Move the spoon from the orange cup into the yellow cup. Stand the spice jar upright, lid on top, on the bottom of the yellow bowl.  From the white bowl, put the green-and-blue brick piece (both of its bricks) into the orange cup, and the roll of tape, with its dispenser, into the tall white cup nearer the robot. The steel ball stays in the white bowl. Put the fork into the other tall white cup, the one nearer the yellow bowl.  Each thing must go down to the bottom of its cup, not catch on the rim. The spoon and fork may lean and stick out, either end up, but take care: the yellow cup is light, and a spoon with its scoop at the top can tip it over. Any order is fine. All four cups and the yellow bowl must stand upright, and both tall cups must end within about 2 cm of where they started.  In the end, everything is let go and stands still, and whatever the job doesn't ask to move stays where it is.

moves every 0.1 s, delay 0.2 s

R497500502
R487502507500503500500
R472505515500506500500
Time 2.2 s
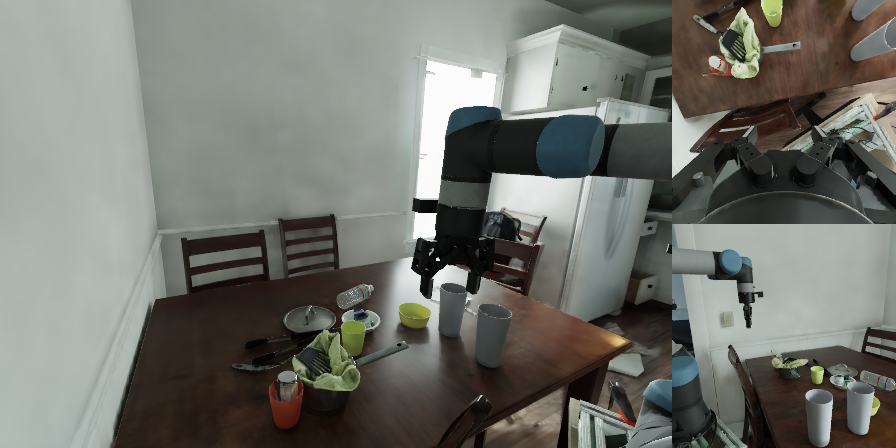C513 R552559371498600500597502526085

R452510523500510500500
R432518530499514499500
R412528534499518499500
R395540534499520499500
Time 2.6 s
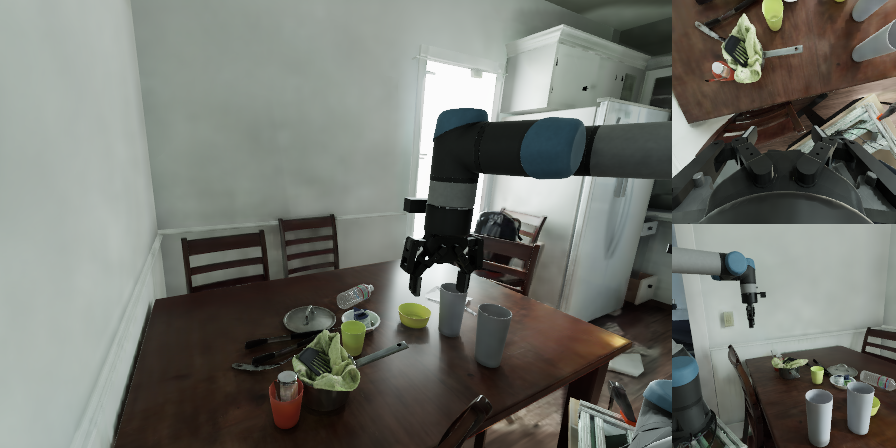C513 R546560374498600500598502522085

R382554530499522499500
R406546520500517499500
R402557513500518499500
R400567505500519499500
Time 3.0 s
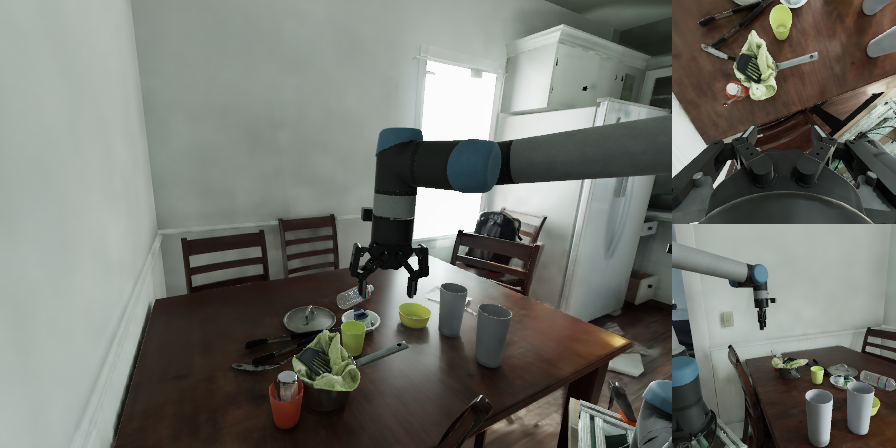C513 R523568383499600500600501506085

R394578499500520499500
R416564496500516499500
R420568490500515499500
R428567486500513499500
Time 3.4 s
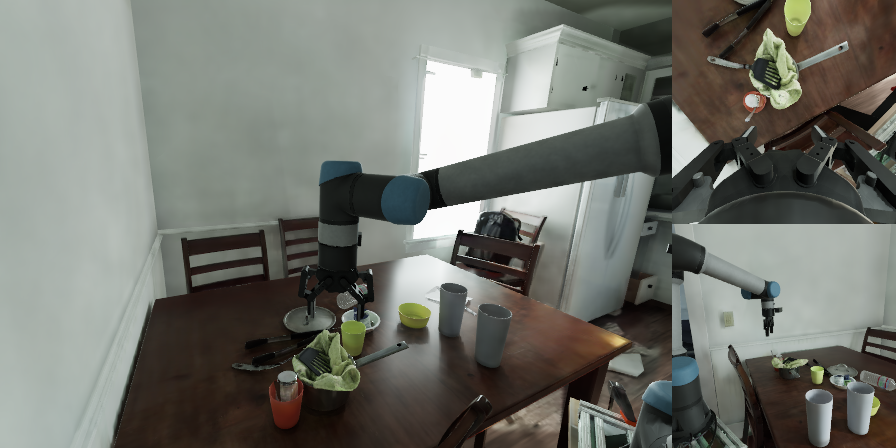C513 R499582385499600500600501490085

R436564484500512499500
R449554486500510499500
R466538489500507499500
R480524493500504500500
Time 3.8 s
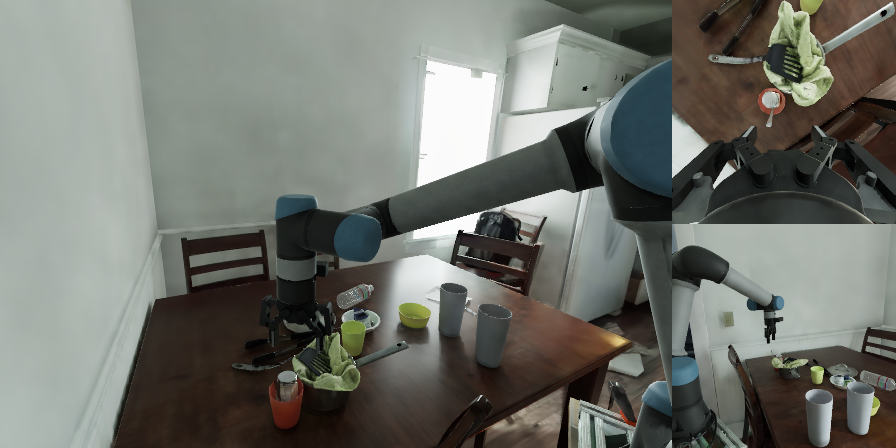C513 R481597383500600500598500479085

R490513496
R496507497
R498504498
R499503498
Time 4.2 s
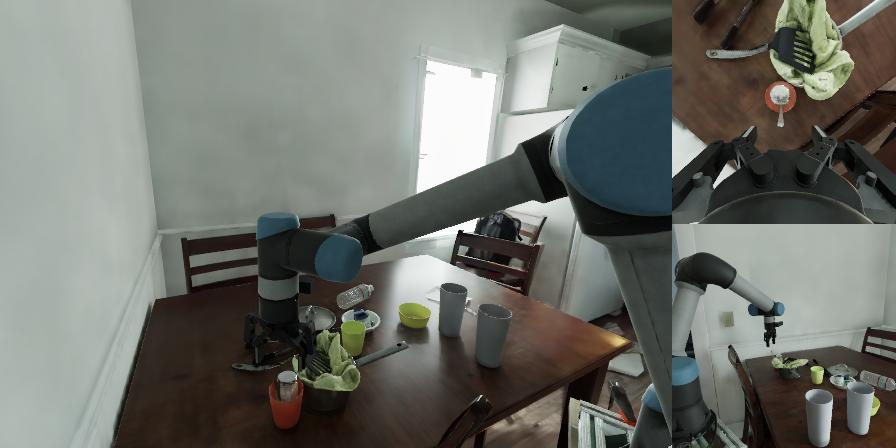C513 R474604381500600500597500474085

R500503498
R500502499
hold
hold
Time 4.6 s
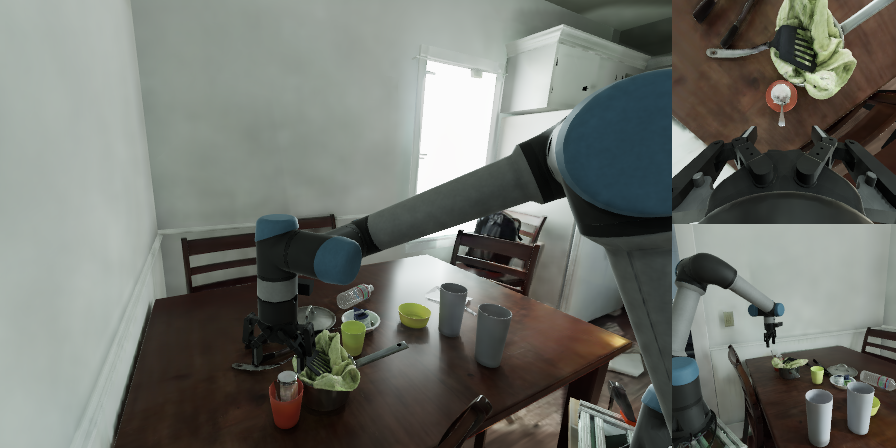C513 R474605381500600500597501474085

hold
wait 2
R500505500500500499481
R499510500500499499481
R498515500500499499461
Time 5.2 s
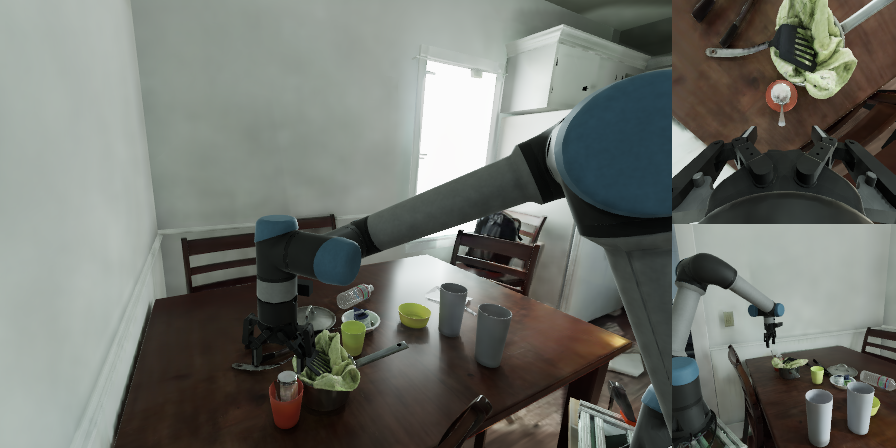C513 R474605380500600500597500474085

R497518500500498500461
R497520500500499500470
R497520500500499500476
R498521500500499500489
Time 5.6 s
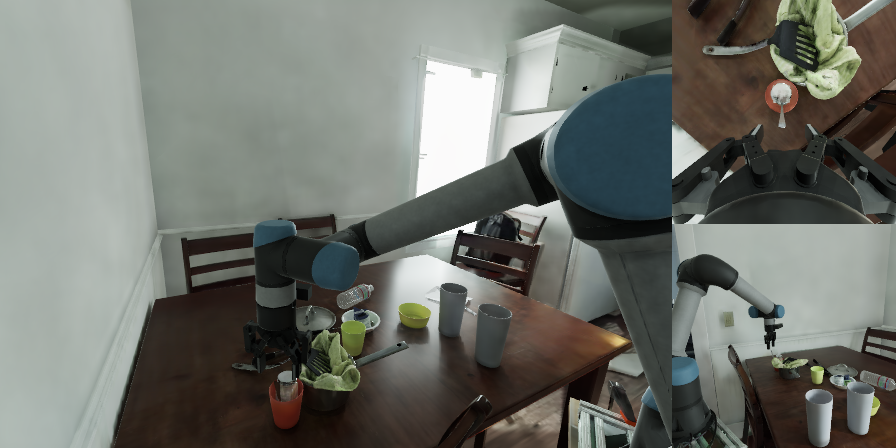C513 R473608380500600500597500475059

R498521500
R499518500
R499515500
R500512500
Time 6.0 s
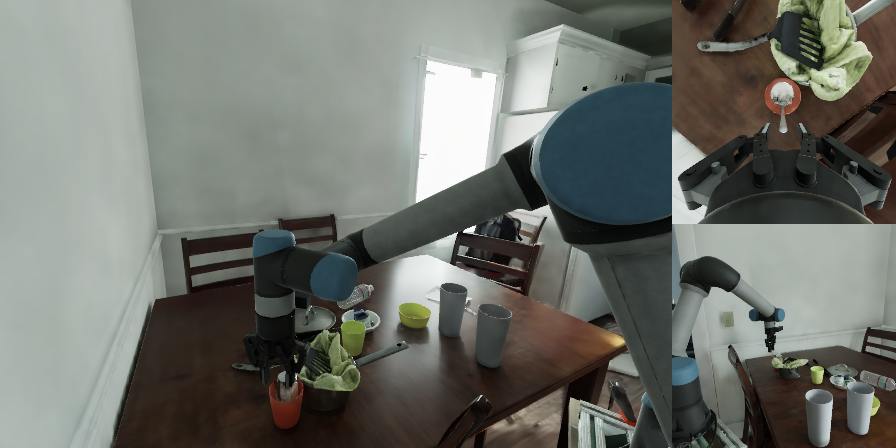C513 R473613380500600500597500476042

R500509500
R500506500500500500460
R500503500500500500460
R500502500500500500460
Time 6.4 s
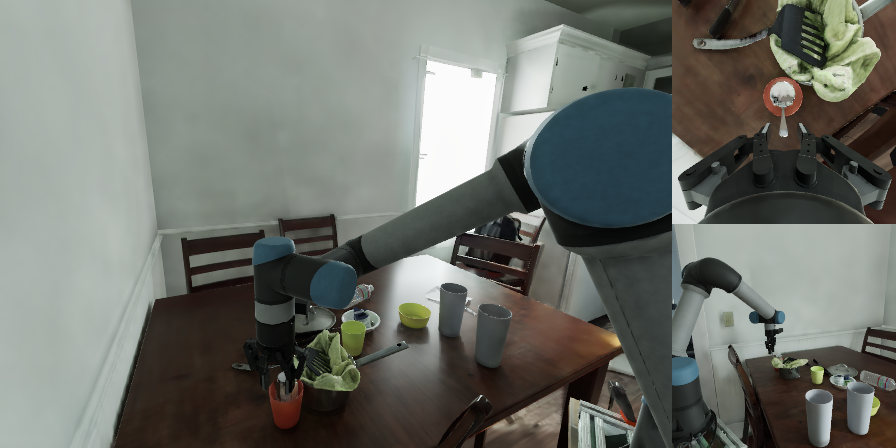C513 R473616381500600500597500476042

hold
R500501500500500500471
R500501500500500500485
R500500500500500500488
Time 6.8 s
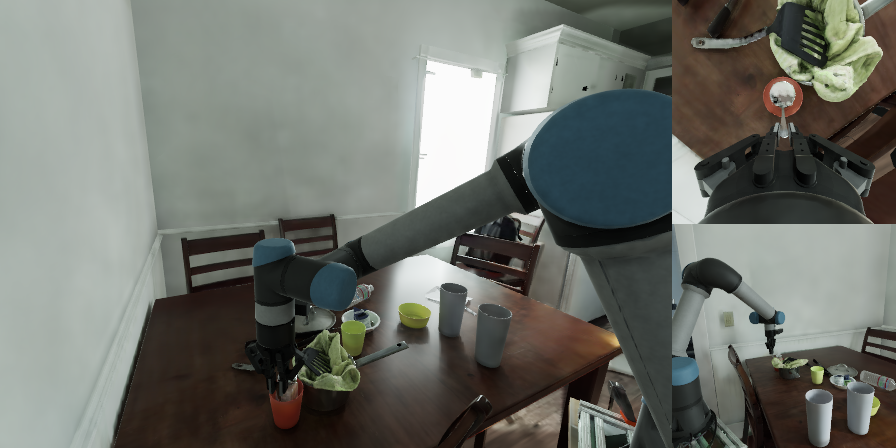C513 R473617380500600500597500476014

R500500500500500500488
R500500500500500500488
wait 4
R500490499
R500480499
R499462498
R498446497
R498431497
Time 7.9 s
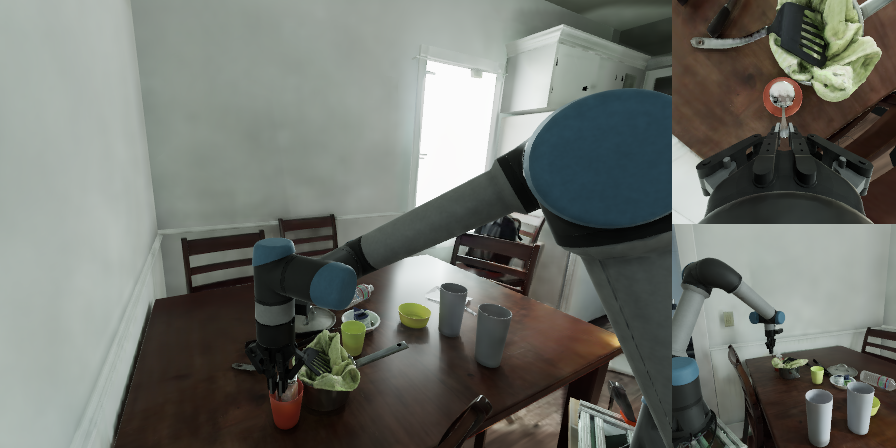C513 R473616380501600500597499476012

R498422497
R502417504
R506416510
R512419522
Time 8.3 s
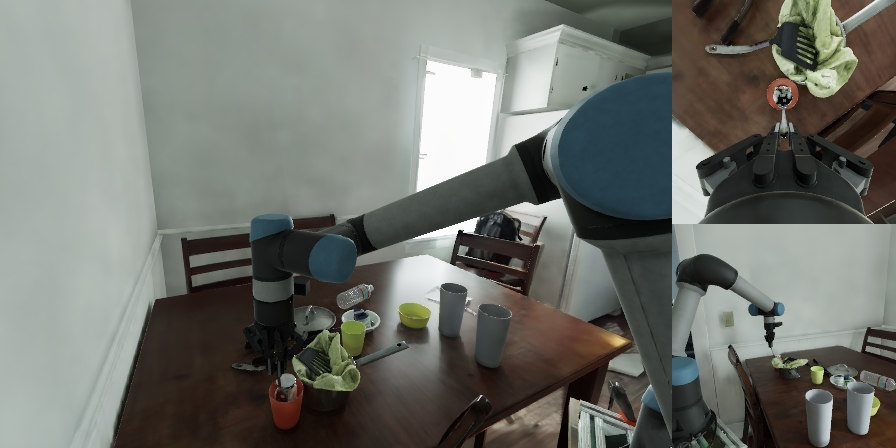C513 R473602380501600500597499476012

R518422531
R522425539
R524427543
R519443534
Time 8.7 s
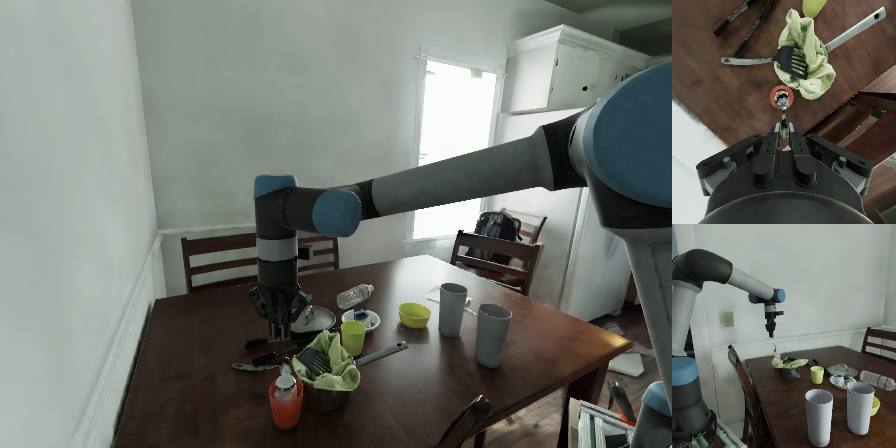C513 R475584384501600499597499476012

R514459524
R508474514
R505484508
R503489504
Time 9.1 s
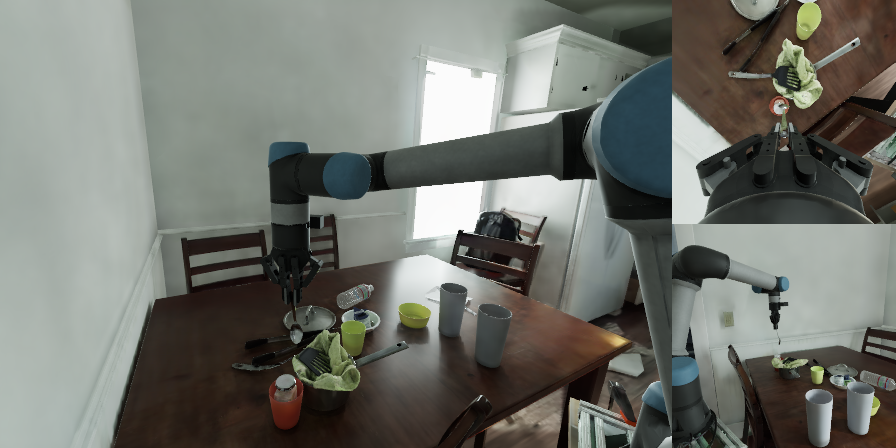C513 R480571392501600499597499476012

R502492503
R501493502
R500495501
R500497500
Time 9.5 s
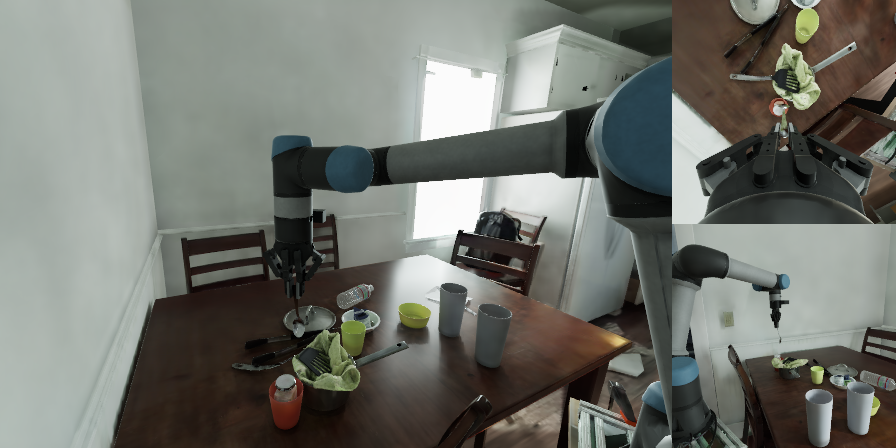C513 R481569393501600500597499476012

hold
hold
R500502500
R500502500
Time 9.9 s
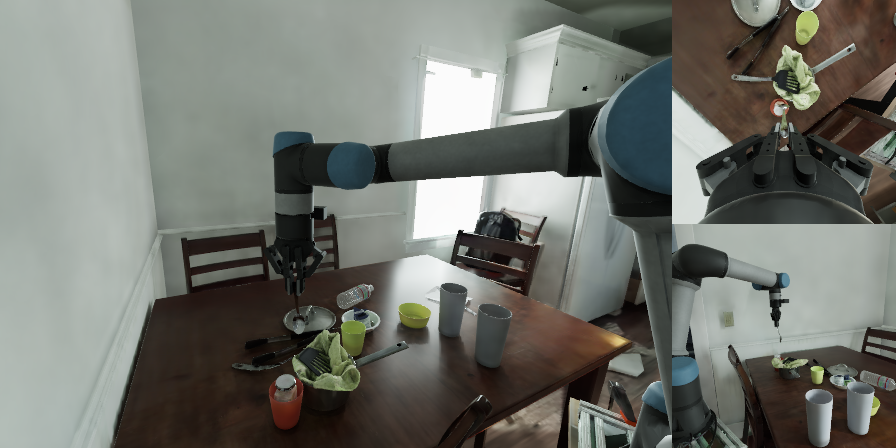C513 R481568393500600500597500476012

R500502500
R500502500
R500502500
R500502500
R500502500
R500502499
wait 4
R501503506499501500490
R508509521495505501490
R518517544490511503490
R532525570483518505490
R547532594478525508490
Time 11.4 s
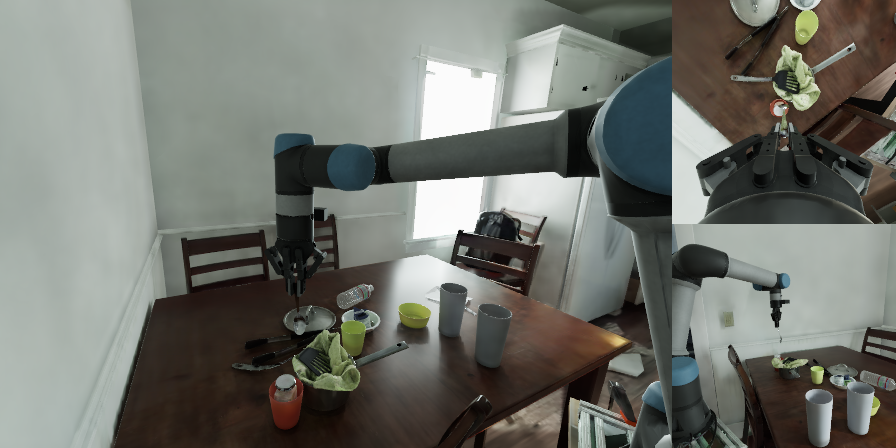C513 R481569395500600499597500474012

R562536612474531511490
R552529591479525510490
R562528597478528513490
R570526600479530515490
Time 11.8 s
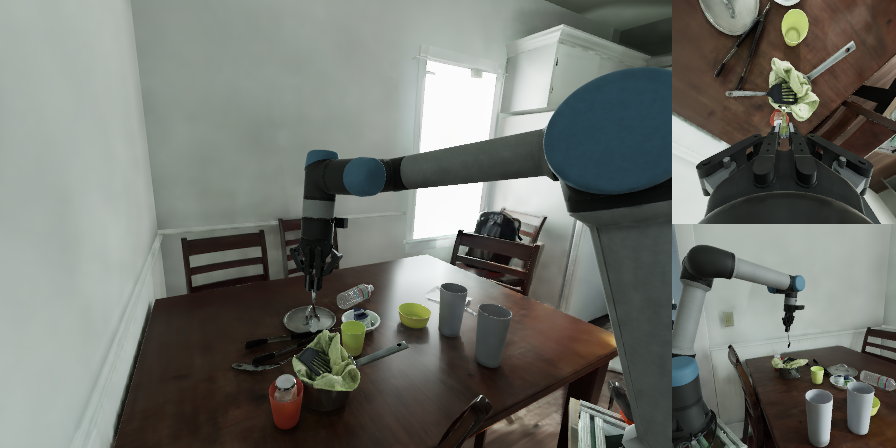C513 R491576415493598483590499457012

R558520579483524513490
R566518583483526514490
R568516579485526515490
R567513574486525515490
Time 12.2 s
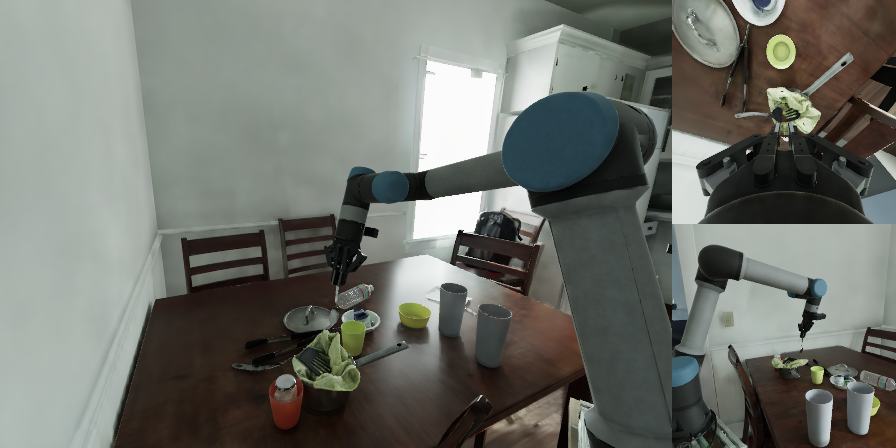C513 R505582437477593470578500438012

R557510561489521513490
R540507542493515509490
R525504525496509505490
R514502513498505503490
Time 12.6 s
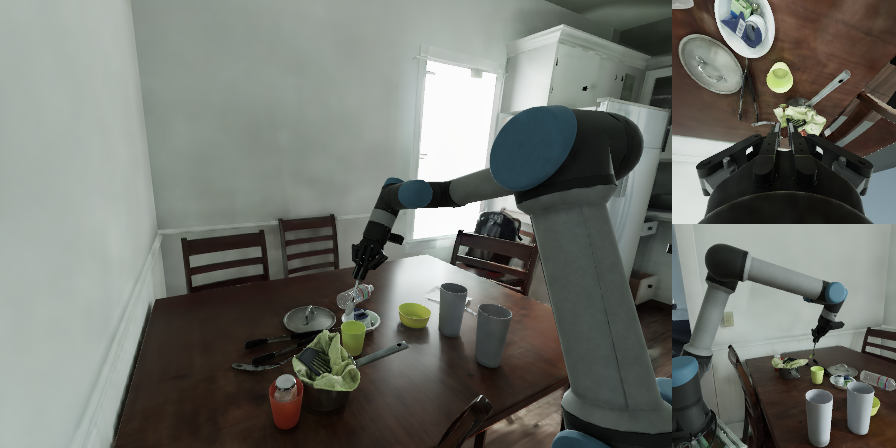C513 R520585455460585466564500423012

R507501506
R504501503
R502500502
hold
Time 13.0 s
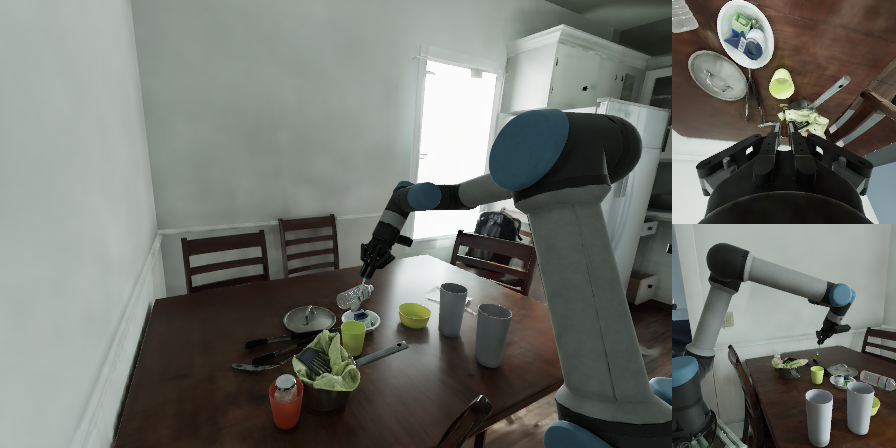C513 R525586459456583467560500420012

hold
hold
hold
hold
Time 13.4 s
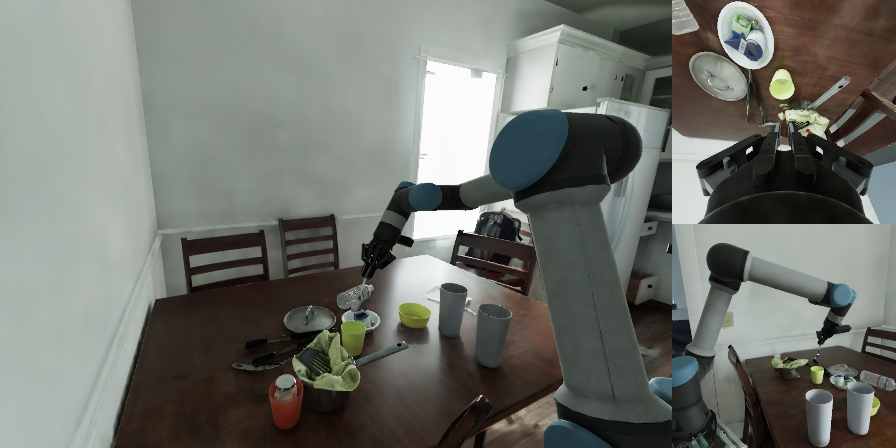C513 R525586460455583467559500420012

R499506501
R499511503
R499517504
R499521504
R500523504
R500524503
R500524502
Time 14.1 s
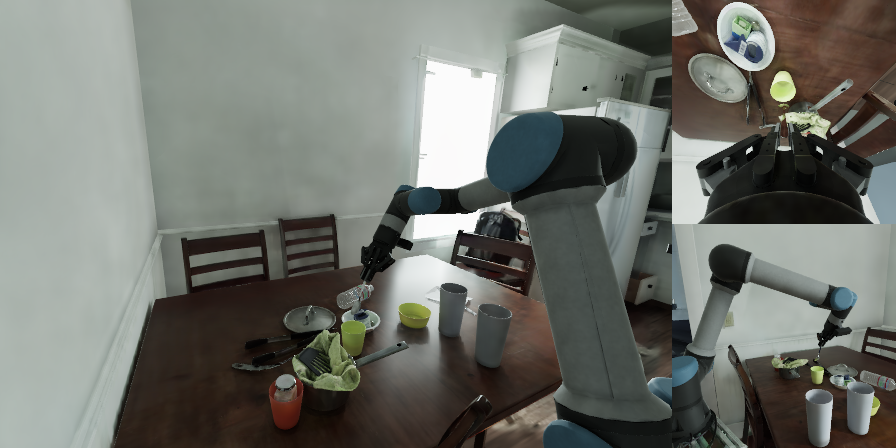C513 R525589460455583467559500420012

R500525501
R500525501
R500525500
R500525500
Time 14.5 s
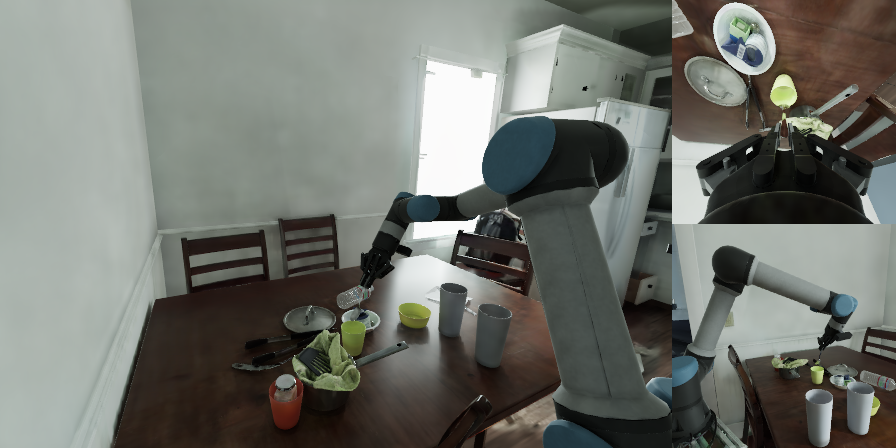C513 R525595461455583467560500420012

R500525500
R500525500
R500525500
R500525499
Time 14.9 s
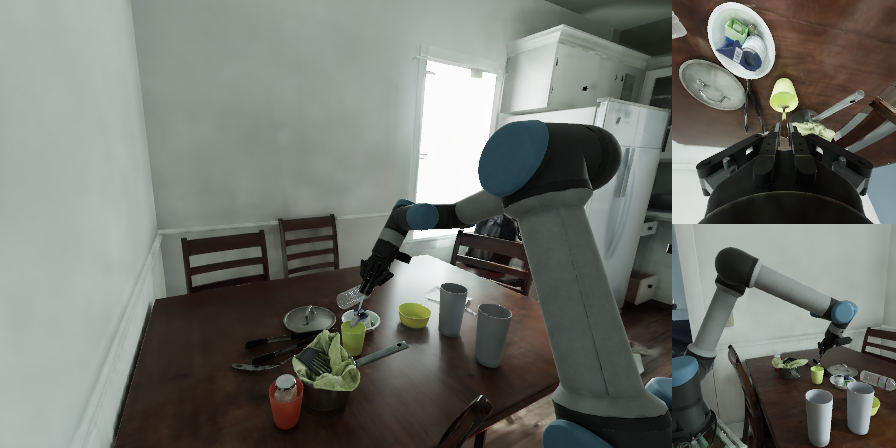C513 R525601461455583467560500420012

R501525499
R501525499
R500525500
R500525500
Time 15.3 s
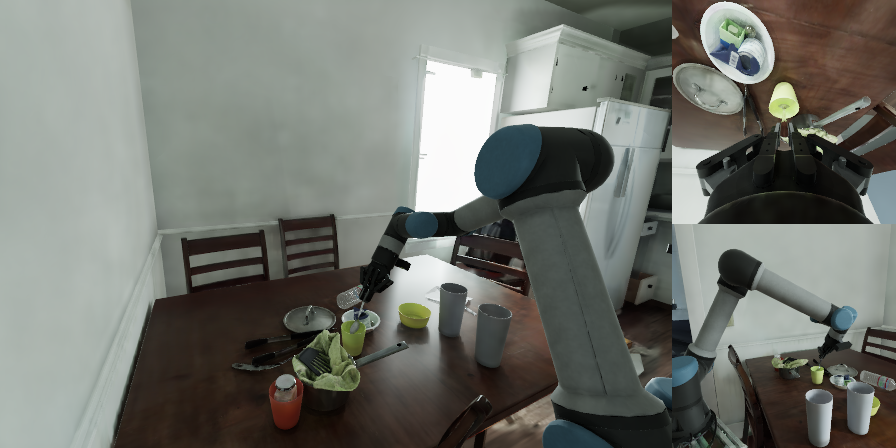C513 R525607461455583467560500420012

R500525500
R500526500
R500526500
R500522499
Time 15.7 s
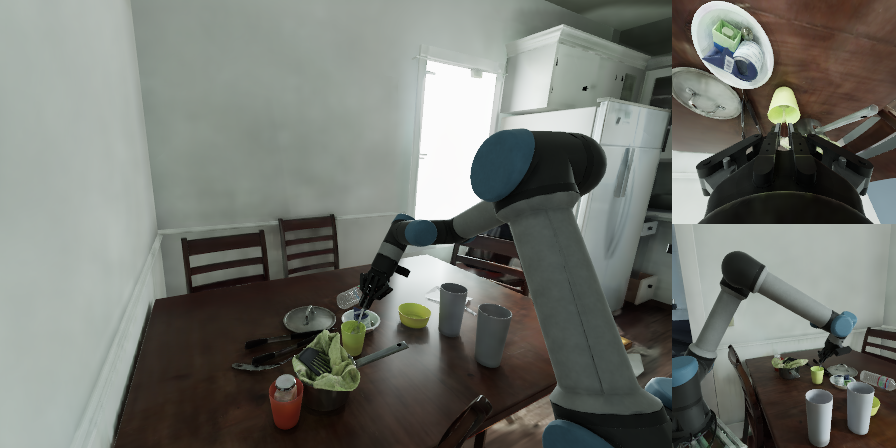C513 R525613461455583467560500420012

R500517499
R500513499
R500509499
R500506500500500500528
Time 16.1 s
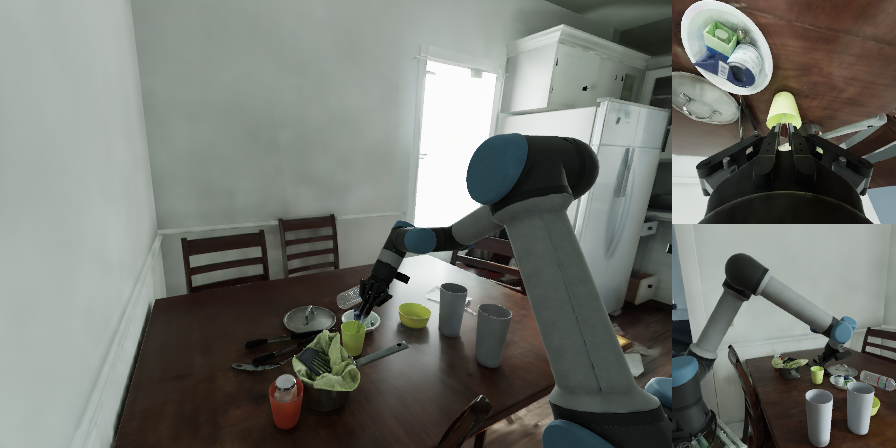C513 R525618461455583467560500420012

R500504500500500500528
R500502500500500500528
R500501500500500500528
R500501499500500500519
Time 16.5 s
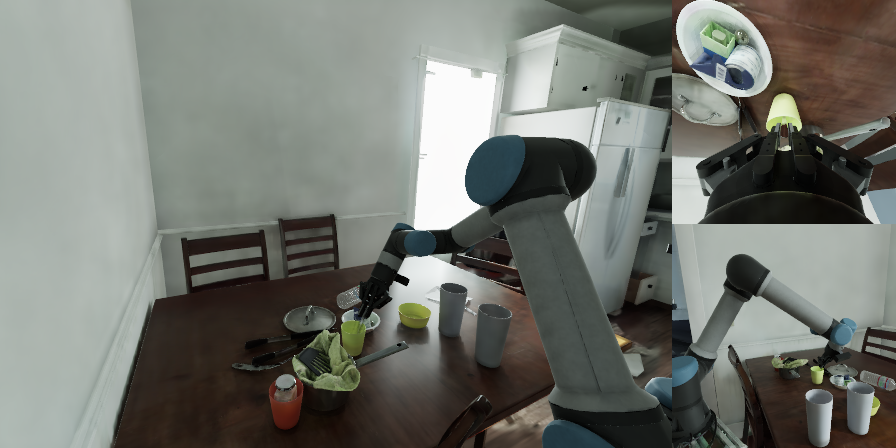C513 R525619461455583467560500420017

R500501499500500500506
hold
hold
hold
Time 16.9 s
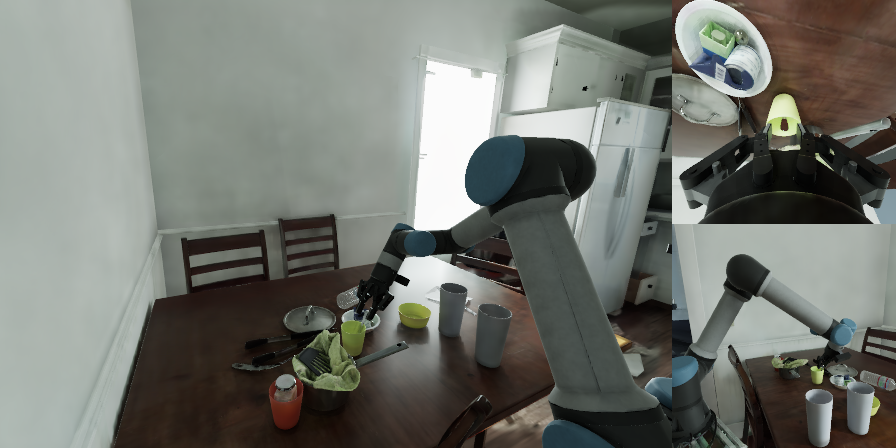C513 R525620461455583467560500420040

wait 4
R503482502500500499506
R506465504501500498506
R502454499505500493512
R498447495509500489512
R492446489512500484514
R487446485514500482513
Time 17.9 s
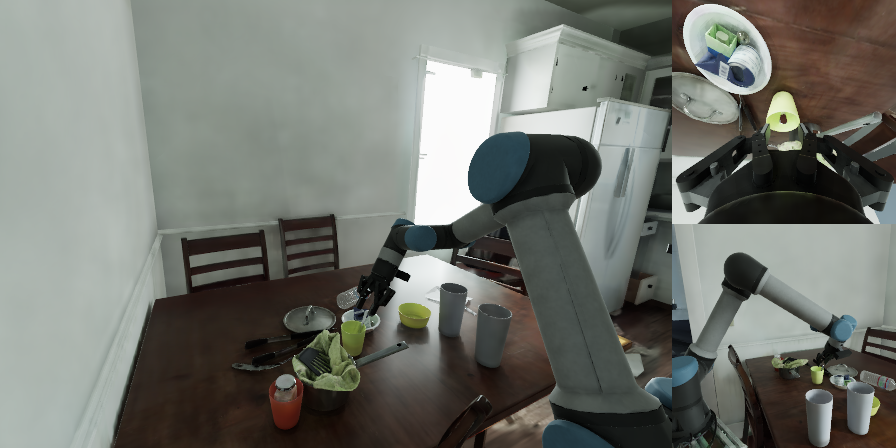C513 R526615461457584467560499420046

R485447482516500480515
R483446481516500479514
R487458485513500484508
R490469490509500489507
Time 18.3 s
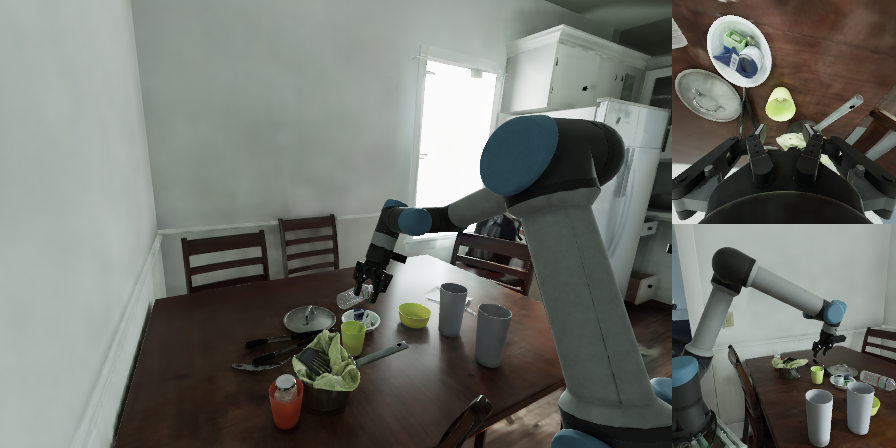C513 R523603458470592476560499420059

R494480495506500494500
R497487498504500497500
R498491499
R499493500
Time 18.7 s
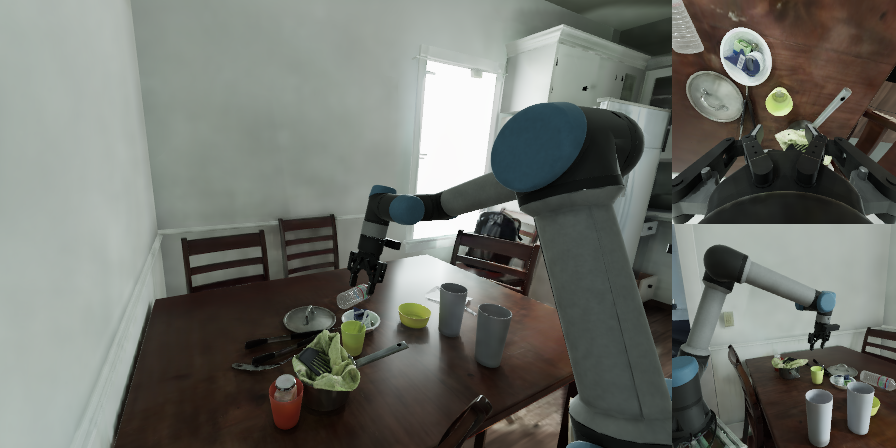C513 R521596455480597484560499420066

R499494500
R499496501
R500498501
hold
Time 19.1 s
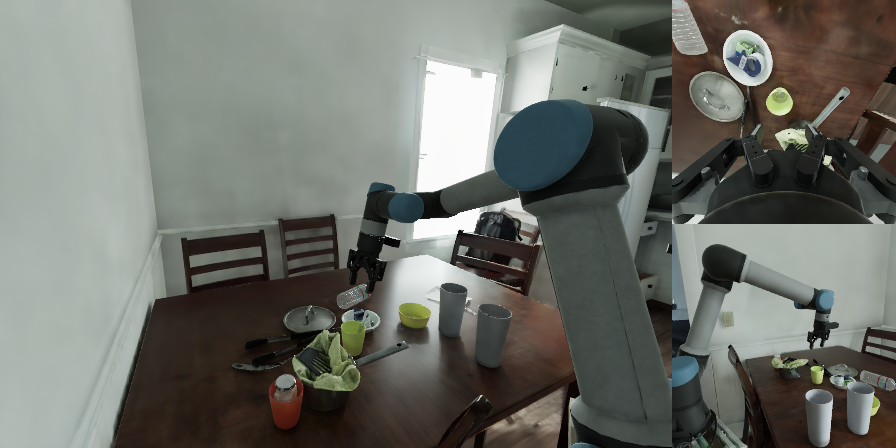C513 R520594454481597486560500420066

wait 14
R492503492500497500500
R470509473502490498500
R442518443505479495500
R413526409508468493500
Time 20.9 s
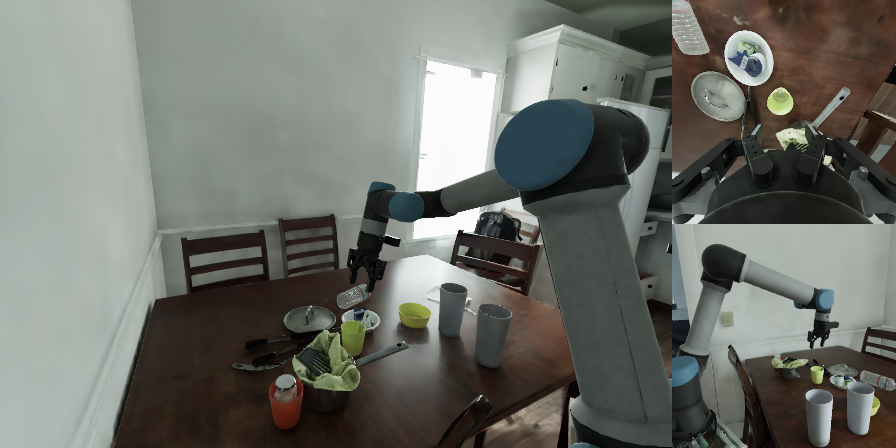C513 R520594454481597486560500420066

R425523419507472493500
R413527395510466493500
R437520419507475495500
R430524398509469494500
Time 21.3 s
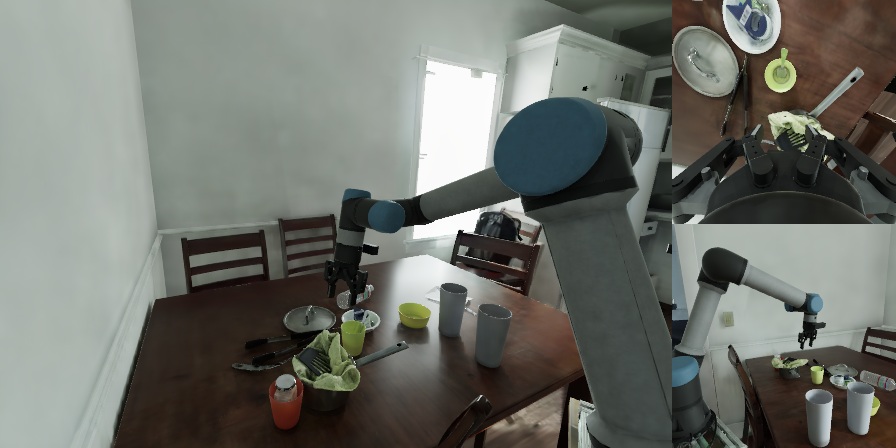C513 R504599438488599488575500434066

R429525384511466494500
R444520404509472495500
R449519403509473496500
R462515421507478497500
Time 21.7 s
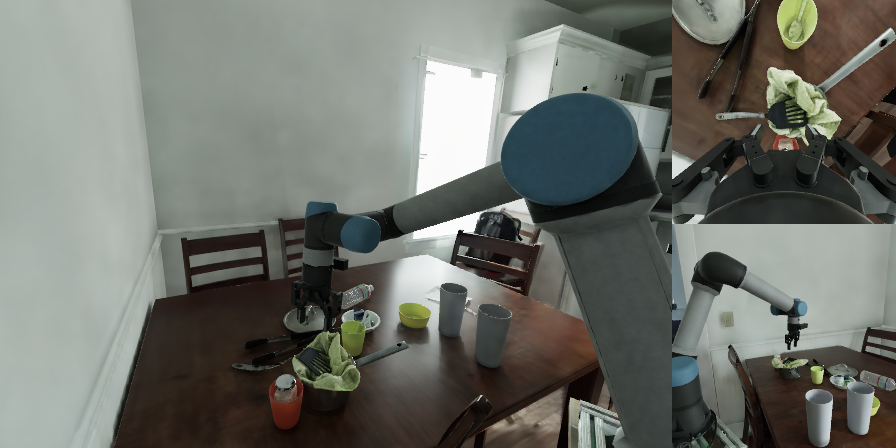C513 R487605415496600493589500455066

R474511444505485498500
R484507464503490499500
R492503480502495499500
R496501490501497500500
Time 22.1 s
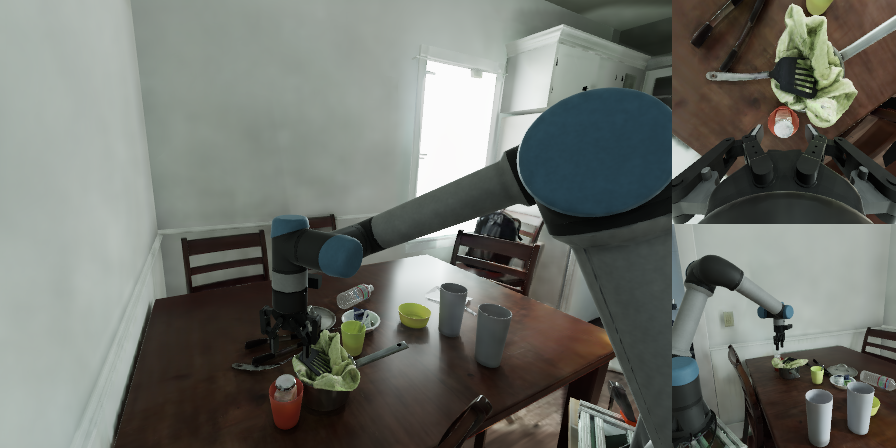C513 R477608395500600499596500472066

R498500495
R499500497
hold
hold
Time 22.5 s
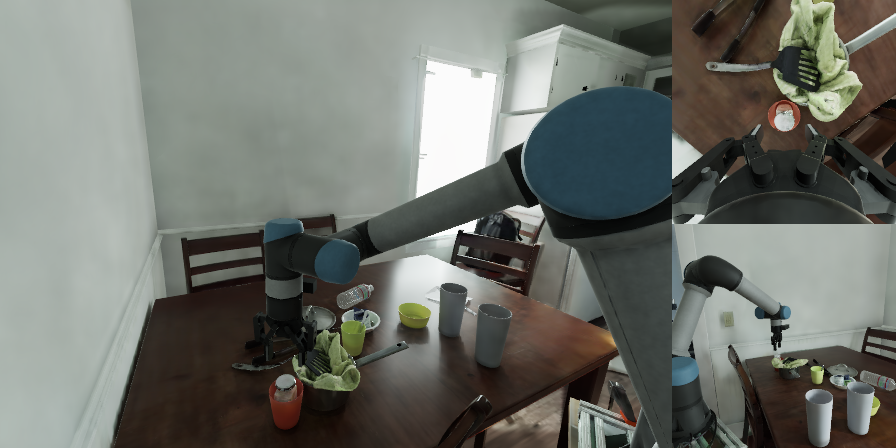C513 R475609392500600500597500475066

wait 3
R500505500
R501510500
R501516499
R502520499
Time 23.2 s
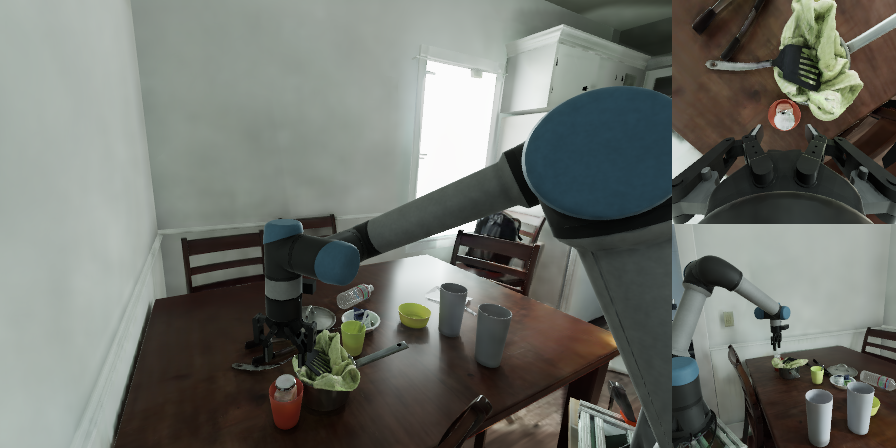C513 R475610391500600500597500476066

R501523499
R501524499
R501525500
R500525500
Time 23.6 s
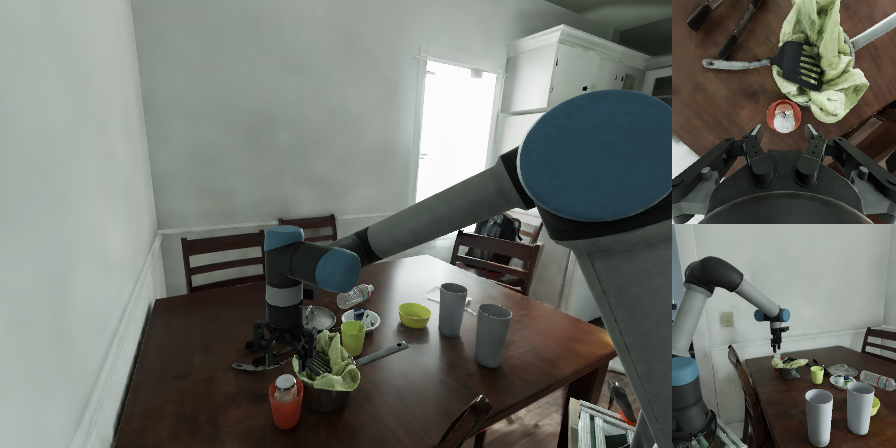C513 R475613391499600500597501476066

R500525500
R500526500
R500522500
R501519500
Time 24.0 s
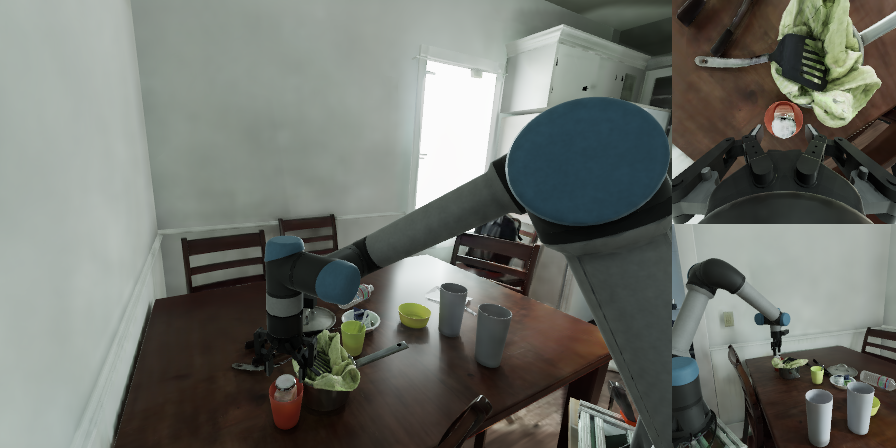C513 R475619391499600500597501476066

R501514500
R501511500
R500508500500500499460
R500505500500500499460
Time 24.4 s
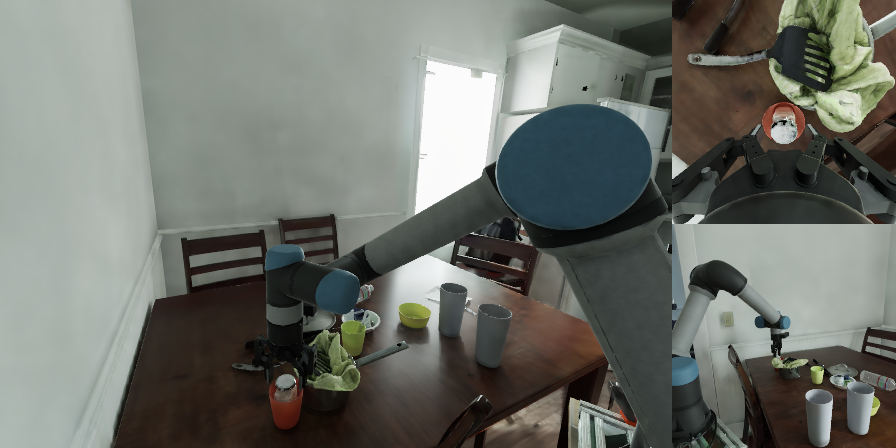C513 R475623391499600500597501476066

R500504500500500499460
R500503500
R500502500500501500460
R500502500500501500460
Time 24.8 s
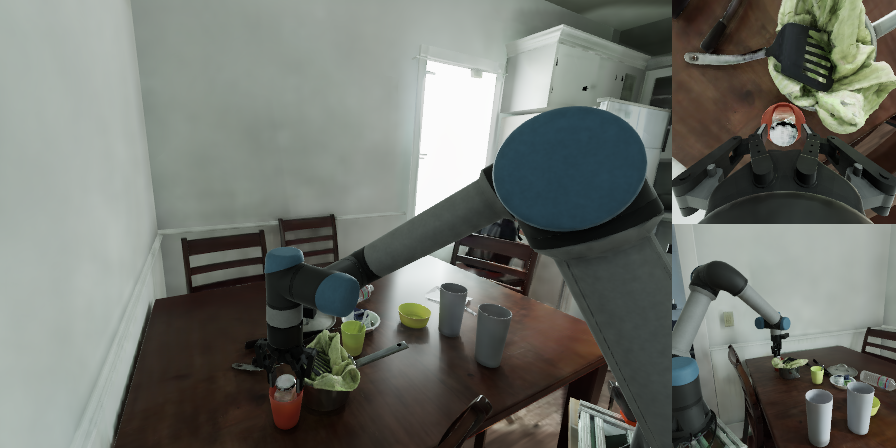C513 R475624391500600500597500476047

R500502500500501500460
R500501500500500500460
hold
hold
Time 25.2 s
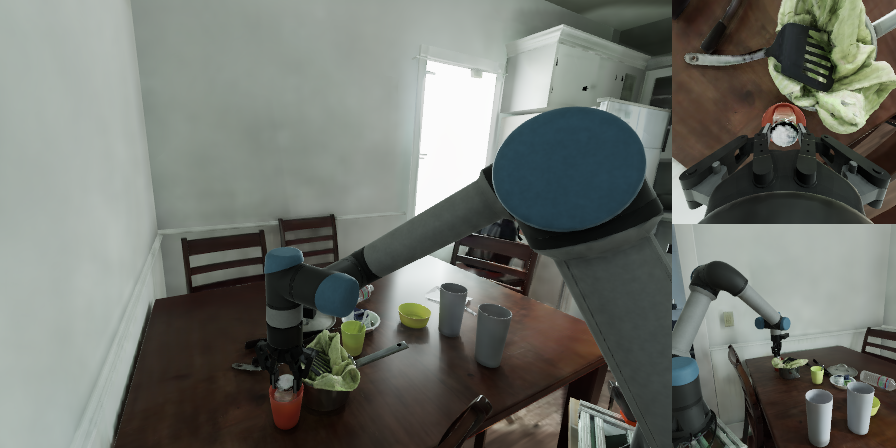C513 R475624391500600500597500476040

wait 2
R500491500
R500481500
R500463500
R500446500
R500431500
R500421501
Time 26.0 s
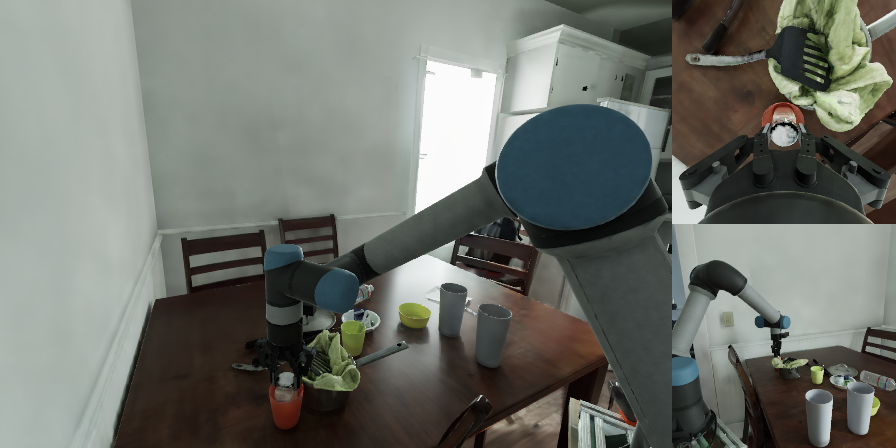C513 R476621391501600500597499476040

R506418507
R511417513
R519419521
R525421528
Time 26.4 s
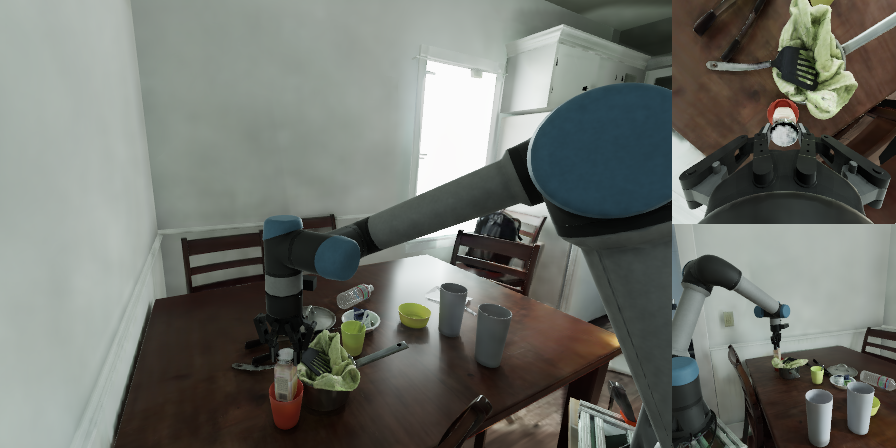C513 R476605391501600500597499476040

R530423533
R532424535
R526442528
R518459519
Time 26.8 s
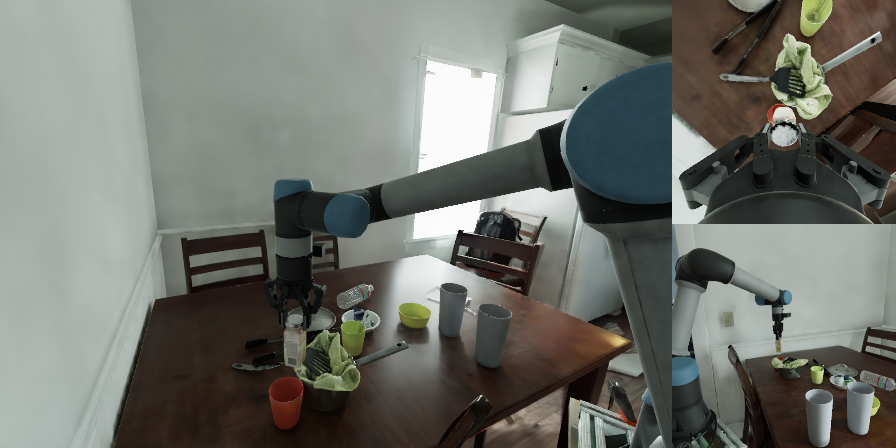C513 R481587397501600500597499476040

R511474511
R506484506
R503490503
R502492502
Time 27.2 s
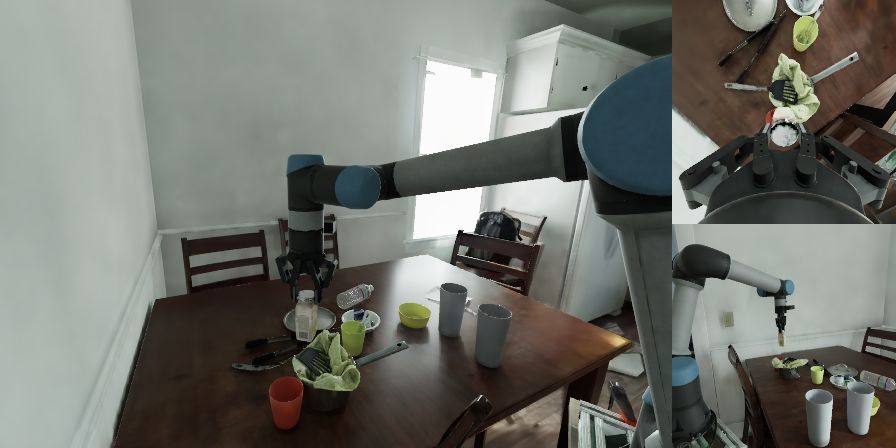C513 R486577402501600500597499476040

R501494502
R500496501
hold
hold
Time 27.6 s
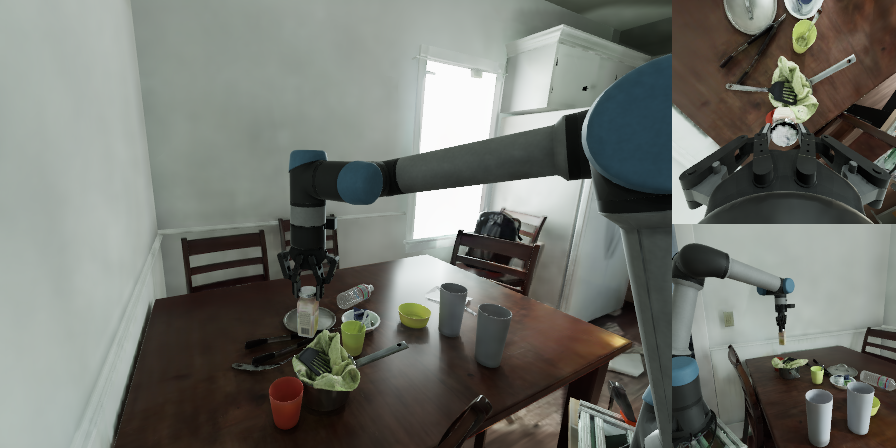C513 R487575403500600500597500476040

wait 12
R502502504
R506504517499499500490
R513507536500497500490
R524511560500495500490
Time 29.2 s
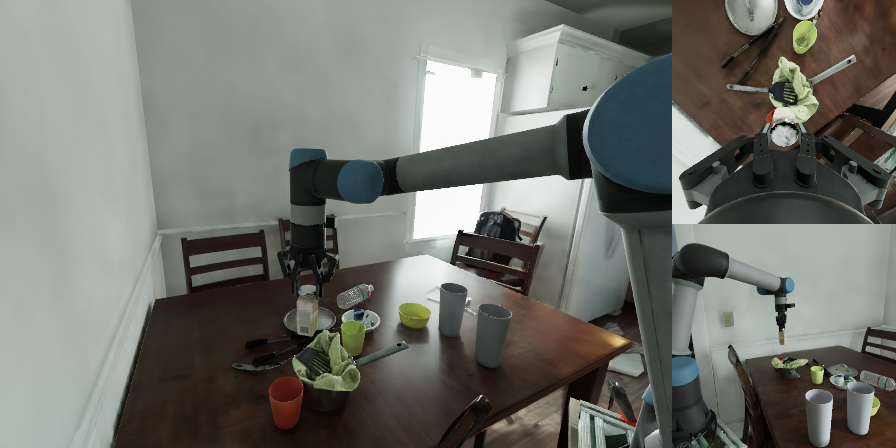C513 R486575403500600500597500476040

R536515584500492500490
R549519604500490500490
R564522621500488500490
R554518597500491500490
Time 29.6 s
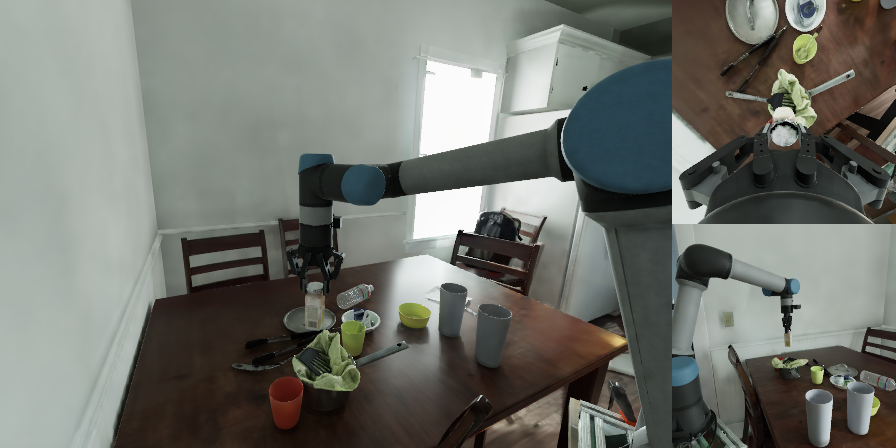C513 R491577415500600500598500480040

R567520605500490500490
R581522610500489500490
R567518588500491500490
R583521596500489500490
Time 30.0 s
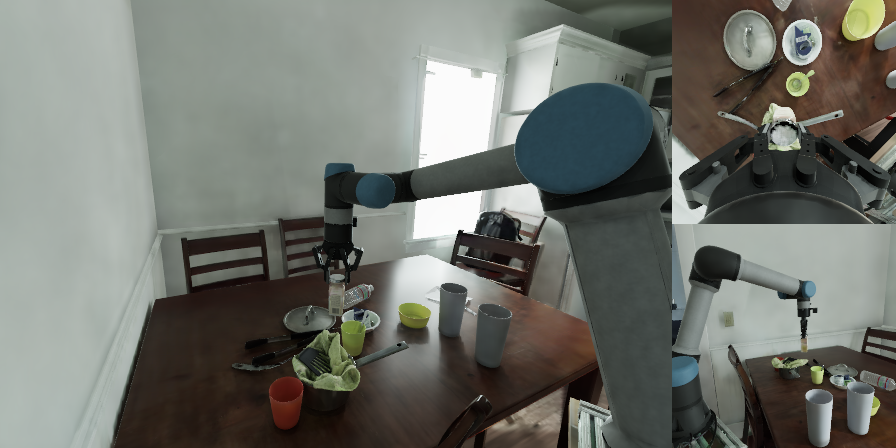C513 R505582441500600500599500488040

R597523599500489500490
R580518579500491500490
R594521583501490500490
R603522582501489500490
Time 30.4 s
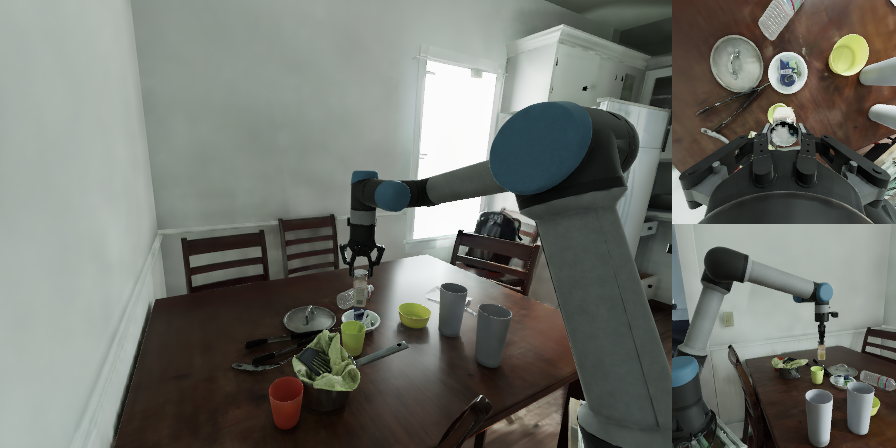C513 R524588464500600499600500497040

R584518564501492500490
R592519563500491500490
R594519558500491500490
R595518554500491500490
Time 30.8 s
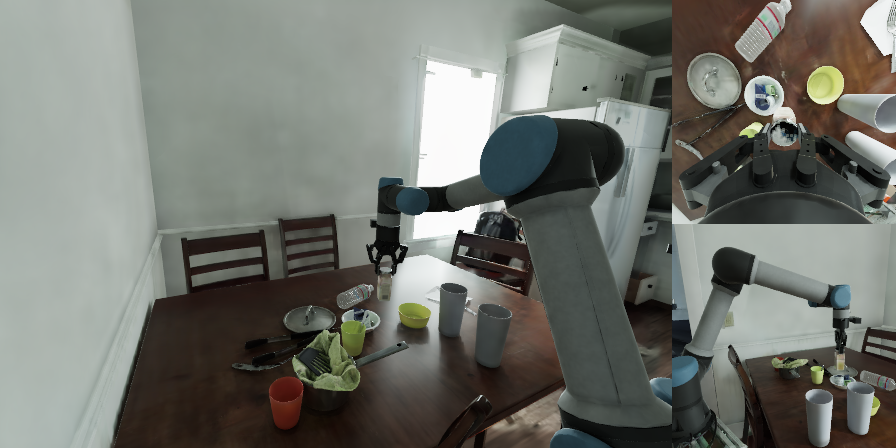C513 R546593482500600500600500505040

R587516546500492500490
R569512534500494500490
R546508522500496500490
R528504513
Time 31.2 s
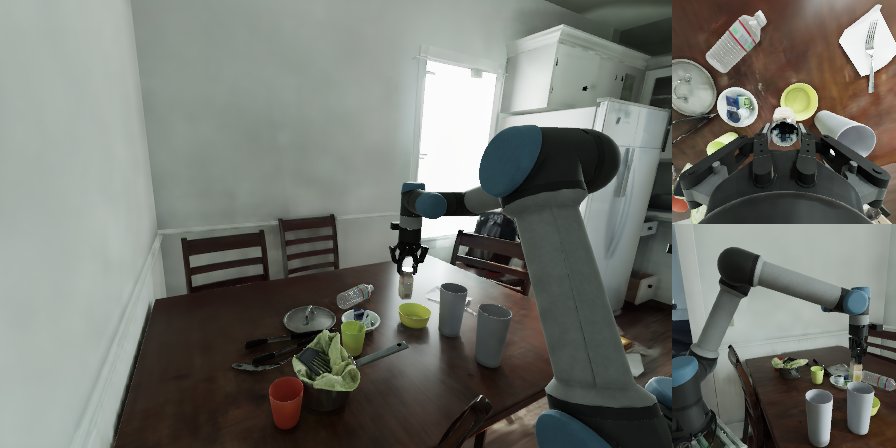C513 R567598495500600499599500513040

R515502508
R508500505
R504499503
hold
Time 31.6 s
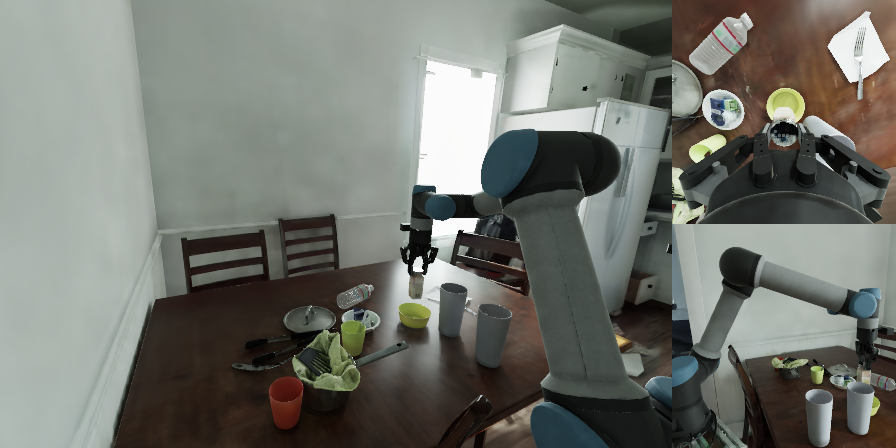C513 R576599499500600499599500515040

hold
R498499499
R498500498
R498500498
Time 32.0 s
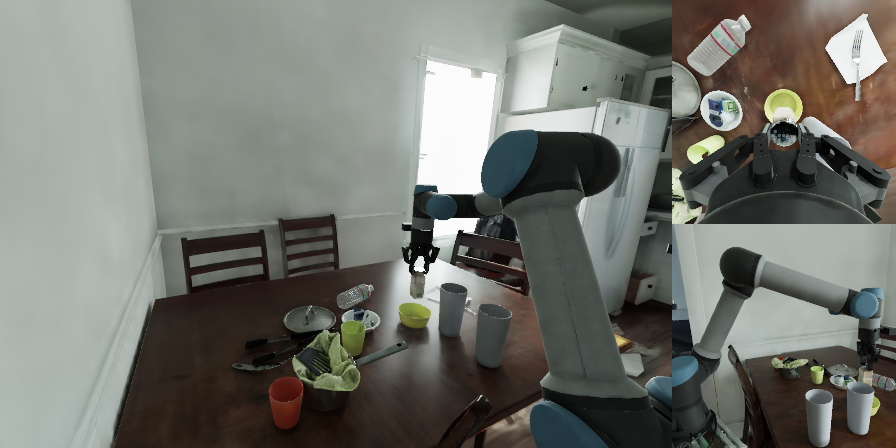C513 R577599500500600500599500516040

R498500498
R498500498
hold
hold
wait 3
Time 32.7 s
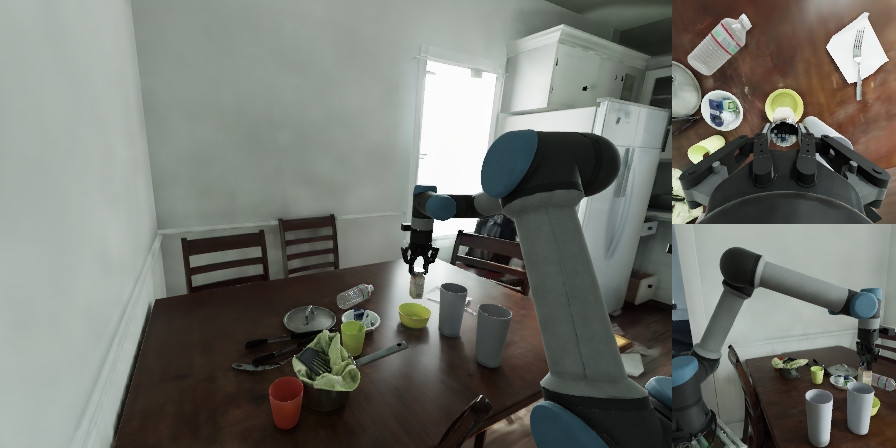C513 R576599499500600499599500515040

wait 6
R501505502
R501510503
R501515504
R501520504
R502524503
R502526503
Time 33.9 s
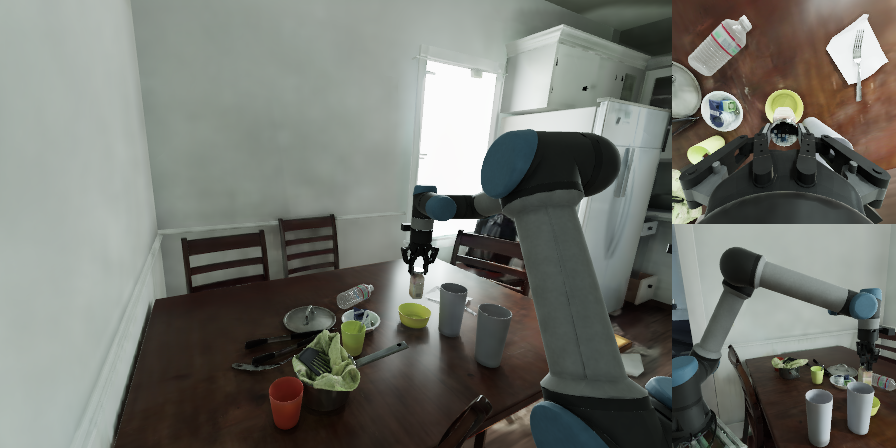C513 R576600500500600500599500516040

R502527502
R501527501
R501528500
R501528500
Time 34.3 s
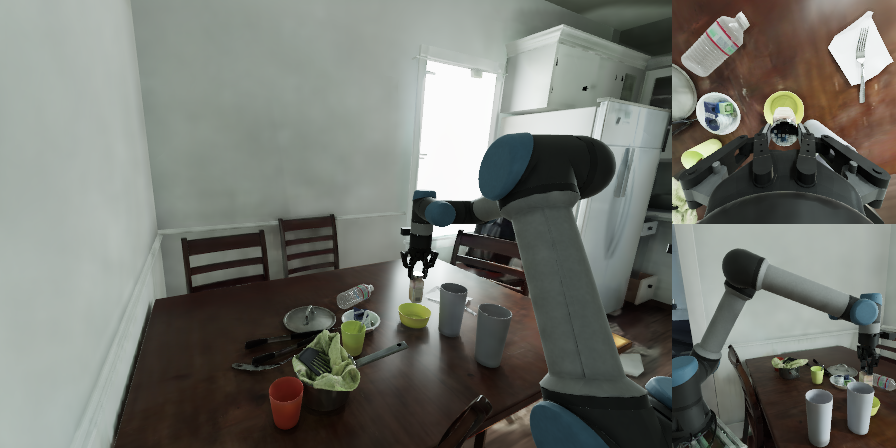C513 R577604501500600500599500516040

R501528499
R501528499
R501528499
R501528499
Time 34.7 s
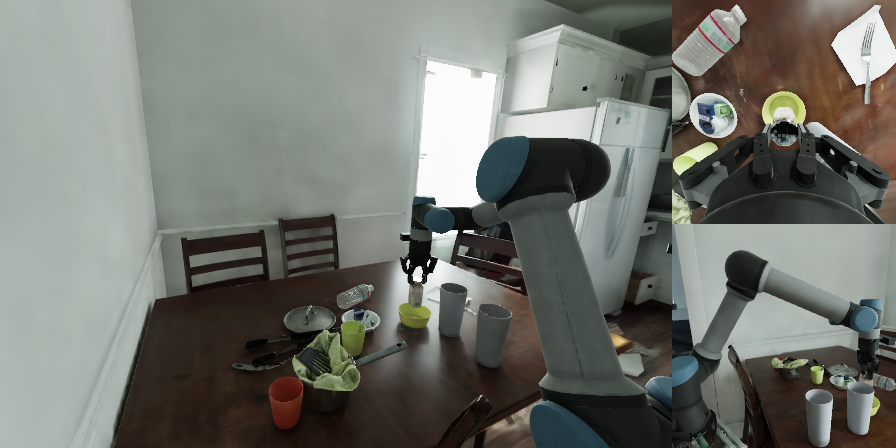C513 R577610501500600500599500516040

R501528499
R501528499
R501528499
R501528499
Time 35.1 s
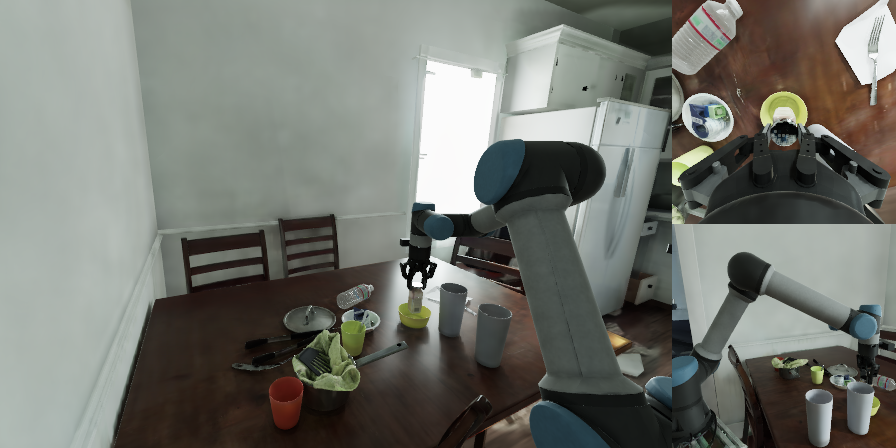C513 R577615501500600500599500516040

R501525499
R501522499
R501517499
R501514499
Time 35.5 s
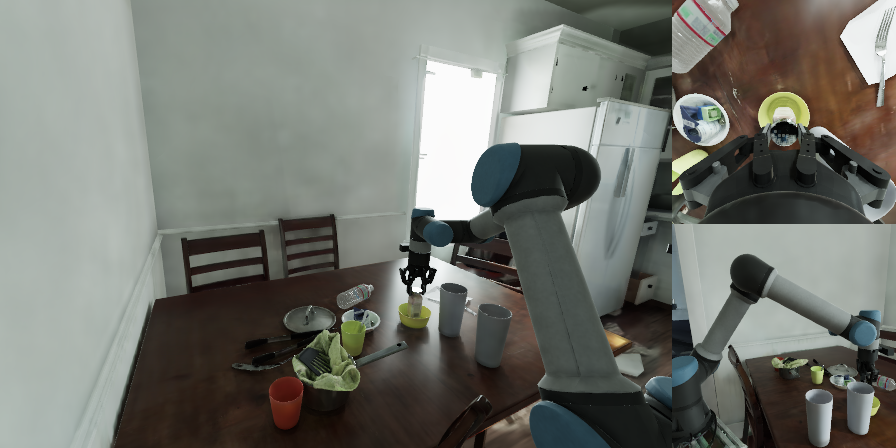C513 R577620501500600500599500516040

R501511499499501500522
R501509499499501500522
R501508499499501500522
R501507499499500500522
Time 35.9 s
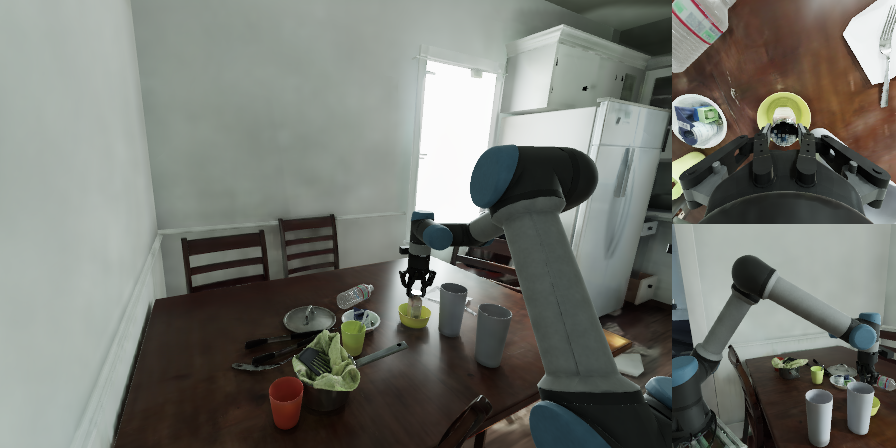C513 R577622501500600500599500516040

R501506499499500500517
R501505499
R500503500
hold
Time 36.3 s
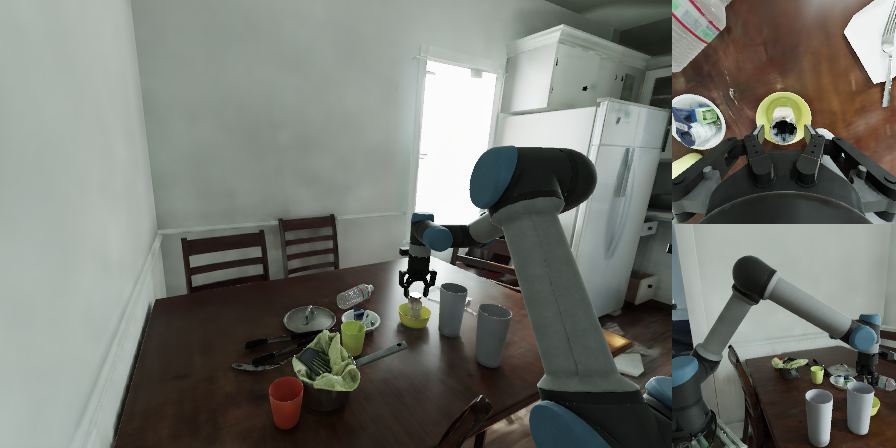C513 R577623501500600500599500515062

hold
hold
hold
hold
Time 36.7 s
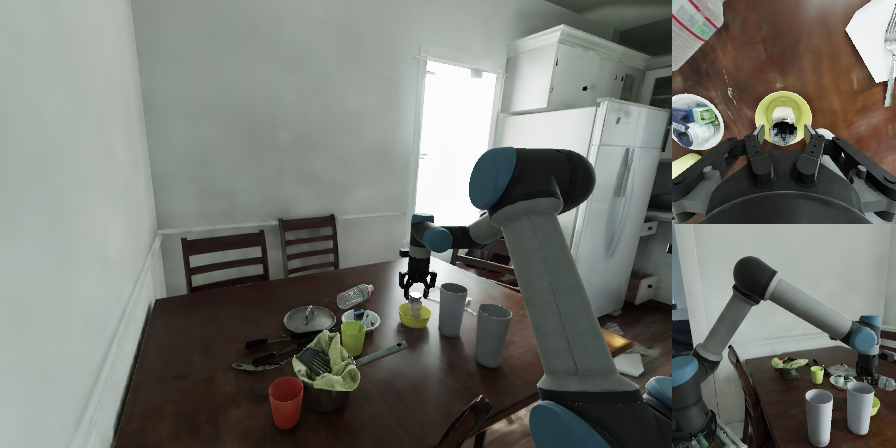C513 R577624501500600499599500515062

hold
R498476500
R497454499
R486435497501500500506
R476422494501500500506
R477436495501500500506
R482454495501500500506
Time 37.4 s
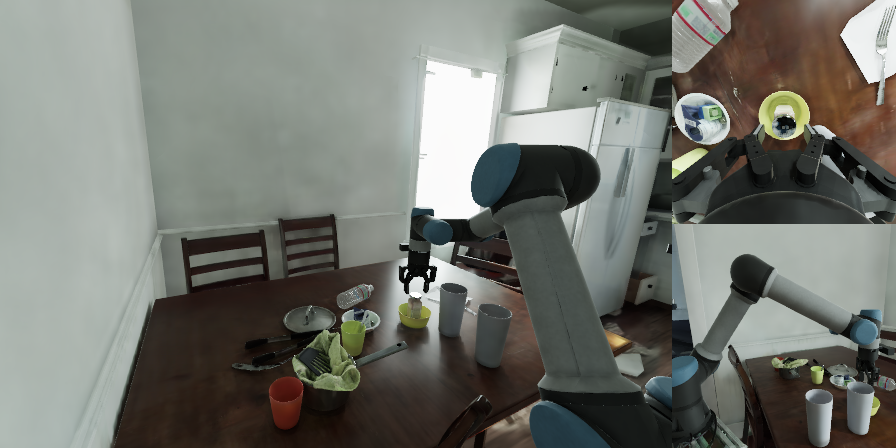C513 R576617501500600499599500515062

R489472497
R494484498
R497490499
R498493500
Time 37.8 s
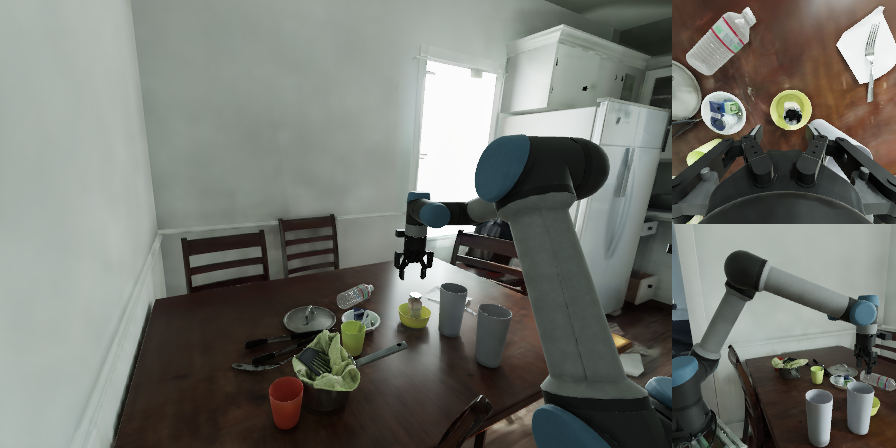C513 R571605499500600499599500515068

R499495500
R499497500
hold
hold
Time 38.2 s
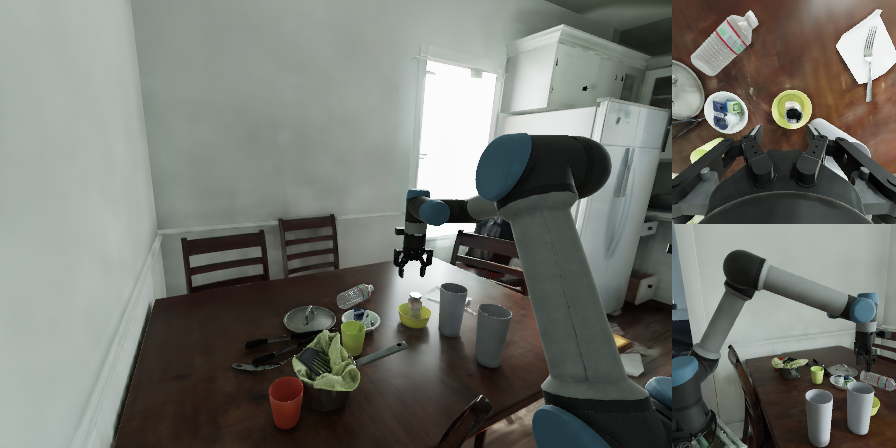C513 R571603499500600500599500515068

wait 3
R495504501498501500500
R481510503495503498500
R460520504490505496500
R436533502485507492500
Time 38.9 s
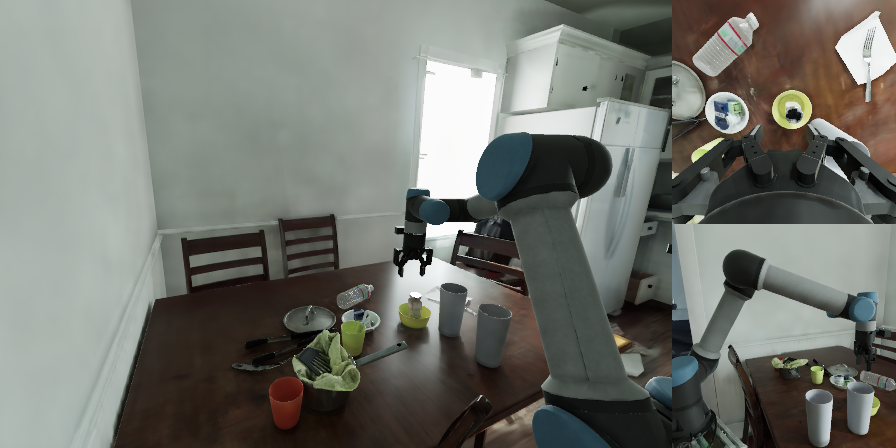C513 R570602499500600500599500515068

R416544497480509488500
R401553488478511485500
R396558477478511482500
R400558468480510480500
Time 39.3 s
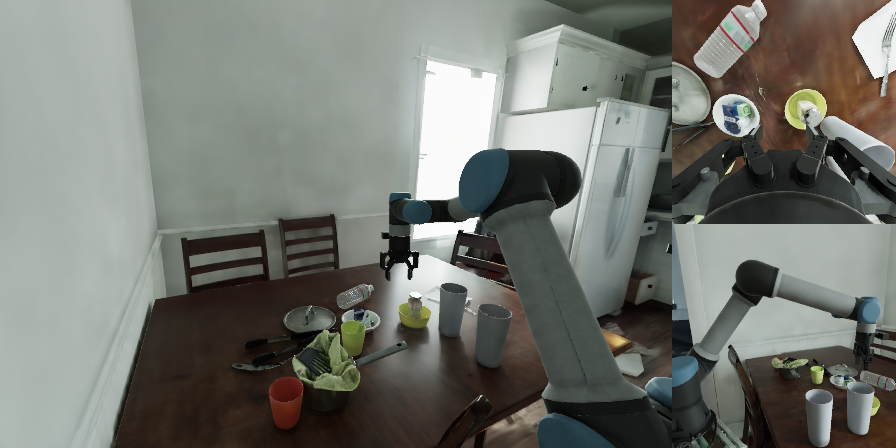C513 R557608500505599489599496510068

R413553464483509480500
R434543468487506484500
R457530476492504488500
R475520484495502493500
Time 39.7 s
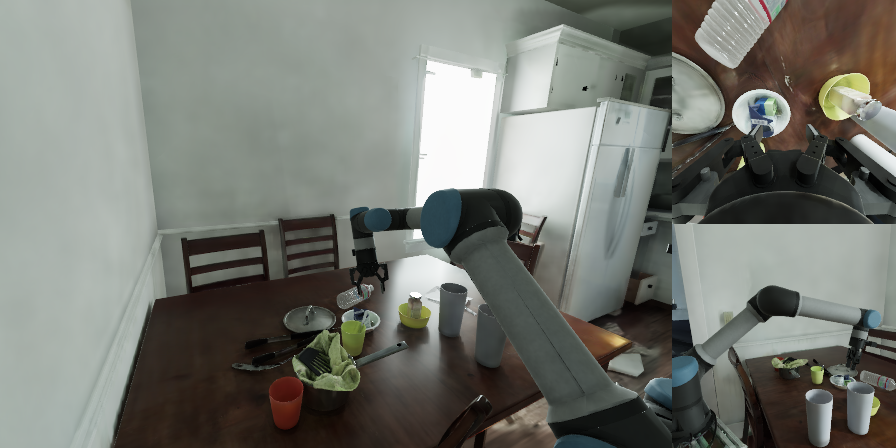C513 R533620495518594472598482503068

R487513491497501496500
R494509495
R498507497
R499506498
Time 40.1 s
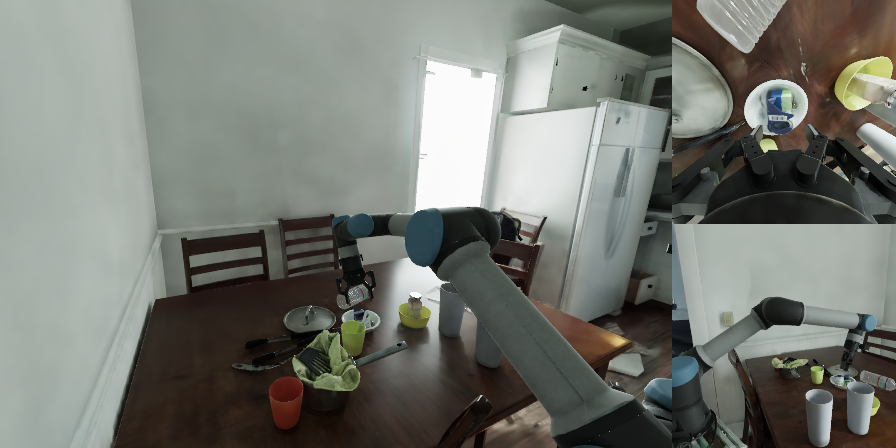C513 R525625490524591467597475502068

R500505499
R500503499
hold
hold
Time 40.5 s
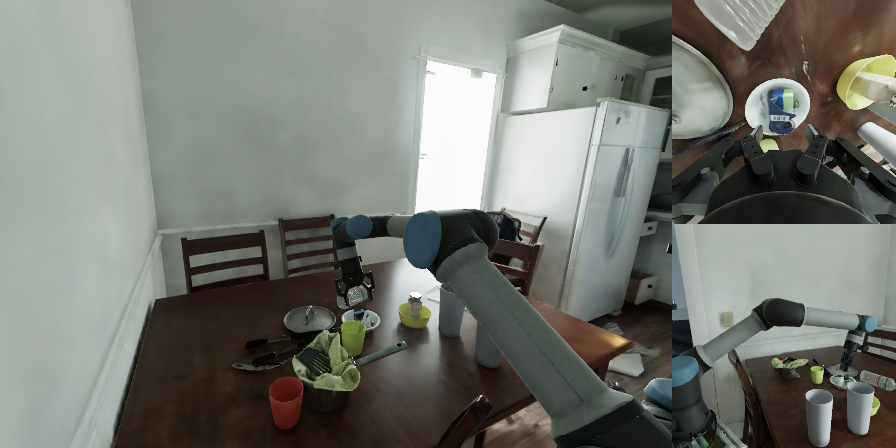C513 R525626490525591466597474502068

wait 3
R502504499
R503510496
R504515495500500501500
R504517493
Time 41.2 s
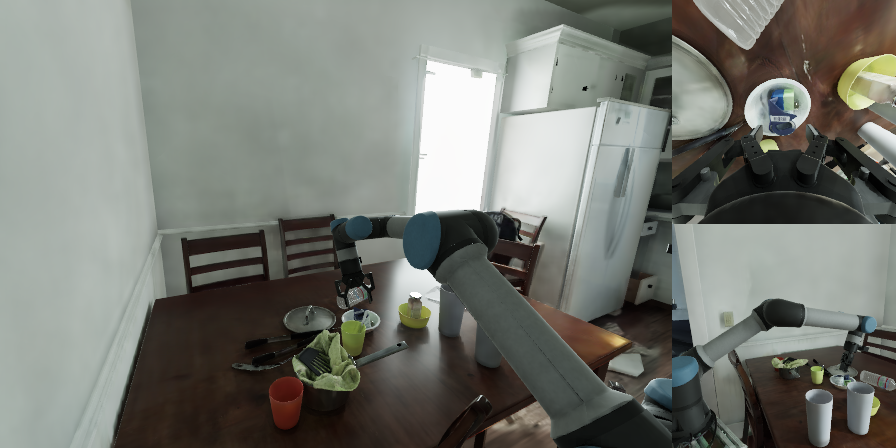C513 R525627489525591466597474502068

R505517493
R505517493499500502500
R505517493
R505517493
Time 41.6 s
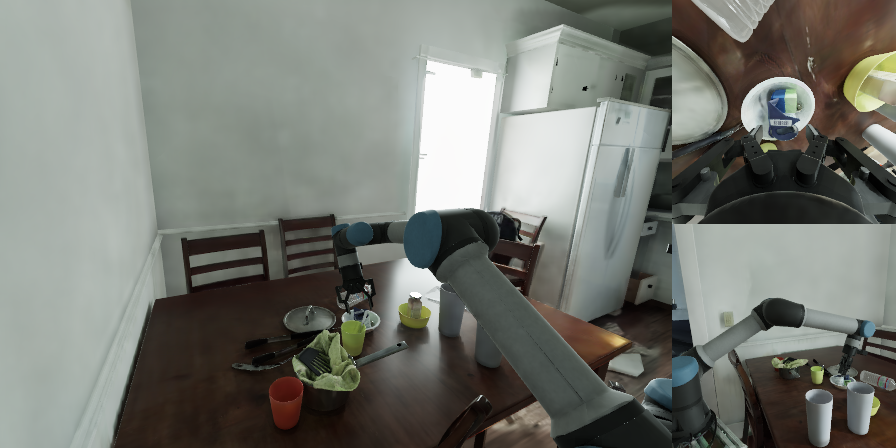C513 R525632487525591465597474502068

R505514495
R504510496
R504506498
R503503499
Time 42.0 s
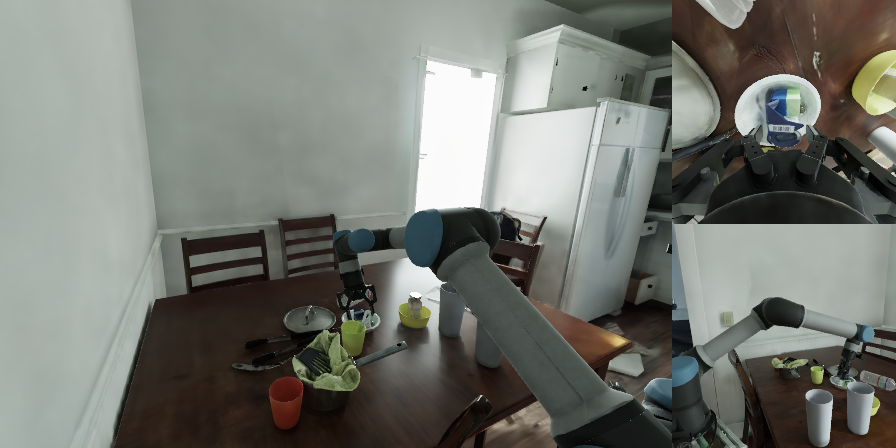C513 R526638485524590464597475502068

R502500500501500501460
R501498501501500501460
R501496501501500501460
R501495501
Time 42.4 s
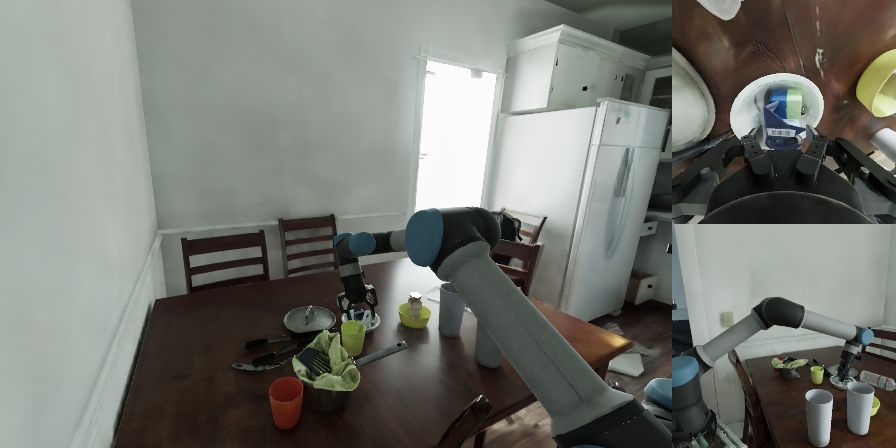C513 R527640485524590464597476503068

R501495502501500500460
R501495501500500500460
R501496501500500500460
R500498501500500500460
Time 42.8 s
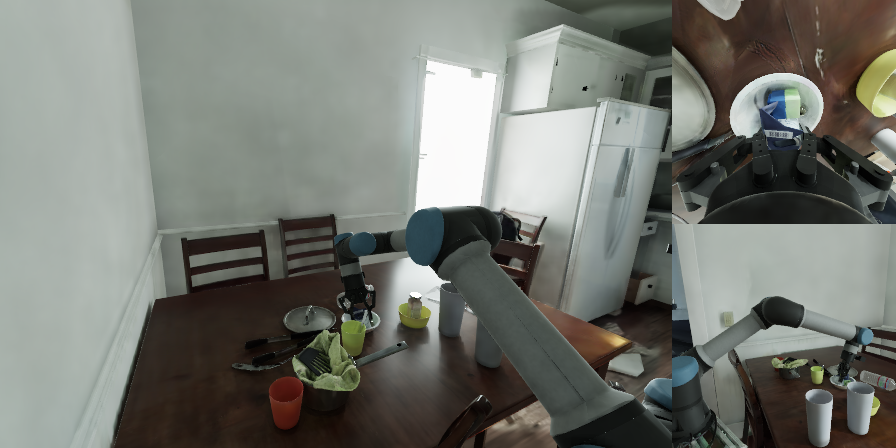C513 R527639485523591465597476503044

hold
hold
hold
hold
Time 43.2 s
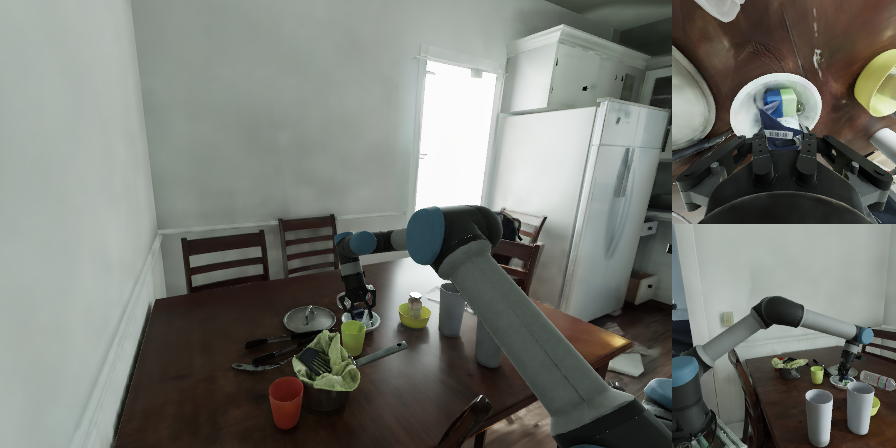C513 R527639485523591465597476502044

R501490499
R503480498
R508462496
R513446494
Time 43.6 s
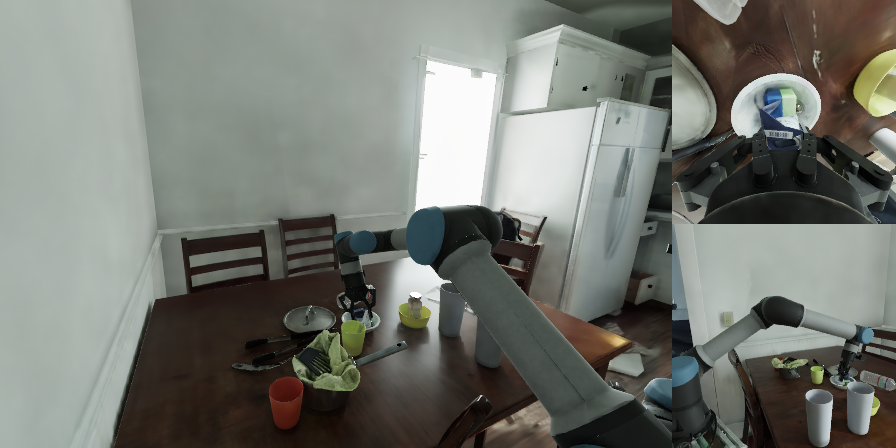C513 R527638485523591465597476502044

R520434491501501501490
R526427489502502502490
R533426485506507505490
R539427483510511509490
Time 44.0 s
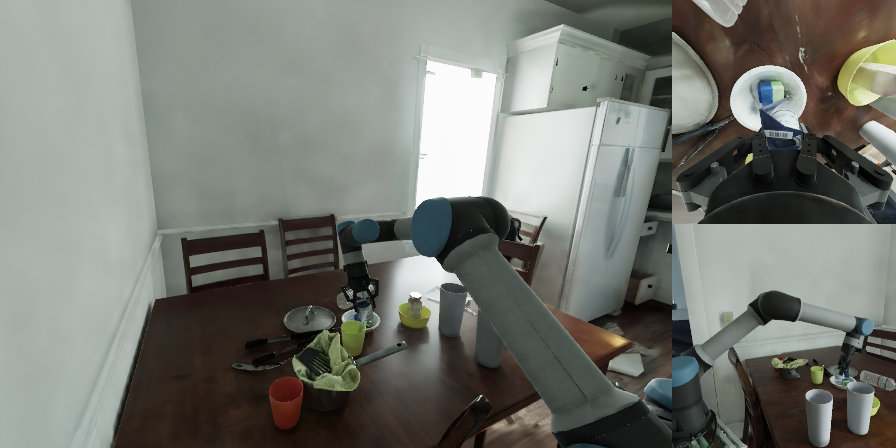C513 R530626484523591465597476502044

R543428481514515512490
R546430480516517514490
R547431479518518515490
R548432478518519515490
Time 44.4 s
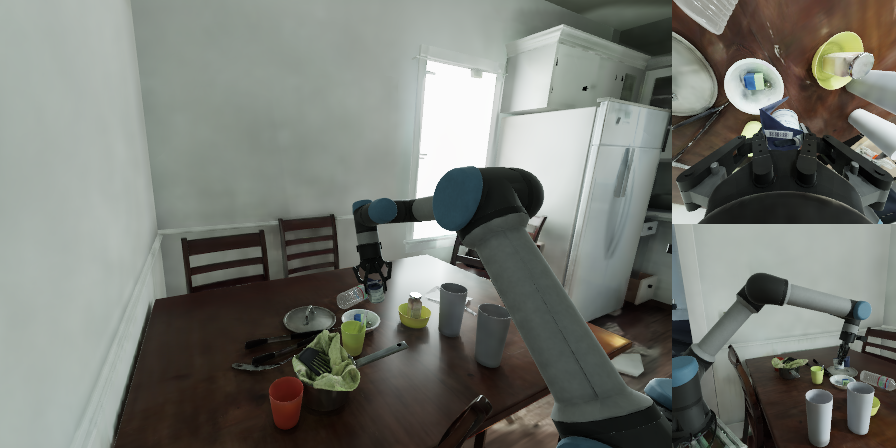C513 R539608481515594470598483493044

R537449483514515511490
R525466487509510508490
R514482492505506504490
R507492495502503502490
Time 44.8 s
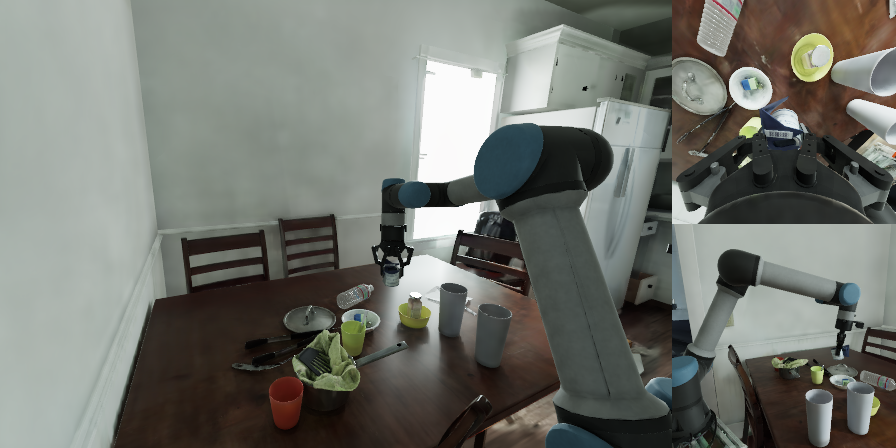C513 R549592477500599483597496477044

R503498498
R501500498
R501501499
hold
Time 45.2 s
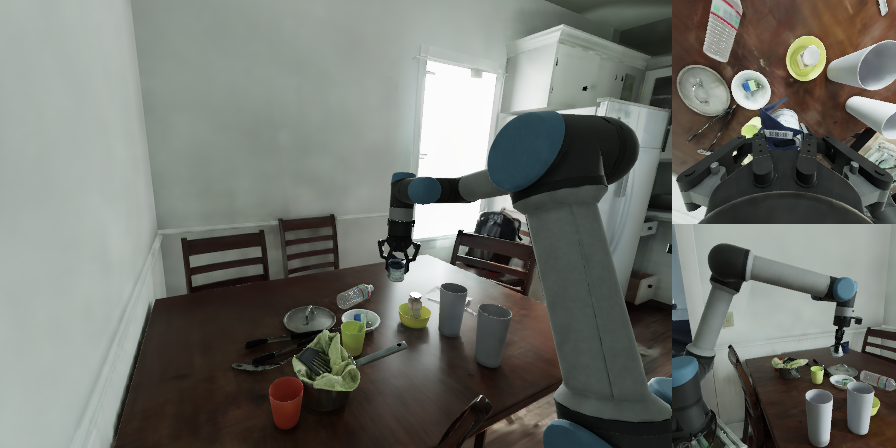C513 R552588475497599486596499474044

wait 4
R506500500501499500490
R523499499502497501490
R549497495503494501490
R578495489505490502490
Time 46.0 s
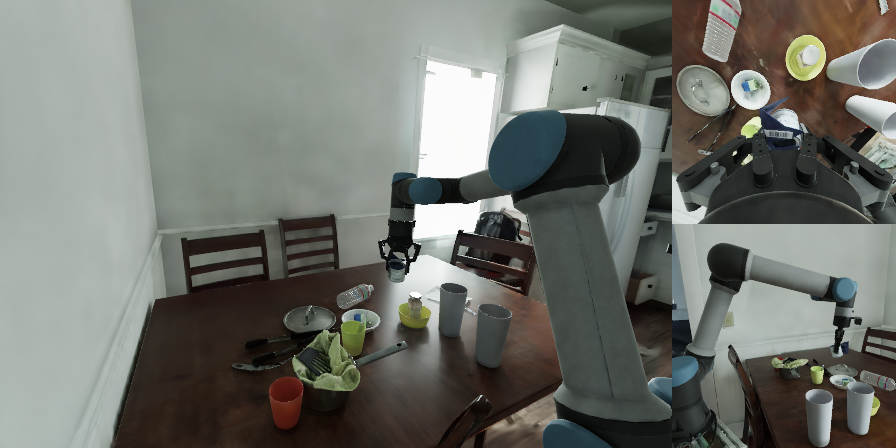C513 R553589475497599486596500474044

R604494480506487501490
R623496469508485501490
R599497472506488500490
R602500463507486500490
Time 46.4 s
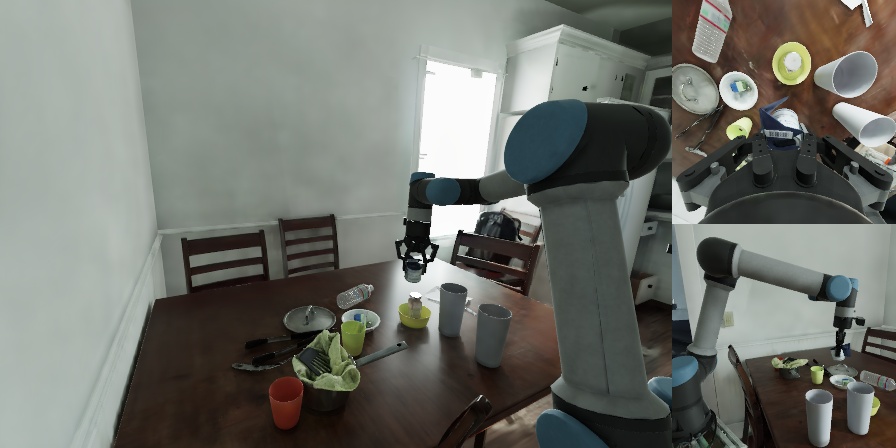C513 R569588473496599489598502480044

R601504454506486499490
R602507445507485498490
R597510441506485497490
R582511444505486497490
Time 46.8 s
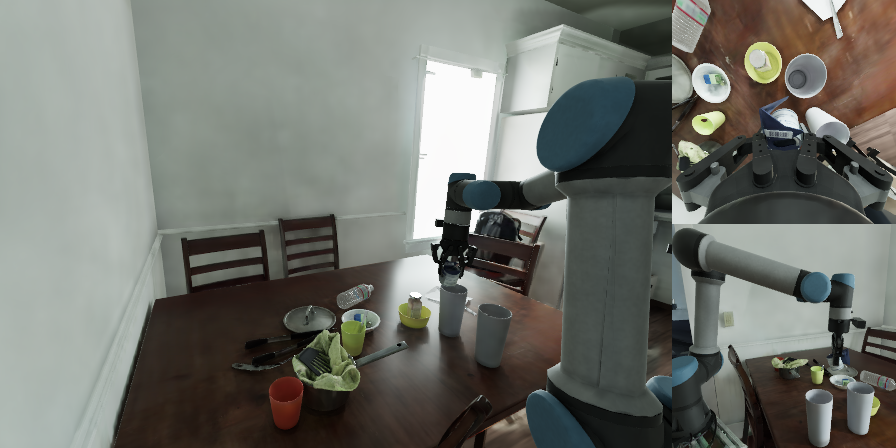C513 R595588464497600495600503492044

R561510454504489497490
R539507469502493498490
R522504481502496499490
R511502490
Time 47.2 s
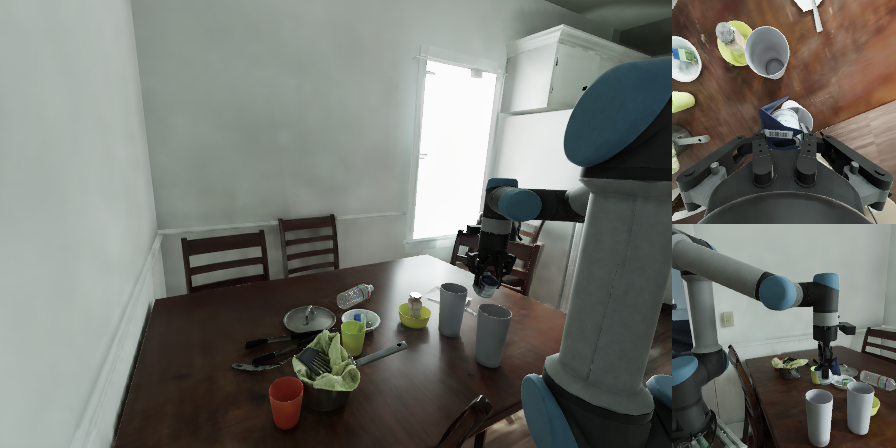C513 R615590452499600499600501503044

R505501495
R502501498
hold
hold
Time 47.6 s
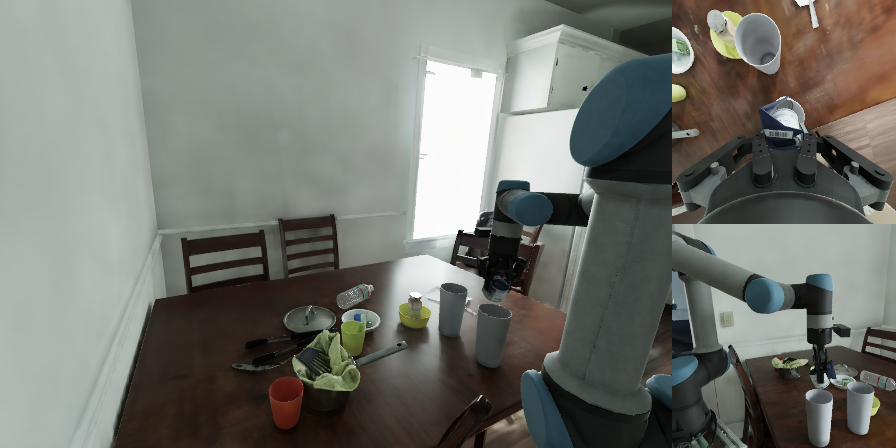C513 R619591448500600500600500506044

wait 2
R500505500
R500510500
R500515500
R500519500
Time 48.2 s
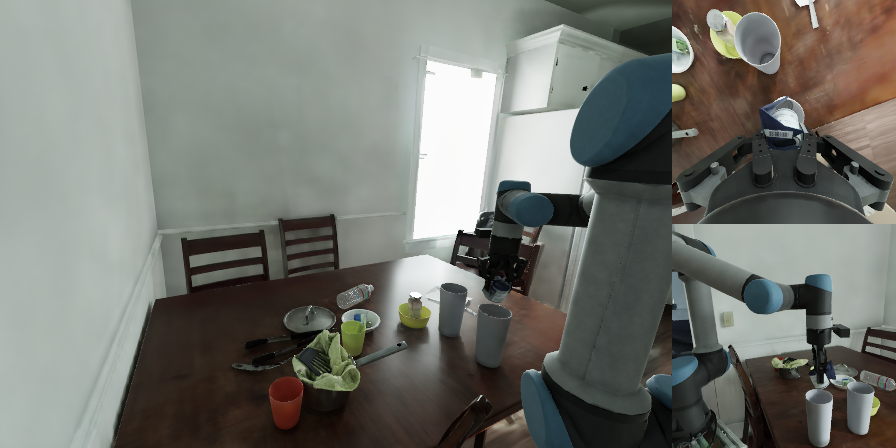C513 R619591448500600501600500506044

R500521500
R500522500
R500523500
R500523500
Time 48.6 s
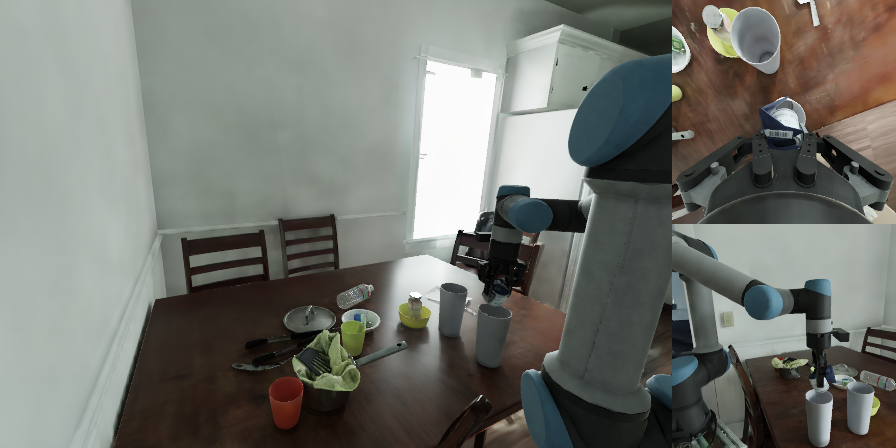C513 R619595448500600501600500506044

R500524500
R500524500
R500524500
R500524500
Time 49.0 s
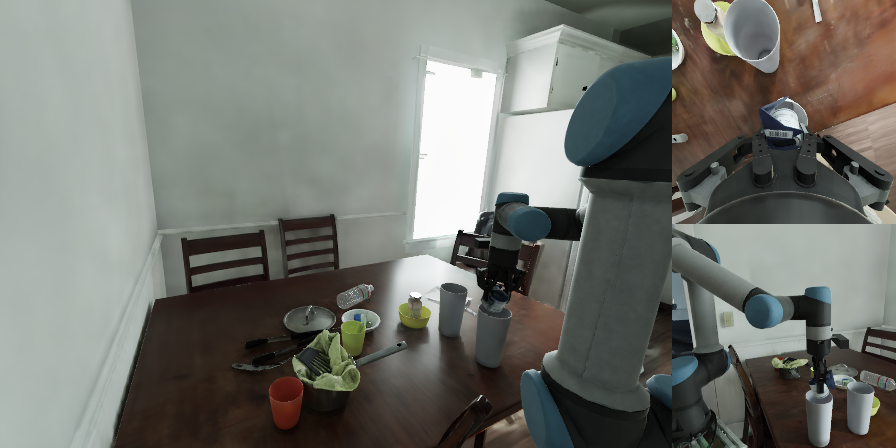C513 R619600448500600501600500506044

R500521500
R500518500
R500514500
R500510500
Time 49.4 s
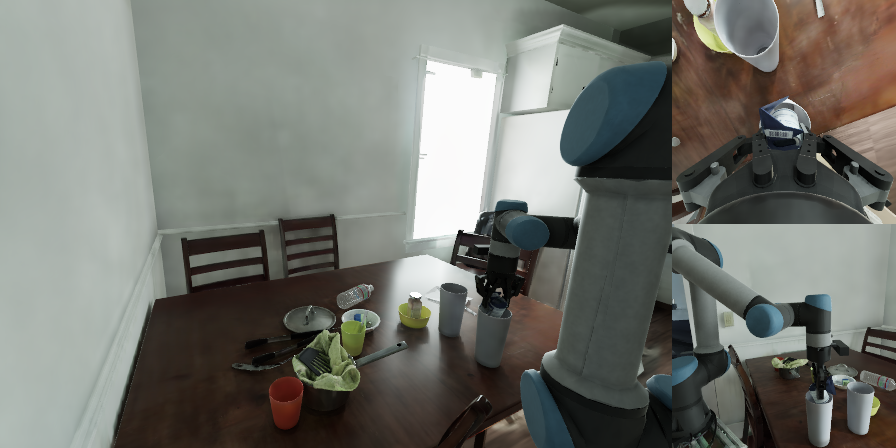C513 R619605448500600501600500506044

R500507500499500500514
R500505499499500500507
R500504499499500500507
R500503499499500500507
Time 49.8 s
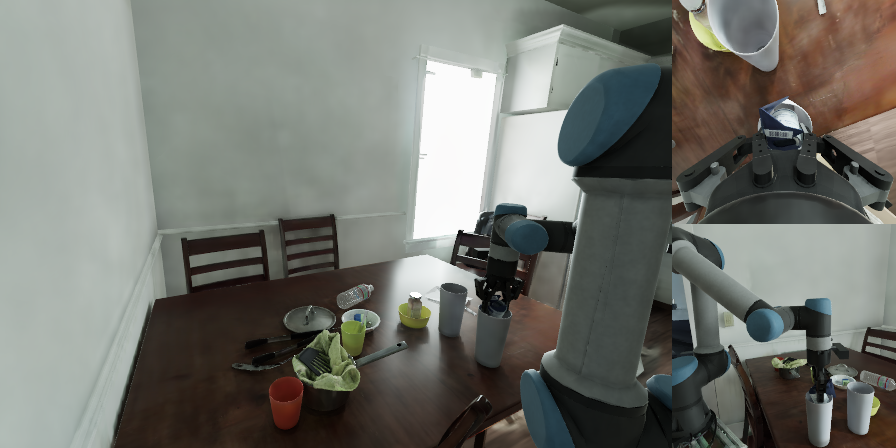C513 R619607448500600501600500506044

R500502500
hold
hold
hold
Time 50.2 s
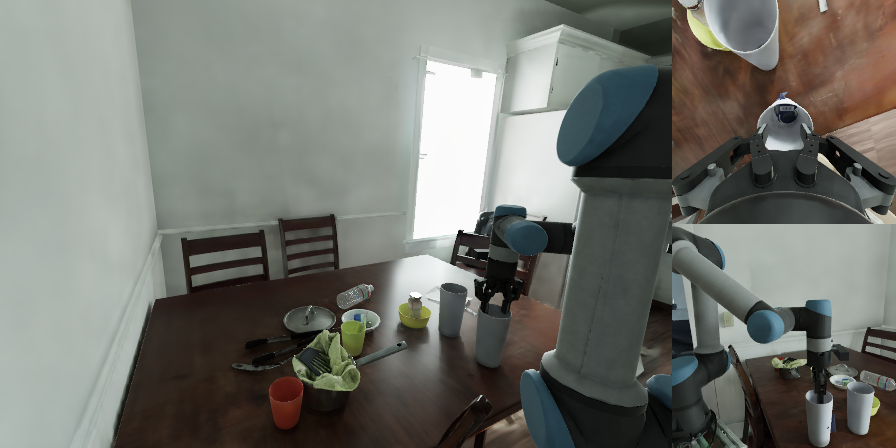C513 R619608448500600500600500506052

hold
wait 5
R500482500
R500466501
R503452510504500500489
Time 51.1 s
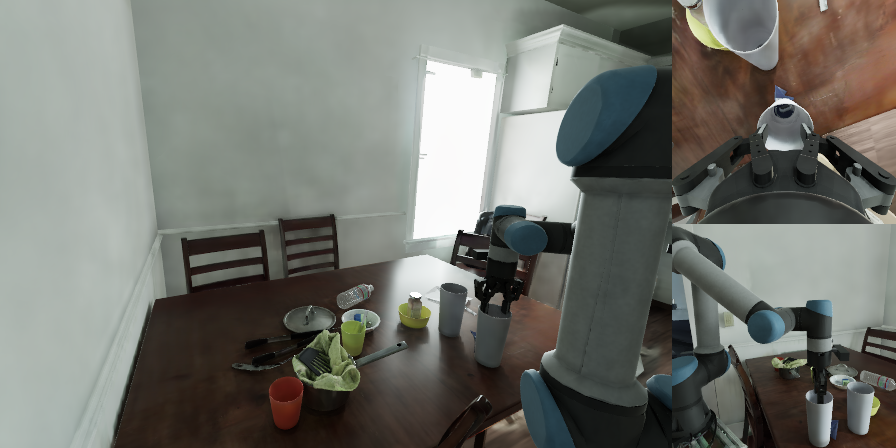C513 R619608448500600500600500506052

R505444518508500500489
R508441528512500501477
R511441534515500501477
R509455528512500501487
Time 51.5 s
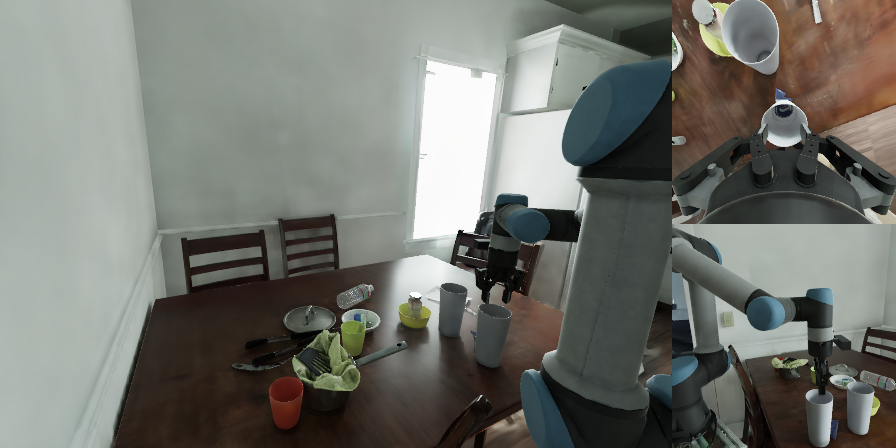C513 R620598450500600502600500506047

R507469520509500501489
R505482512505500500500
R503490506
R502494503
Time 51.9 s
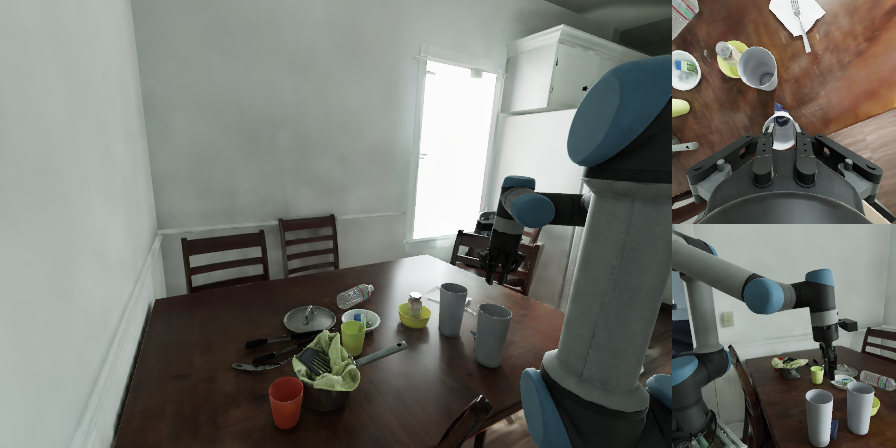C513 R622587457499599512600500506029

R502496501
R501498501
hold
hold
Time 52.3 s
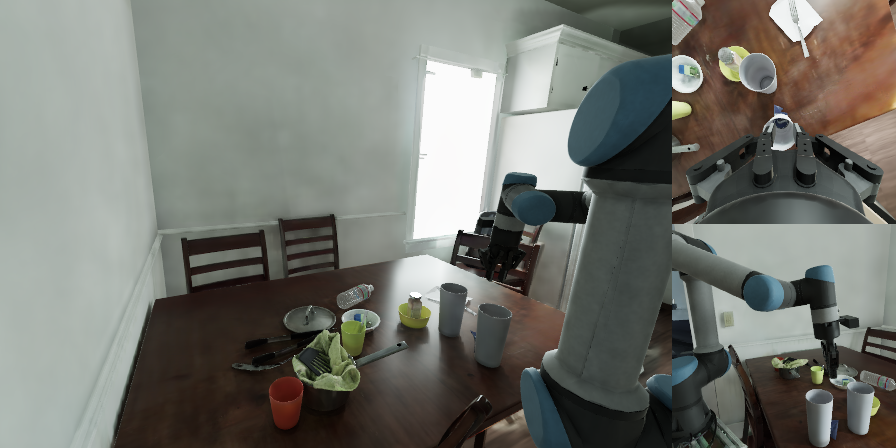C513 R622585458499599514600500506029

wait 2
R501502505
R505507519501498501500
R510516541501495501500
R516529566502492501500
R521545589503489502500
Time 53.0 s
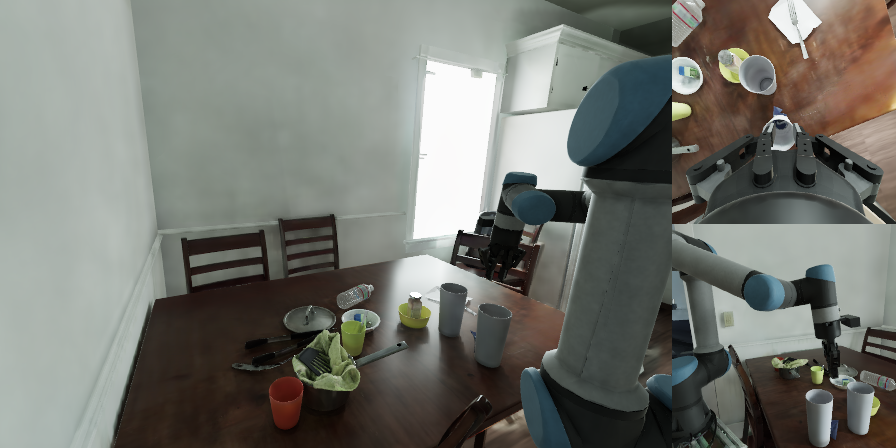C513 R623585460499599514600500506029

R526562607504486502500
R521554586504488501500
R523567592504487501500
R524581594505487501500
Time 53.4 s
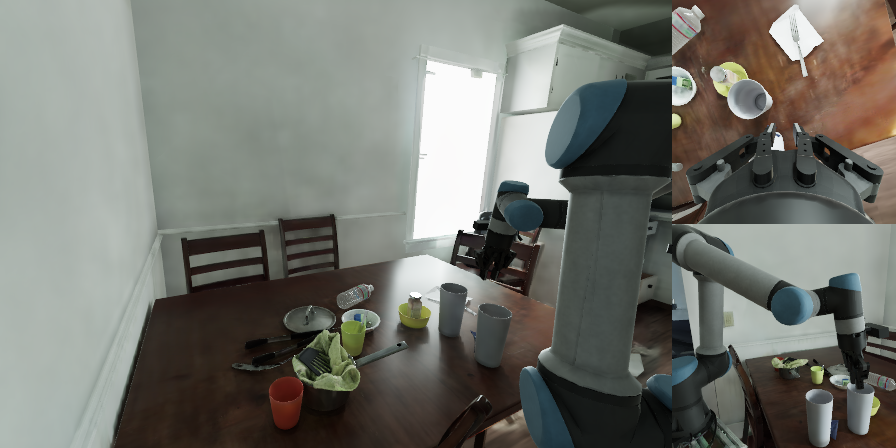C513 R627594479497599517599501515029

R519568574503489501500
R520581576504489501500
R519588573504488501500
R519594570504488501500
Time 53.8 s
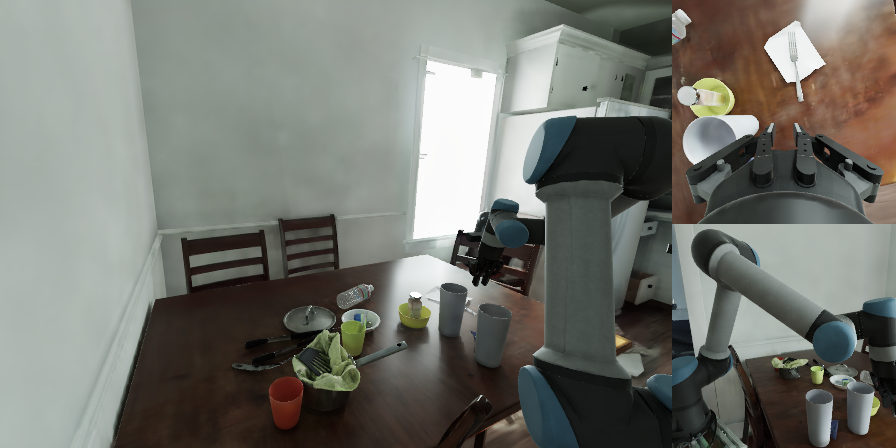C513 R633609500494598520597500525029

R517591561504489501500
R512575545503491501500
R508553529502494501500
R504534516501497501500
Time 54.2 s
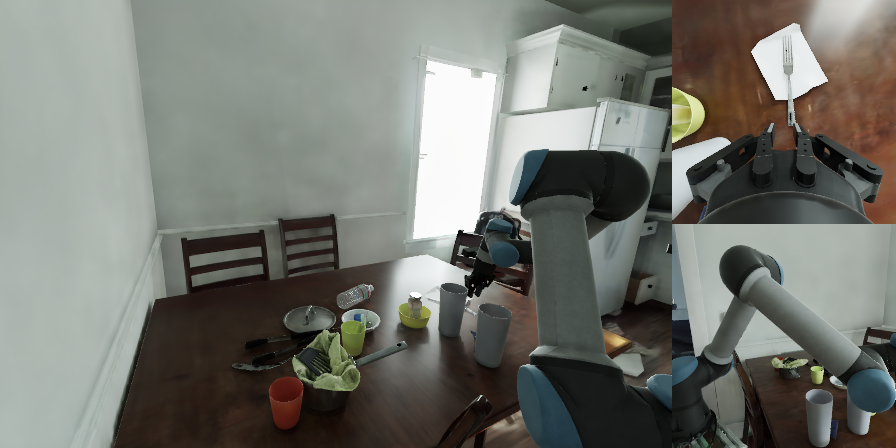C513 R637629517492597523594500534029

R502520507
R500512503
R500508500
R499506499
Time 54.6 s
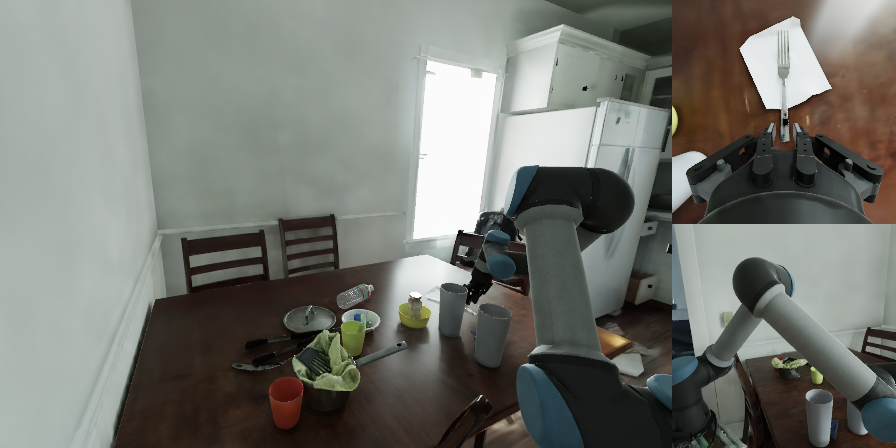C513 R639638523490596525593500538029

R499505499
R499503499
R500502499
hold
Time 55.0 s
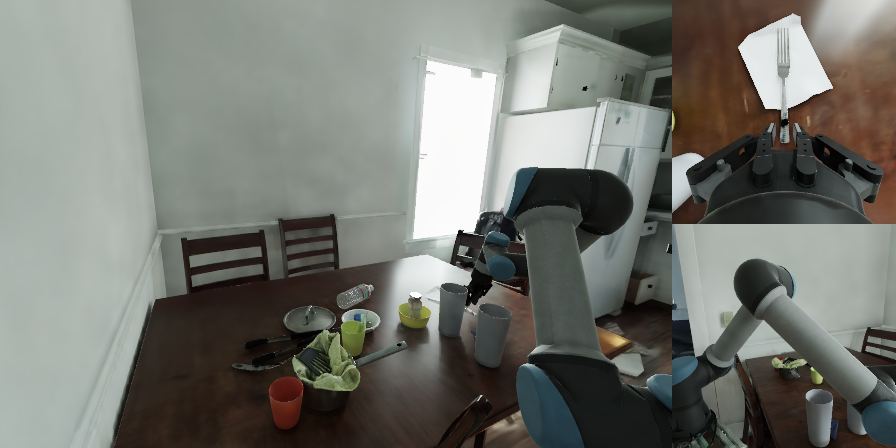C513 R639640523490596525593500538029

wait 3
R500500500
R500501500
R500502500
R500503500
R500504500500499499500
R500505500
R501505500
R500505500
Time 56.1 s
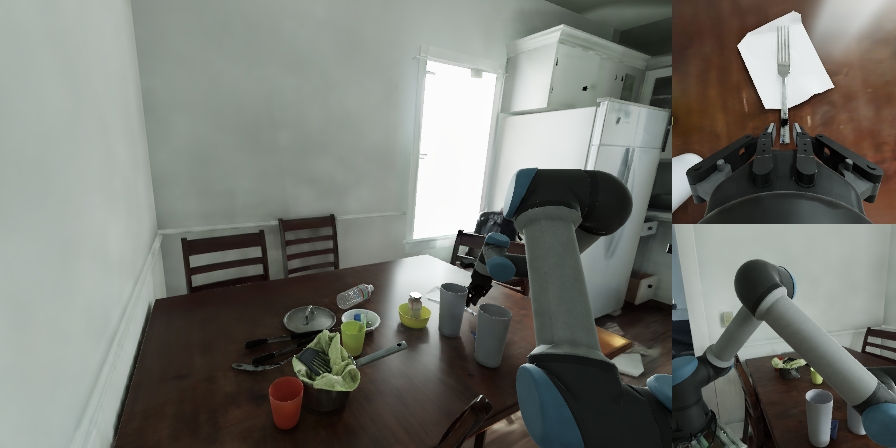C513 R639641523490596524593500538029

R500505500
R500505500
R500505500
R500505500
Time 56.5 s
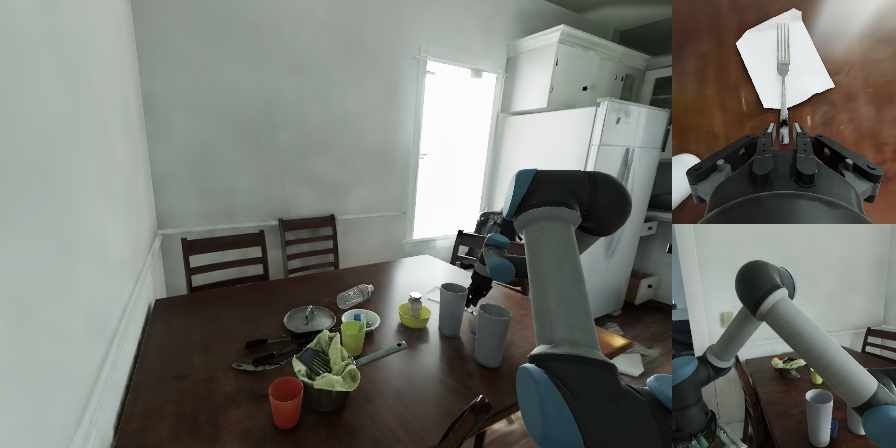C513 R639642523490597524592500538029

R500505500
R500505500
R500505500
R500505500
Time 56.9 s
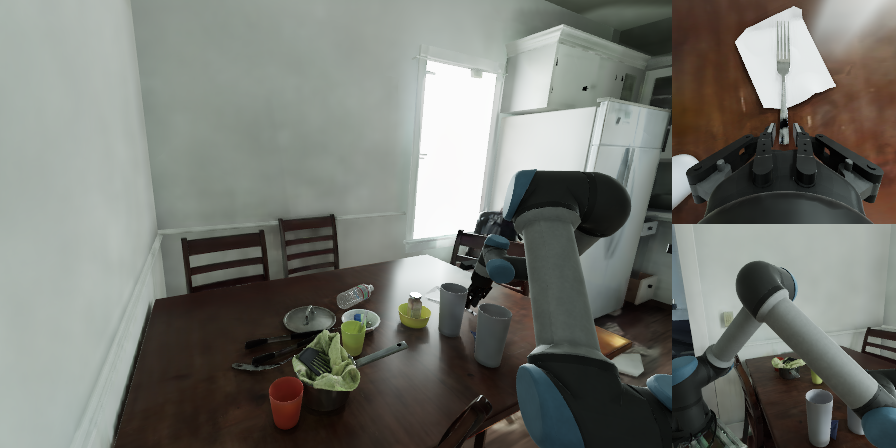C513 R639643523490597524592500538029

R500505500
R500505500
R500505500
R500505500
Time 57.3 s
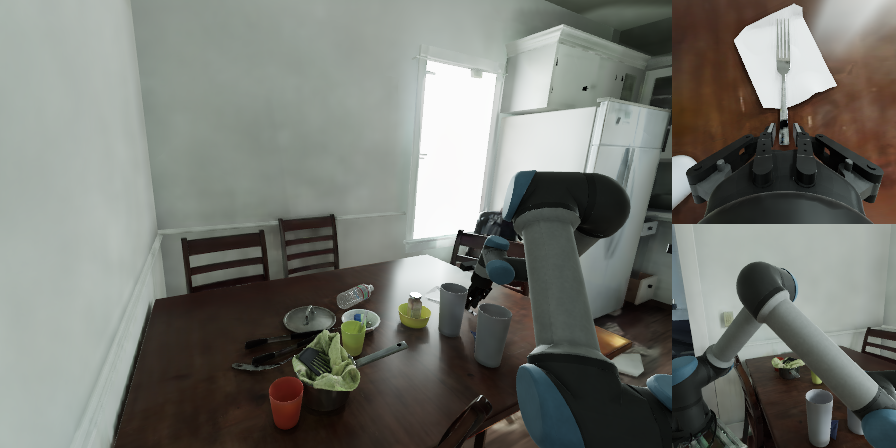C513 R639643523490597524592500538029

R500505500
R500505500
R500505500
R500505500
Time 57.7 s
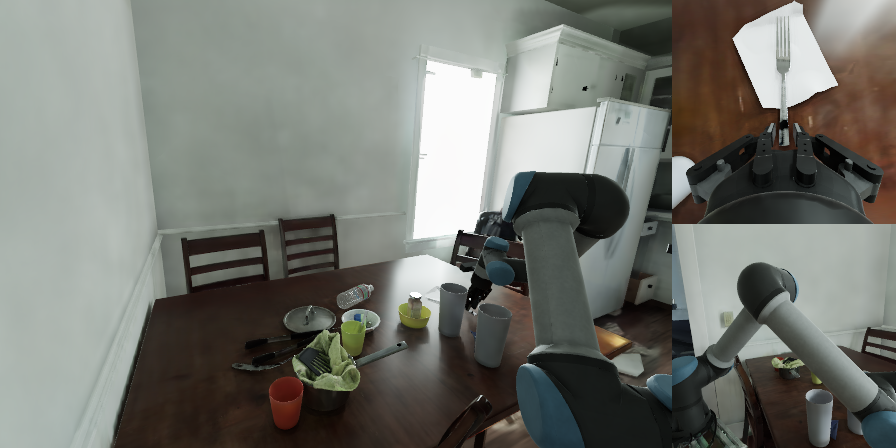C513 R639644523490597524592500538029

R500504500
R500504500
R500504500
R500505500
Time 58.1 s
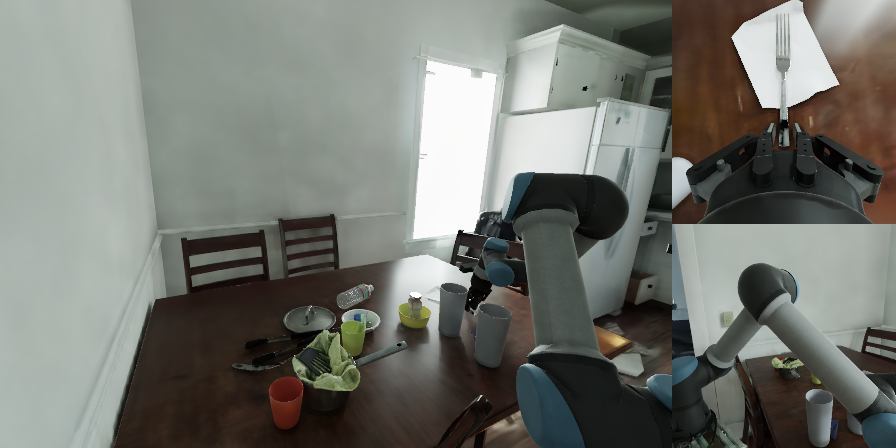C513 R639645523490597524592500538029

R500505500
R500505500
R500505500
R500505500
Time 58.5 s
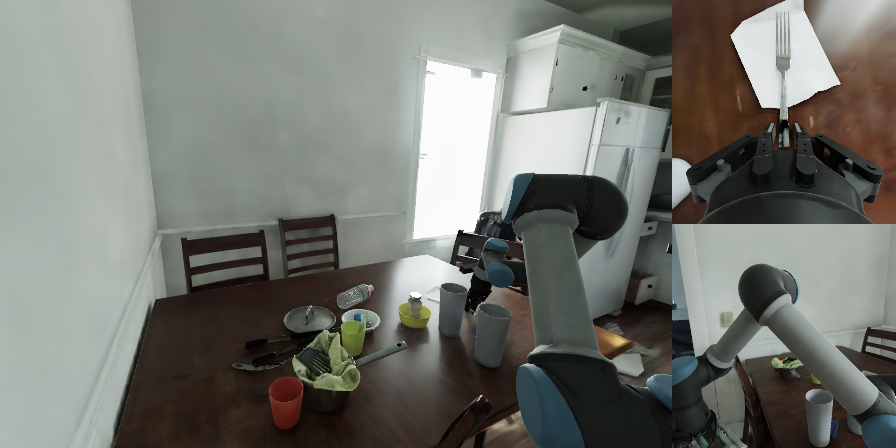C513 R639646523490597524592500538029

R500500500
hold
R500499499
R500499499
R499498499
R499497499
R499496499
R499496499
R499495499
R499495500
R499495500500500500471
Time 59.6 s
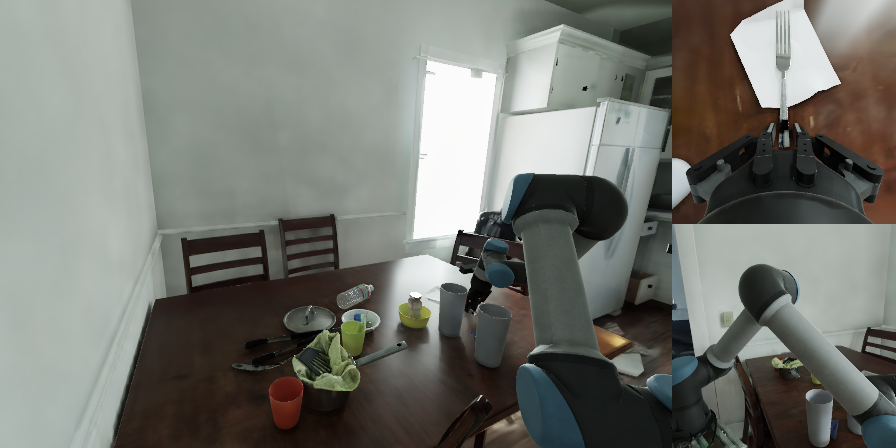C513 R639646523490597524592500538029

R499495500500500500471
R499495500501500500471
R500495501
R500497501501500500484
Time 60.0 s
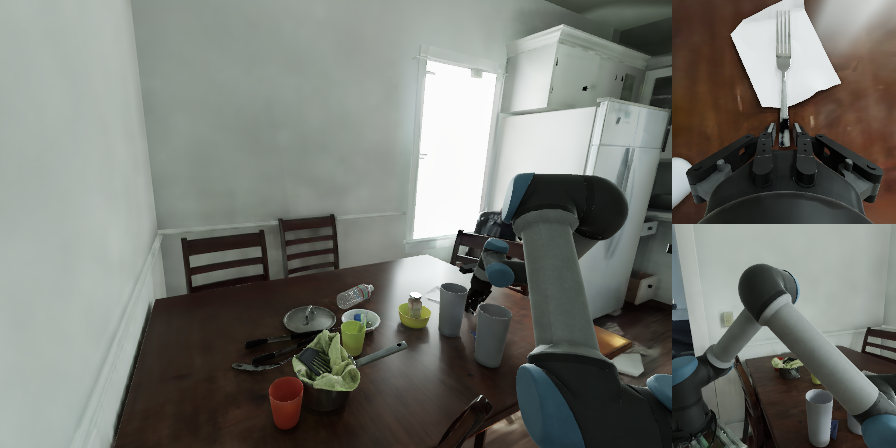C513 R639646522490597524592500538023

R500498501500500500484
R500499500500500500484
hold
hold
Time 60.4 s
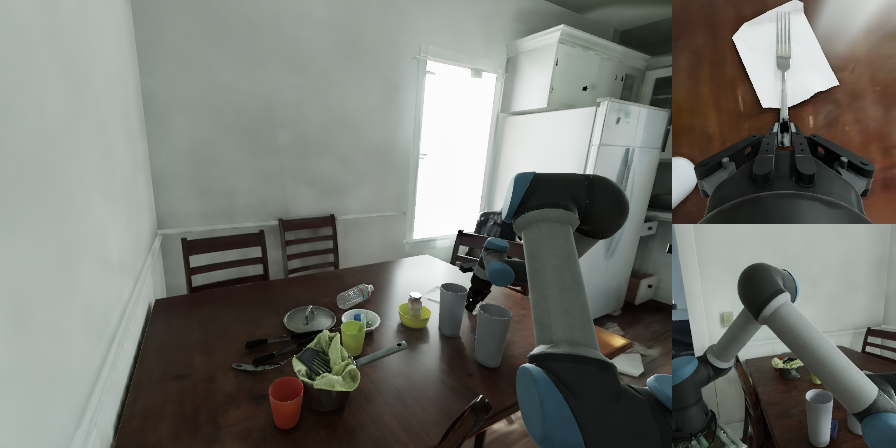C513 R639645522490596524592500538016

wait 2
R500496500
R500492500
R500481500
R500472501
R500459501
R500449501
R500457501
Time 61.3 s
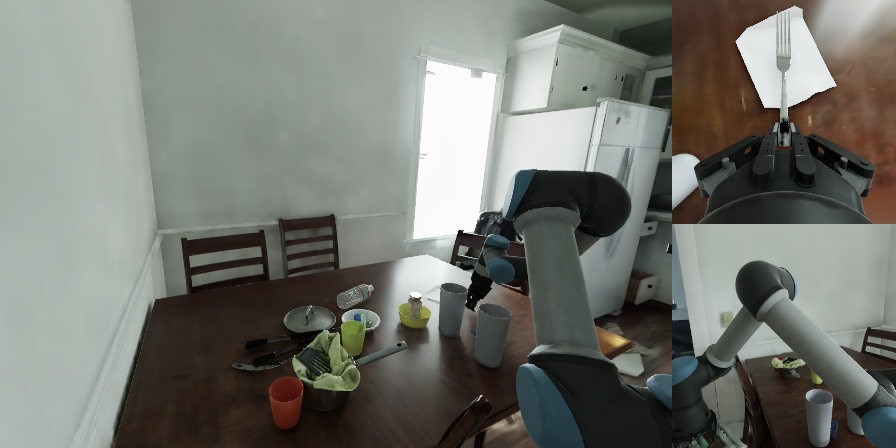C513 R639641522490597524592500538016

R500469501
R500481501
R500490501
R500496501
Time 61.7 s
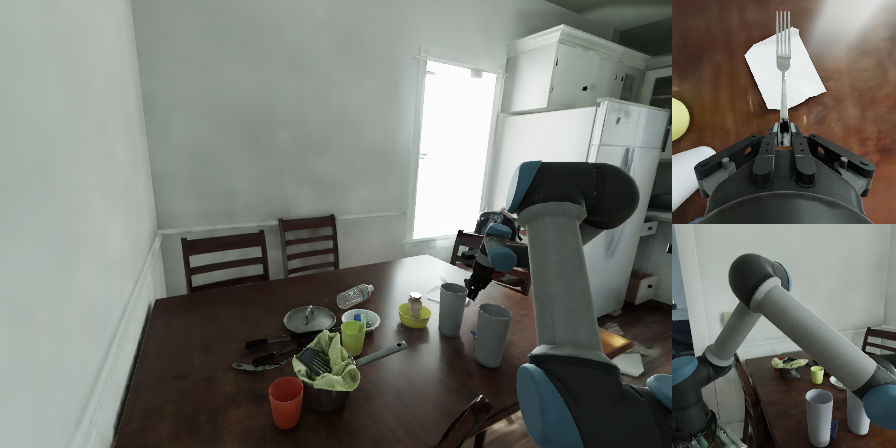C513 R639631522490597524592500538016

hold
R500502500
R500503500
R500503500
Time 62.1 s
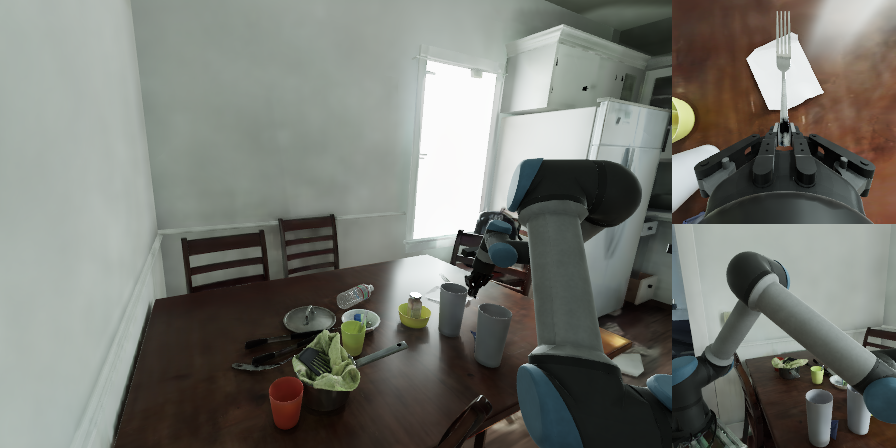C513 R639629523490597524592500538016

R500503500
R500503499
R500504499
R500504499
R500504499
R500503499
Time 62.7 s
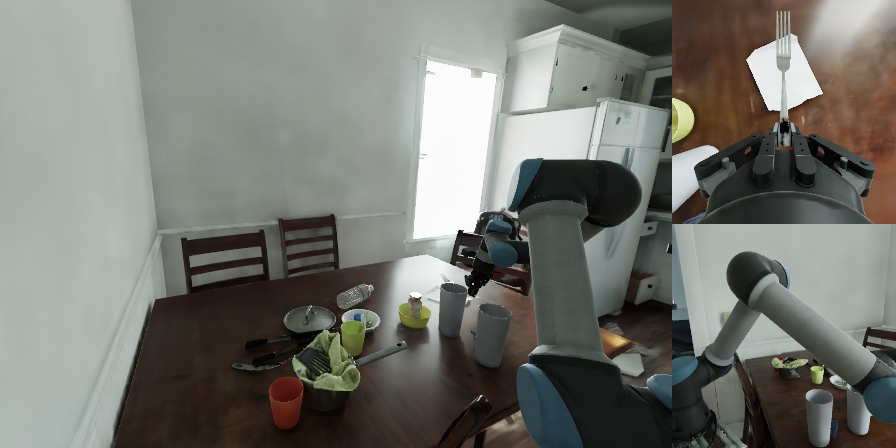C513 R639629523490596525592499538016

R500502499
hold
hold
hold
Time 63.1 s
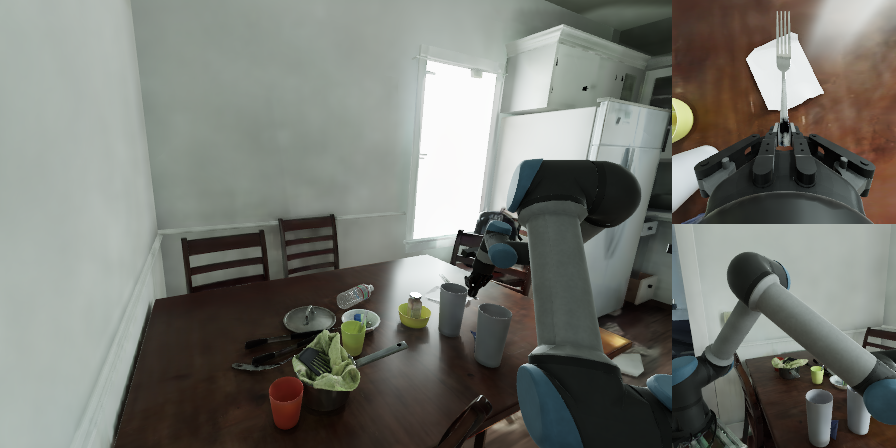C513 R639629523490596525592500538016

hold
R498478497495498495490
R497456495490495491490
R496434493486493487490
R495417493484491484490
R496429495487492487490
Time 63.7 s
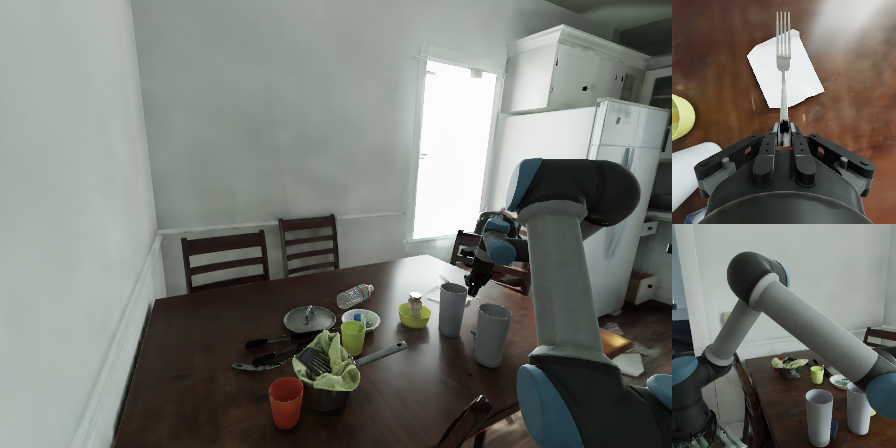C513 R639627522493598520592499540016

R495425494487492486490
R495421493486491486490
R491417488484490484490
R487413483482490482490
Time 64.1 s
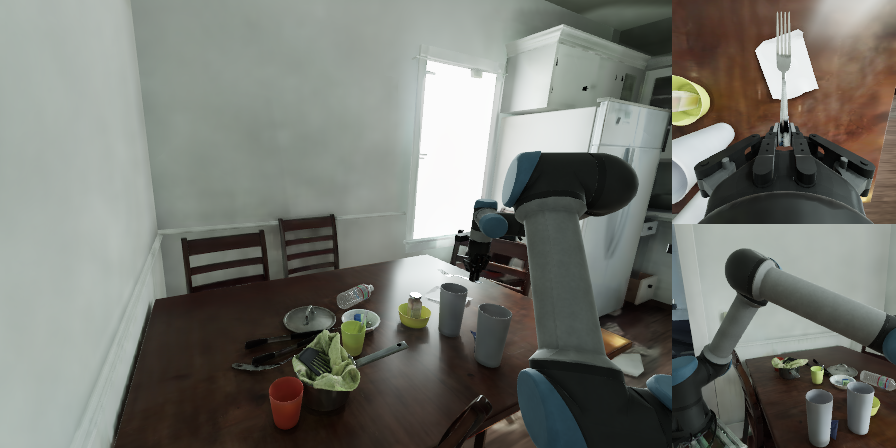C513 R638611520503600507588494546016

R488431485486492486490
R486440483485491485490
R485448481485491485490
R482452478483490483490
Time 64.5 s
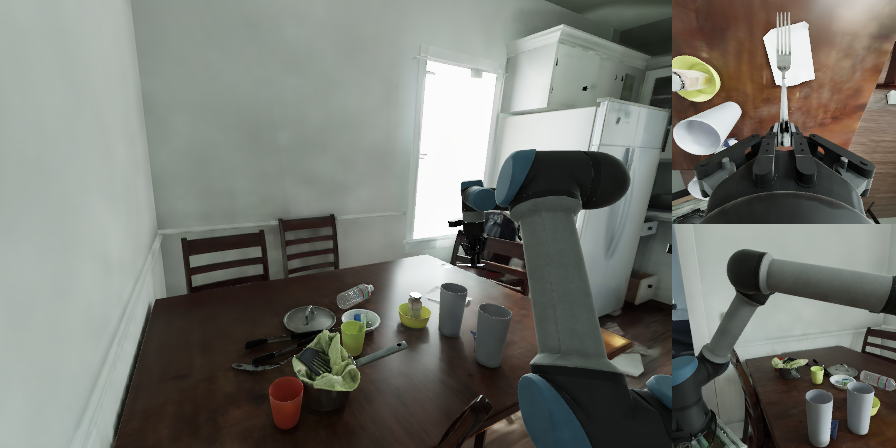C513 R636593517516598493583490554016

R479456474481489481490
R476459471480488480490
R474461469479488480490
R473462468478488480490
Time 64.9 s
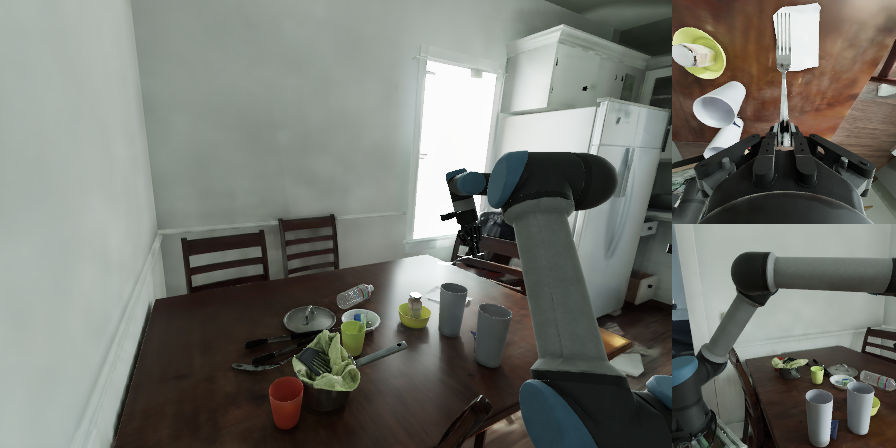C513 R632582511530593481577487562016

R472463467478488480490
R472463467478488480490
R472464466479488480490
R472464466479488480490
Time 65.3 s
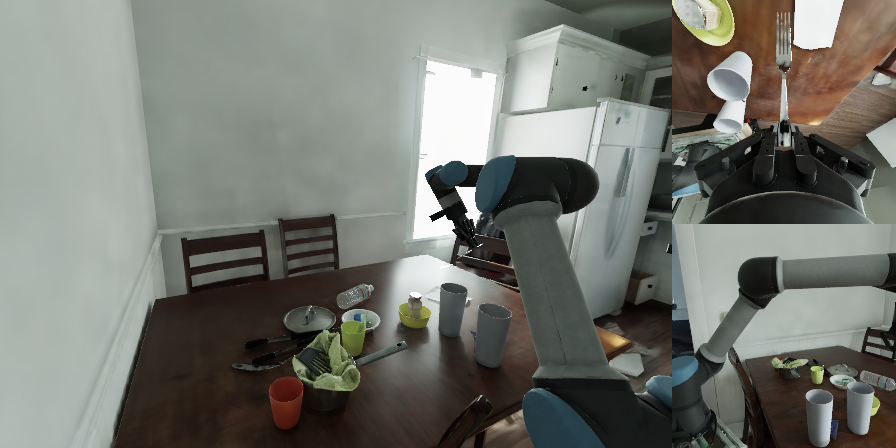C513 R625573503548582469568488572016

R471464466479488479490
R471464467479488479490
R471463467478488479490
R471463467478488480490
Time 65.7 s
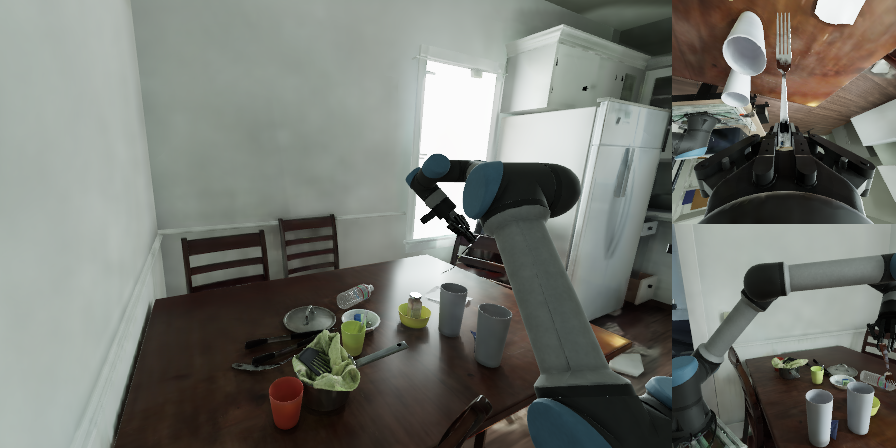C513 R619565495564566461559491580016

R471463467478488480490
R478472476484491485490
R485481484489494489490
R491489492494496494490
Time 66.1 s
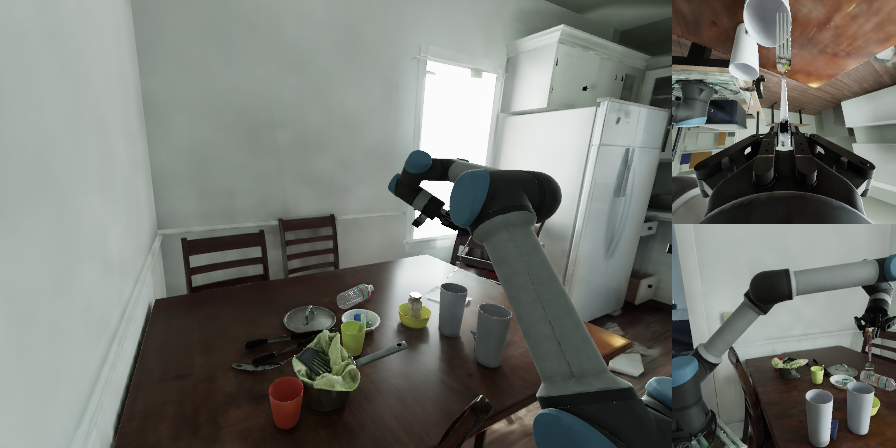C513 R612557487578546457550497587016

R495494496498498497490
R497497498
R498498500
hold
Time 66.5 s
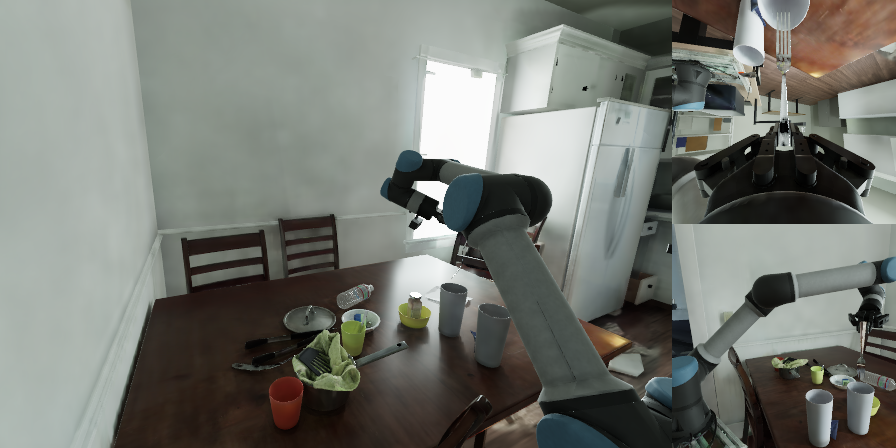C513 R609553484582537457546501589016

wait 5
R501506500
R501511500
R501517499
R501520499
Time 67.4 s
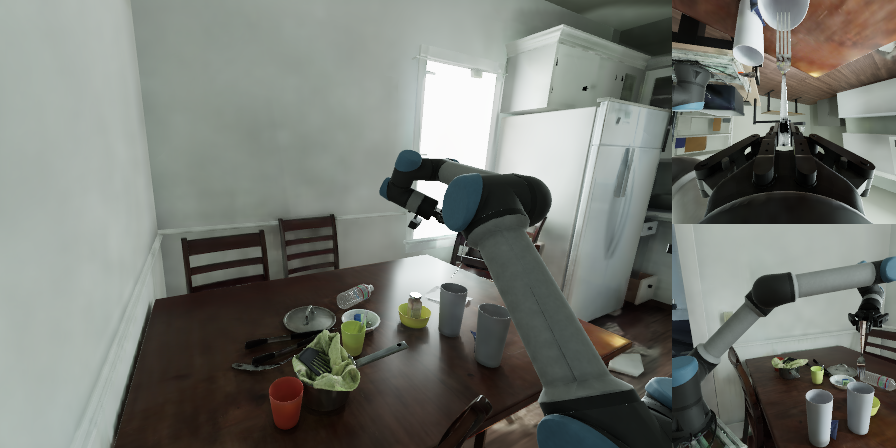C513 R609553484583537458546500589016

R501521499
R501522499
R501522498
R501522498
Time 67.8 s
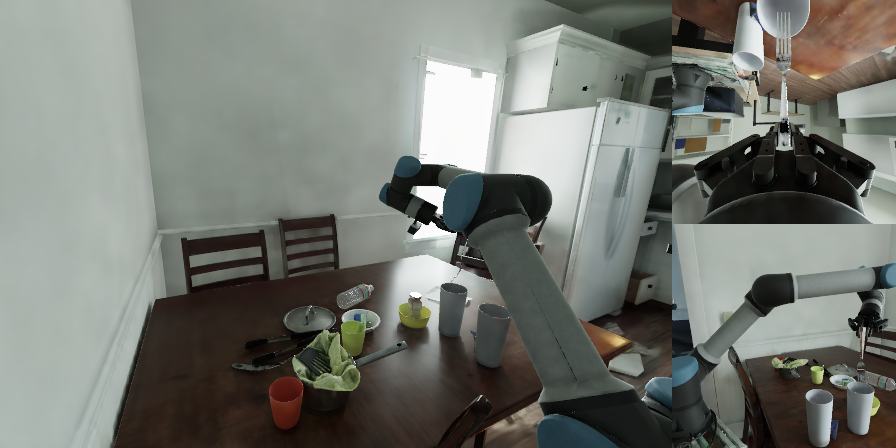C513 R609558484583537458546500589016

R501522498
R501522498
R501522499
R501521499
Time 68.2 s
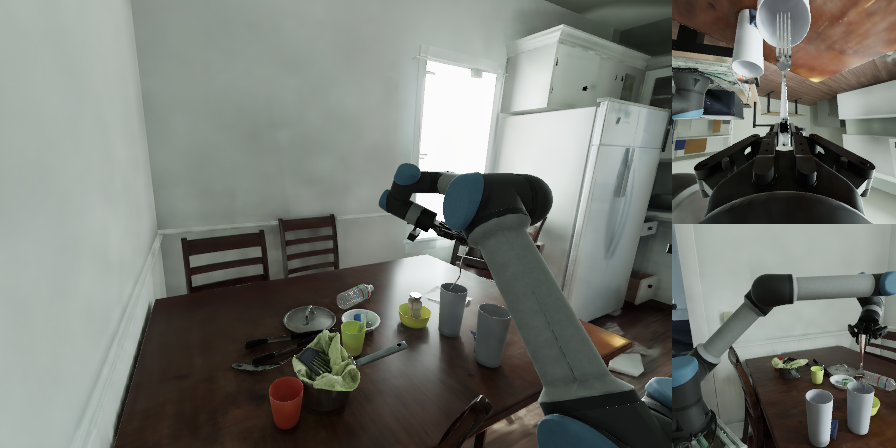C513 R609564484583537458546500589016

R501521499
R501522499
R501523499
R501524499
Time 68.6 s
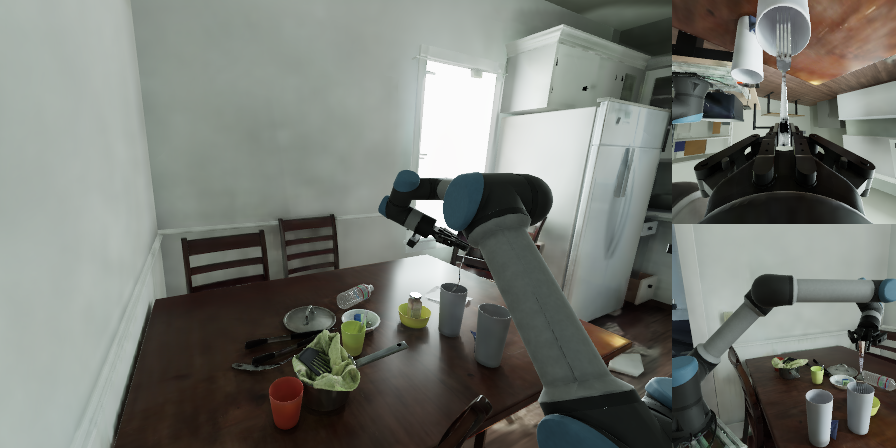C513 R609570484583537458546500589016

R501524499
R501525499
R501526499
R501527499
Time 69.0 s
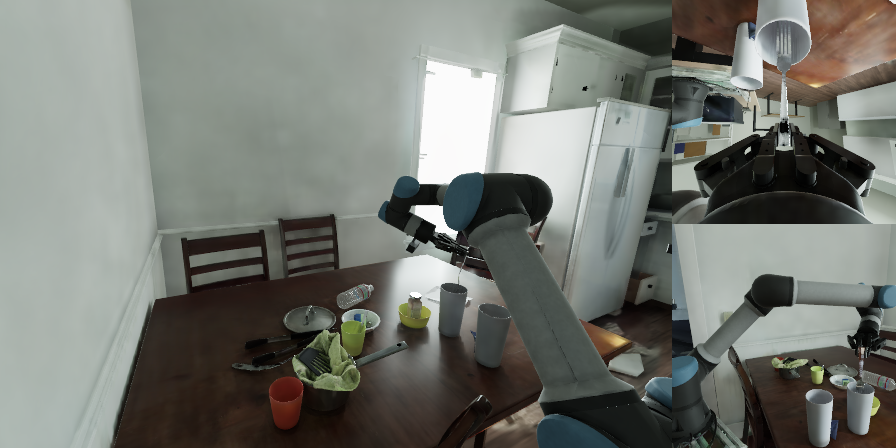C513 R609575484583538458546499589016

R501527499
R501527499
R501527499
R501527499
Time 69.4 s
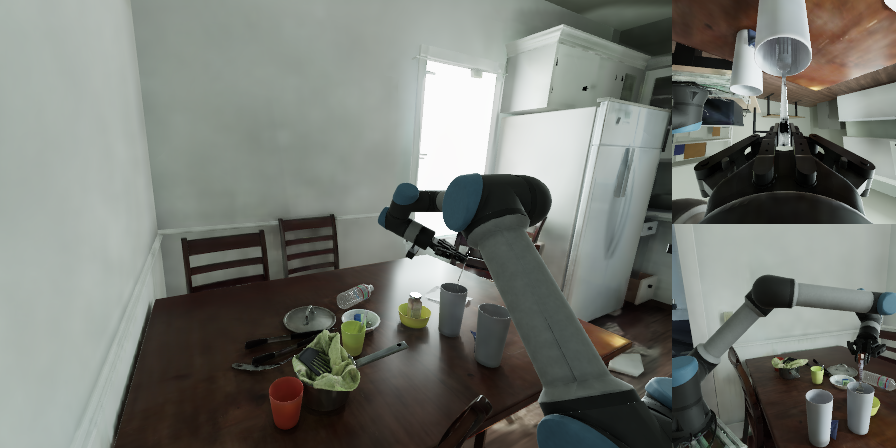C513 R609581484582538458546499589016

R501527499
R501527499
R501527499
R501527498
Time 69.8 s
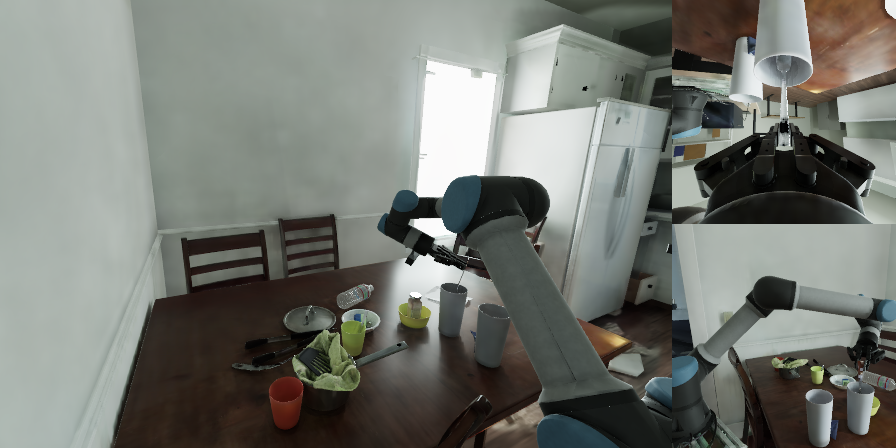C513 R609586484582538458546499589016

R501527498
R501527498
R501527499
R501527499
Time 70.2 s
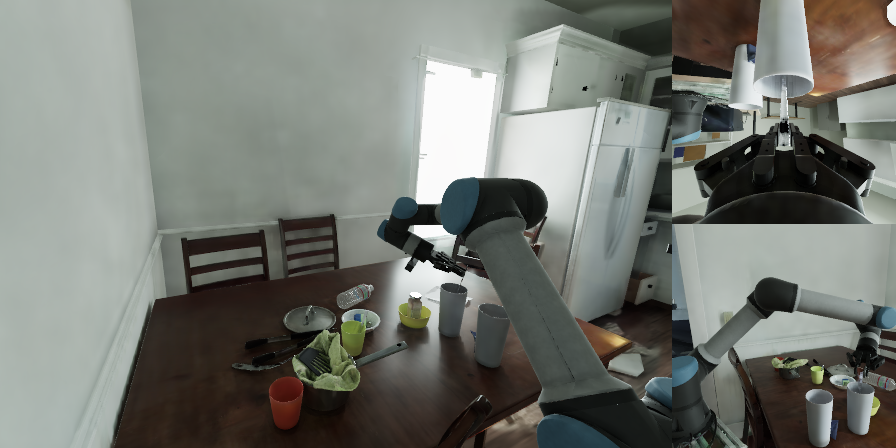C513 R609592484582538458546499589016

R501524499
R501520499
R501515499
R501512498
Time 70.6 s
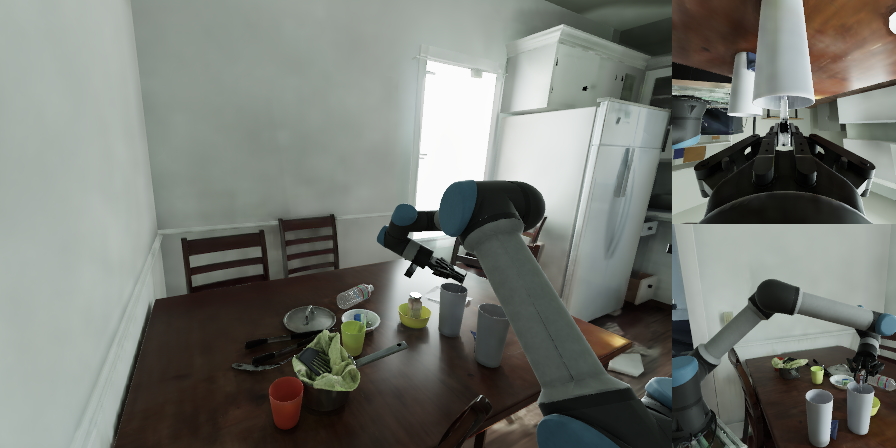C513 R609598484582538458546499589016

R501508498499500500529
R501506498499500500529
R501505499499500500529
R501504499499500500529
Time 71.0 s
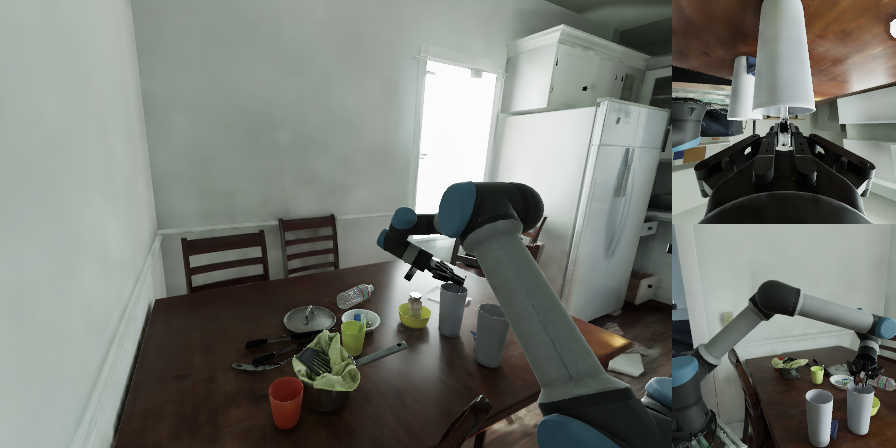C513 R609600484582538458546499589016

R501503499499500500521
R501503499499500500507
R501502499
hold
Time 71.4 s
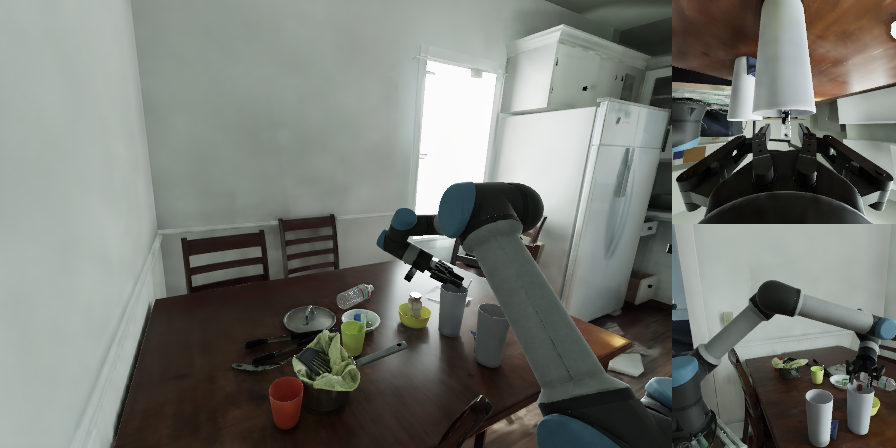C513 R609601484583538458546500589045

hold
hold
hold
hold
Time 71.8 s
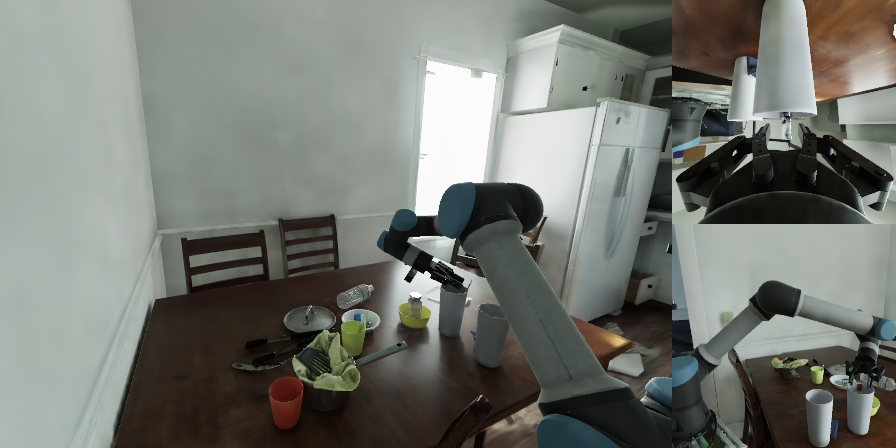C513 R609601483582537458546500589045

hold
R492479504
R484459507
R470447508502498506500
R459441508503496512500
R449441506505494519505
R442440505507493524505
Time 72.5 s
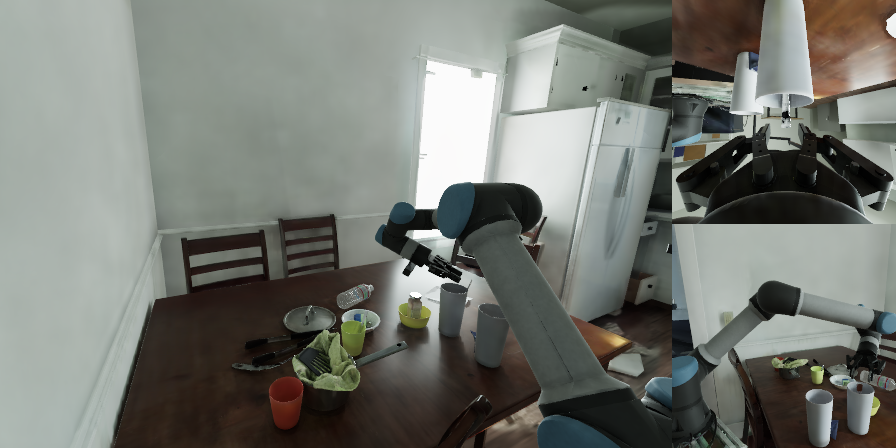C513 R606595485582539458545501589045

R453453503506494520505
R467466502505495514505
R480478501503497508500
R489486501502498504500
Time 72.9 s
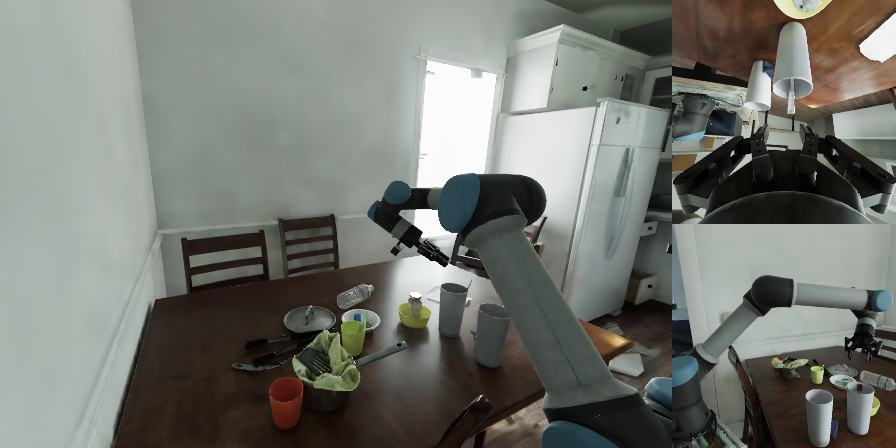C513 R594583486577553463541504591050

R494490500
R496492500
R497494500
R499495500
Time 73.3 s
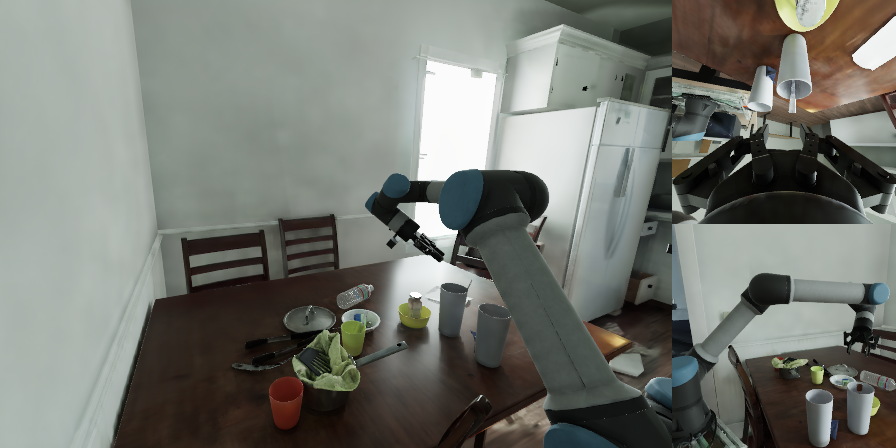C513 R591579486575557465539505592050

R500498500
hold
hold
hold
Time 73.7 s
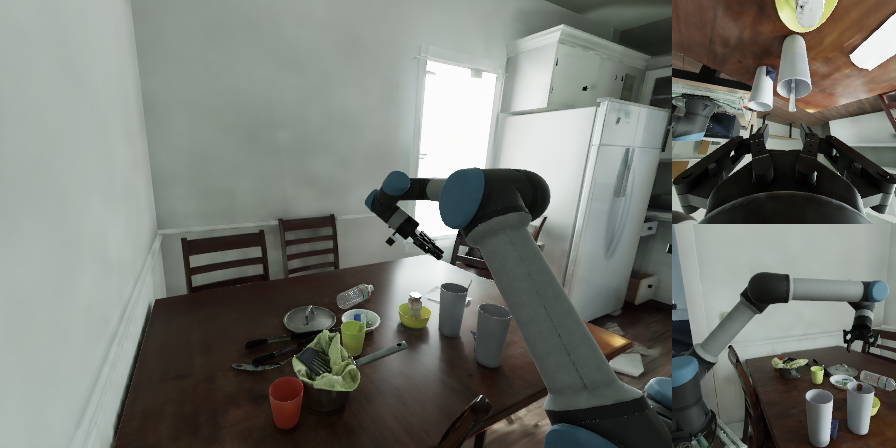C513 R590578486574558466538504592050

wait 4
R498504500500500501500
R493511501501500504500
R484523502502501508500
R473536503503501512500
R461549505504500517500
R449560507505499522500
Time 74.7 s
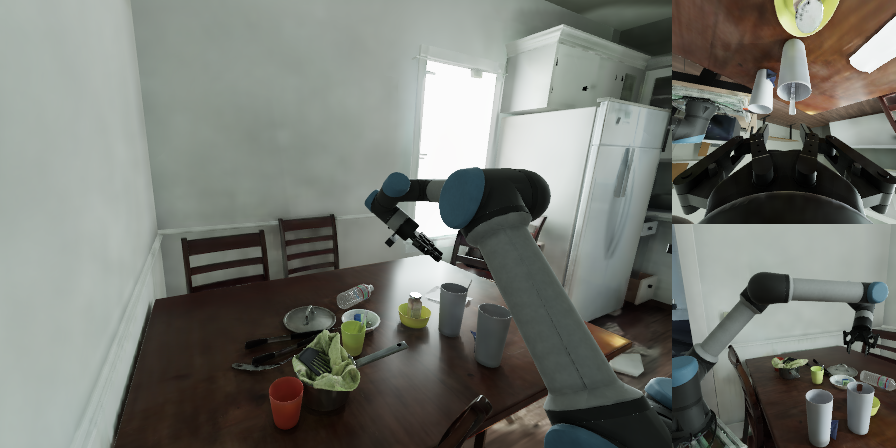C513 R589580487573560466539505592050

R438570509506497527500
R429576511507495530500
R421579512508493533500
R415578513509491535500
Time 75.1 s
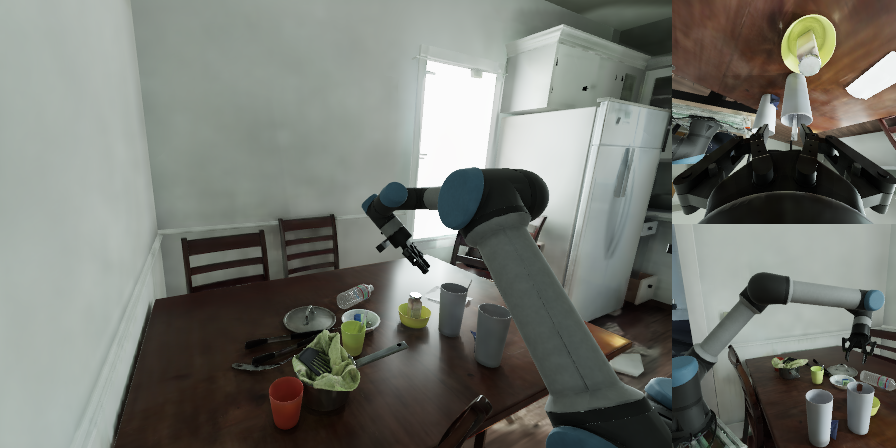C513 R578593488562573470537507592050

R412575513510488536500
R411569512511487536500
R412561511511485535500
R416552509511484533500
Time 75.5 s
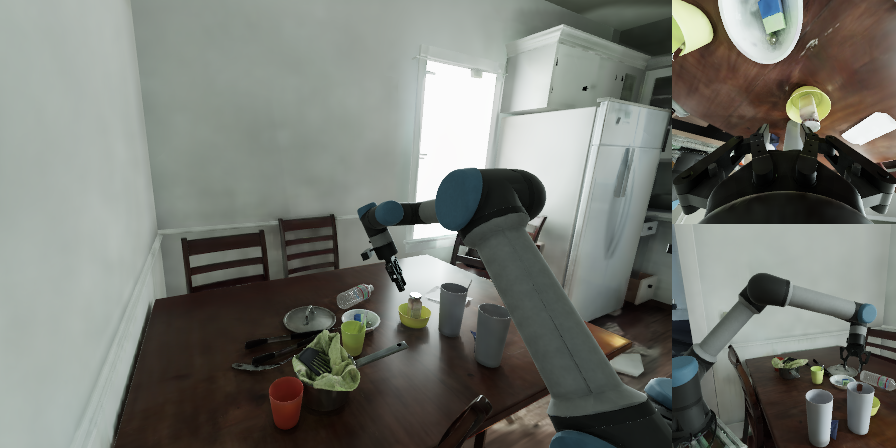C513 R559612491540589479529509595050

R423543506511484529500
R433534504510485525500
R445526502508487520500
R460519500506490515500
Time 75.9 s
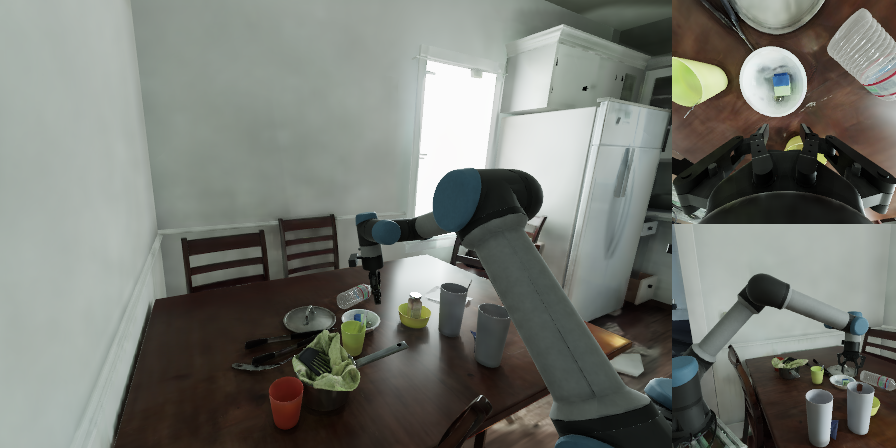C513 R539624494515598492515506599050

R474513499504494510500
R484509499502496506500
R491506498501498503500
R495505499
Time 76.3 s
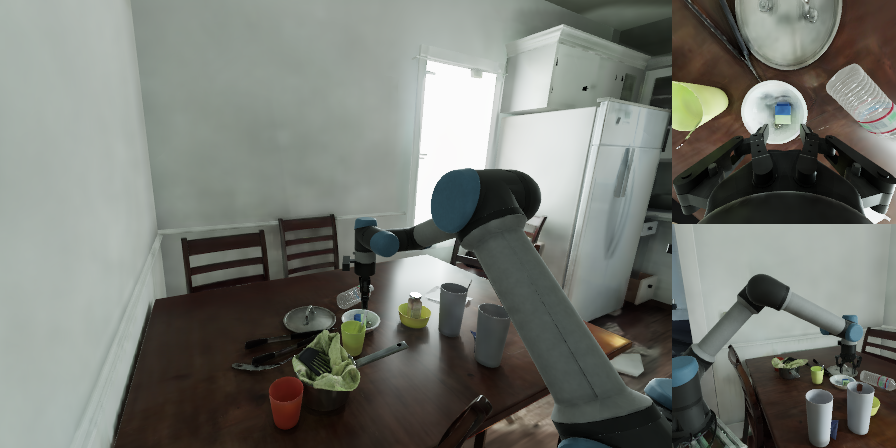C513 R529628495502600499506501600050

R497504498
R498504499
R498503499
R499503499
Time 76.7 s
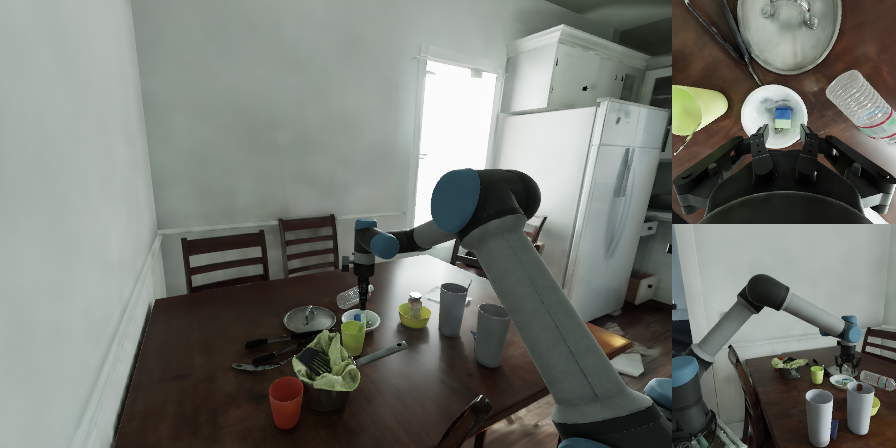C513 R527629495500600500505500600050

R499502499
hold
hold
hold
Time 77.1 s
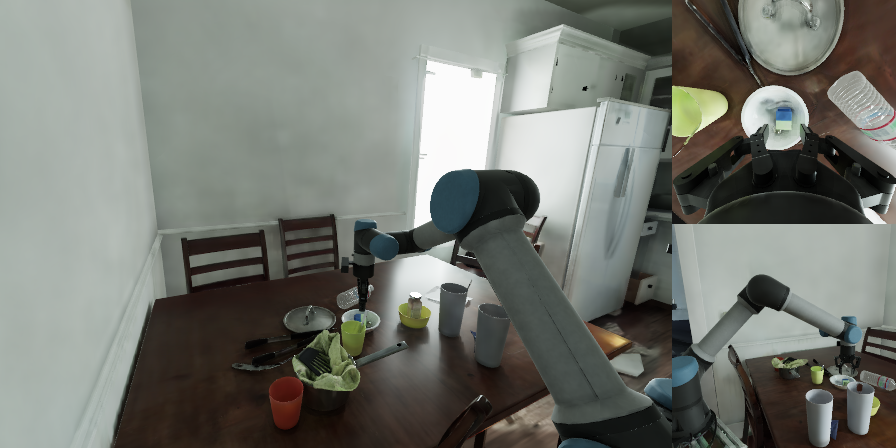C513 R527630494500600499505501600050

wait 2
R500504501
R499509500501501500500
R498513500502502500500
R498517500503502500500
R498519500503502500500
R499520500
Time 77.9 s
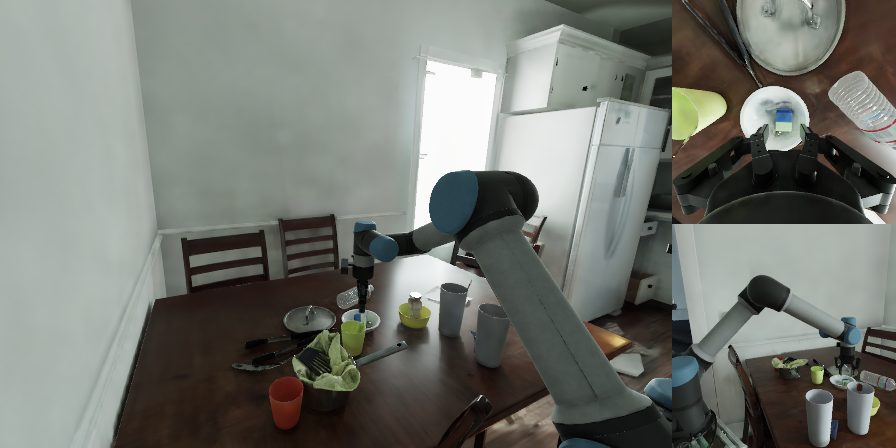C513 R526632494500600500505500600050

R499521500
R500521500
R500518500
R500515500
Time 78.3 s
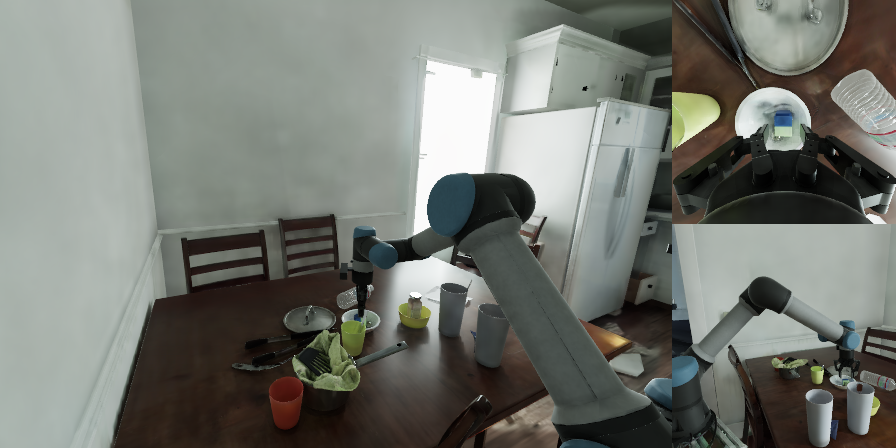C513 R526636494500600502506498600050

R500512500
R500509500
R501506499500500500460
R501504499500500500460
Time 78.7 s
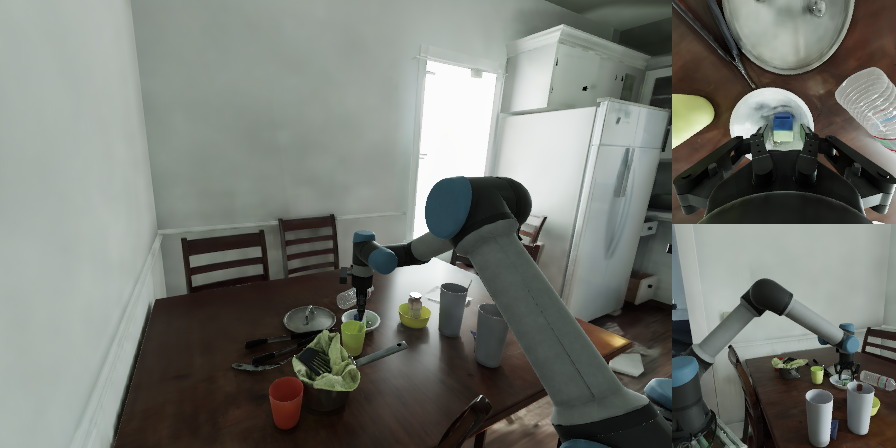C513 R526640494500600502506498600050

R501503499500500500460
R501502500
R501502500500500499463
R501501500499500499471
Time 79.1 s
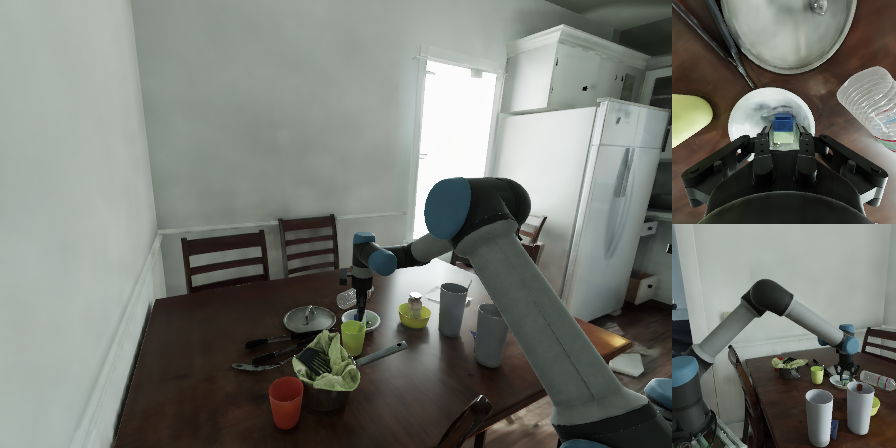C513 R526641494500600502506498600033

R501501500499500500471
R500501500499500500471
hold
hold
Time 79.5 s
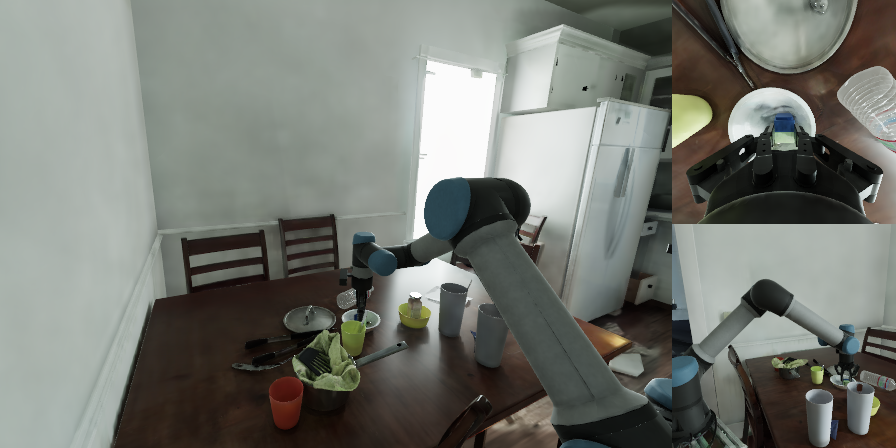C513 R526641494500600502506498600029

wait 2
R500489500
R500477500
R500455500
R500433500
R500416501
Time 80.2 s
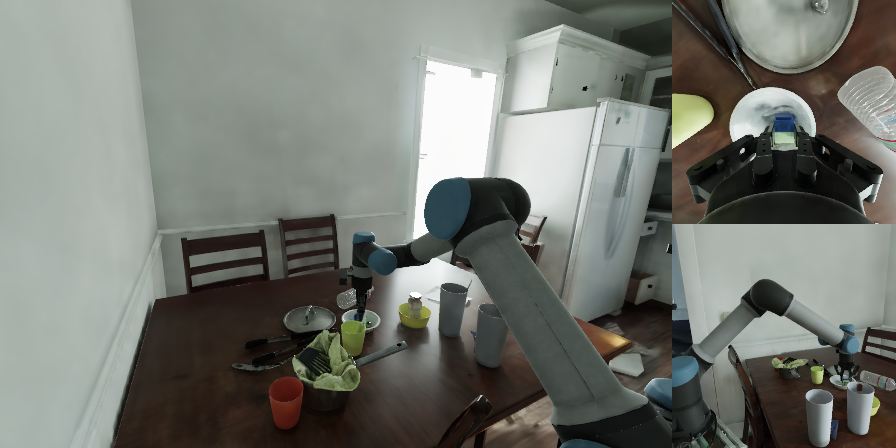C513 R526640494500600501506499600029

R500429501
R499423501
R496420494
R492413487
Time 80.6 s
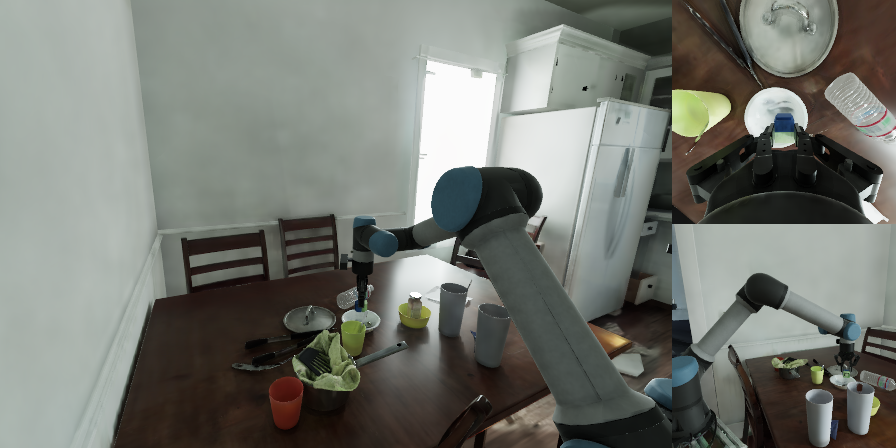C513 R526625494500600501506499600029

R493429487
R489427479500500500490
R485426473499500500490
R487440477
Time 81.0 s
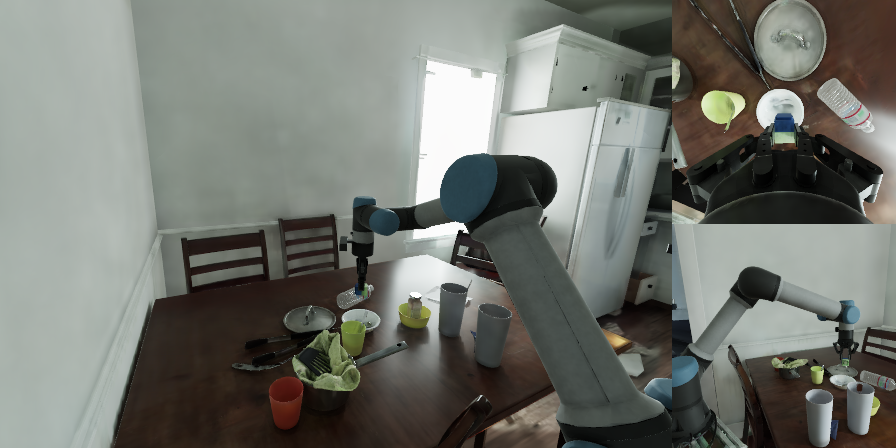C513 R525608492500600501506499600029

R490454482
R494470489
R497481494
R498487497
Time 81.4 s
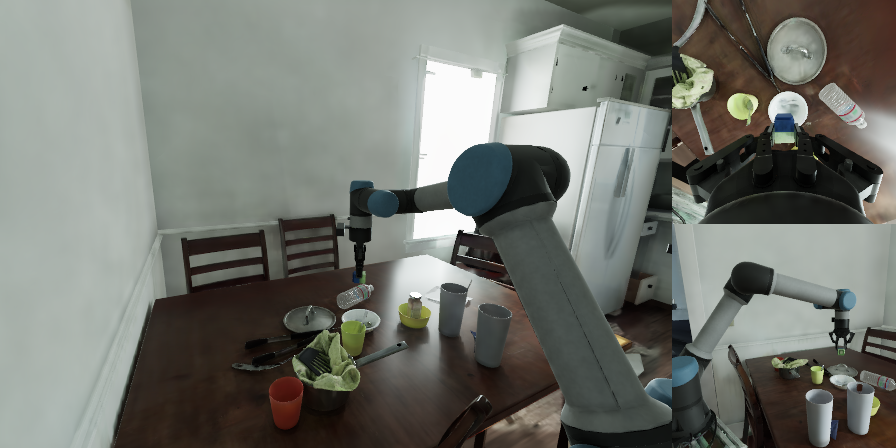C513 R522595486501600499506501600029

R499489499
R499491500
R499494500
R499497501
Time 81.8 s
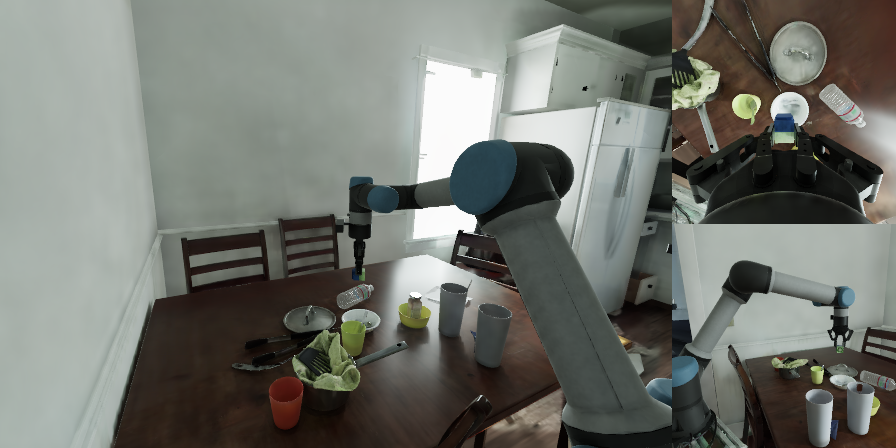C513 R522592485501600499506501600029

hold
hold
hold
R501502500
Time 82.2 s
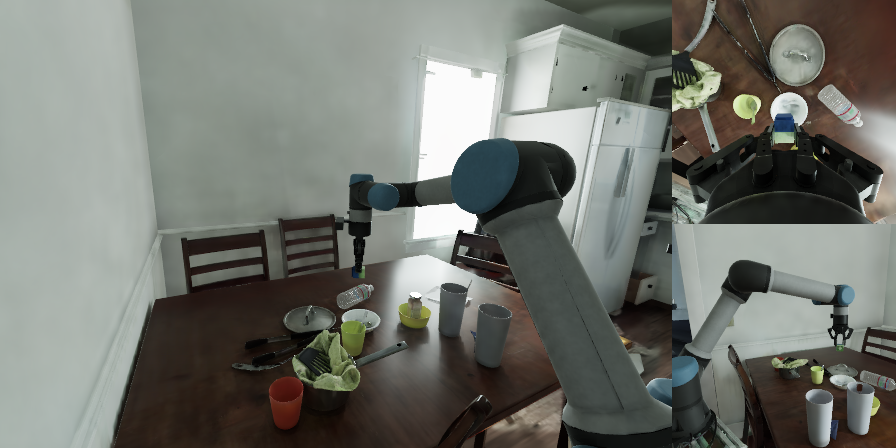C513 R521591485500600500506500600029

R501503500
R501503500
R501502500
R501502500
R500502500
R500502500
R500502500
R500502500
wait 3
R490503489500498500490
R462508460500491500490
R427516415500482500490
R432513420500483501490
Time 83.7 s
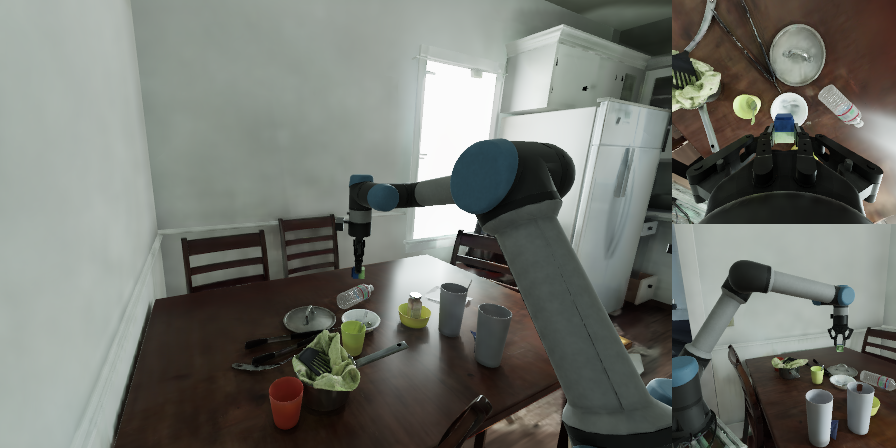C513 R521592485500600500506500600029

R410518378501475501490
R431512402501481501490
R418518362501474501490
R439513390501479501490
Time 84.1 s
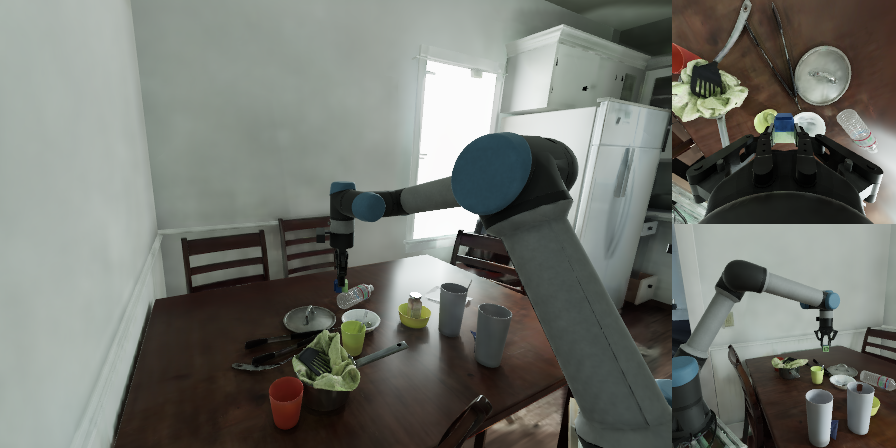C513 R504597465501600499491501600029

R433518355501473501490
R452513387501479501490
R453516362500476501490
R468511395500482501490
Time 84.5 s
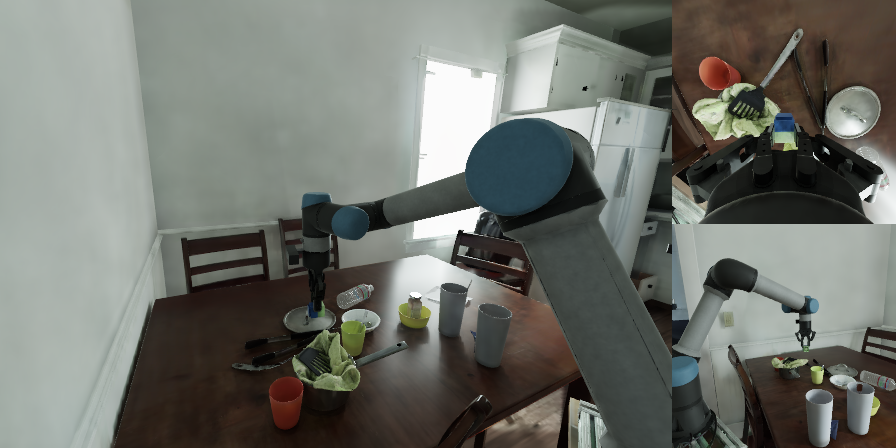C513 R487602435501600500472501596029

R472512387500480500490
R480509403501483501490
R486505428501487501490
R492501453501492501490
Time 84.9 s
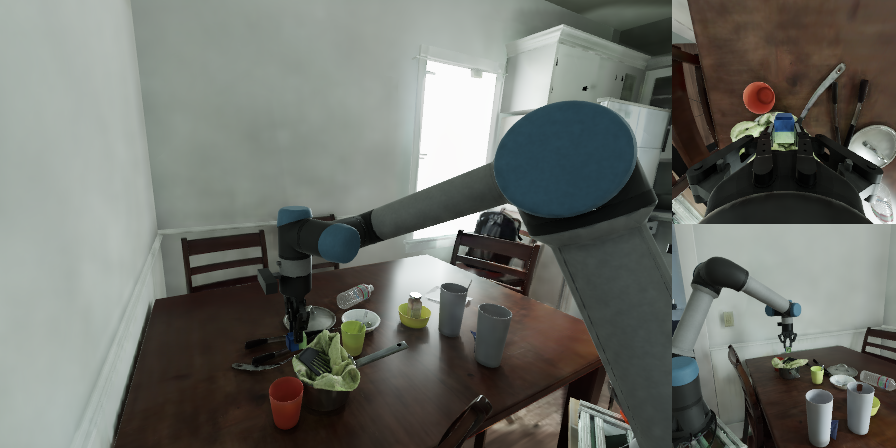C513 R478606407501600499456501590029

R496498474501495501490
R498496487
R498495494
R499495497
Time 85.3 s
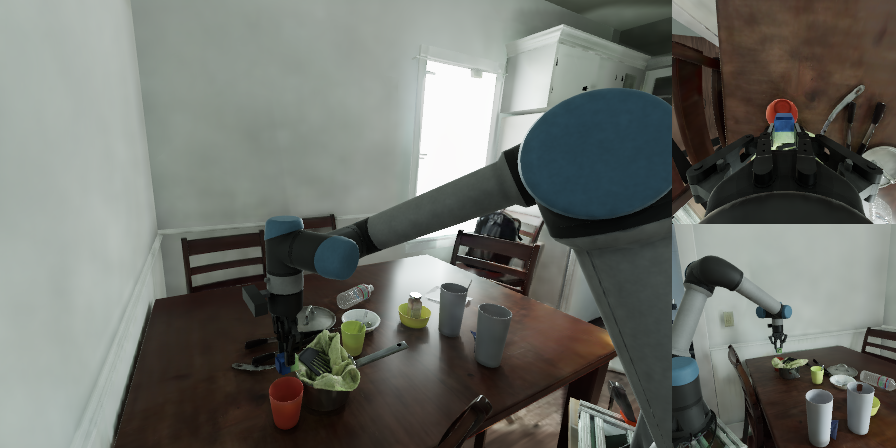C513 R476608394501600500448501586029

R499495499
R499496500
R500498501
hold
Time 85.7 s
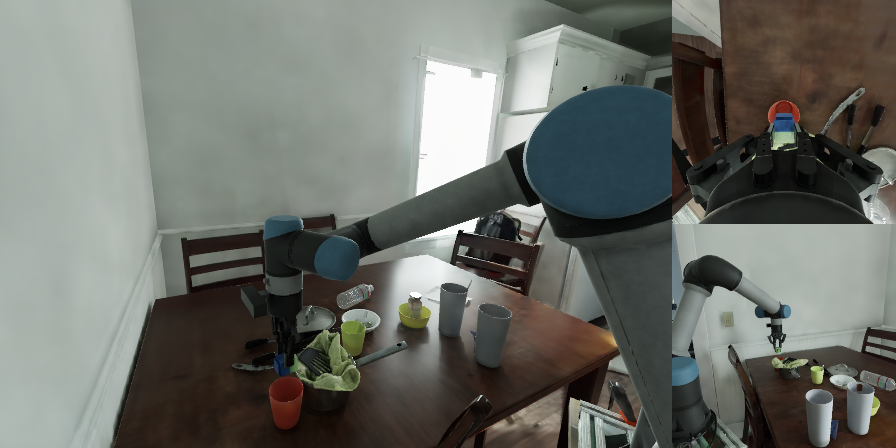C513 R475607392500600500448500585029

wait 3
R500507501
R500513501
R500518500
R500523500
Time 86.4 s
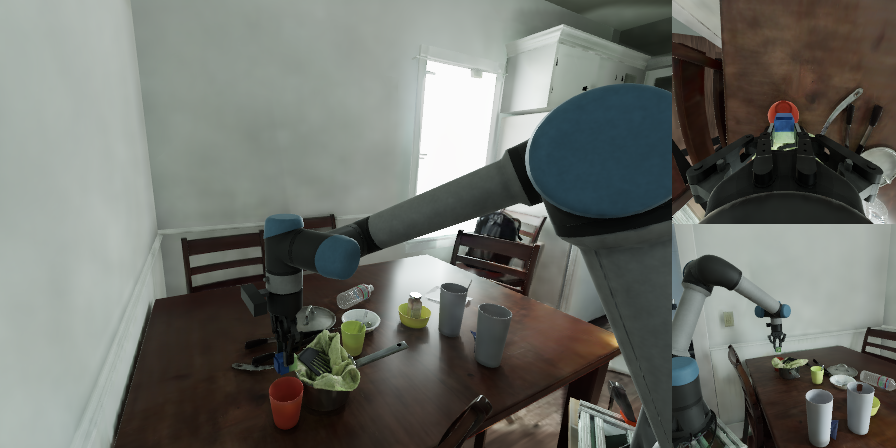C513 R475607392500600500447499585029

R500526500
R500527500
R501528499
R501529499
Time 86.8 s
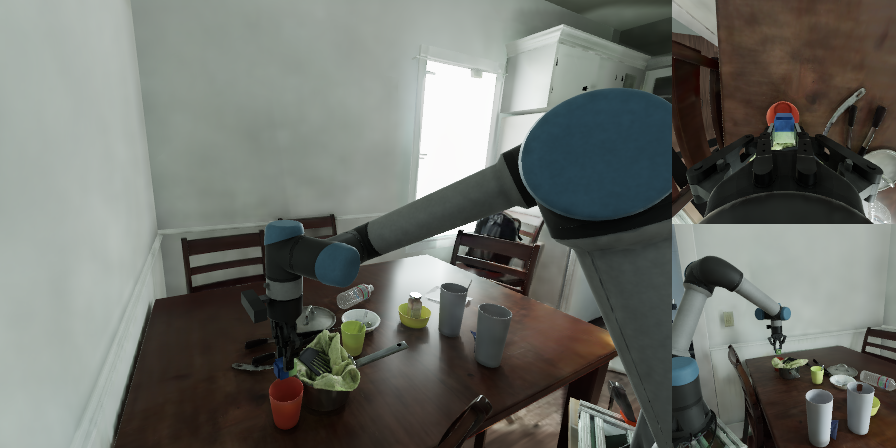C513 R475611393499600501447499585029

R501529499
R501529499
R501529499
R501529499
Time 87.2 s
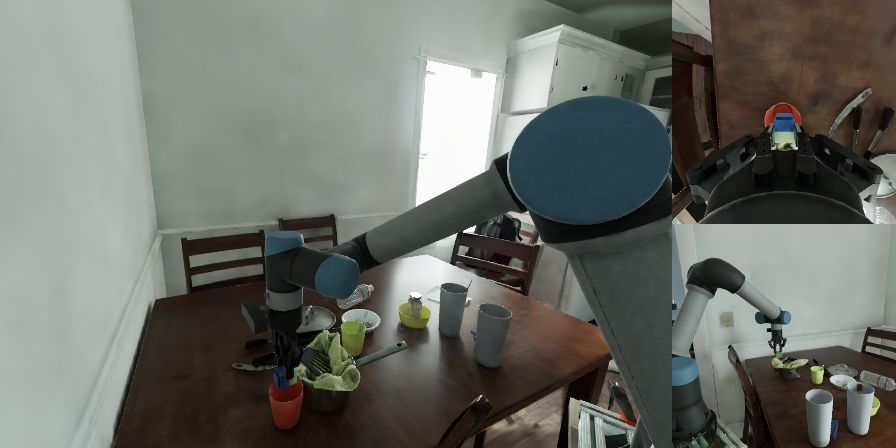C513 R475617393499600501447499585029

R501529499
R501529499
R501525499
R501522499
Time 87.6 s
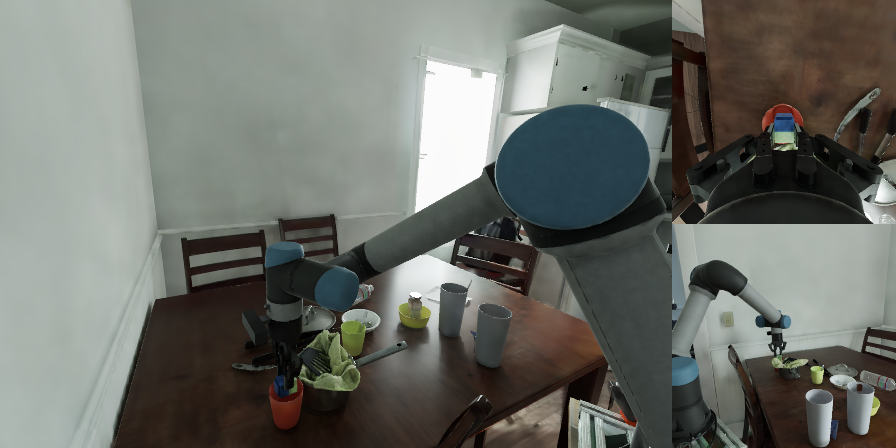C513 R475622393499600501447499585029

R501517499
R501514499
R501510499499501499514
R501508499499501499506
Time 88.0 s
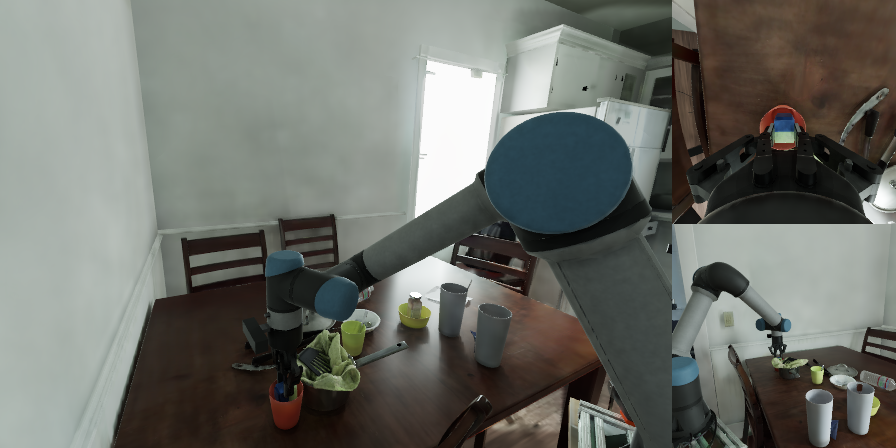C513 R475627393499600501447499585029

R501506499499501499506
R501506499499500499506
R500505499
R500503500
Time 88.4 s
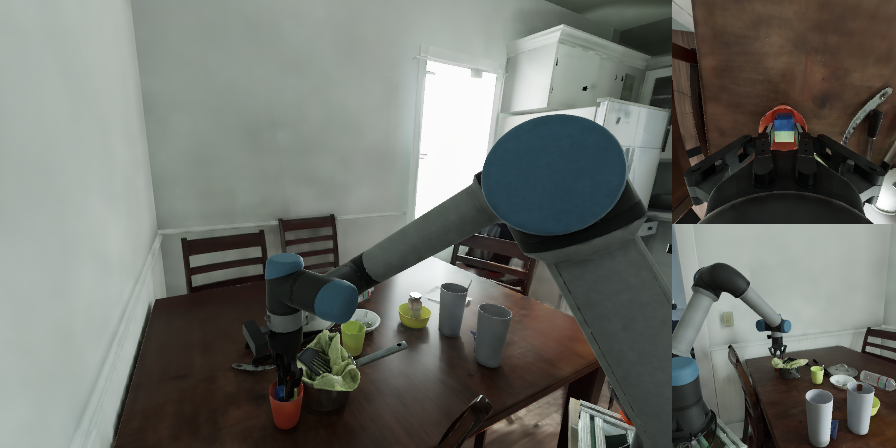C513 R475628392499600500448499585034

hold
hold
hold
hold
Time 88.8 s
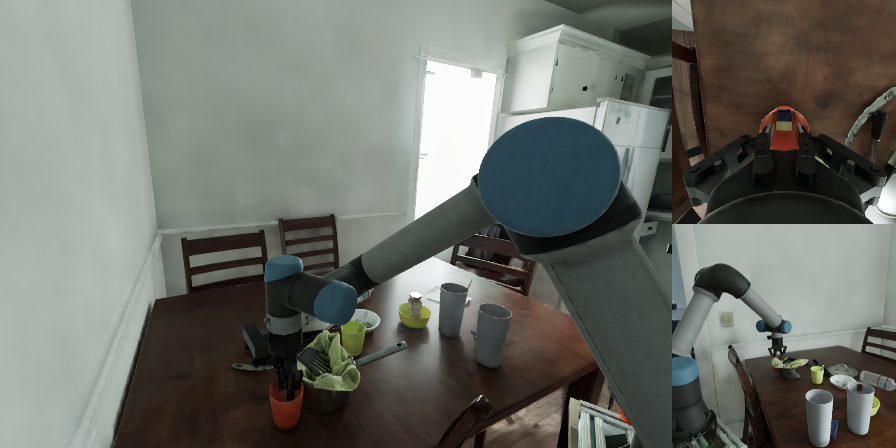C513 R475629392500600500448500585035

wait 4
R500487500
R500474500
R500457500500500500513
R500442500500500500513
R500431500501500500529
R500424500501500501529
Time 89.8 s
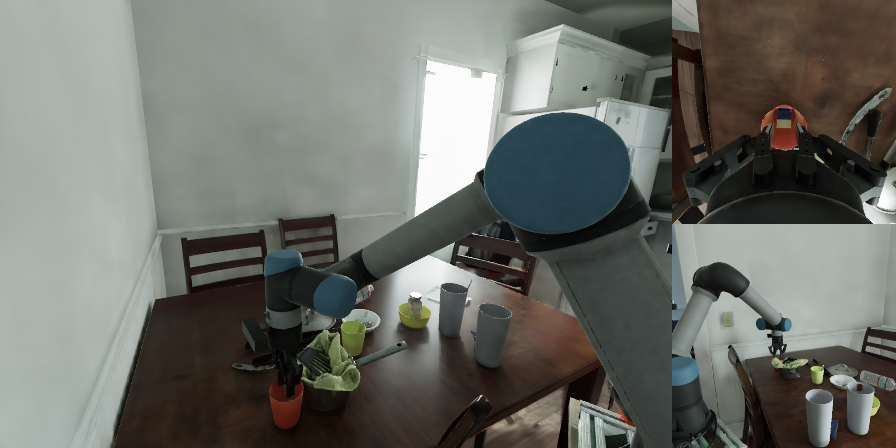C513 R475625392501600499448501585035

R500419500501500501534
R500417499500500501532
R500435499500500500520
R500455499500500500516
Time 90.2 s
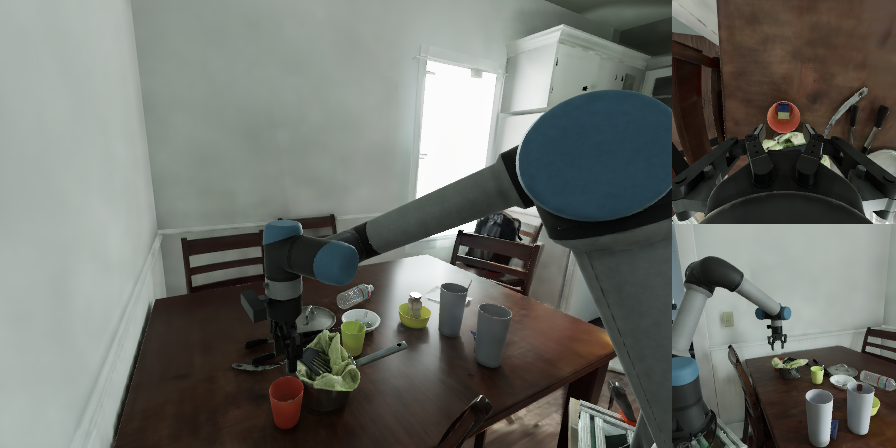C513 R475608392500600500448500585062

R500473499
R500485499
R500491499
R500494500
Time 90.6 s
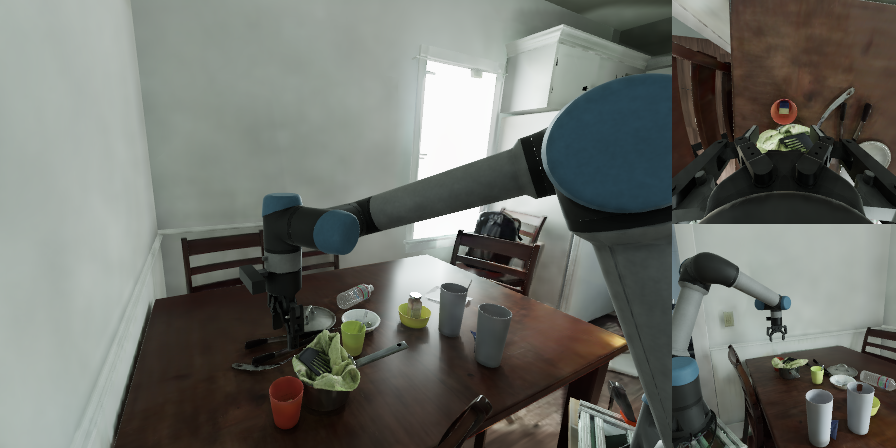C513 R475596392501600499448501585080

R500496500
R500498500
hold
hold
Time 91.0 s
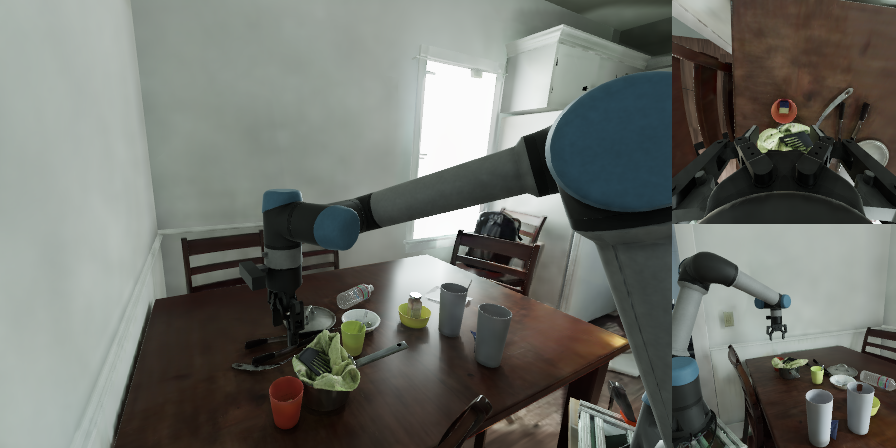C513 R475594392500600500448501585080

hold
hold
hold
hold
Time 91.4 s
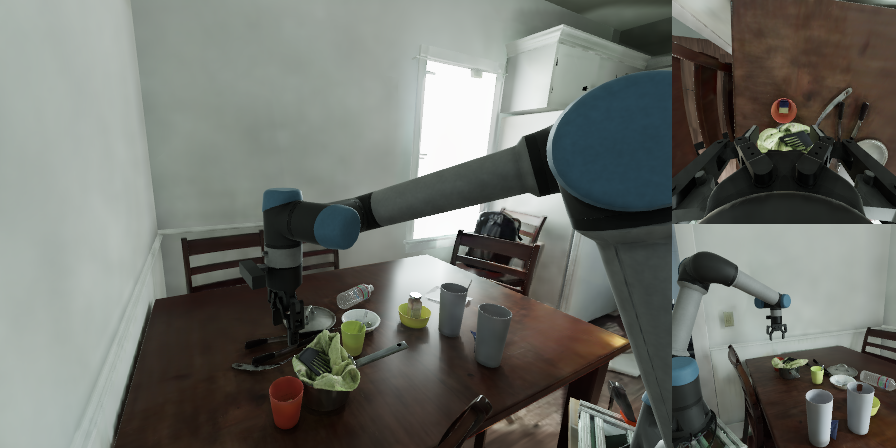C513 R475594392500600500448500585080

hold
hold
hold
hold
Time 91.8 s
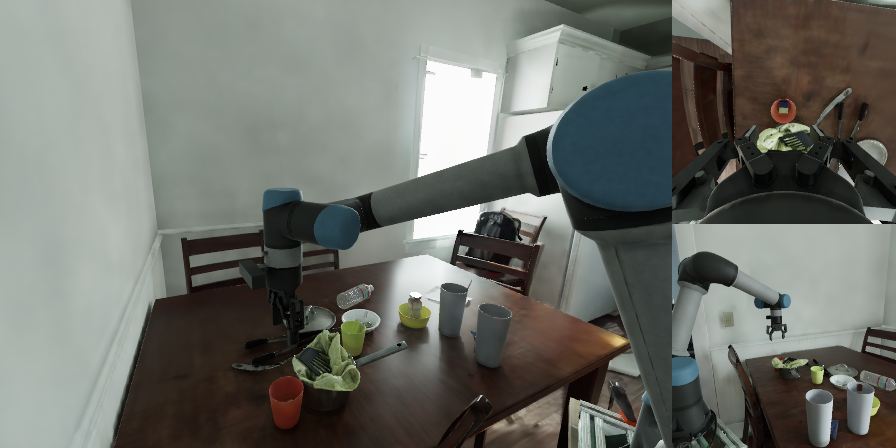C513 R475594392500600500448500585080

hold
hold
hold
hold
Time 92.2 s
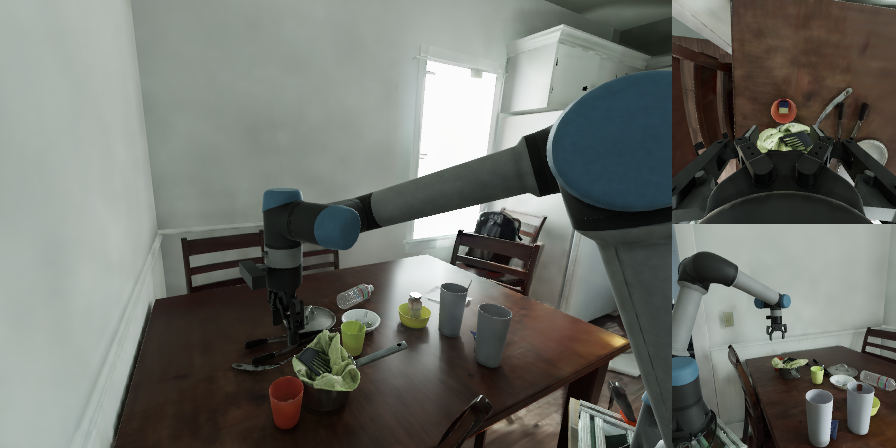C513 R475594392500600500448500585080

done
